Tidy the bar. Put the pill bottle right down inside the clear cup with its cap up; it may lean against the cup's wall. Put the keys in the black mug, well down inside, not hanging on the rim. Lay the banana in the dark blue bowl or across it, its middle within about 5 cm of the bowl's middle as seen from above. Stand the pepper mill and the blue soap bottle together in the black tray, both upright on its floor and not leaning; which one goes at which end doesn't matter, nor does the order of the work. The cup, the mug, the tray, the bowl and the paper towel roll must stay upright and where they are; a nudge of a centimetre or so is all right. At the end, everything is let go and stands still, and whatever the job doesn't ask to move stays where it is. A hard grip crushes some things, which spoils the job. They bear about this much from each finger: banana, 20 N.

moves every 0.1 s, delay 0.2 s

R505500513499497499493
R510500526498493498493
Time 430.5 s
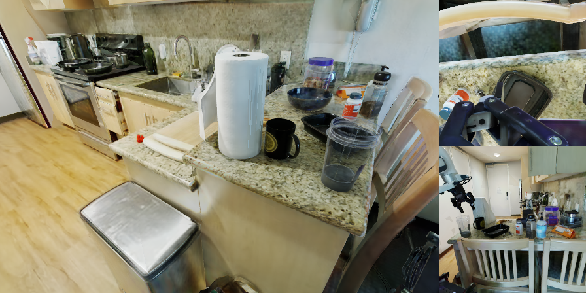C532 R624537359504596528430523432086e693484244

R514500540496490498494
R517498551496488497500
R517497556496488497500
R511497544497491497500
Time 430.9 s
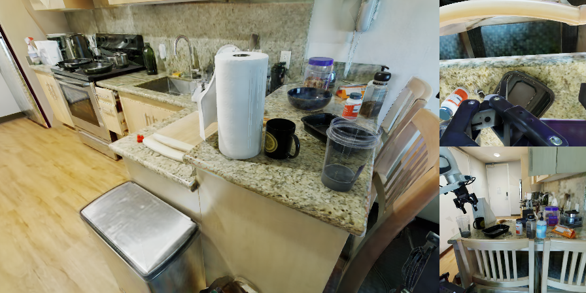C532 R628538367502597525437520425079e691481249

R510496543497490496500
R511495545498489496500
R513495551498487496500
R511495543498490497500
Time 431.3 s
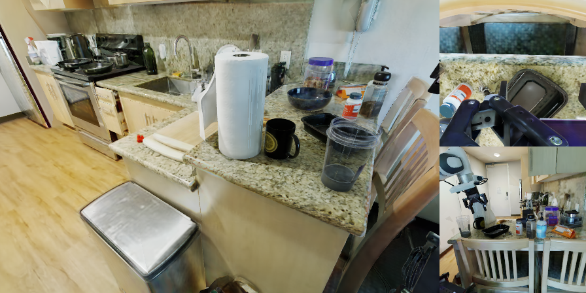C532 R631538377502598521443519420079e688476257

R512496545498490497500
R513496548498489497500
R515495553498487497500
R512495545498489498500
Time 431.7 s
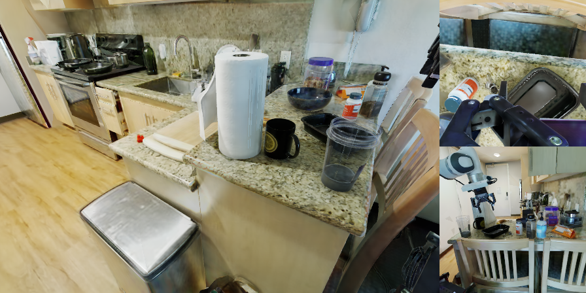C532 R635538388502598518452517414079e684471266

R512496546498489498500
R511496547497489498500
R511496551497487499500
R508496543497490499500
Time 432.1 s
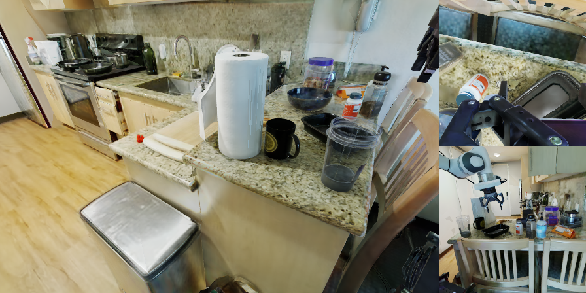C532 R640538399502599516461515409079e680468276

R508496545497490499500
R508496546496489500500
R510495550496488500500
R509495541496490500500
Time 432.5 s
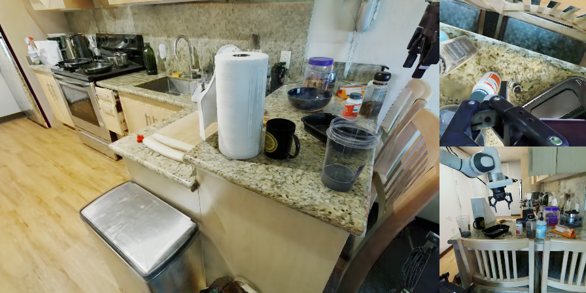C532 R644539413502599513473513405079e673466287

R511495542496490499500
R510495543495489499500
R512494548495487499500
R510495540496490499500
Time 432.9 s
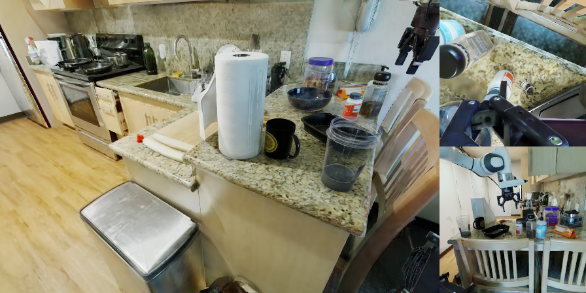C532 R647539424500600510482510402079e665467298

R511496542496490498500
R512496544495489499500
R514495547495488499500
R513495542496490499500
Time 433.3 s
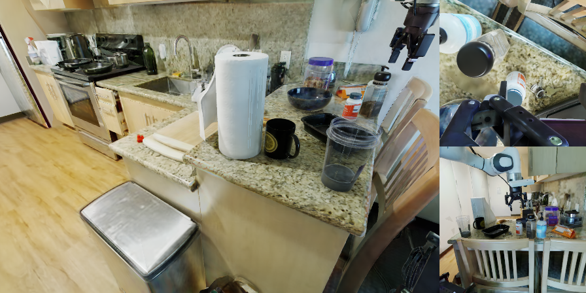C532 R650539434500600507492506401079e657470310

R512500539496490499500
R508502533496491499500
R507502529497492500500
R506501525497493500500
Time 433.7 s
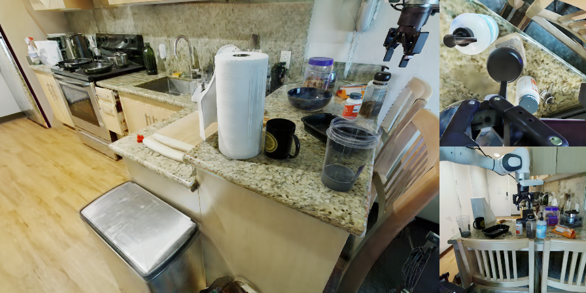C532 R654540443500600503500503400079e651474320

R504500521498494500500
R503499518498495501500
R501498515499495501500
R501498514499496502500
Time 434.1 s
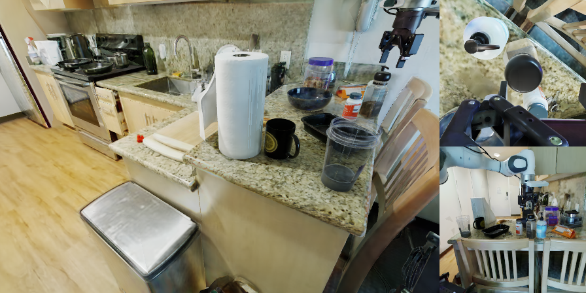C532 R656542449502600501505501400079e648478328

R501497513499496502500
R501498512498496502500
R500497510499497502500
R499497508499497502500
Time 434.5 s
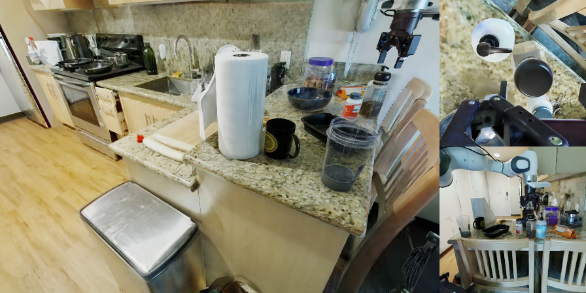C532 R657543452501600501508500400079e648481332

R498496505
R497495503
R497494503
R497494502
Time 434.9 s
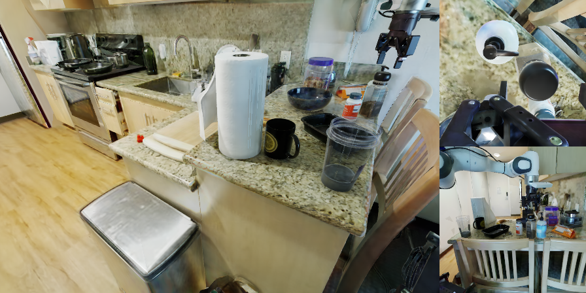C532 R657543453502600500510500400079e648483334

R498496502
R500498502
hold
hold
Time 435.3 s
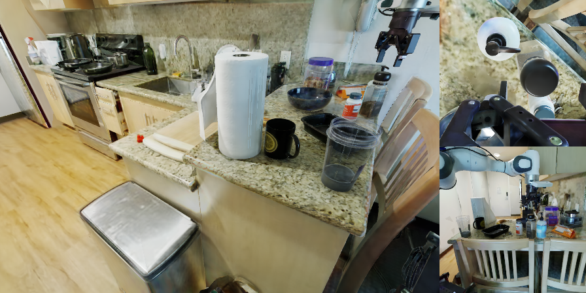C532 R657542454500600500511500401079e648483335

hold
hold
hold
hold
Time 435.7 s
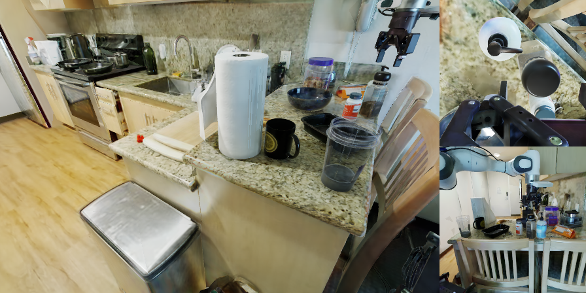C532 R657543454500600499511499401079e648483336

hold
R499508498
R498516497
R498521496
R498522496
R499521498
R499517499
R499515499
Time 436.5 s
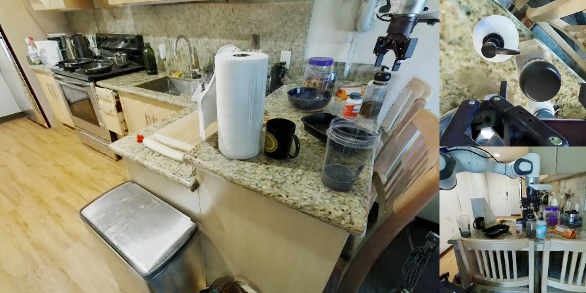C532 R656547453499600498511498401079e648484336

R499513499
R499513499
R499513499
R499511499
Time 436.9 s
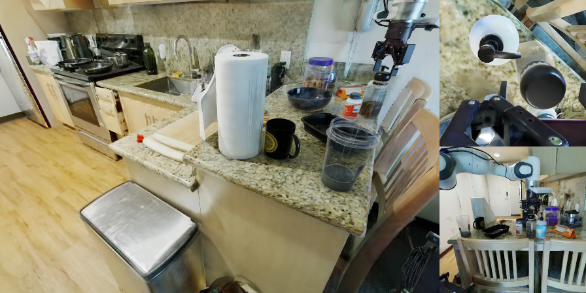C532 R656551453499600498511498401079e647484335

R499508499
R499505499
R499504499
R499503499
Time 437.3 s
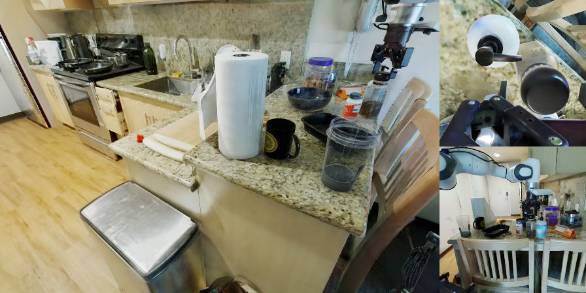C532 R656553453499600497511498401079e647484335

R499502497
R500500496
R502498495
R503497496
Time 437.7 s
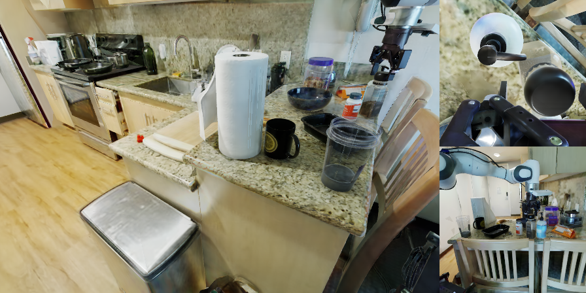C532 R655554454499600499511500401079e647483335

R503498497
R503499499
hold
R501501502
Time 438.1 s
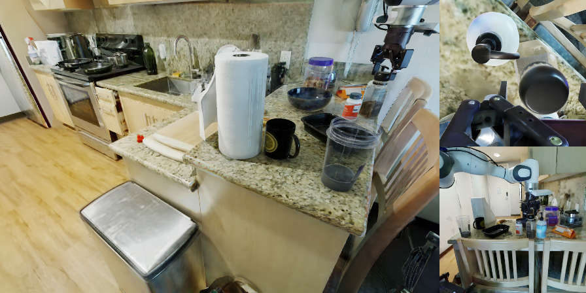C532 R656553452499600500511500401079e647482333

R501501502
R500501502
R501501502
R501501502
R501501502
R501501502
R500501502
R500501502
R500501502
R500501502
hold
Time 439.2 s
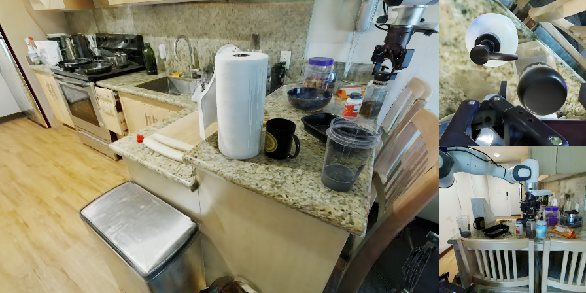C532 R656554452499600500511500401079e647482333

hold
R500498502
R500498501
hold
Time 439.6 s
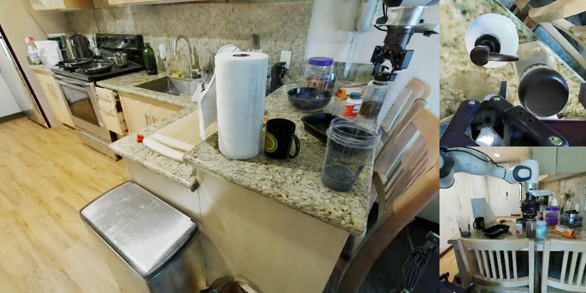C532 R656554452500600500511500401079e647482333

hold
hold
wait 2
R500500499500501500460
R500500499500501500460
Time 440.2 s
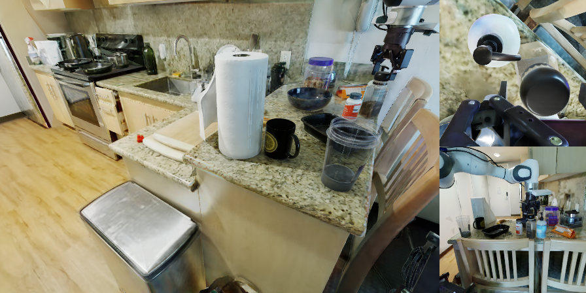C532 R656554453500600500511500401078e647482333

R500500499500501500460
R500500499500500500460
R499500499500500500460
R499500499500500500460
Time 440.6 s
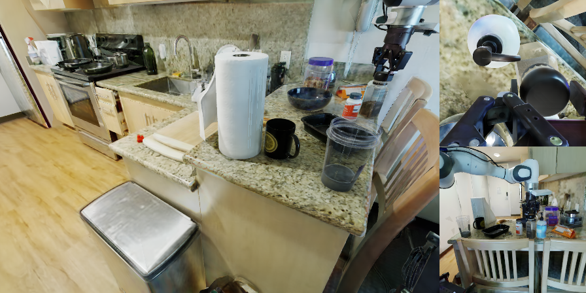C532 R656553453500600500511500401053e647482333

R499500499500500500460
R500500499500500500460
hold
hold
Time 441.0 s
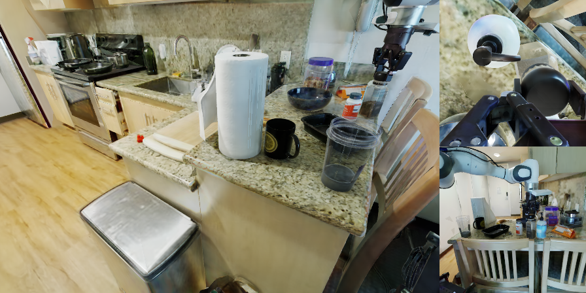C532 R656553453500600500511500401053e647482333

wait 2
R498490497
R497480495
R496463487
R495448479
R495434468
R495427459
R494425453
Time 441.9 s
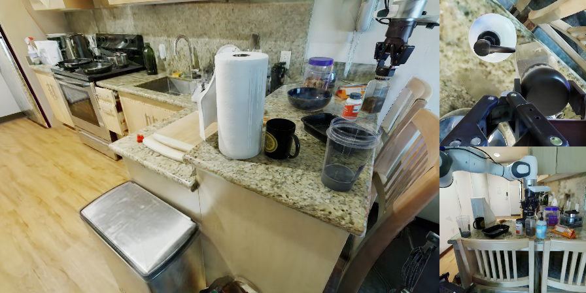C532 R655544450502600500511500401053e648479330

R494426450
R487442451
R481457452
R475471454
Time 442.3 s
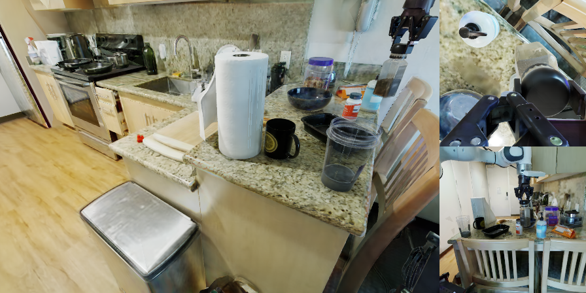C532 R654522437501600501510501400053e653473319

R469485454
R465493454
R464497453
R473498462
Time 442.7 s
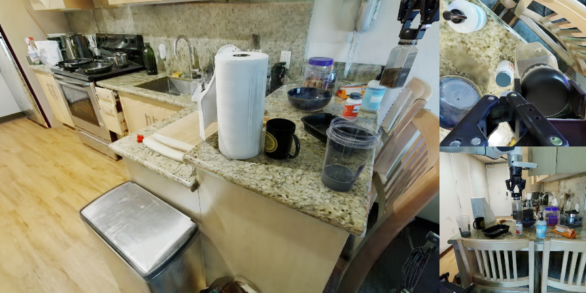C532 R647516428502600501510500400053e656469311

R473498462
R473498462
R469498460
R474498467
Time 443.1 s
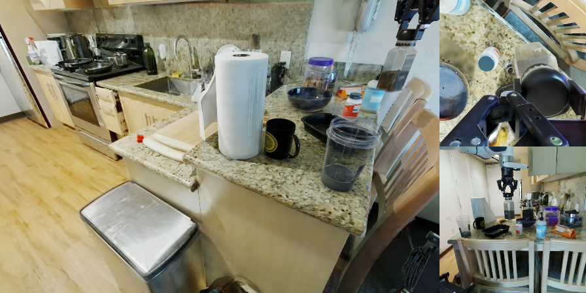C532 R639516418502600499510499400053e659467303

R472500468
R471502468
R467505467
R474503474
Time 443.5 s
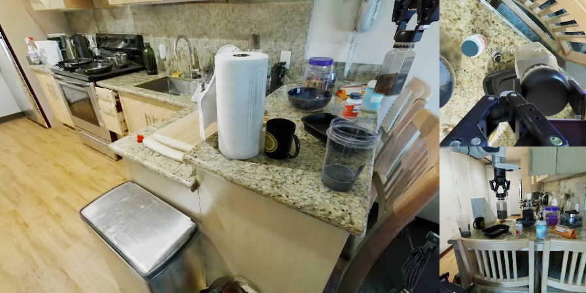C532 R630517409502600498510498400053e663466297

R473511480
R472518485
R468526488
R474521490
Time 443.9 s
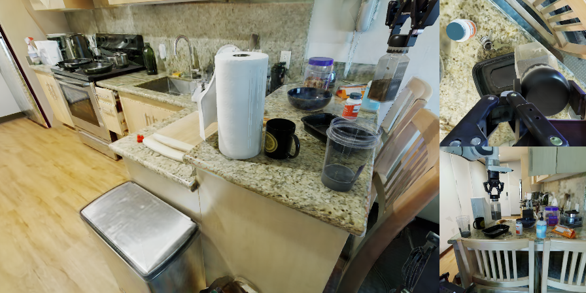C532 R621520402501600498510498401053e665466293

R473523492
R473525494
R470529495
R476523496
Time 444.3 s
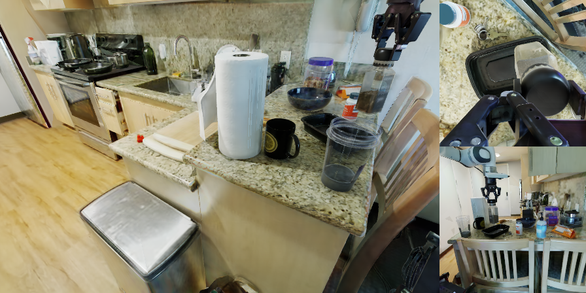C532 R613528400502600499510499401053e664466293

R480529497
R484532499
R487535500
R489528499
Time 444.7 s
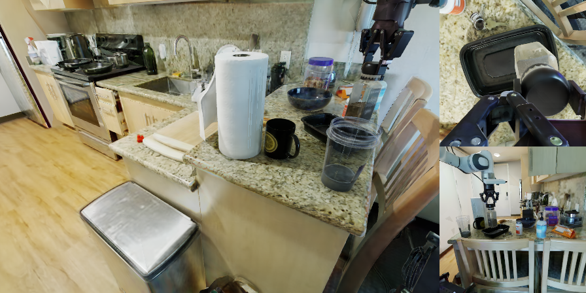C532 R608537399502600500511500401053e663466293

R491524499
R492519500
R493516500
R494514500
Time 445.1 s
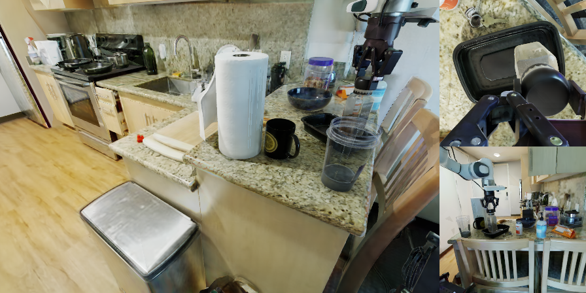C532 R606546399503600500511499401053e662466294

R494511500
R495509500
R495508501
R495508501
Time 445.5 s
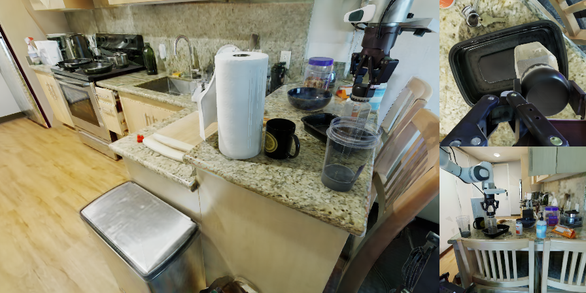C532 R606550398502600500511500401053e662466294

R495508501
R495508501
R495505501
R495502502
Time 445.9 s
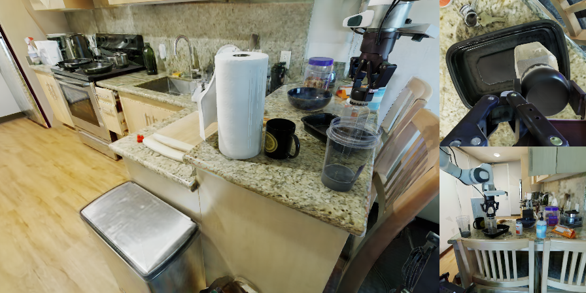C532 R606553398502600500511500401053e662466294

R496502501
R496502501
R496502501
R496502501
R496502501
R497502500
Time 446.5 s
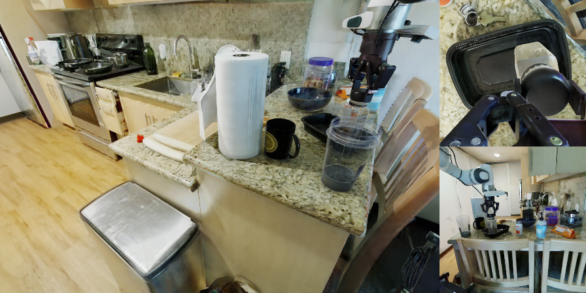C532 R605553399502600501511500401053e662466294

R498502499
R499502499
R499502499
R499502499
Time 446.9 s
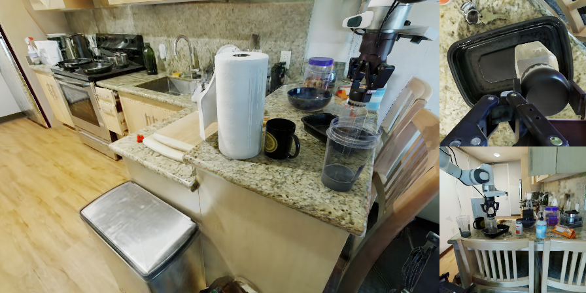C532 R605553399500600501510501401053e662466294

R499502499
R499502499
R499502499499499500517
R499501499499499500517
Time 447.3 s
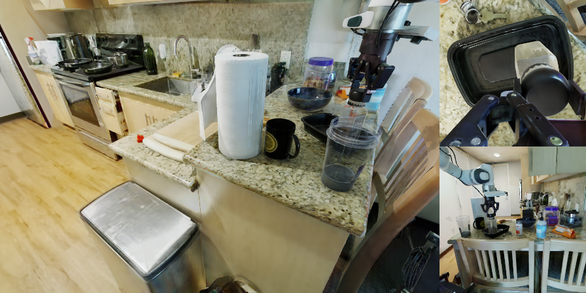C532 R605553399500600500510501400053e662466294

R500501499499499500517
R501500500500499499512
R509488505501497499500
R517477508501495500500
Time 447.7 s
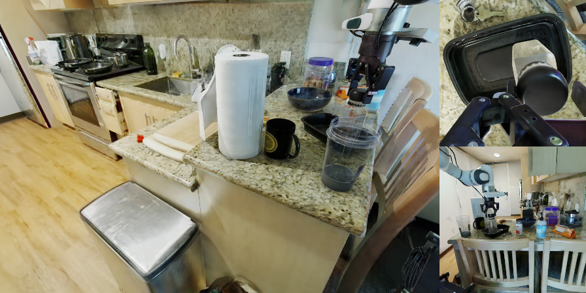C532 R604554398500600499510499401070e662466294

R529482512501491500500
R540490514500488499500
R547499513499487499500
R545508518499486498500
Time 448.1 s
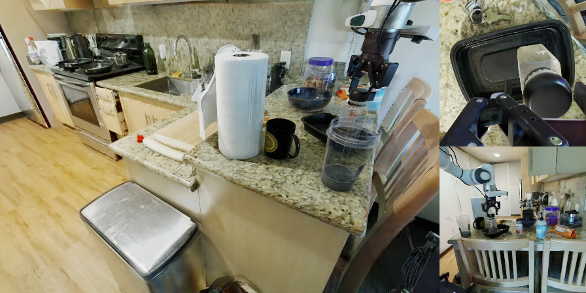C532 R611552402498600501519501402070e662466295

R539514523499485498500
R533519529500484498500
R521515525500488498500
R510518530500489498500
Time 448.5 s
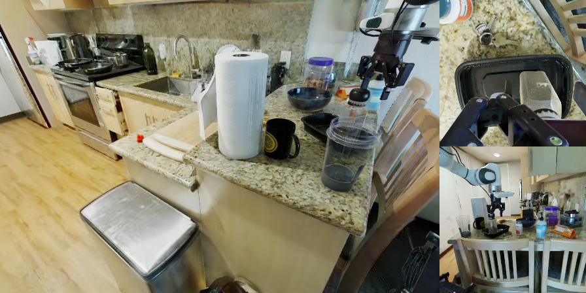C532 R621556407499600500532500405070e662466296

R501519535500489499500
R497520540500488499500
R497517537500490499500
R498517533500492498500
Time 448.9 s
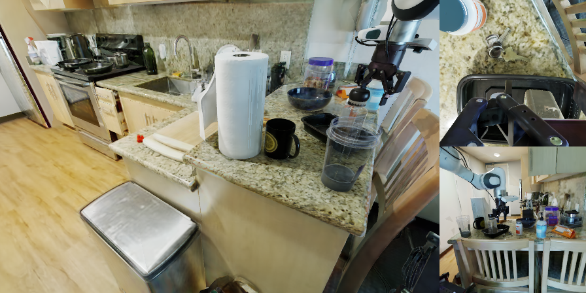C532 R623563414499600500543501410070e658467302

R498515529500493498500
R498512525500494499500
R498509522500495499500
R499506519501496499500
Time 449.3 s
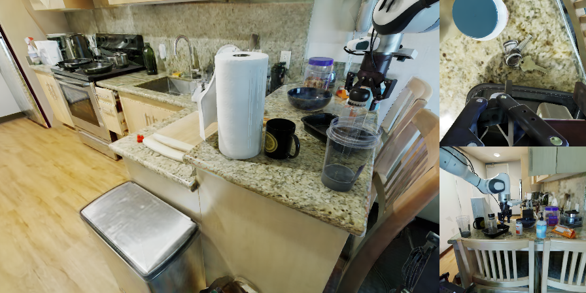C532 R622570421499600499550500413070e652469310

R499504516501496499500
R499502514501497500500
R498501513500497500500
R498501513
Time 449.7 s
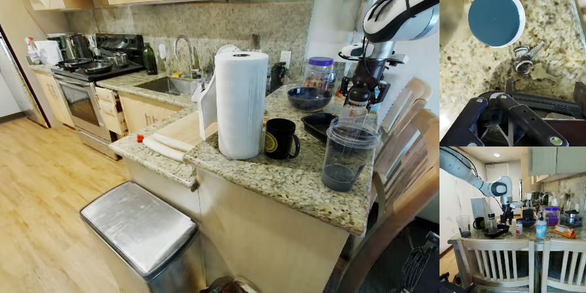C532 R622574424500600500553500415070e649471313

R498501513500497499500
R498500512
R498498510
R498495508
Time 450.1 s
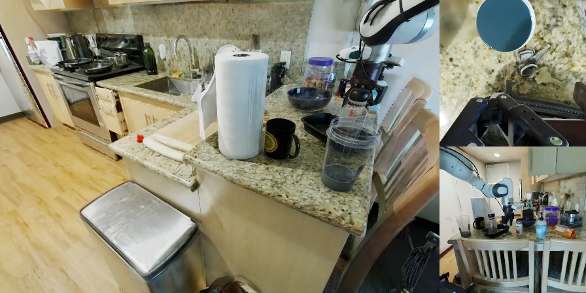C532 R622576426500600499555499417070e647472315

R499494507
R499493506
R499494505
R500496502
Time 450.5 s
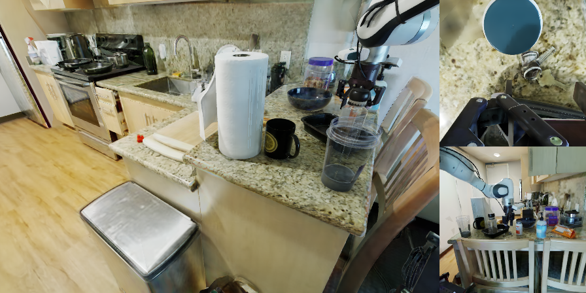C532 R622576427500600500556500417070e646473316

R500499500
R501500498
R501500497
R501500497
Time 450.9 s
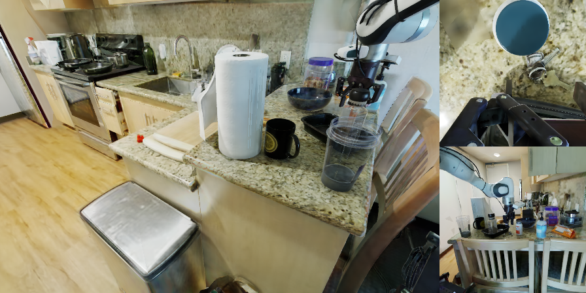C532 R621575429500600501556501417070e646473316

R501499498
hold
hold
hold
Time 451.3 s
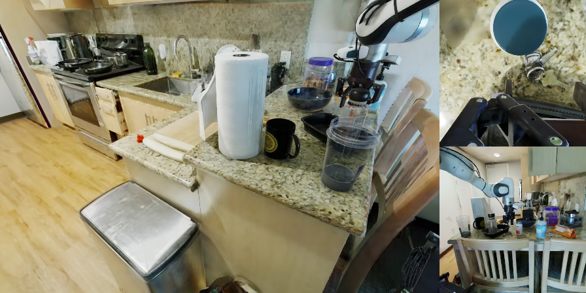C532 R622575428501600500556499417070e646473317

hold
hold
R499510499500498501476
R499518499500497501476
R500524500500496500478
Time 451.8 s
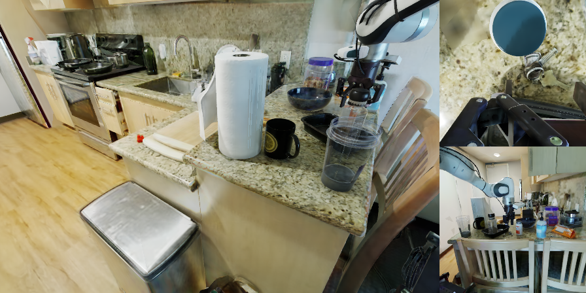C532 R622575428500600500556499417067e646473317

R501524501501497500487
R500523502502498500500
R500520503503499500500
R500517502503499501500
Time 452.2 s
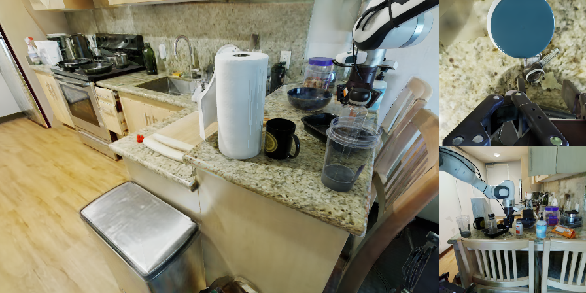C532 R622580427501600497559497419045e644474318

R499515502503499501500
R499514501503500501500
R499514502
R499513501
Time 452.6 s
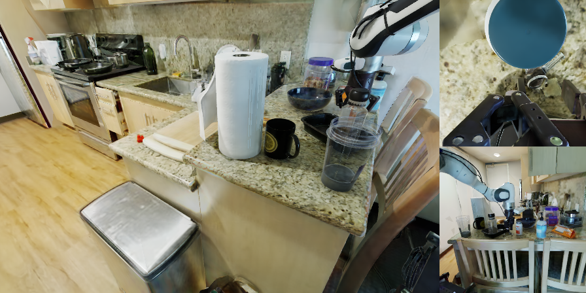C532 R622584428501600498559497420045e643475320

R498511501
R498508501
R498506502
R499504502
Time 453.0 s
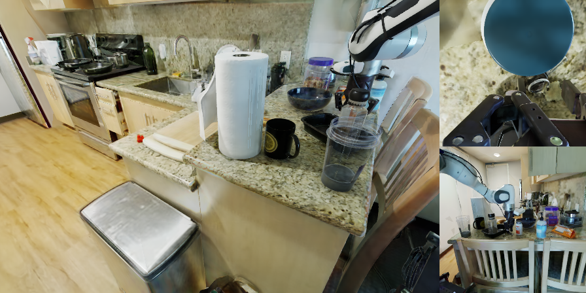C532 R622586428501600498559497419045e643475320

R499504502
R499504500
R499502499
hold
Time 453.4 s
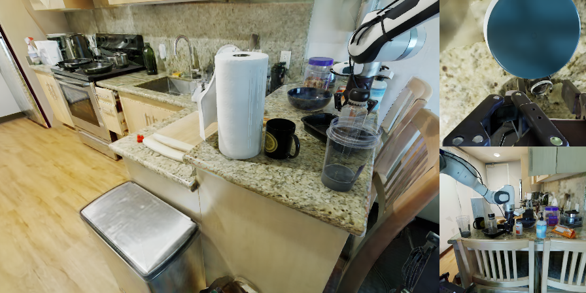C532 R622587428501600499559499419045e643475320

R500498498
R500497498
R500497498
R500497498
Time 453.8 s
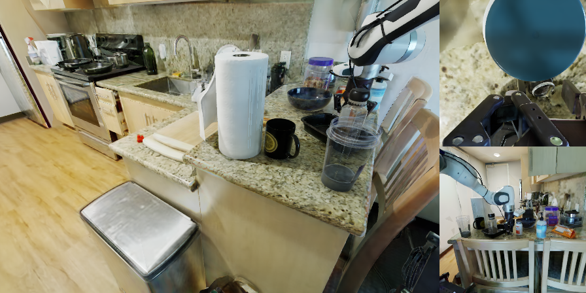C532 R621588428500600500559500419045e643475320

R500498498
hold
hold
hold
hold
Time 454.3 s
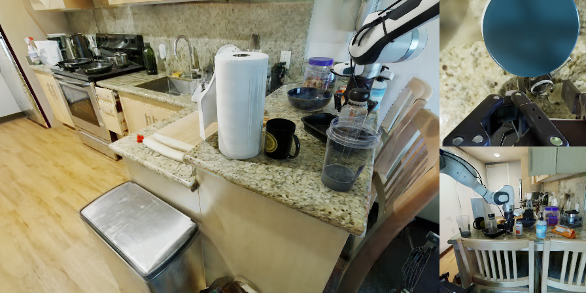C532 R621587428500600500559500419045e643475320

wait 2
R500500501500499500460
R500500501500499500460
R500500501500500500460
R501500501500500500466
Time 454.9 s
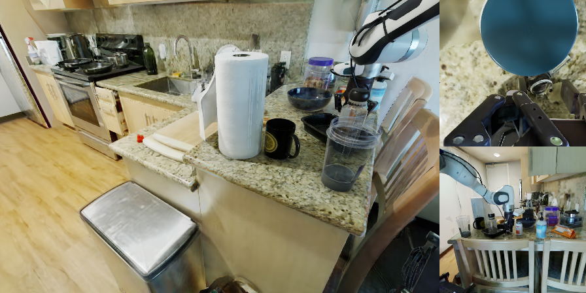C532 R621587428500600500559500420034e643475320

R501500501500500500475
R501500501500500500475
R500500501500500500475
hold
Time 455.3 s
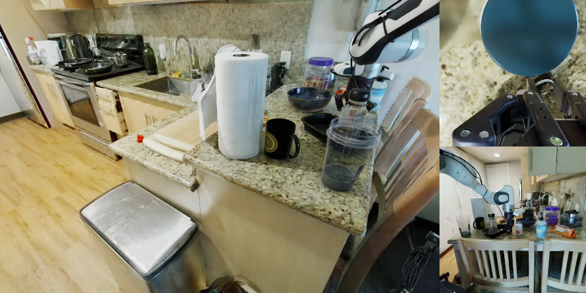C532 R621587428500600500559500420024e644475320

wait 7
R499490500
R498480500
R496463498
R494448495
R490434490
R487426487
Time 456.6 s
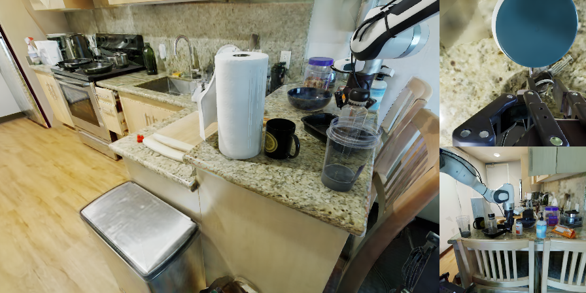C532 R620581429498600501560502420024e645474318

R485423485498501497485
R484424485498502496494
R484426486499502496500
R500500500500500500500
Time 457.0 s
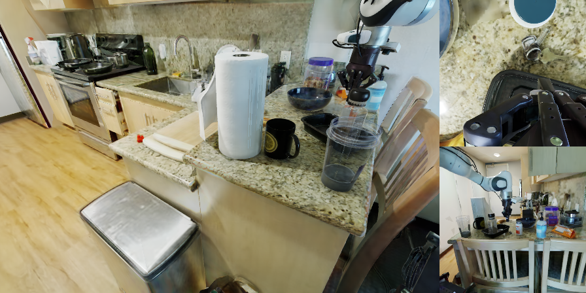C532 R614559426496600501561503421000e649471313

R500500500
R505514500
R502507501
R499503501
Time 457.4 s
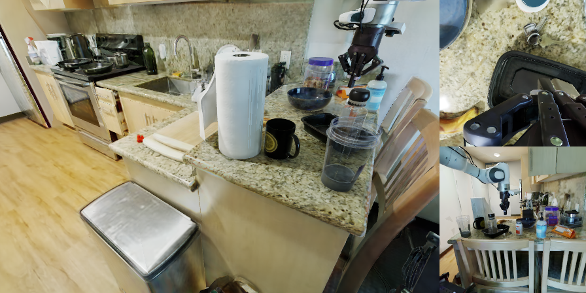C532 R613552425496600501562503421000e650470310

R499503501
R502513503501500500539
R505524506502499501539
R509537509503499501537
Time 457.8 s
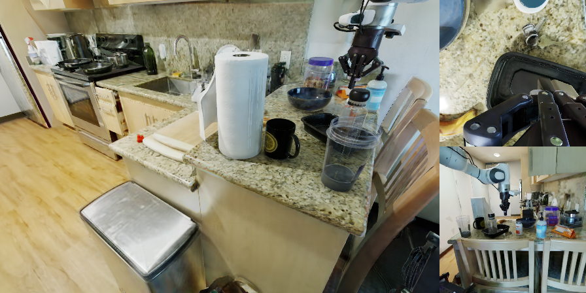C532 R613552425496600501562503421002e650470311

R511544509503499501528
R511542508503499501520
R509537507503499501511
R507530506
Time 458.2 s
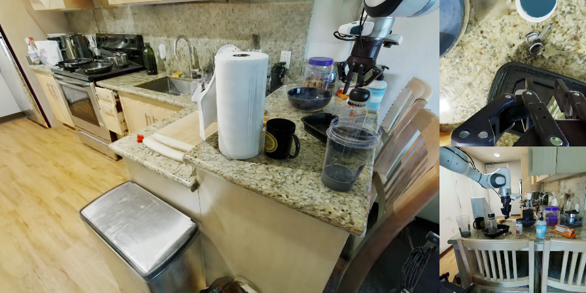C532 R615562428495600504563506422036e650470312

R506524505502499501500
R505520504
R504517503
R503515503501500501500
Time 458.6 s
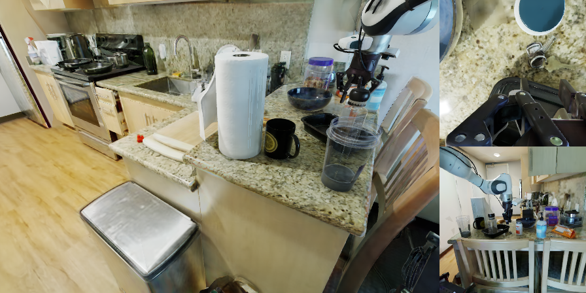C532 R617569429495600506564508423038e649471313

R503514503
R503514503
R503514503501500501500
R502513503
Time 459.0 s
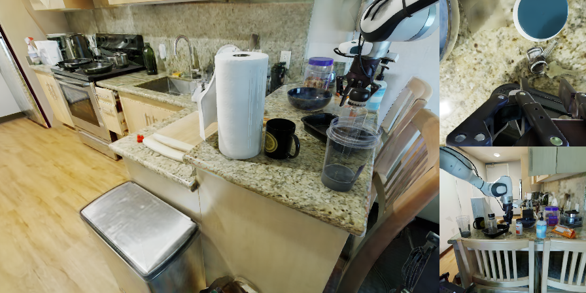C532 R618573430494600507564509424038e648471314

R502510502
R501507502
R500505502
R500504501
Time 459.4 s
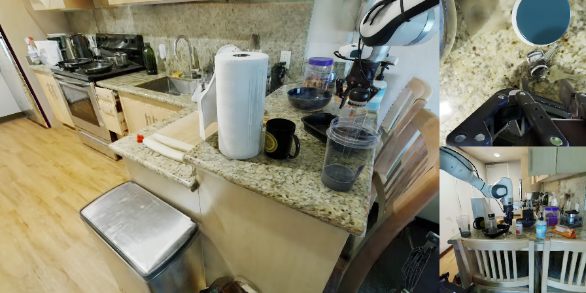C532 R618574430494600507564509424038e648472315

R500505501
R501504501
R501504501
R501502501
hold
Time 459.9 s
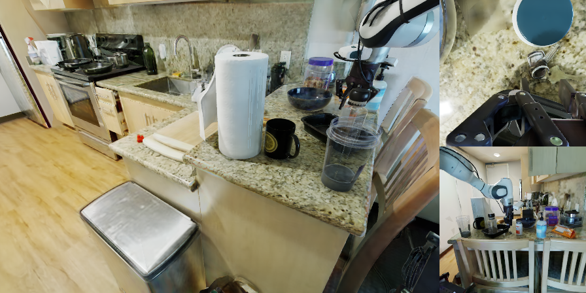C532 R618576430494600508564510424038e648472315

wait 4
R499509500
R499517500
R500522500
R500522499
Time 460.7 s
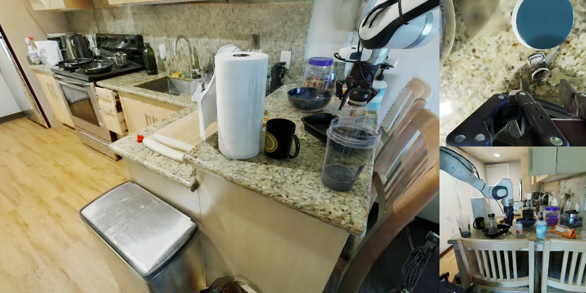C532 R618577431493599508564510424038e647472316

R500519499
R499516500
R499513500
R498511499
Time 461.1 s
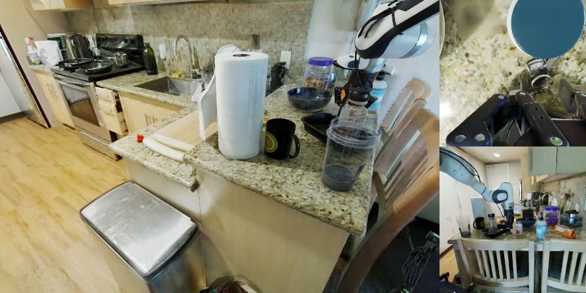C532 R619583431494600508564510424038e646473317

R498511499
R498511499
R498510499
R498507499
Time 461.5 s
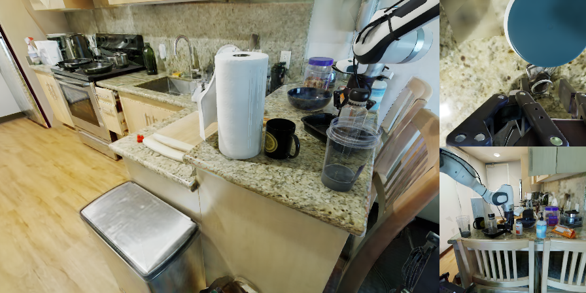C532 R619586431494600508564510423038e645474318

R498504499
R497502499
R497502499
R498502499
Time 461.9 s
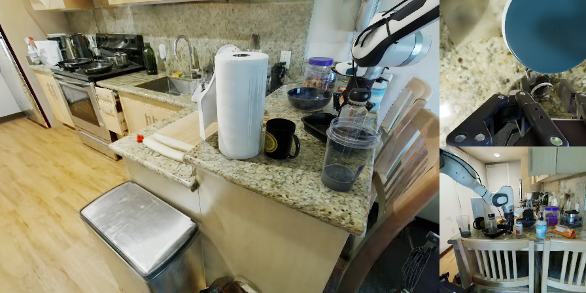C532 R619587431494600508564510424038e645474319

R499502499
R500502499
R500502499
R500501498500501500461
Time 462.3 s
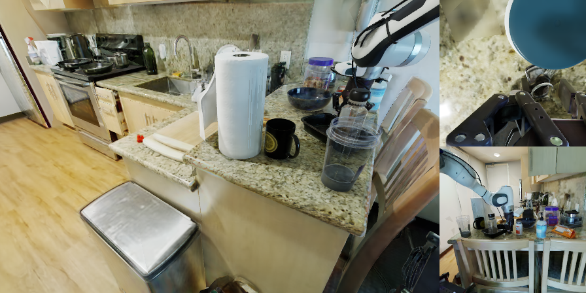C532 R618587431494599508564510424038e645474319

R500500498500501500461
R500500498500501500463
R500501497499501500472
R501501497499501500474
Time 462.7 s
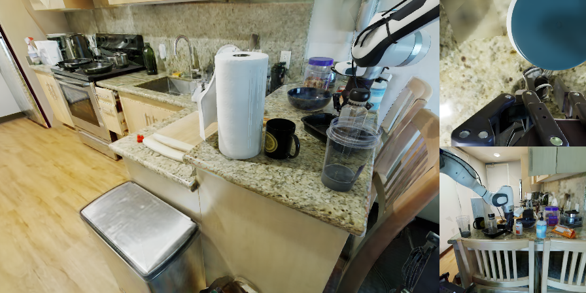C532 R618587431493599509564511424025e645474319

R501502497499501500474
R501502497499500500475
R501502497
R501502497
R501502497
R501502497
R501502497
R501502497
R501502497
R501497497
R501493497
R501485497
R501478497
R501479496
R501482496499500499477
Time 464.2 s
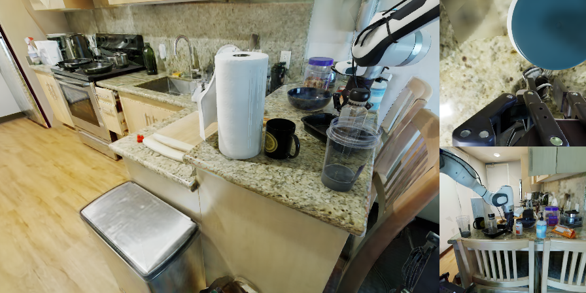C532 R618586431493599509564512424023e645474318

R502486496498500499485
R503489496498500498495
R500500500500500500500
R500500500
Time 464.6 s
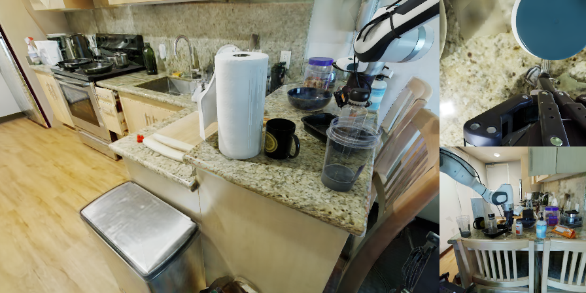C532 R618584431492599509564512424000e646473318

hold
hold
hold
R501499501
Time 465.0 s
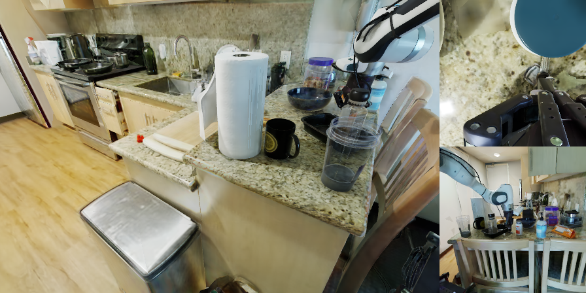C532 R618584431492599509564512424000e646473318

R501499501
hold
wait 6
R500486500500500500540
R500473500500500500540
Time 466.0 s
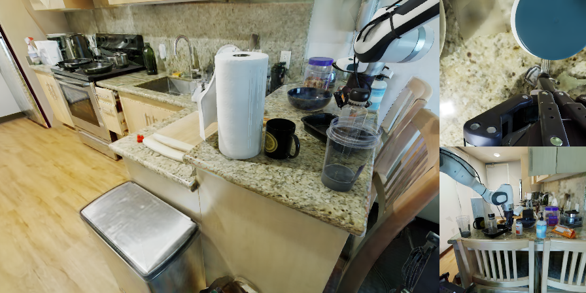C532 R618584431492599509564512424000e646473317

R503453502498504499540
R506437502496507498540
R512427506494512497540
R516423510494516496537
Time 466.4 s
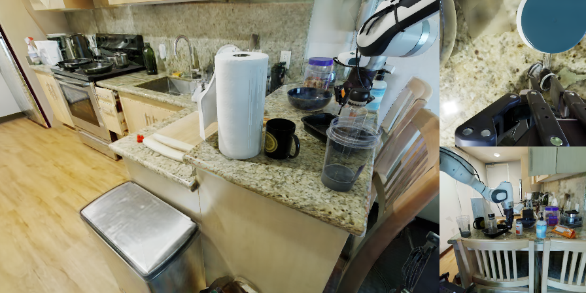C532 R617576432491599510562513422027e648472315

R524431517493520495529
R530440523492522494521
R529469523492518494512
R524493523493514493500
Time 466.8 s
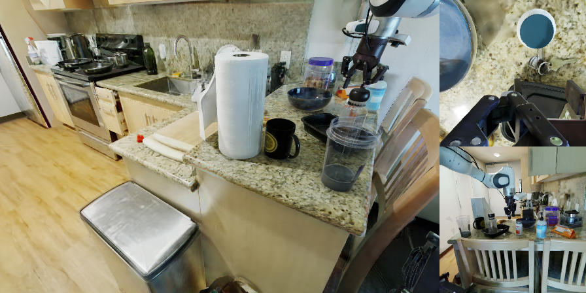C532 R623551435493600506545509411063e650471315

R516512521494510493500
R510519518495507494500
R507516514496506495500
R506511512496505496500
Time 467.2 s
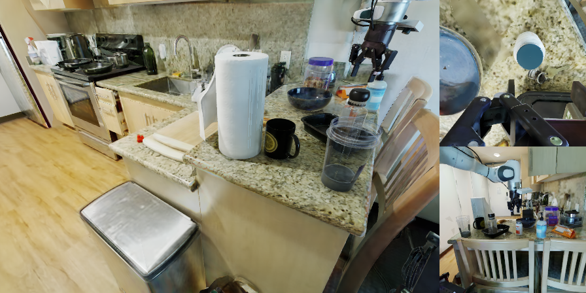C532 R628552440496600504537505407064e649473318

R506507510497504497500
R506505510497504498500
R506505509497504498500
R504505508497504498500
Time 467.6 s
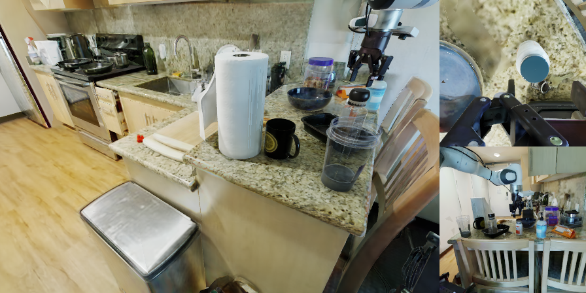C532 R630555442499600503534503406064e648475322

R502504506497503498500
R499502505497502499500
R499501504497502499500
R499500504497502499500
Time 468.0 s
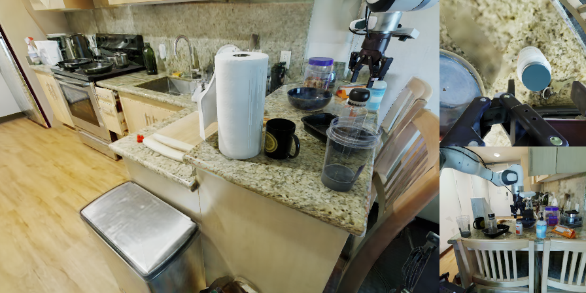C532 R632556443500600502532502405064e647476323

R499500503497502499500
R498500504
R497500503
R498500502
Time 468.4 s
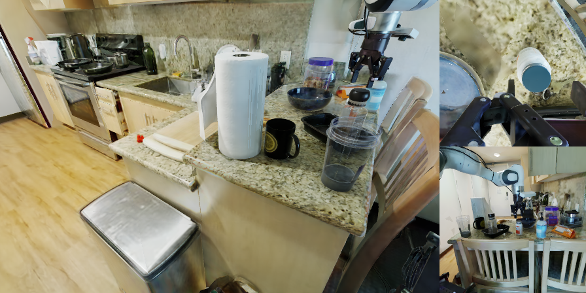C532 R632556443500600501531500405064e646477324

hold
hold
R499499498
R499499498
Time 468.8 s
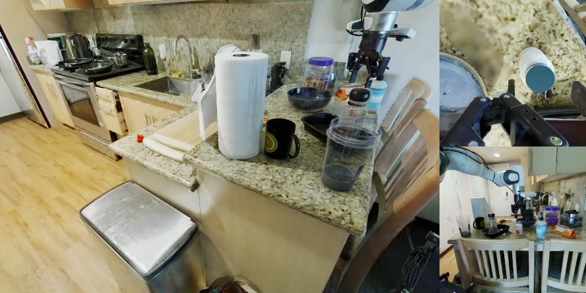C532 R631557444501600500531499405064e646478326

R500500498
R500500498
R500500498
R500500498
R500500498
R500500498
R500500498
R500500498
R500500498
R500500498
R500500498
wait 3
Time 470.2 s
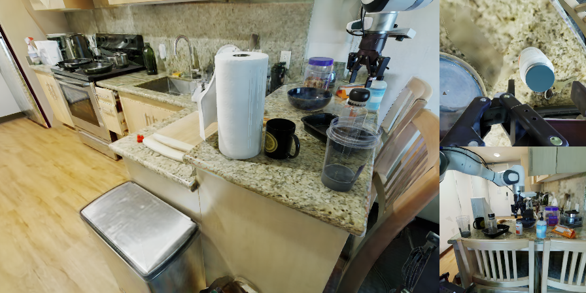C532 R631557444501600500530499405064e645478326

hold
hold
hold
hold
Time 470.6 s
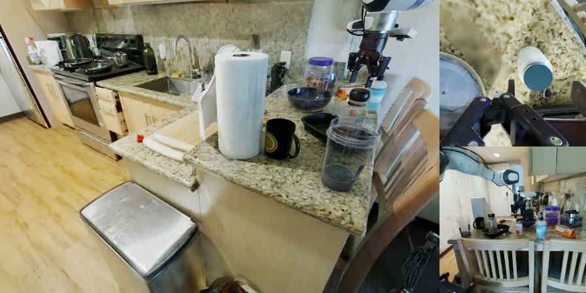C532 R631556443500600499530499405064e646477325

R500509501
R500516501
R500521502
R499520502
R499518503
R499515505
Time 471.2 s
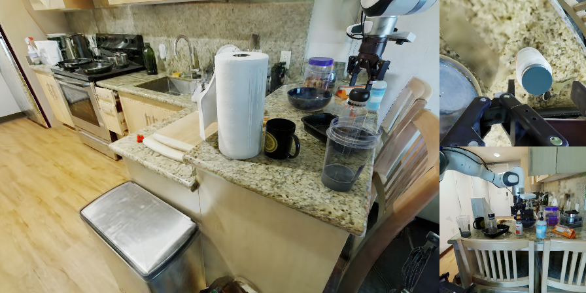C532 R632561442501600499530499405064e646477325

R499513505
R499513506
R499513506
R499513507
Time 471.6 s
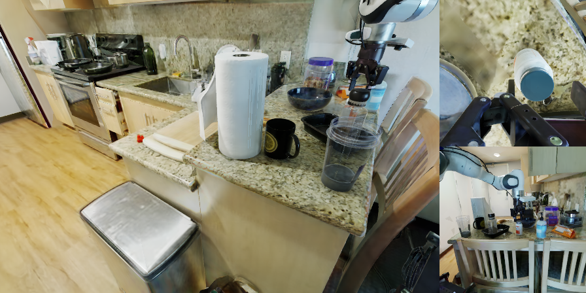C532 R632564442501600499530499405064e645477325

R499511507
R499508507
R499506508
R499505508
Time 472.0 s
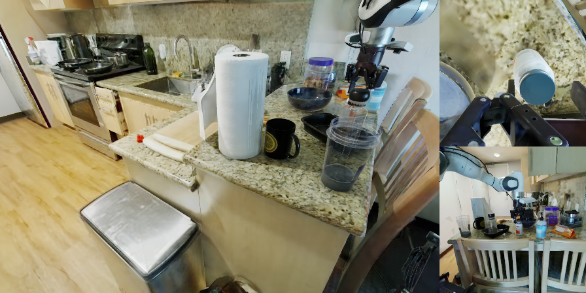C532 R631566442501600499530499405064e645477325

R499505508
R499505508
R500504507
R500503506
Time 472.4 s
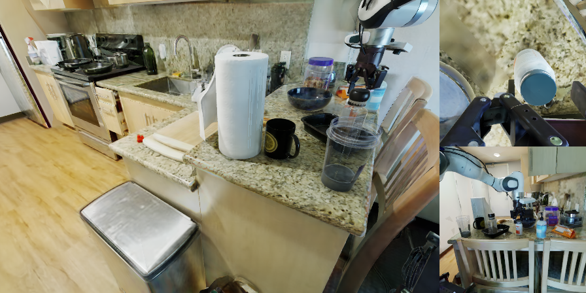C532 R631567442500600499530499405064e645477326

R501501505
R501499504
R501498503
R501498502
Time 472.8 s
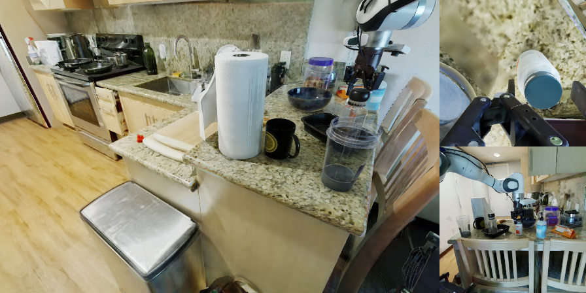C532 R631568443501600500530500405064e645478326

hold
hold
hold
hold
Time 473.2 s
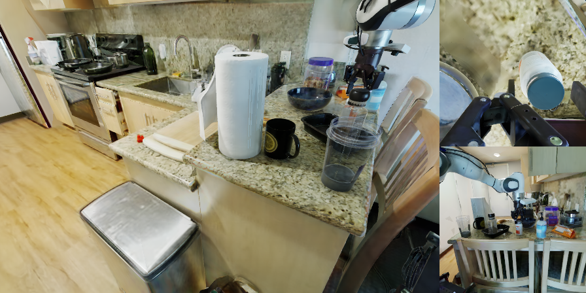C532 R631568444501600500530500405064e645478327

hold
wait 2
R500499499500500500460
R500499499500500500460
R500499499500500500460
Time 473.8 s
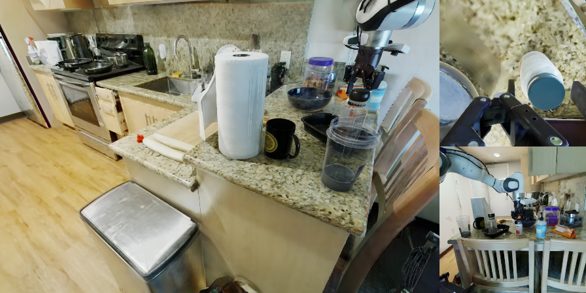C532 R631568444501600500531500405062e645478327

R500499499500500500460
R500499499500500500460
R500499499500500500460
R500499499500500500460
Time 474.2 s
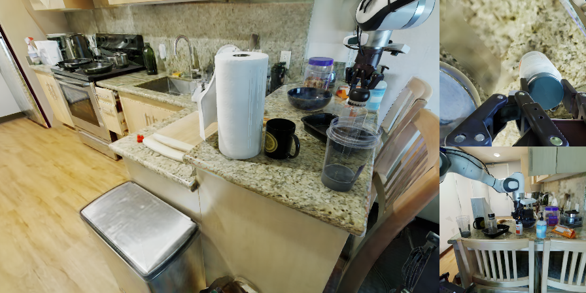C532 R631568444501600500531500405040e645478327

R500499499500500500460
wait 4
R499489497
R498478496
R494462488500507500490
R490449481500514500490
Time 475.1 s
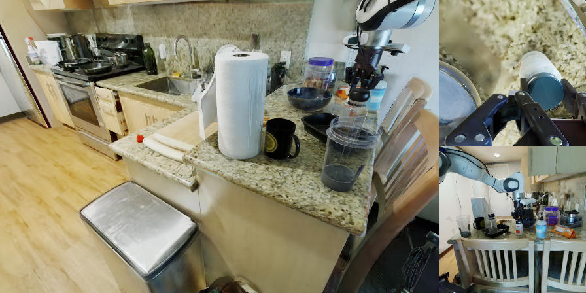C532 R631566444500600500531500405040e645478326

R484441470500521500490
R482438462500525498490
R481438457500528497490
R481439455500529497490
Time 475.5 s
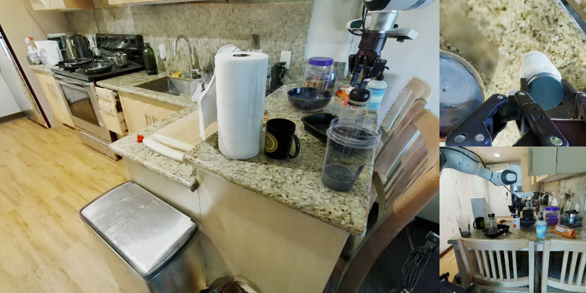C532 R626551438498600499516500401040e647475320

R481441455501530497490
R482443456501530497490
R482443456501530497490
R483444457501530497490
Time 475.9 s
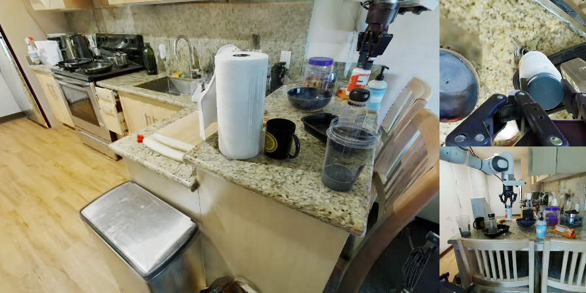C532 R618533425498600499488499401040e652470311

R483444458501530496490
R483445460501530496490
R483455462501528496490
R483466464501526496490
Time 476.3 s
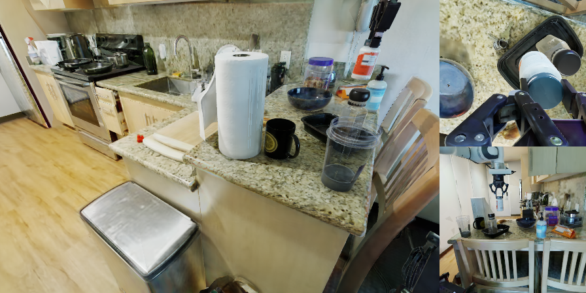C532 R611515412497600499461498408040e655467303

R485477469501523496490
R485488468501519496490
R484496466501515496490
R483501462501513496490
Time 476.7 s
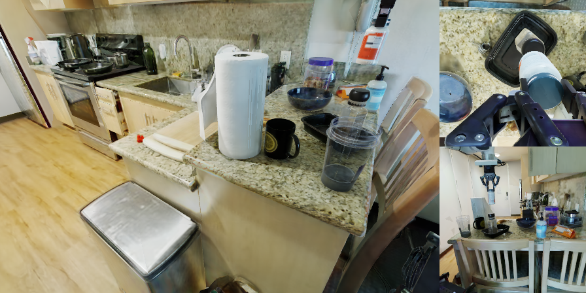C532 R603505399497600498441497419040e658466297

R489505469502510496490
R489509468502507497490
R489513466502505497490
R486516463502504497490
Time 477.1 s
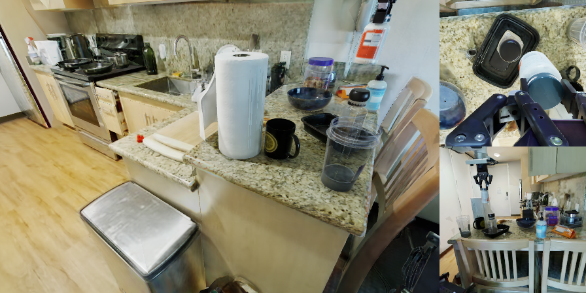C532 R598504390498600498436497424040e660466293

R489515470503503498490
R488517471504503498490
R487518471504503499490
R484520468505503499490
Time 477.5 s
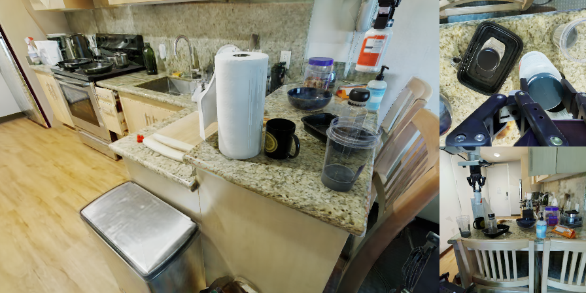C532 R592507379499600496435497424040e663465289

R487517474505503499490
R485518473505503499490
R485518471504503499490
R483520470504503500490
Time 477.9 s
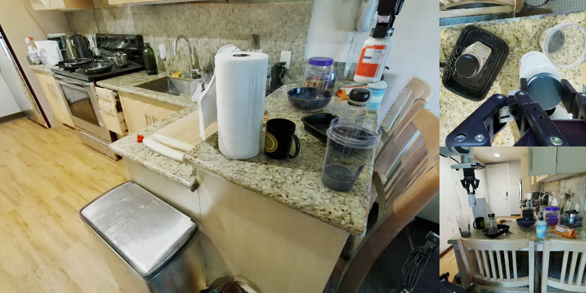C532 R586511368500600496435498424040e666466284

R485517475504503500490
R487518478504503501490
R489518482504503501490
R490518485503503501490
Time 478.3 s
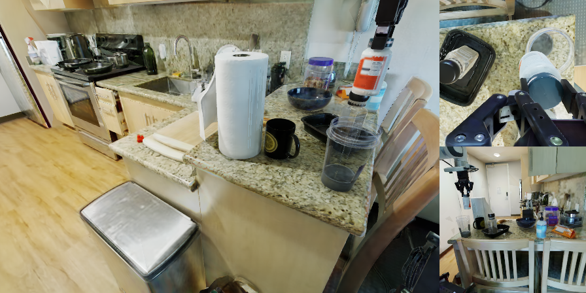C532 R582514360502600497435499424040e668466281

R491517487503503501490
R492514490503503502490
R493512492502503502490
R494511493502503502490
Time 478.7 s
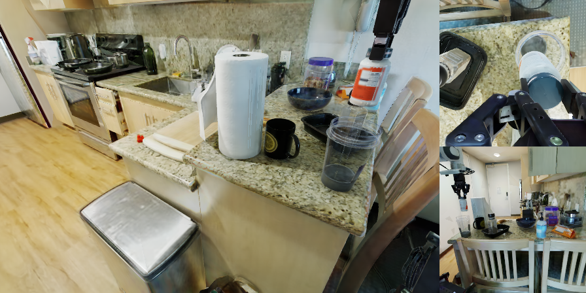C532 R579518355502600498435500424040e669466280

R494510493502503502490
R494510493502503503490
R493510493502503503490
R494508495502503503490
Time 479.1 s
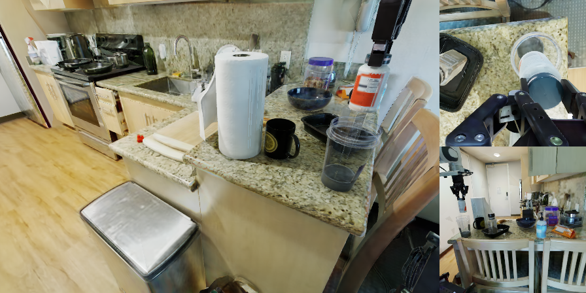C532 R578520353503600498435501424040e670466279

R496507497502503502490
R497505498502503502490
R497505500502502502490
R497504500502502502490
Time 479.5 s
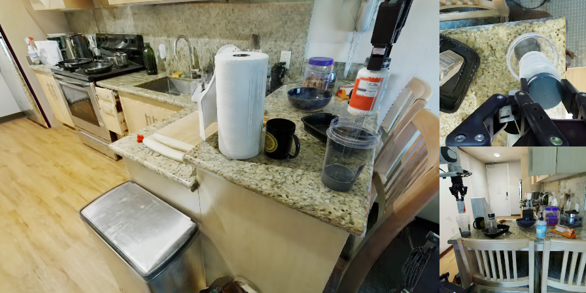C532 R578521352503600498435500424040e670466278

R497504500502502502490
R498504500501502502490
R500503500
hold
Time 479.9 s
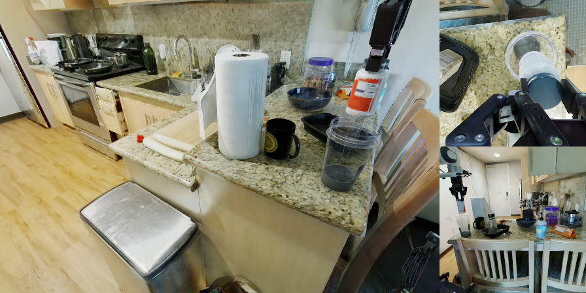C532 R577522351501600500434500425040e671466278

hold
hold
hold
hold
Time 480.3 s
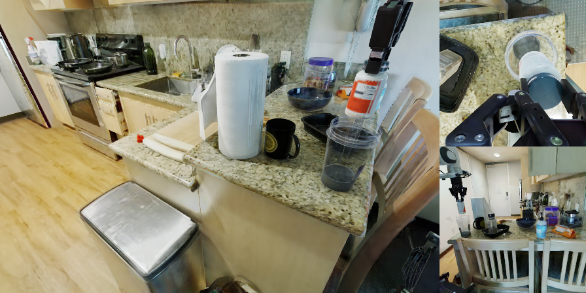C532 R577522351500600500433500426040e671466278

hold
hold
R499515500
R500530500
R500536499
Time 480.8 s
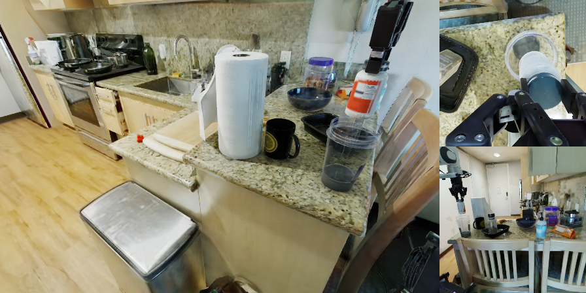C532 R577522352500600500433500426040e672466278

R502543498
R502545498
R502540497
R503538497
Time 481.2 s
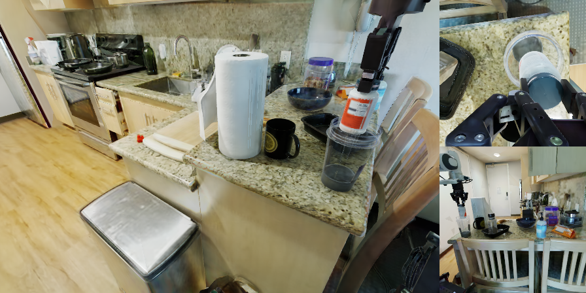C532 R577534352501600499433500426040e672466278

R502533497
R502529498
R502524498
R501517498
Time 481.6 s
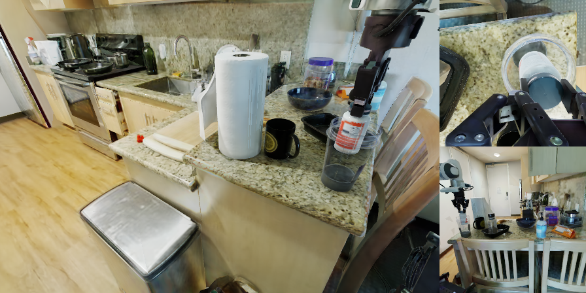C532 R577545352501600499433500426040e672466278

R501513498
R500511499
R500510499
R500510499
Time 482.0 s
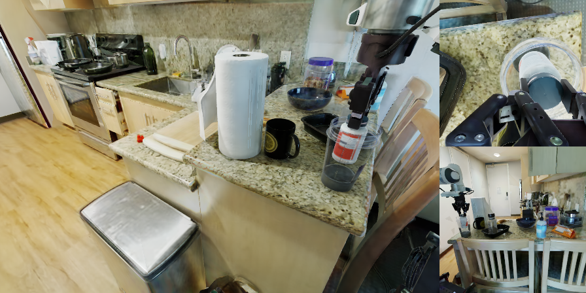C532 R577551351500600500433500426040e672466278

R500510499
R500510499
R499509500
R499506500
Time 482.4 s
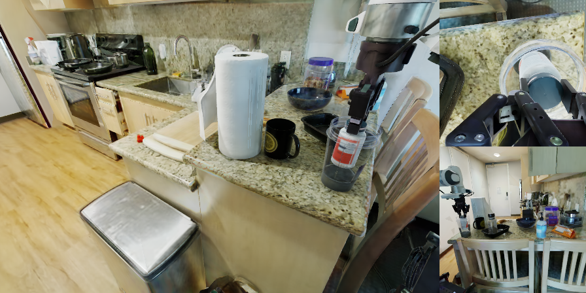C532 R578554351500600500433500426040e672466278

R499503500
R498502500
hold
hold
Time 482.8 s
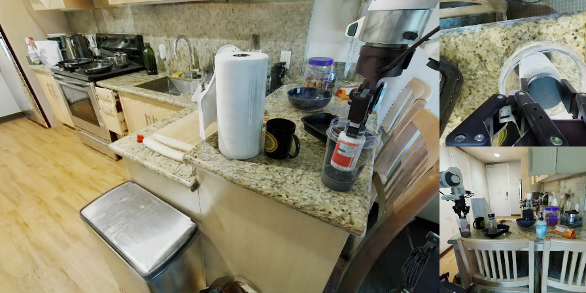C532 R578555351500600500433500426040e672466278

hold
hold
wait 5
R500499501500500500514
R500499501500500500512
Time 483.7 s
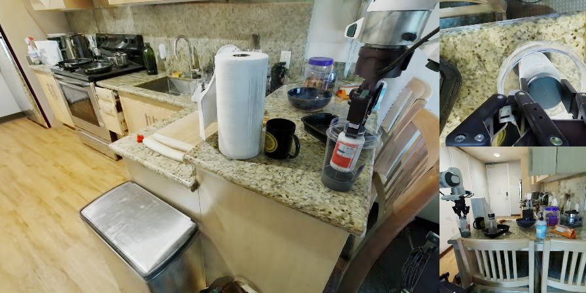C532 R577555351500600500433500425040e671466278

R500499501500500500512
R500498501500500500508
R501485505
R500472508500501500500
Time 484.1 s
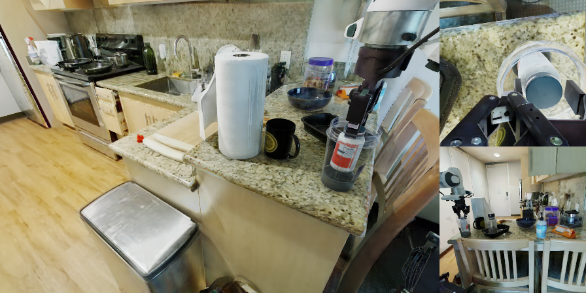C532 R577555351500600500433500426052e671466278

R501461526500503499500
R502455541499505498500
R505462549499506498500
R507472553498506497500
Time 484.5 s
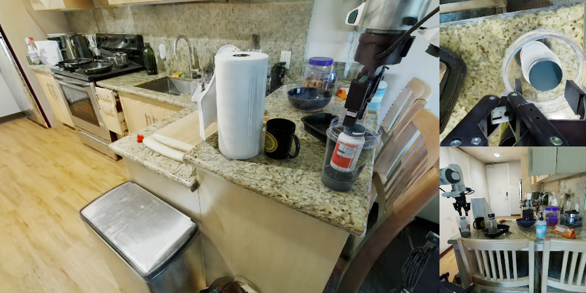C532 R576544358497600502430499428052e669466279

R508481552498505496500
R508488539498503495500
R513492537498502495500
R520494538498502496500
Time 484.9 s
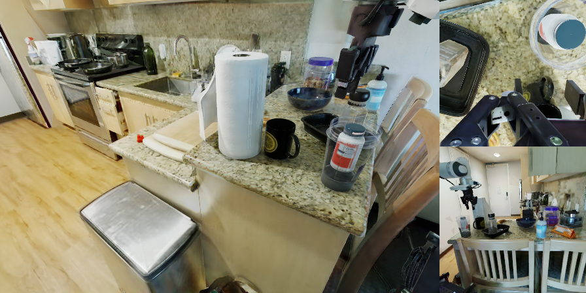C532 R576539371497600501425498433052e664466284

R526494542499502496500
R525494534499502496500
R527495534499502496500
R528496534499502496500
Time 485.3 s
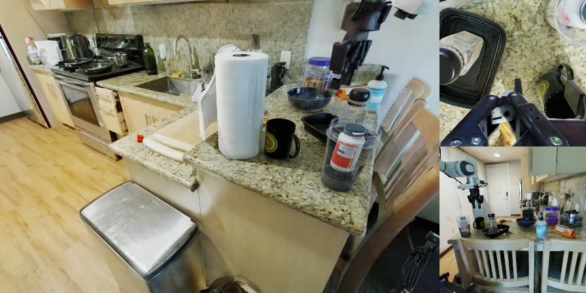C532 R581538384497600501422498437052e660466290

R531497538499502496500
R528498532499502496500
R529498533499502496500
R529498534499502496500
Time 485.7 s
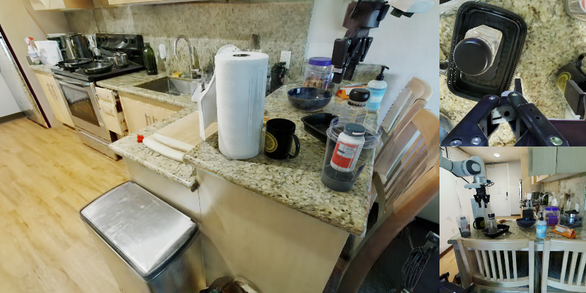C532 R587538394497600501420498441052e658466294

R531497537499502496500
R527497530498502496500
R527498531498502496500
R527498533498502497500
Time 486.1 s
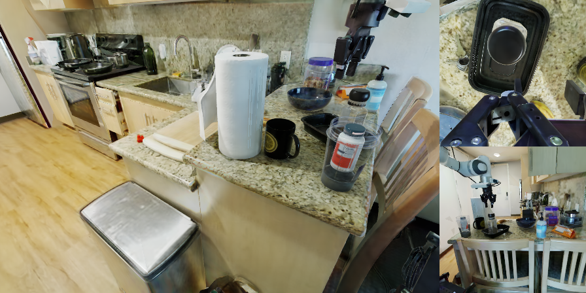C532 R594538405498600501417499444052e655467298

R529498537498503497500
R525498530498502497500
R525507526497502498500
R525515523497503498500
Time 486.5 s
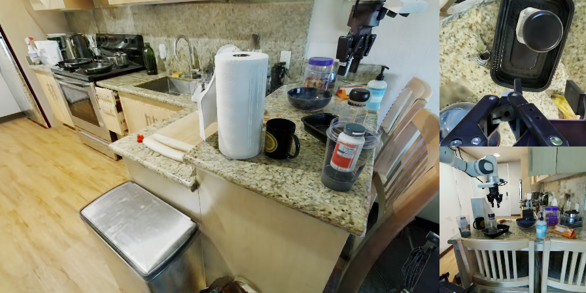C532 R601538414499600502415500448052e653468303

R529521524497504499500
R523517519498502499500
R522522517499502500500
R521527514500502500500
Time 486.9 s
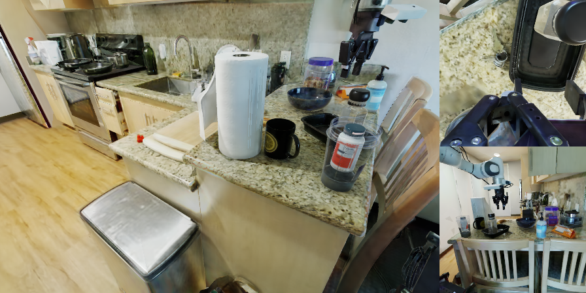C532 R608543421500600500412500452052e651469308

R522534512500503500500
R520530507
R521533505500502500500
R522534505501503500500
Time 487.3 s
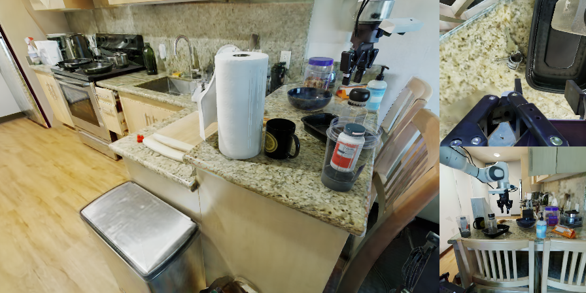C532 R614552426501600499410500456052e650470311

R523537505501503500500
R521532504
R518529502500502500500
R514525501
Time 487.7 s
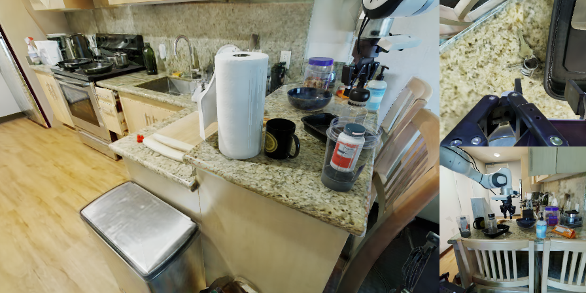C532 R620563429501600500408501460052e649471314

R511522500
R509519500500500501500
R508516499
R508513499
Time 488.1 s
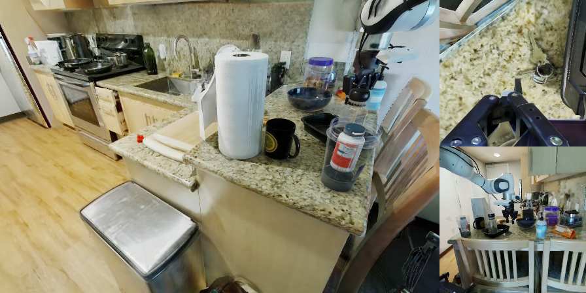C532 R623570430501600499407501462052e649472316

R507511499
R507510499500499500500
R506509498
R506509498501500500500
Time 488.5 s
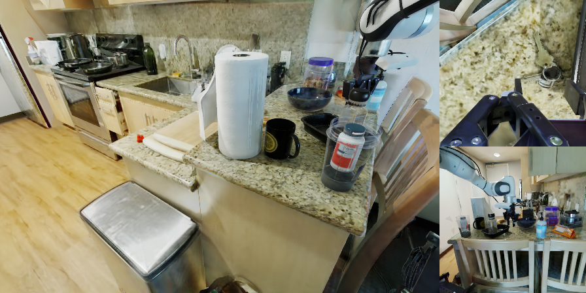C532 R624574431501600499407500463052e648473318

R506507498
R505505497
R504502497
R503501497
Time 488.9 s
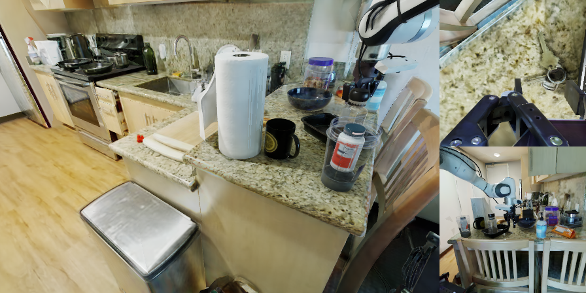C532 R625576431501600500407501464052e648473318

R502500497
R502500496
R502500496
R501499496
R500498496
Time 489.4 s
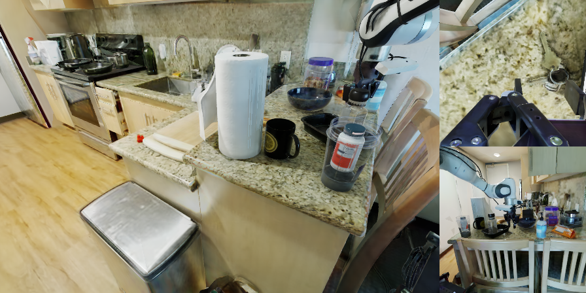C532 R626576431501600500407501464052e648473318

R499497497
R499497497
R499497498
R500498498
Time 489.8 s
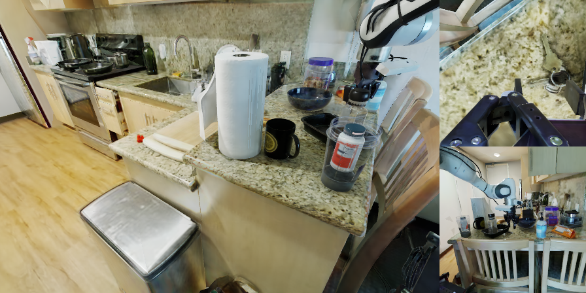C532 R626576431501600500407501463052e648473318

hold
hold
hold
hold
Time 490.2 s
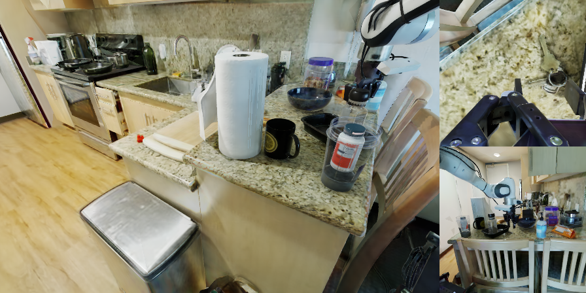C532 R626576430500600500407500463052e649473317

hold
R500504501
R500507501
R500510501
R500511501
R499511502
R499512502
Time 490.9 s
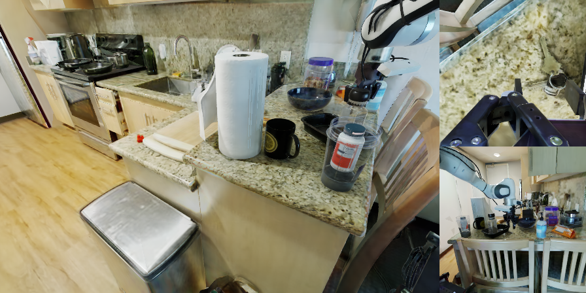C532 R626577430500600500407500463052e649473317

R498513503
R498513504
R498514504
R498514504
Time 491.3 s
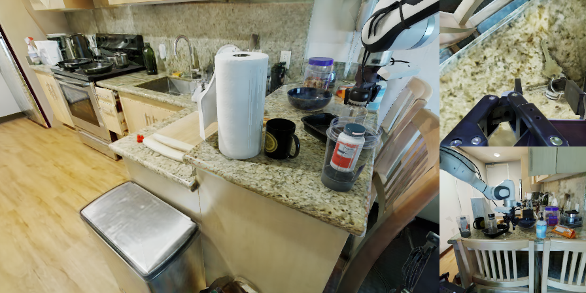C532 R626579429500600500407500463052e649473317

R498513504
R498513504
R498512505
R498511505
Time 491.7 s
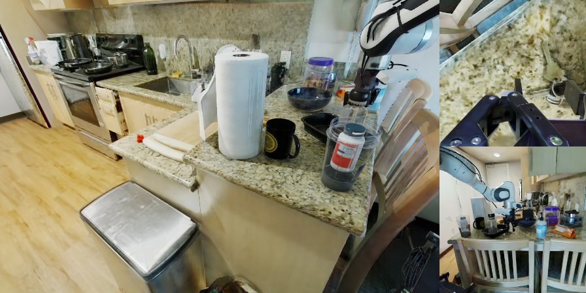C532 R626582429500600500407500463052e648473318

R498510505
R498510505
R498510505
R498510505
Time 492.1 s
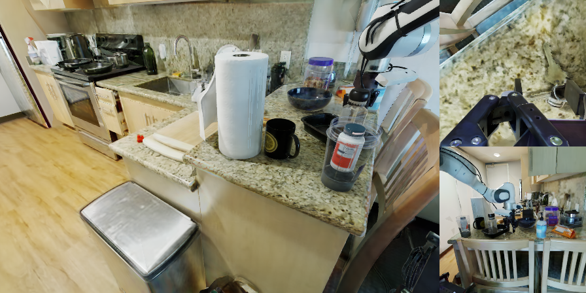C532 R626584429500600500407500463052e648473318

R498510504
R498510504
R498511504
R497510505
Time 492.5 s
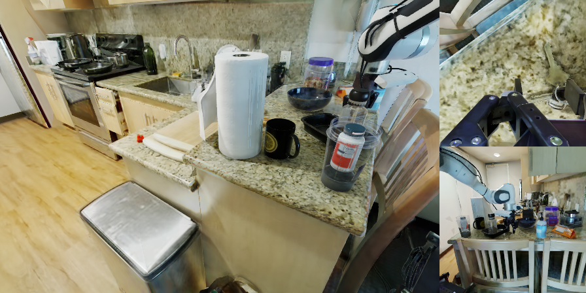C532 R626585429500600500407500463052e648474319

R497510505
R497510505
R497510505
R497508504
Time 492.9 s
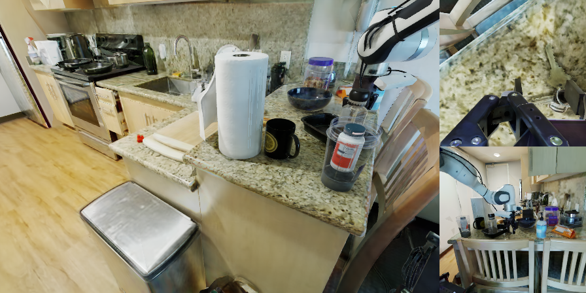C532 R626586429500600500407501463052e647474319

R497507504
R497506504
R497505504
R497505504
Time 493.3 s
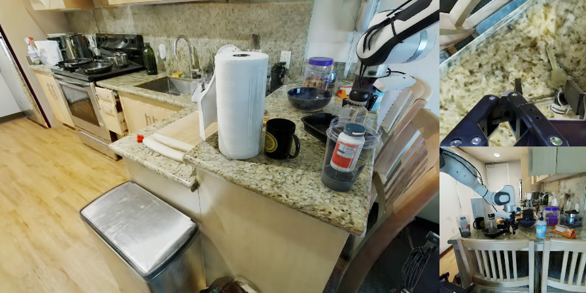C532 R626587429500600500407501463052e647474320

R498505504
R499504504
R500500500
hold
hold
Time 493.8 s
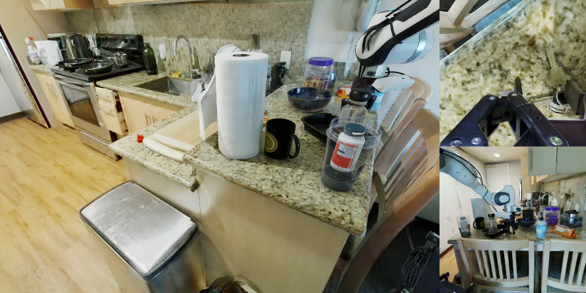C532 R625588429500600501407500463052e647474320

hold
R503500502
R505499505
R509499509
R512500512
R514500514
R515499516
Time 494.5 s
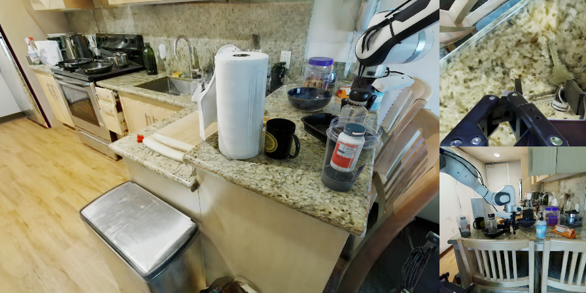C532 R627588431500600501407501463052e647475321

R514499515
R514499515
R512499512
R511499509
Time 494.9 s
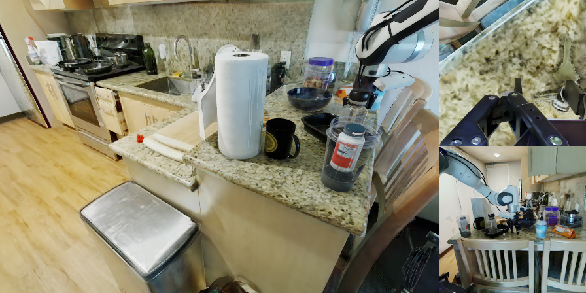C532 R631588436500600502407501463052e647476324

R507493505
R505487501
R498478498497502500500
R493469496498505500500
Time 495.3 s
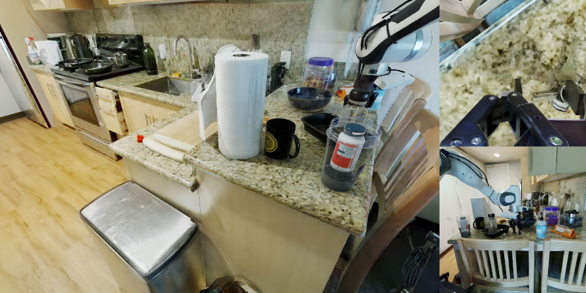C532 R632587438500600502407501463052e646477326

R489469495498507500500
R487473492498509500500
R487478489498508500500
R489482489499507499500
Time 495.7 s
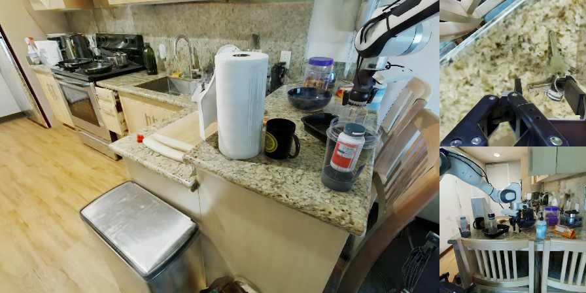C532 R630583439500600501406500466052e646477325

R491483489499507499500
R493484489499506499500
R494483489498506499500
R495483489498506499500
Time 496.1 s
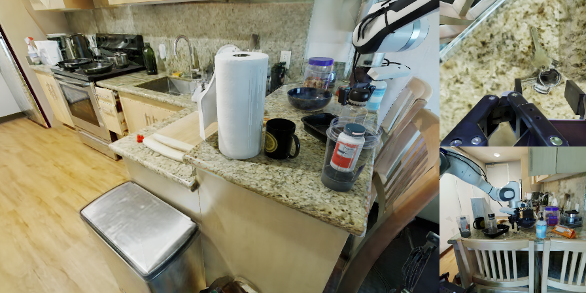C532 R626581439499600501404499471052e646477324

R498484490499505499500
R499486490499503499500
R501487490499503499500
R502488490499502498500
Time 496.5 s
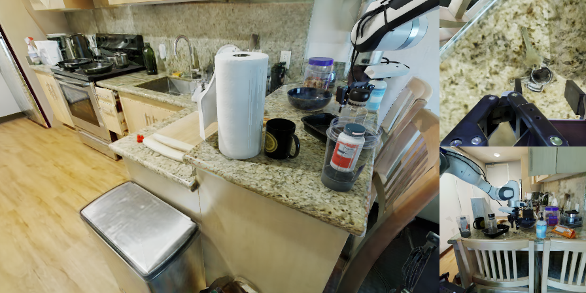C532 R624580438499600501403499474052e645477324

R502488490499502498500
R502488490
R503489492
R504492494
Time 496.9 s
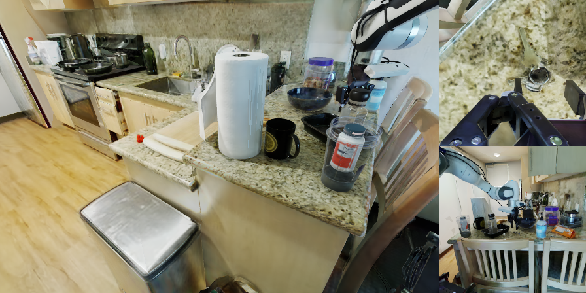C532 R624579437499600500403499475052e646476323

R504497496
R504501497
R503503498
R501503500
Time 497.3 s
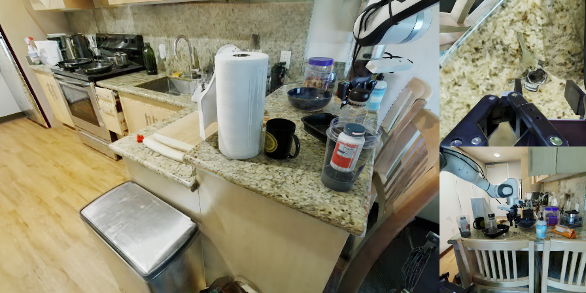C532 R625576436500600500403500476052e646475322

hold
R499501502
R499500502
R500500502
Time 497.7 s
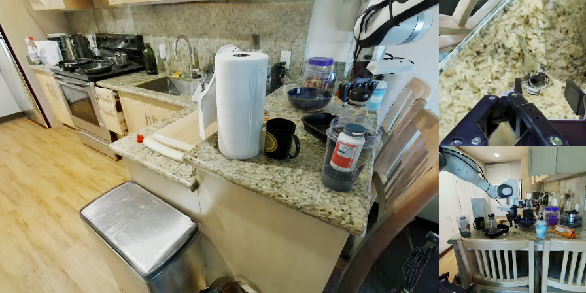C532 R625577435501600500403501476052e646475322

R500500502
R500500502
R500500502
R500500502
R500500502
R500500502
R500500502
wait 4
R499509502500506500492
R499516504500511500492
R498521504499513500494
R498523504499510501500
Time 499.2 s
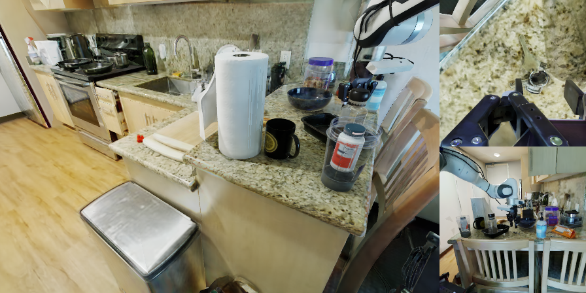C532 R625577436501600501402501479043e646475322

R497521504499507501500
R496518503500505501500
R496516502500504502500
R495514501499503502500
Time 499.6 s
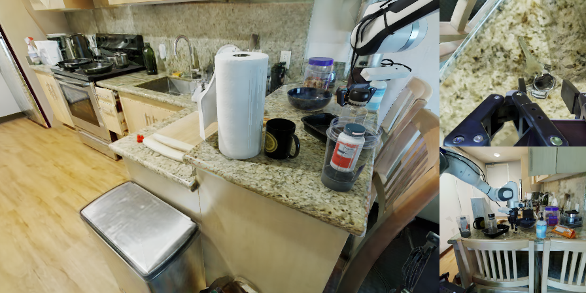C532 R625582437502600500401502486044e645476324

R495514500499502502500
R495514501499502502500
R494512501499502503500
R494509501499502503500
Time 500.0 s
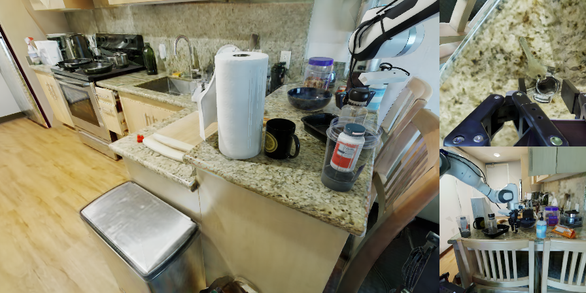C532 R626585437503600500401503487044e644477325

R494506501500502503500
R494505501500502503500
R494504500500502503500
R494504499499502503500
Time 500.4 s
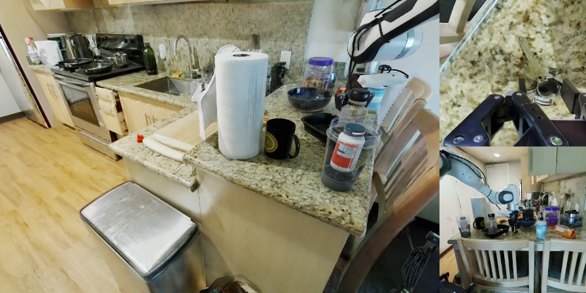C532 R626586437503600501401503487044e644478325

R495504500
R497503500
R498502501
hold
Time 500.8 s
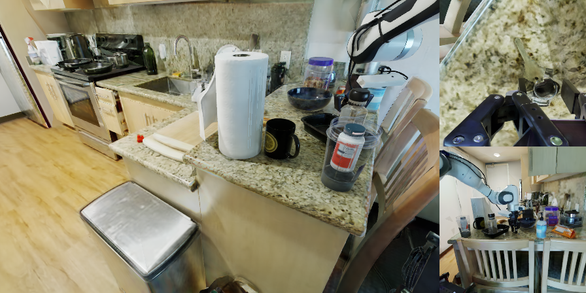C532 R625587437500600500401500489044e644478325

hold
hold
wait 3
R500499501500500500460
R500500501500500500460
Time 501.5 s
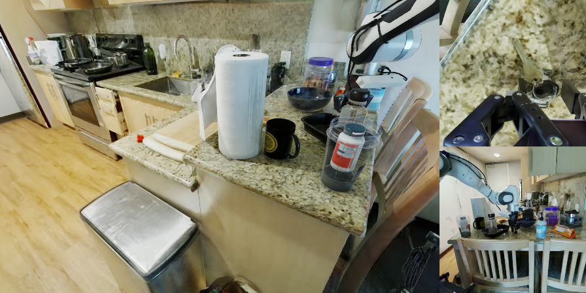C532 R624588437500600500401500489043e644478326

R500500500500500500460
R500500500500500500467
R500501500500500500474
R501501500500500500474
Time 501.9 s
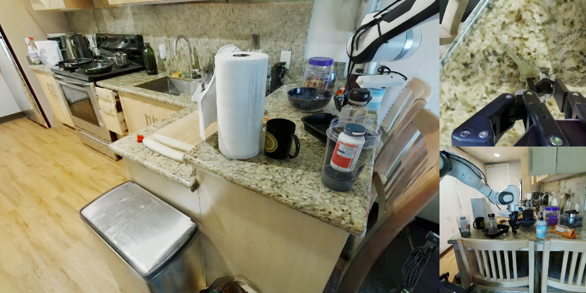C532 R624587437500600500401500489026e644478326

R501501500500500500474
hold
hold
hold
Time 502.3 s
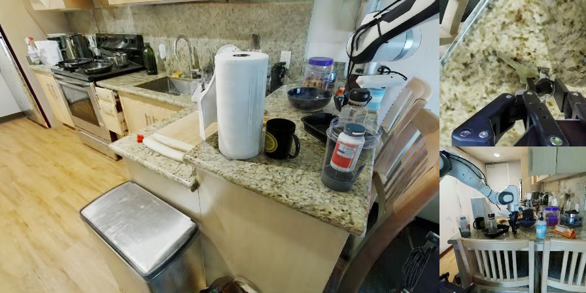C532 R624587437500600500401500490026e644478326

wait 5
R500498500
R500496499
R500492499
R500489499
R500489499
R499489499
R500490498
R500491497
R500492496
R500492496
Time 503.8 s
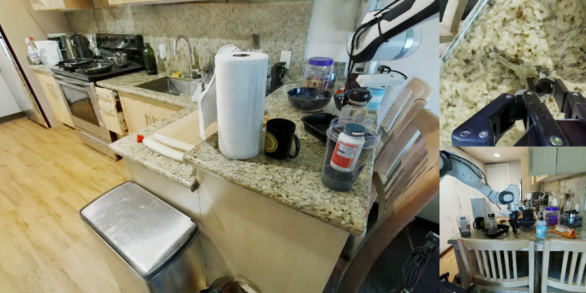C532 R624586438500600501401500490026e644478326

R500492496
R500493495
R500495495
R501497496
R501499497
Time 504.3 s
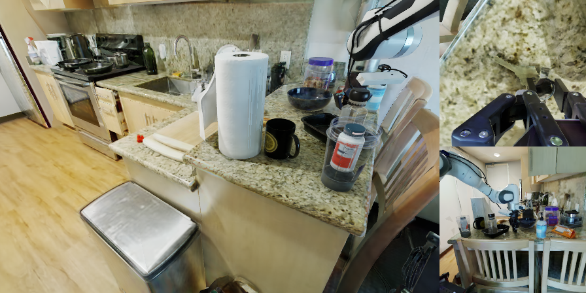C532 R624585438499600500401499489026e644478325

R501501498
R501501499
R501502499
R501502499
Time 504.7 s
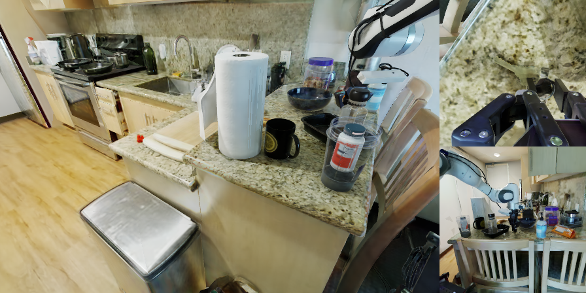C532 R624584437499600500401499489026e644477325

R501502499
hold
hold
hold
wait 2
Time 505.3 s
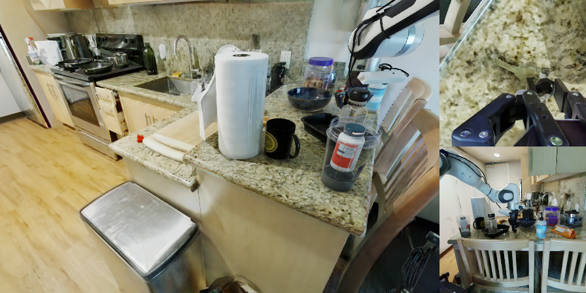C532 R624585437500600500401500489026e645477324

hold
R498489500
R497478499500499500490
R491461495498494502490
R486448490495489503490
R477437485492483506490
R471432482491479508490
R466432480491476510490
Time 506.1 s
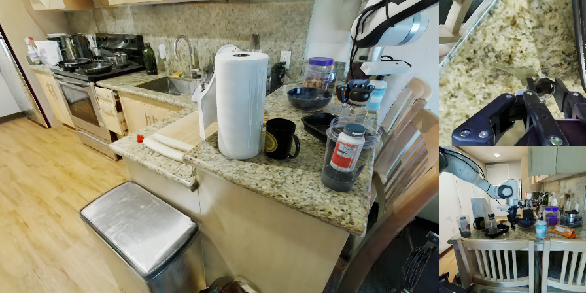C532 R621573434498600496402498482026e646475322

R461434480490476512490
R459450480491477513490
R457464480492479513490
R459477482493481512490
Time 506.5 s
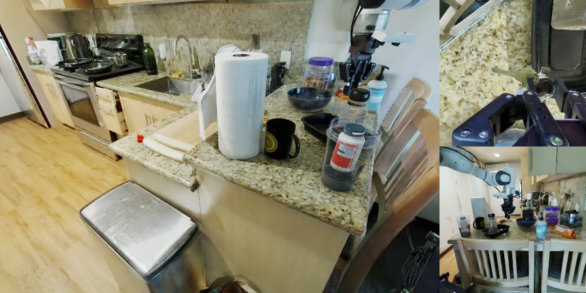C532 R612553426493599487409489461026e647473319

R458487480493482512490
R457493479494483512490
R455496478494484512490
R464498485495487510490
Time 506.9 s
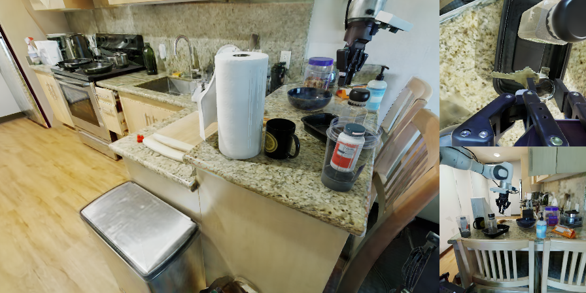C532 R601548418488597479418479447026e647473318

R464498484495488510490
R461498482495487511490
R456498478495486512490
R463499483496488510490
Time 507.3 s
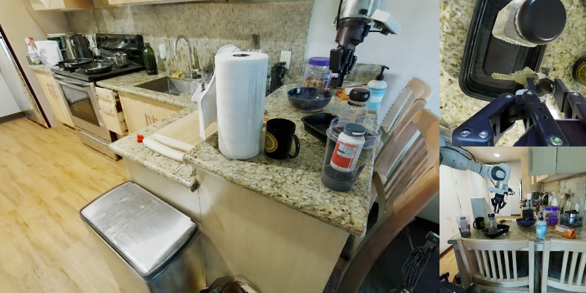C532 R591547412484595474426471439026e645473318

R462500482497491508490
R461501480497494507490
R456502477497495506490
R463502481497497506490
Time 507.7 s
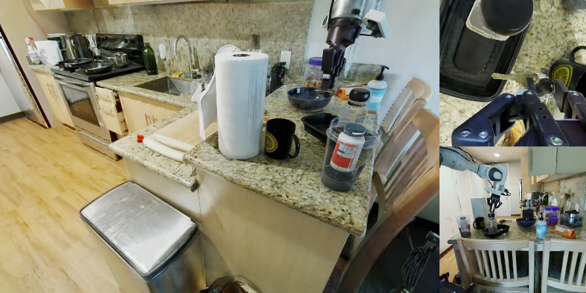C532 R581547405482594470434466433026e644473317

R462502481498499505490
R460502480499501505490
R456502478499501505490
R462501482500502505490
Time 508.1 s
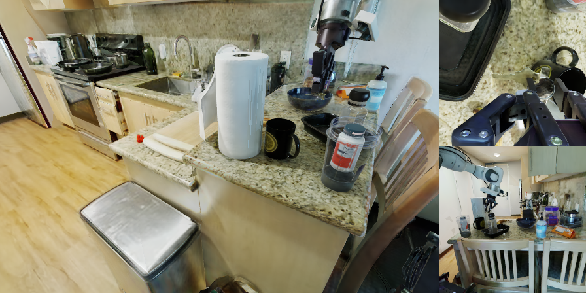C532 R570548398482593467437464431026e642473316

R461501481500502504490
R460501480500502504490
R458501478499502504490
R463501482499502505490
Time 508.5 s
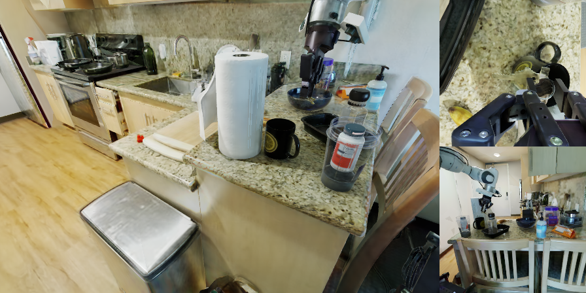C532 R562548392483593468437464431026e640473314

R467503484499502505490
R472505488499503505490
R474506490499503505490
R476506491499503504490
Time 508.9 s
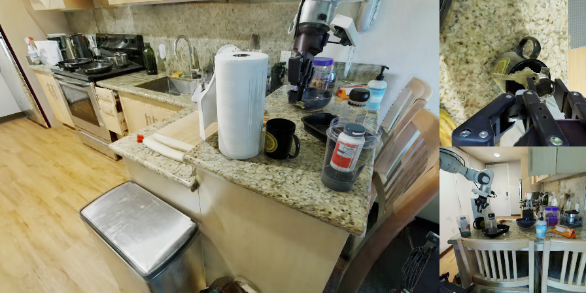C532 R553549385483593468438464431026e639473313

R478505492499502504490
R480504494499502504490
R482503496499502504490
R483504497499502504490
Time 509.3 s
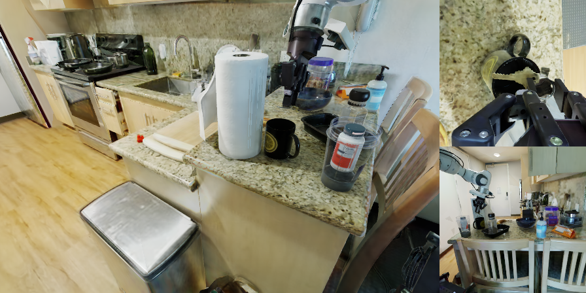C532 R549551383483593468437464431026e638473312

R483504497499502504490
R483504497499502504490
R484503498499502504490
R486503500499502504490
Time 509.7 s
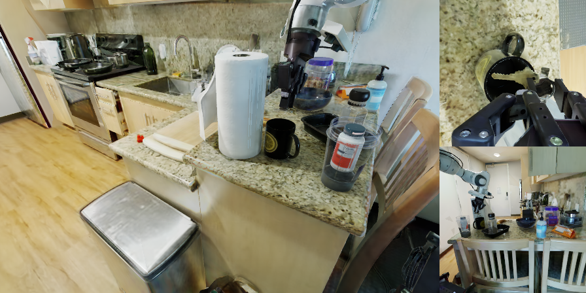C532 R547551381483593468437465430026e637473312

R488502502499502504490
R490502503499502504490
R490502503499502504490
R490502503499502504490
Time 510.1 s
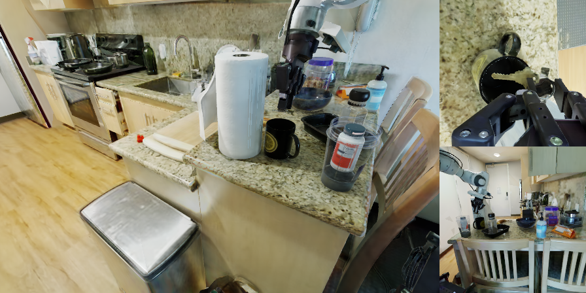C532 R546552380483593468438465430026e637473312

R491502502499502504490
R494502502499501503490
R497501502
R499501502
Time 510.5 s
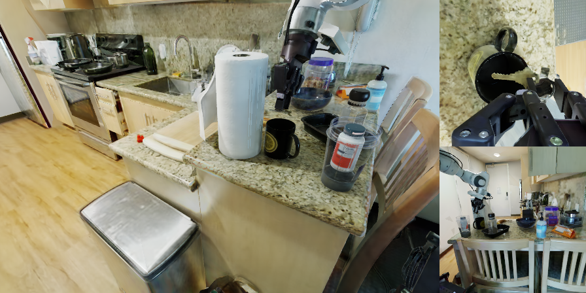C532 R544552380479592468437462432026e637473312

R500500502
hold
hold
hold
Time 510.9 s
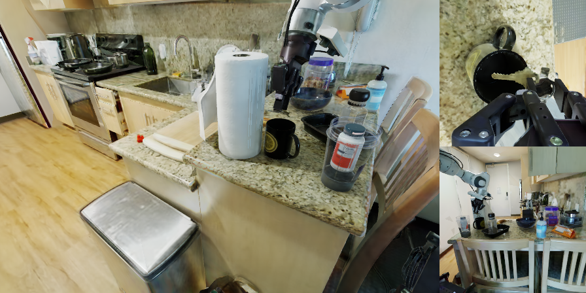C532 R544552381478592468437461432026e637474312

hold
R501514501
R501527501
R502527501
R504530503
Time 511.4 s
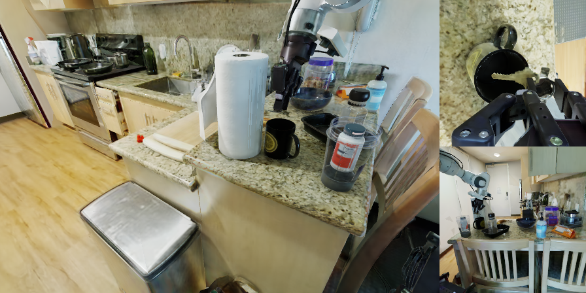C532 R543554381478592468438461432026e637474313

R506526505
R507523506
R507520506
R506514503
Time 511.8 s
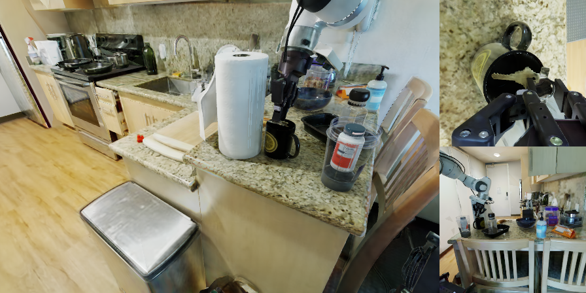C532 R544563383478592468438461432026e635475314

R504513501
R502512499
R502512498
R501511498
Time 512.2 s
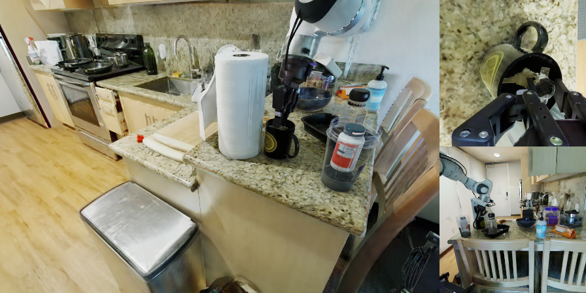C532 R545567384478592468438461432026e635476315

R502511498
R501511498
R501509498
R501507497
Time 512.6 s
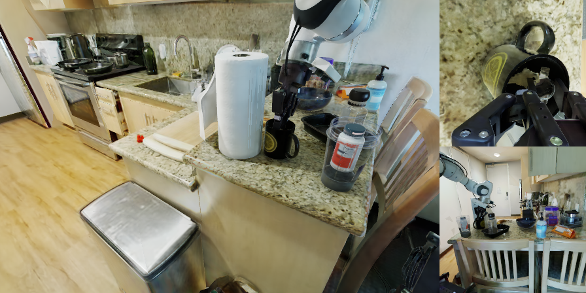C532 R545569385478592468438461432026e634476316

R501504497
R501502497
R501502497
R501502497
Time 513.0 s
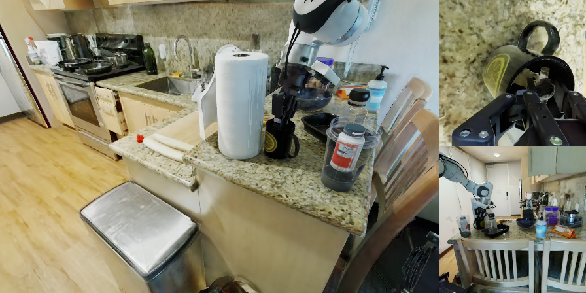C532 R546571385478592467438461432026e634476316

R501501497
R501500497
R501499498
R501498498
R501498499
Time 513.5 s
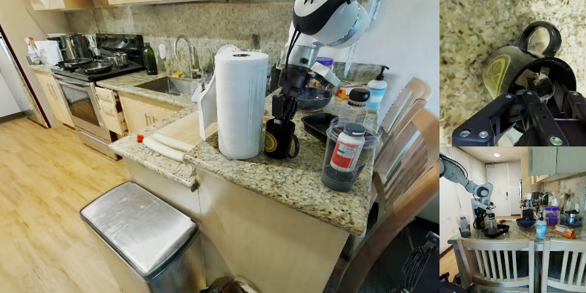C532 R546572384478592467438461432026e634476316

R501498499
R502498499
R502498499
R502499500
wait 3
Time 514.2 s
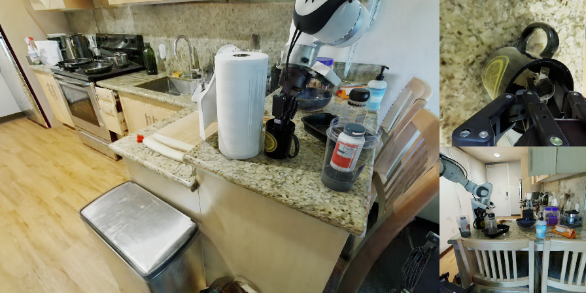C532 R546571384478592468438461432026e634476316

hold
hold
R499500500500500499514
R499500500500500499508
R500500500500500499508
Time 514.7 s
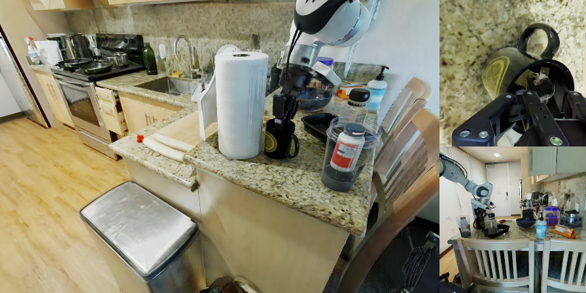C532 R546571384478592468438461432028e635476316

hold
hold
hold
hold
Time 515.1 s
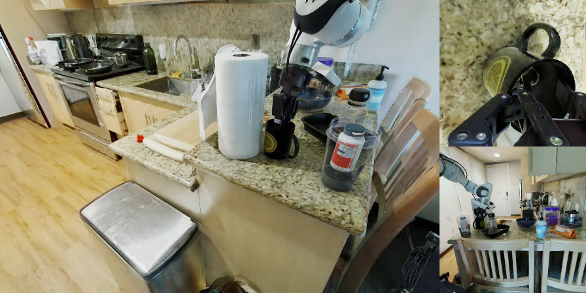C532 R546571384478592467438461432034e635476316

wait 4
R501487503
R502473506501501500500
R509471518505501501500
R518474528510502501500
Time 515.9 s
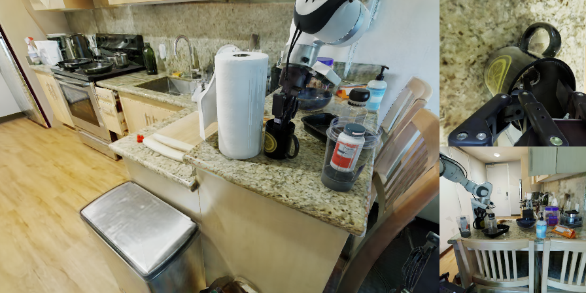C532 R545568385478593469438462431034e635475315

R523481533512502501500
R524491539514503501500
R523499541514502502500
R524506542515502502500
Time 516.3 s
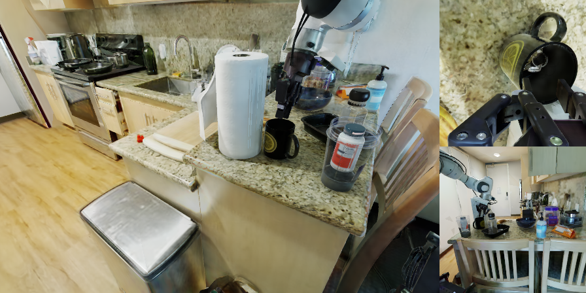C532 R550562394477595479436469430034e637474314

R519507531511500502500
R512507532511500502500
R505506536513500502500
R501507543515500502500
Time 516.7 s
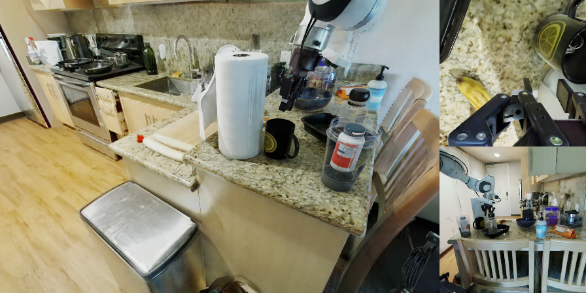C532 R555563406475597492434477429034e639474314

R500508534511499502500
R494512535511499502500
R487514539512500502500
R482515543514500501500
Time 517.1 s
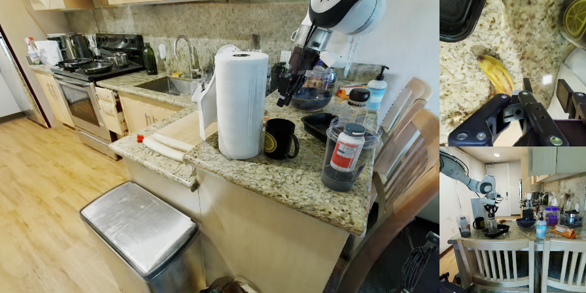C532 R554563417473596506433485427034e638475316

R483514536511500501500
R482515532510500501500
R483515528508500501500
R485515526508500500500
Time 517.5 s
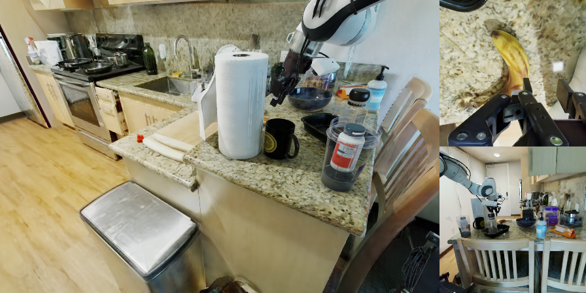C532 R550566426471594516433492426034e635477319

R487514524507501500500
R489513521506501500500
R491512518505501500500
R493510517505501500500
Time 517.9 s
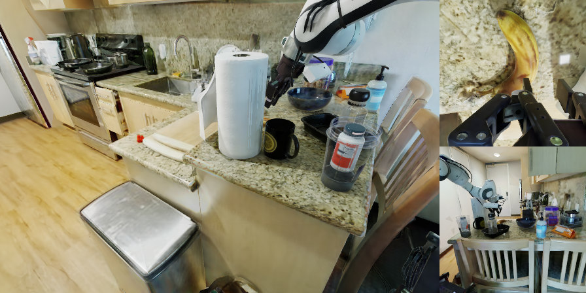C532 R546569430470593522433496426034e632479321

R494509516504501500500
R494509516504501500500
R494509516504501500500
R495509513503501500500
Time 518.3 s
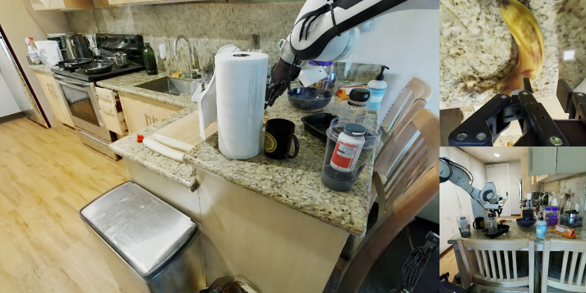C532 R545570433470592525433498426034e631481322

R496508511
R498506509
R498505508
R499504508
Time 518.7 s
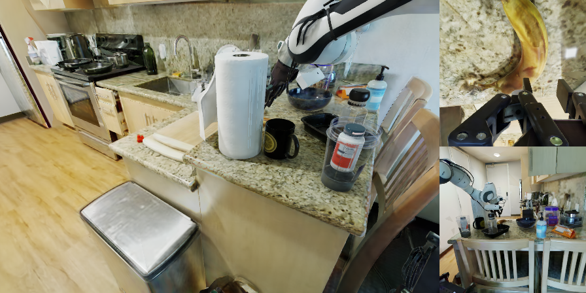C532 R544571434470592526433498426034e630481323

R499505508
R499505507
R499504505
R499502502
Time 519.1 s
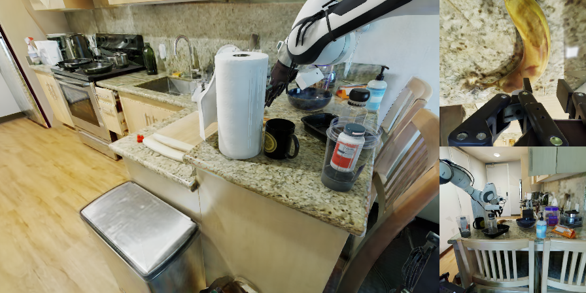C532 R544572436470592527432499427034e629482324

hold
hold
hold
hold
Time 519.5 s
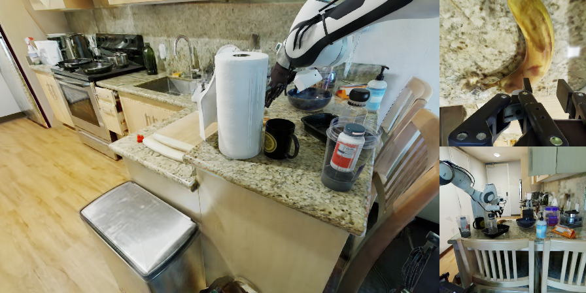C532 R543572436470591527432500427034e629483324

hold
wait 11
R501501498500500500522
R501503498500500500522
R501513498500500500520
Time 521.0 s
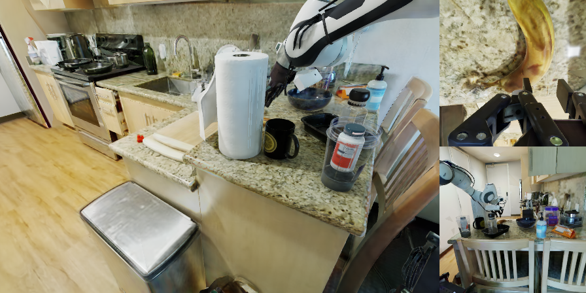C532 R543572436470591527432500427036e629483324

R501522498500500500511
R500528499
R498530500
R495528502
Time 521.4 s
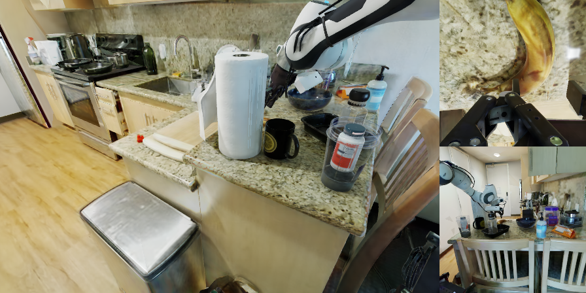C532 R545576435471592527432500427056e628483324

R494524503
R494520504
R495516504
R495515504
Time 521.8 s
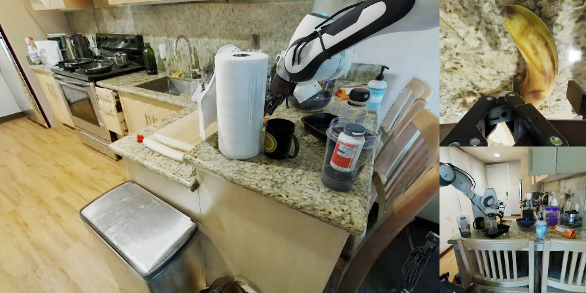C532 R545582435472592527432500427056e627484325

R495514504
R495515504
R495514505
R495512505
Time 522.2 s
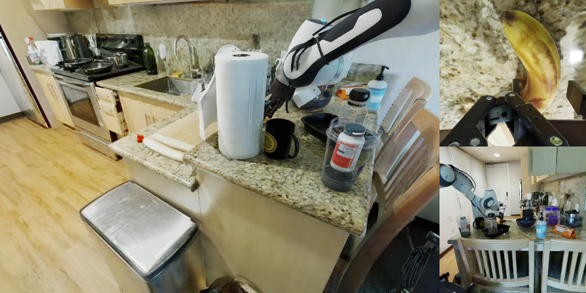C532 R545585435472592527432501427056e626485326

R495509505
R495507504
R495505504
R495505504
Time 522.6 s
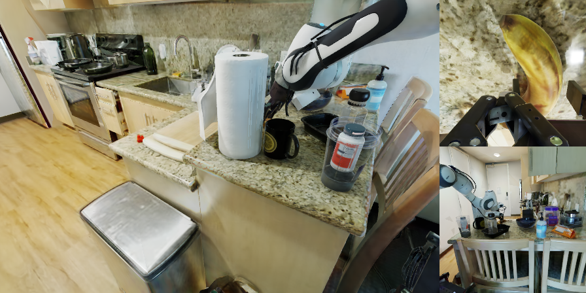C532 R545587435472592527431501427056e626486327

R496505504
R497504504
R497502503
R498499502
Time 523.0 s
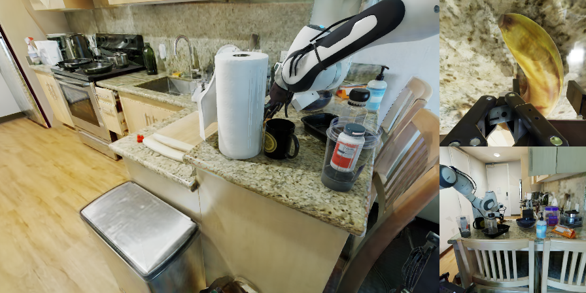C532 R544588435471592527432500427056e626486327

R497498502
R498498501
hold
hold
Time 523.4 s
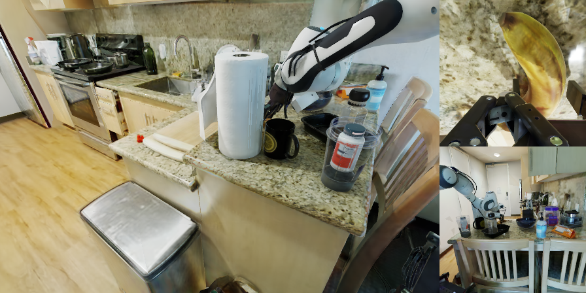C532 R543588436470591528432500427056e626487328

hold
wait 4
R500500500500500499476
R500500500500500499476
R500500499500500499478
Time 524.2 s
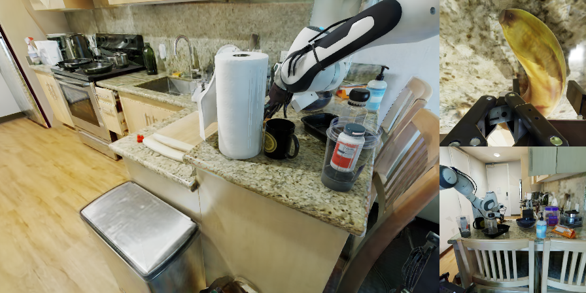C532 R543588436470591528432500427054e626487328

R501500499500500499487
hold
hold
hold
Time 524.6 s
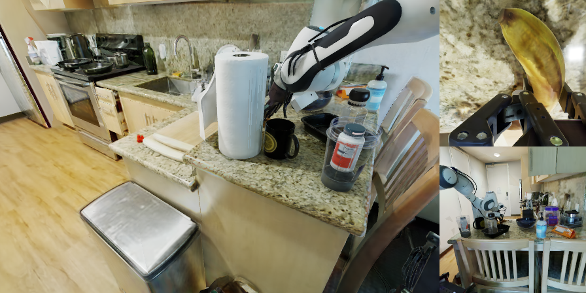C532 R543588436470591528432500427032e626487328

hold
hold
hold
hold
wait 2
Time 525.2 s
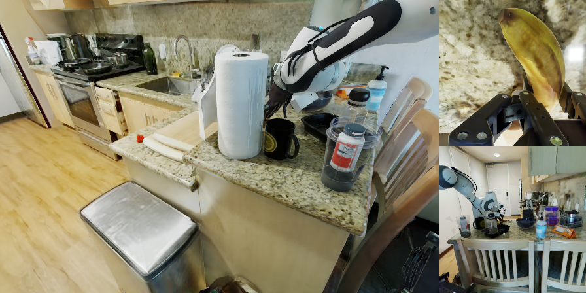C532 R543588436470591528432500426032e625487328

hold
hold
hold
R503489502
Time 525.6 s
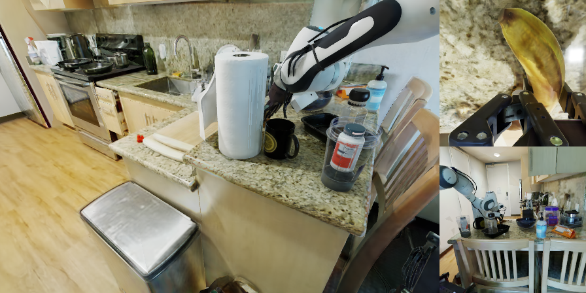C532 R543588436471591528432501426032e625487328

R505479503
R515467510
R523456517
R531455522
R535458524
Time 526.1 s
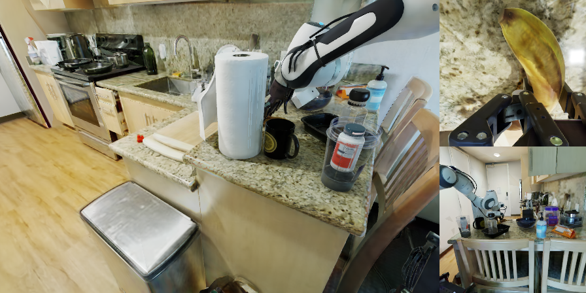C532 R546584438472592527431500427032e627486328

R533466522
R531471522
R530473522
R527475521500498502500
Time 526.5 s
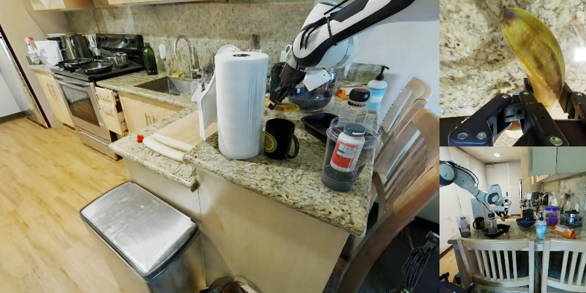C532 R557574446473592528430501428032e632483328

R529478523500502502500
R530480525499505502500
R528484524499506501500
R529487526498508501500
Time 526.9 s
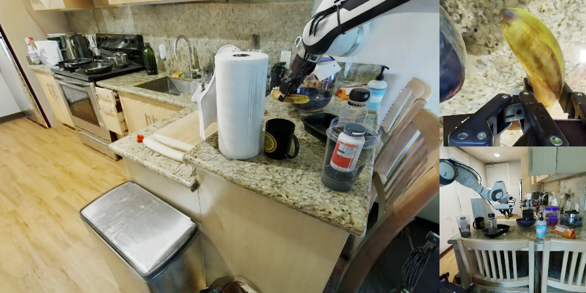C532 R568569453475593528428502430032e635483329

R529491529498510500500
R527495530498511500500
R529496533499511499500
R530495535499512499500
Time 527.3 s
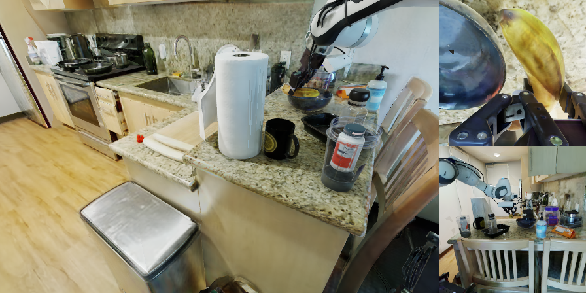C532 R579566459479594527422501437032e636484331

R528494534500511499500
R529499535500513498500
R528503533500514498500
R523507530500514498500
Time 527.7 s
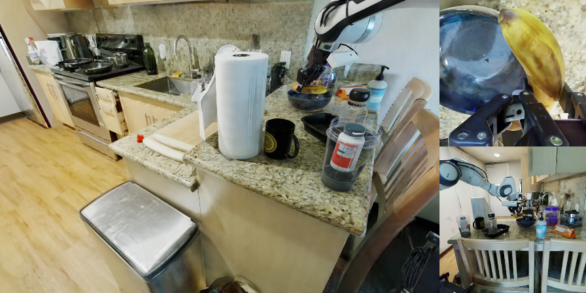C532 R590565467485595528415502448032e636487335

R513513524501510499500
R504516517501506500500
R498517513501503500500
R497515511
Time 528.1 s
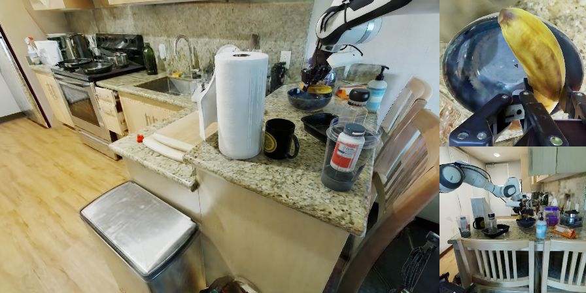C532 R597569472491596528409504458032e636490339

R497510511503501501500
R496507511503501501500
R496506511504500501500
R496506511504500502500
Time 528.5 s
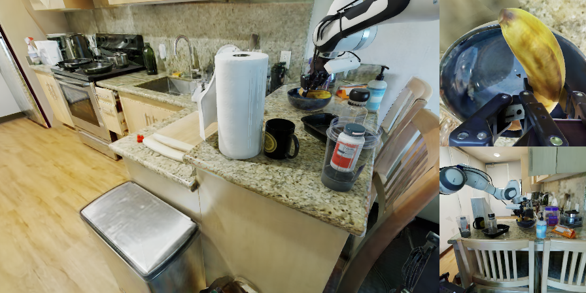C532 R597574472492596526409504460032e635492340

R496508511504500502500
R496509510504500502500
R496507510504500502500
R496504509504500502500
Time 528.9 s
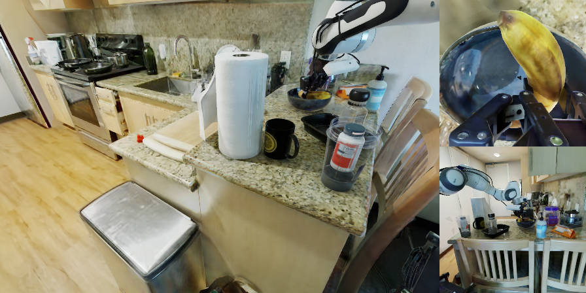C532 R597576472493596526409504460032e635493341

R496502508504500502500
R496501508503500502500
R496500507503500502500
R496500507503500502500
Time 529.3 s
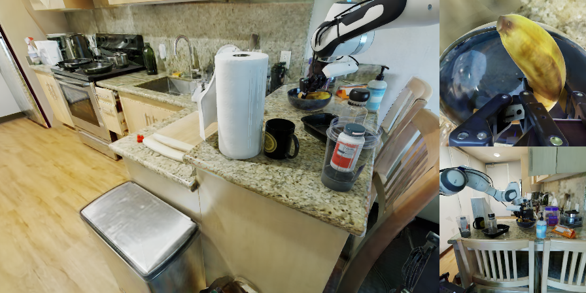C532 R597577473493596527408504460032e634493341

R496500506503500502500
R496501504
R497501502
R498501500
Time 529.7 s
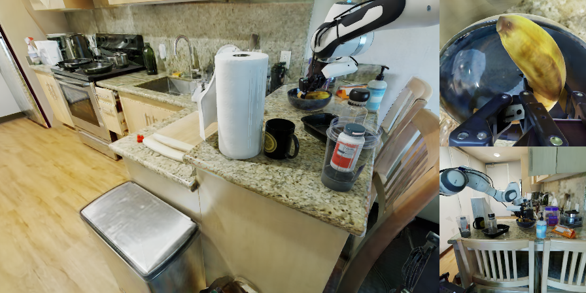C532 R596577475492595529408505460032e634494341

hold
hold
hold
hold
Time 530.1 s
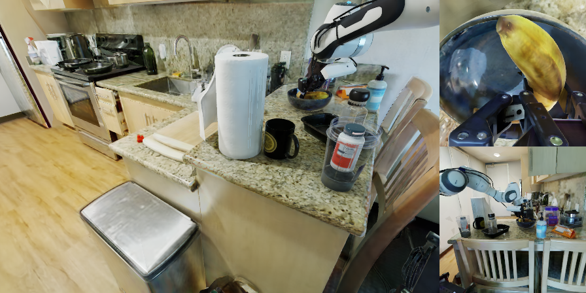C532 R596577475492595530408504460032e634494342

R500500499500500500527
R500499499500500500527
R500499499500500500526
R500498499499500500518
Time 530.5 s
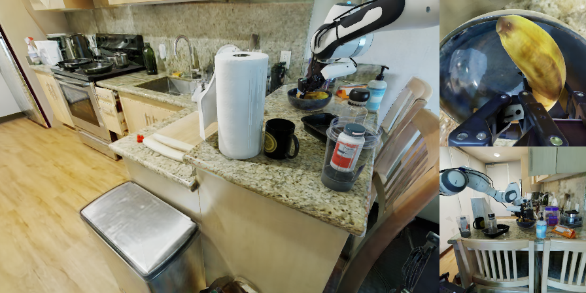C532 R596577475492595530408504460042e634494342

R501487496499500500509
R503475494
R510457492
R518443489
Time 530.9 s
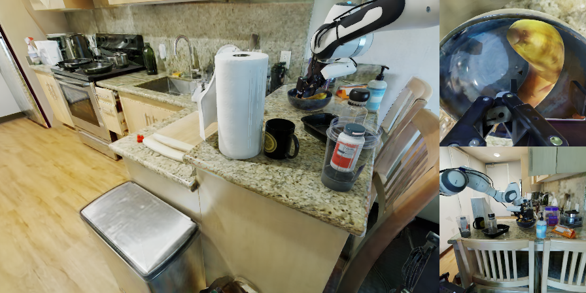C532 R596576475491595531408504460060e635493341

R532437488497499500500
R543437488496499499500
R551440489496498498500
R554444490496498498500
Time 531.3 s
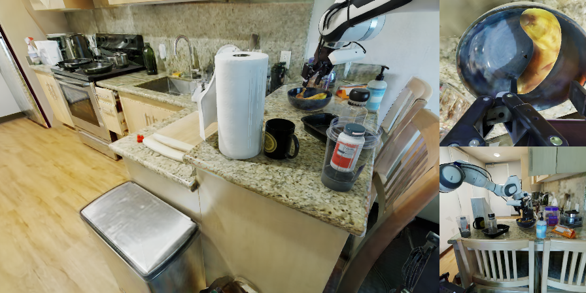C532 R602559474490594531408503462060e639488337

R553447490496497498500
R553450490496497499500
R550461491496497499500
R547472491496497500500
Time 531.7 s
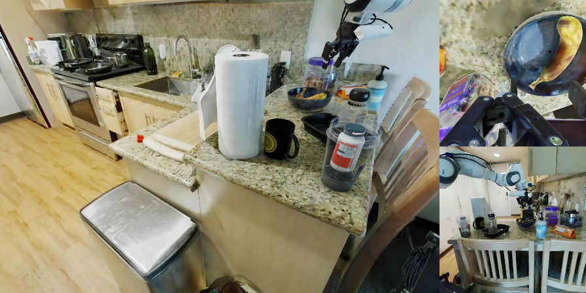C532 R621541473491595530408503462060e646483334

R544482492496497500500
R543490492496497500500
R544494492496497500500
R544496492496497500500
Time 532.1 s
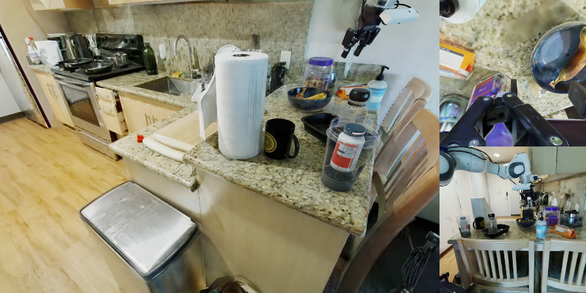C532 R636535472490595528408502461060e651481333

R545497491496497500500
R544497490496497500500
R541497490497498500500
R530497491497498501500
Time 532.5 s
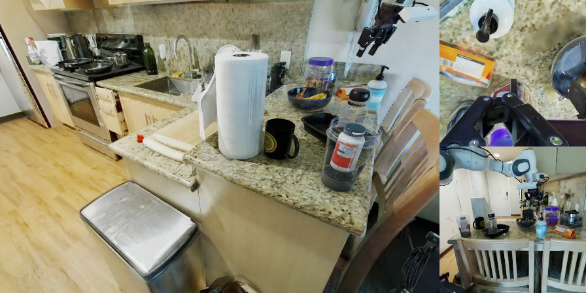C532 R649535472491596527408502461060e654481333

R523501491497497501500
R517504490497497501500
R515506491497497501500
R514507491497497500500
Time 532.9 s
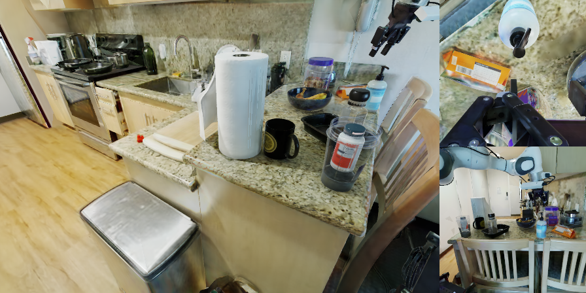C532 R658536472491596527408502462060e657481333

R512506492497497500500
R510505493497497500500
R508504493498498501500
R508505494498498501500
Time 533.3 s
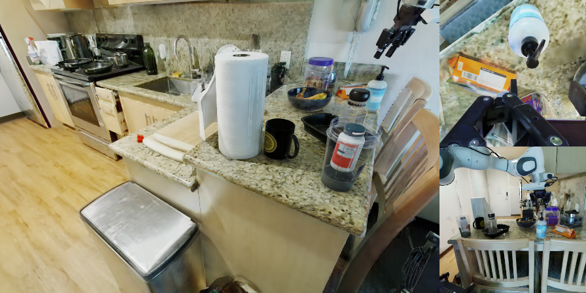C532 R662538471491596526408501461060e658481333

R508505494498498501500
R507504495498497500500
R504502495498497500500
R502501496
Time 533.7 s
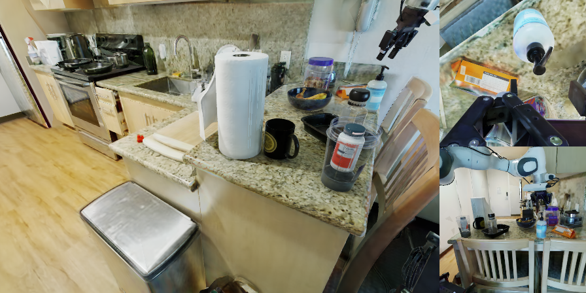C532 R665539470490596525408501461060e658481334

R500501496
R500501496
R500501496
R500501496
R500501496
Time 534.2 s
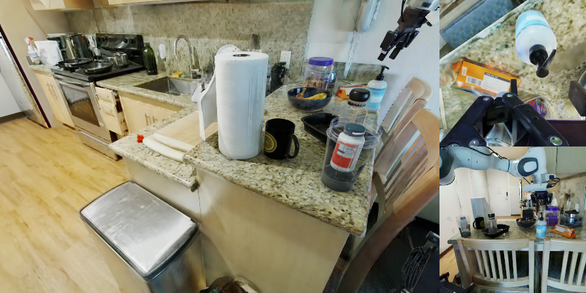C532 R665539470490596525408501460060e659481334

R500500498
hold
hold
R499499501
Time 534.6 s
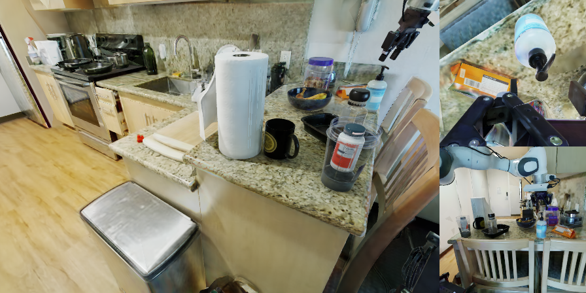C532 R666540469489597523409500459060e659481334

R499498502
R499498502
R500499502
hold
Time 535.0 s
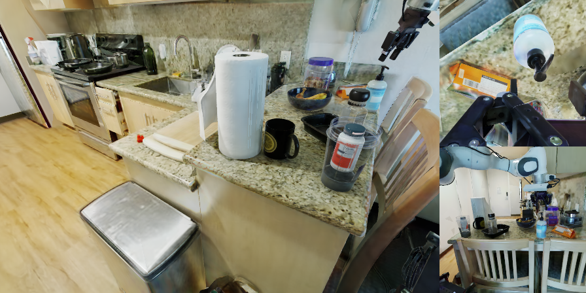C532 R665539469489597523409500459060e659481334

R501501501
R501501501
hold
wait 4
R500513500
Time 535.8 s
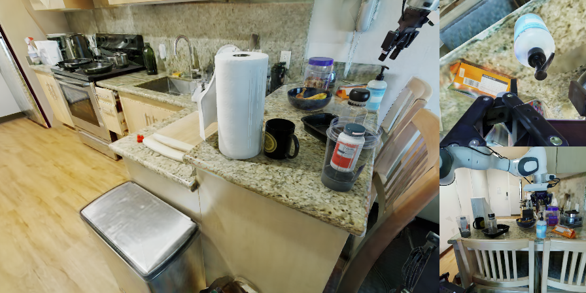C532 R665539469490597523409500459060e658481334

R500524500
R500524500
R500528501
R499526501
R498524501503500501500
R497520500503500501500
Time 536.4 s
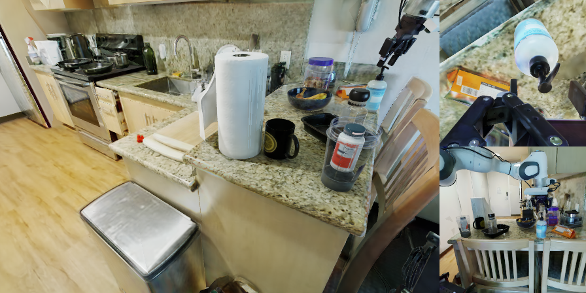C532 R666547469490597521409499459060e658482335

R497517500503499501500
R497514499503499500500
R497513499503499500500
R497512499503499500500
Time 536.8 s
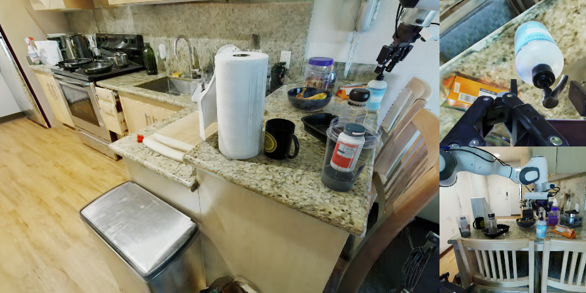C532 R666552470490597521408499460060e658482336

R498512499503499500500
R498512500503499500500
R498510500503498500500
R497507500503498500500
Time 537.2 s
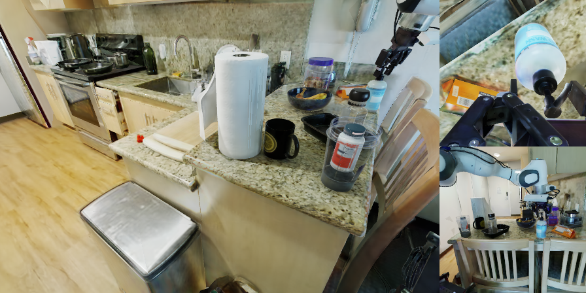C532 R666555469490597521408499461060e658482336

R497505500503498501500
R496503500503499501500
R497503500503499501500
R497503500503499500500
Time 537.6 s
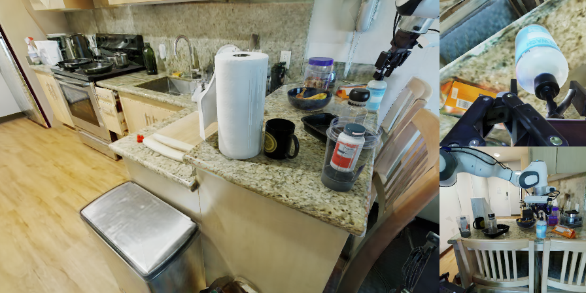C532 R666556469490597521408499460060e658482336

R498502498
R498500497
R499498496
R500496496
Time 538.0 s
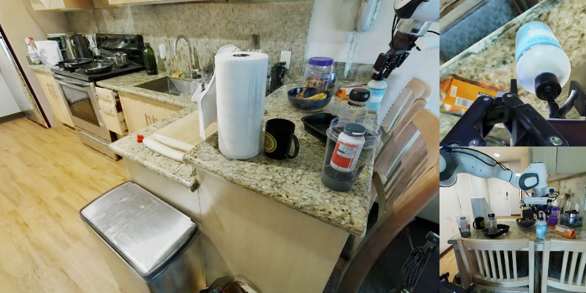C532 R665558471490597523409500460060e658482336

R500496496
R501497498
R501499499
hold
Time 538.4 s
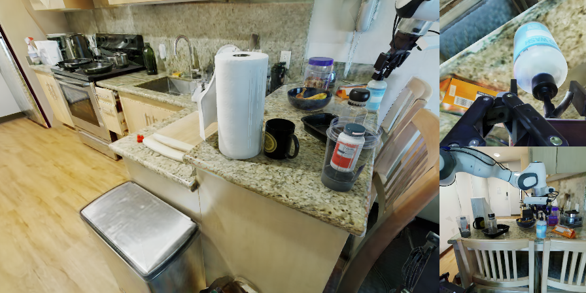C532 R665556469489597524409500459060e658481334

R501502501
R501502501
R501501501
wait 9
R501501502500500500460
R501501502500500500460
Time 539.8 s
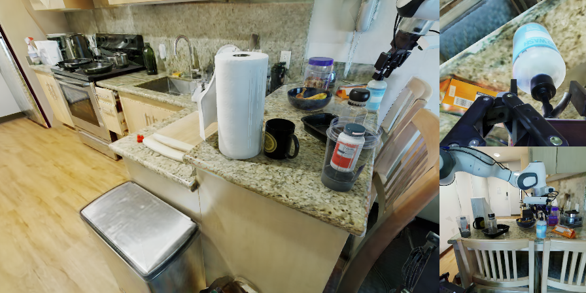C532 R665556469489597524409500459059e658481334

R501501502500500500460
R500500502500500500460
R500500502500500500460
R500499502500500500469
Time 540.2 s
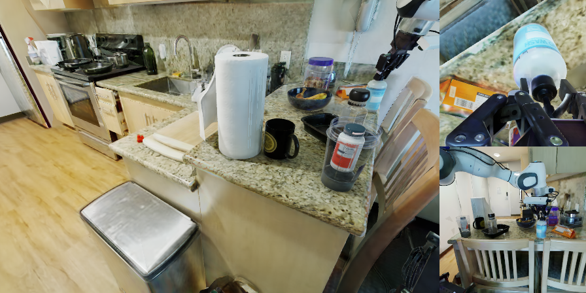C532 R666557469489597523409500459031e658481334

R500499502500500500472
R500499501500500500472
R500499501500500500472
hold
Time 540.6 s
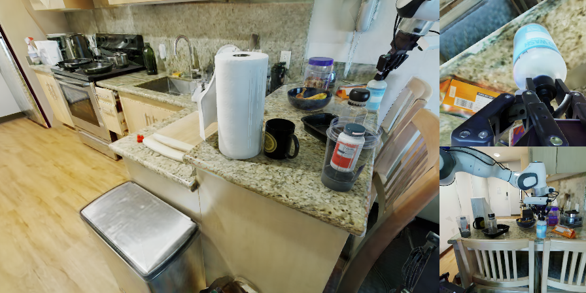C532 R665557469489597524409500459027e658481334

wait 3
R497489498
R495479496
R485466488
R475455480
R466454471
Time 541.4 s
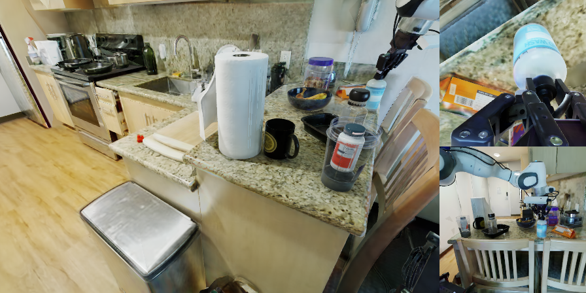C532 R665555470489597524409500459027e658481334

R461456465
R460461461
R471473465
R473477463
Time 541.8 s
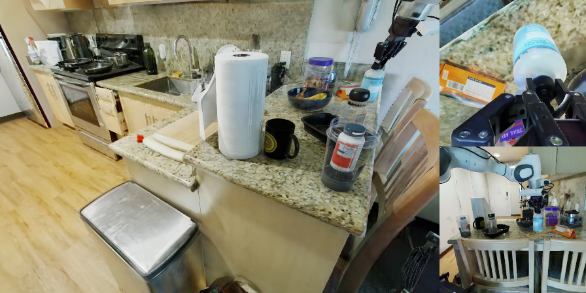C532 R655543466490596524409501458027e656478329

R473478462
R469476460
R473479464
R471480462
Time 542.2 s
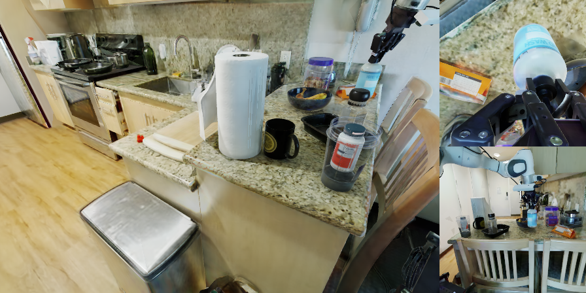C532 R647537460490597524409501458027e656474323

R470482460
R466483457
R472486462
R471489460
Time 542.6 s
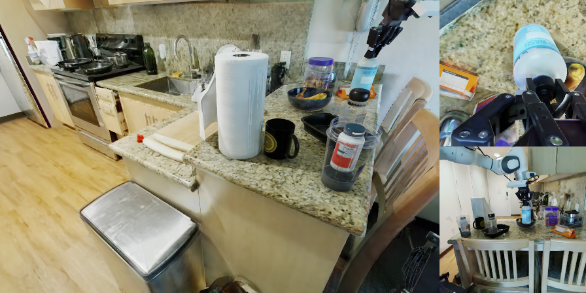C532 R637532453490596524409501458027e655472317

R470493459
R467496457
R473497462
R471497462
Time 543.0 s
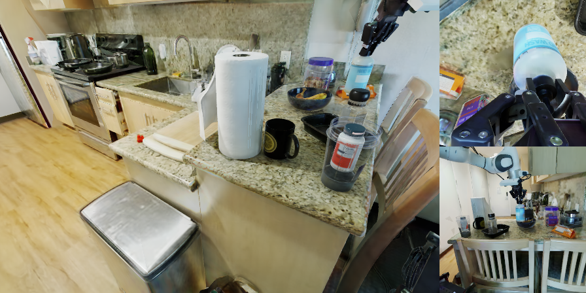C532 R628530446489597523409500458027e655469311

R470497462
R467497460
R473497466
R472497466
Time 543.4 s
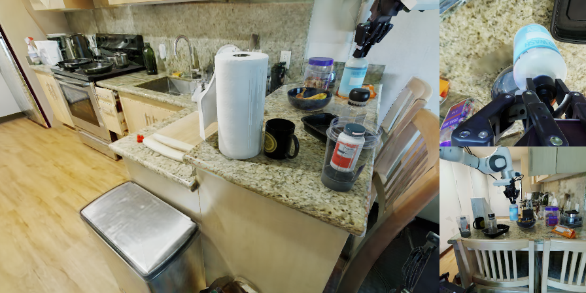C532 R618530437490597522409500458027e655468306

R472498466502502501490
R468498464502502501490
R474498469502502501490
R474506470502502501490
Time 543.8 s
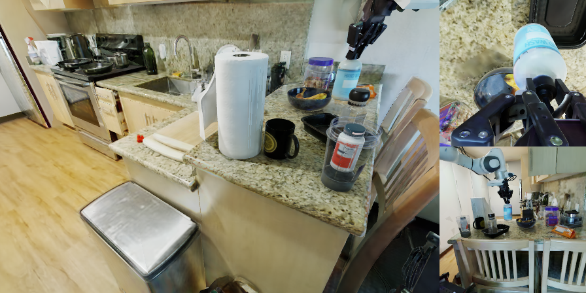C532 R607530429490597521410500457027e656467301

R476514470503502501490
R475520470503503501490
R483531475502503501490
R491537481502502501490
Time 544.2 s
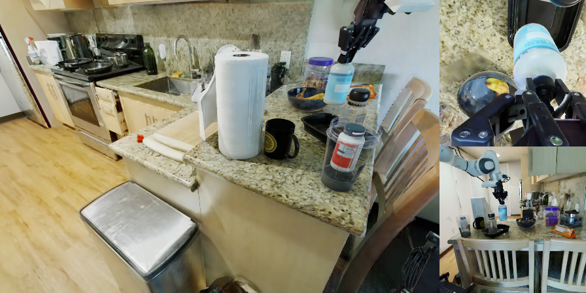C532 R599533423490597521409500457027e655467299

R499539487502502501490
R504530490502502501490
R504525492502502501490
R503520493503502501490
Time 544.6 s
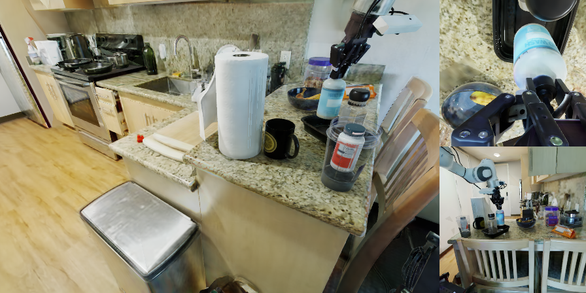C532 R596545420490597521409500457027e655466298

R502518495503502501490
R502516495502502501490
R501512495502502501490
R501510496502502501490
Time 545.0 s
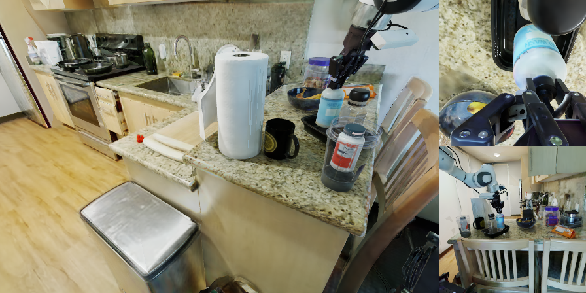C532 R597551419490597522409500457027e655466298

R500509496502502501490
R500509496502502501490
R500509496502502501490
R500509496502502501490
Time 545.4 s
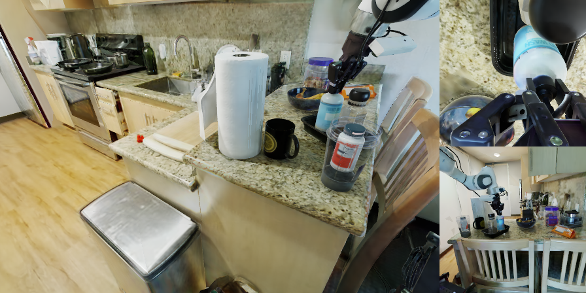C532 R597554419490597522409500458027e655467298

R500506496502502501490
R500503496
R500500496
R500500496
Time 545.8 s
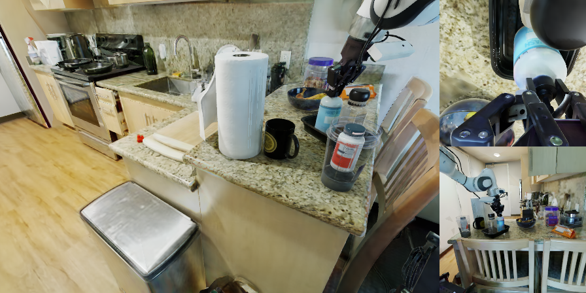C532 R597556419490597522409500458027e655467299

R501500495
R502500495
R503500495
R502500495
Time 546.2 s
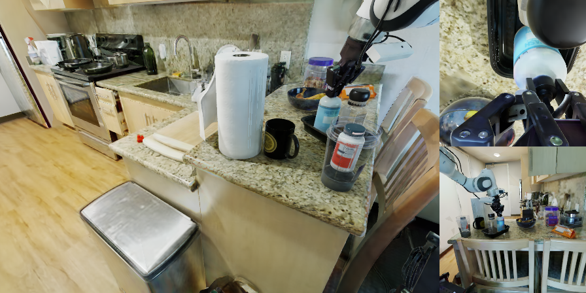C532 R596556419489597524409500459027e655467298

R502500496
R501500498
hold
hold
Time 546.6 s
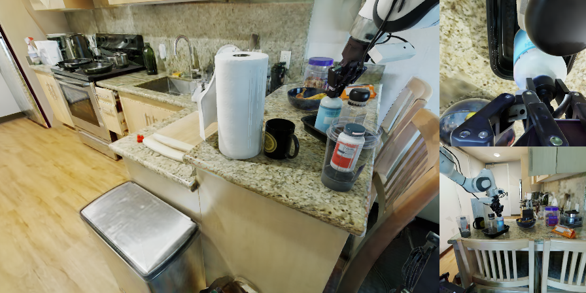C532 R597556418489597524409500459027e656466297

hold
hold
R500499501500500499529
R500499501500500499529
R500499501500500500529
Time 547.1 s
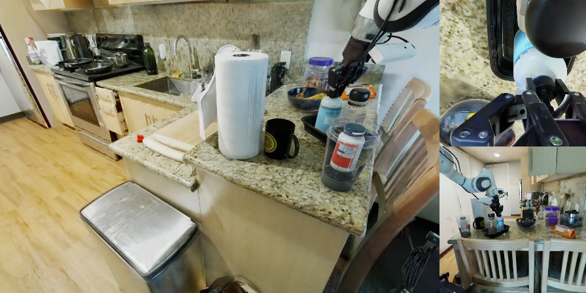C532 R597556418489596524409500459030e656466297

R500499501499500500522
R500491501499500500514
R500482501499500500506
R500469500
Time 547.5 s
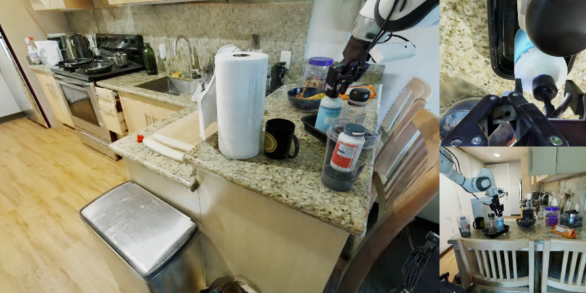C532 R597555418489596525409500459056e656466296

R500459498
R501449498
R501444498
R501460498
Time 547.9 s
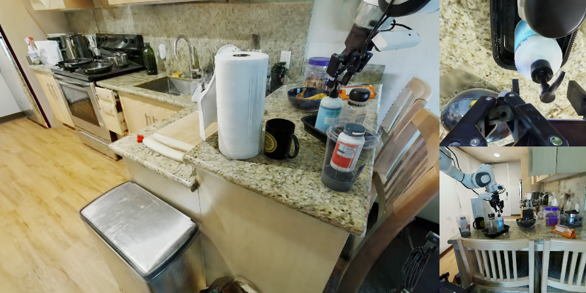C532 R597543419489596525409500459056e657466295

R500478499
R500495499
R500504500
R499505500
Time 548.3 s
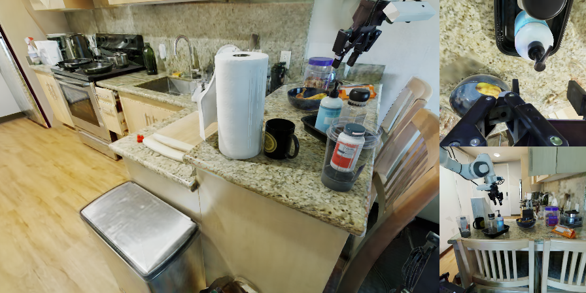C532 R597534418488596526409500459056e658466293

R499505500
R499504501
R498503502
R498501502
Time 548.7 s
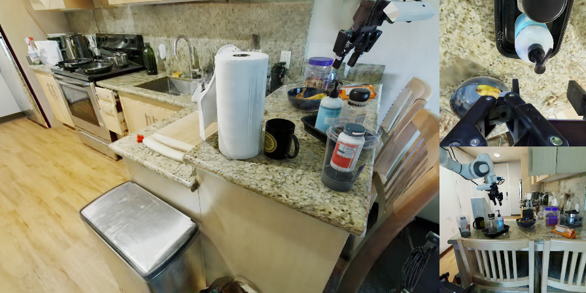C532 R597535418489596524409500459056e658466293

R498500502
hold
hold
hold
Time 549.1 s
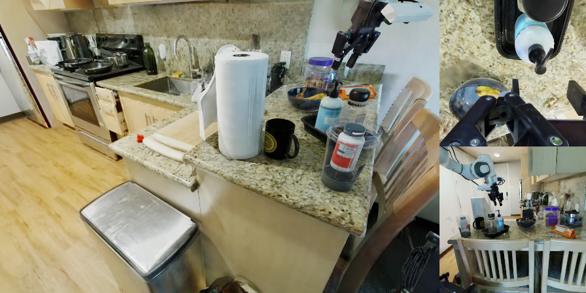C532 R597535419490597524409500459056e657466294

hold
hold
hold
hold
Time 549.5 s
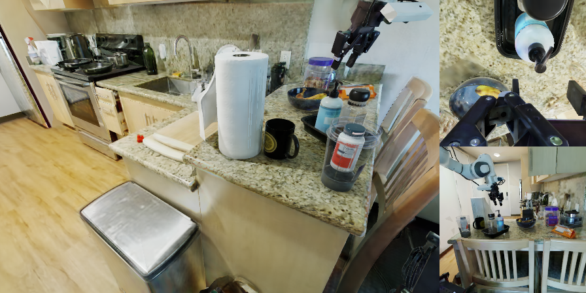C532 R597535419490597524409500459056e657466294

hold
hold
hold
hold
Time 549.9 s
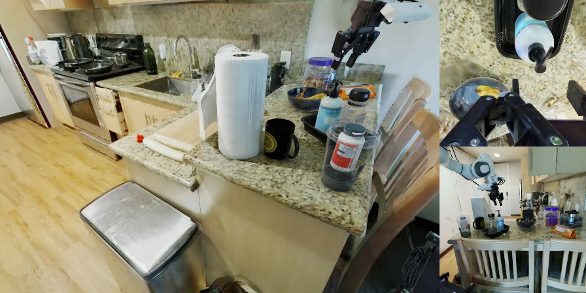C532 R597535419490597524409500459056e657466294

hold
hold
hold
hold
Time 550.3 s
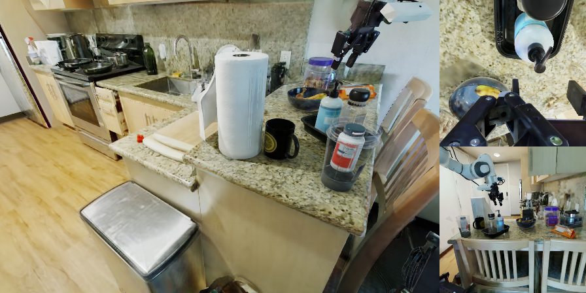C532 R597535419490597524409500459056e657466294

done
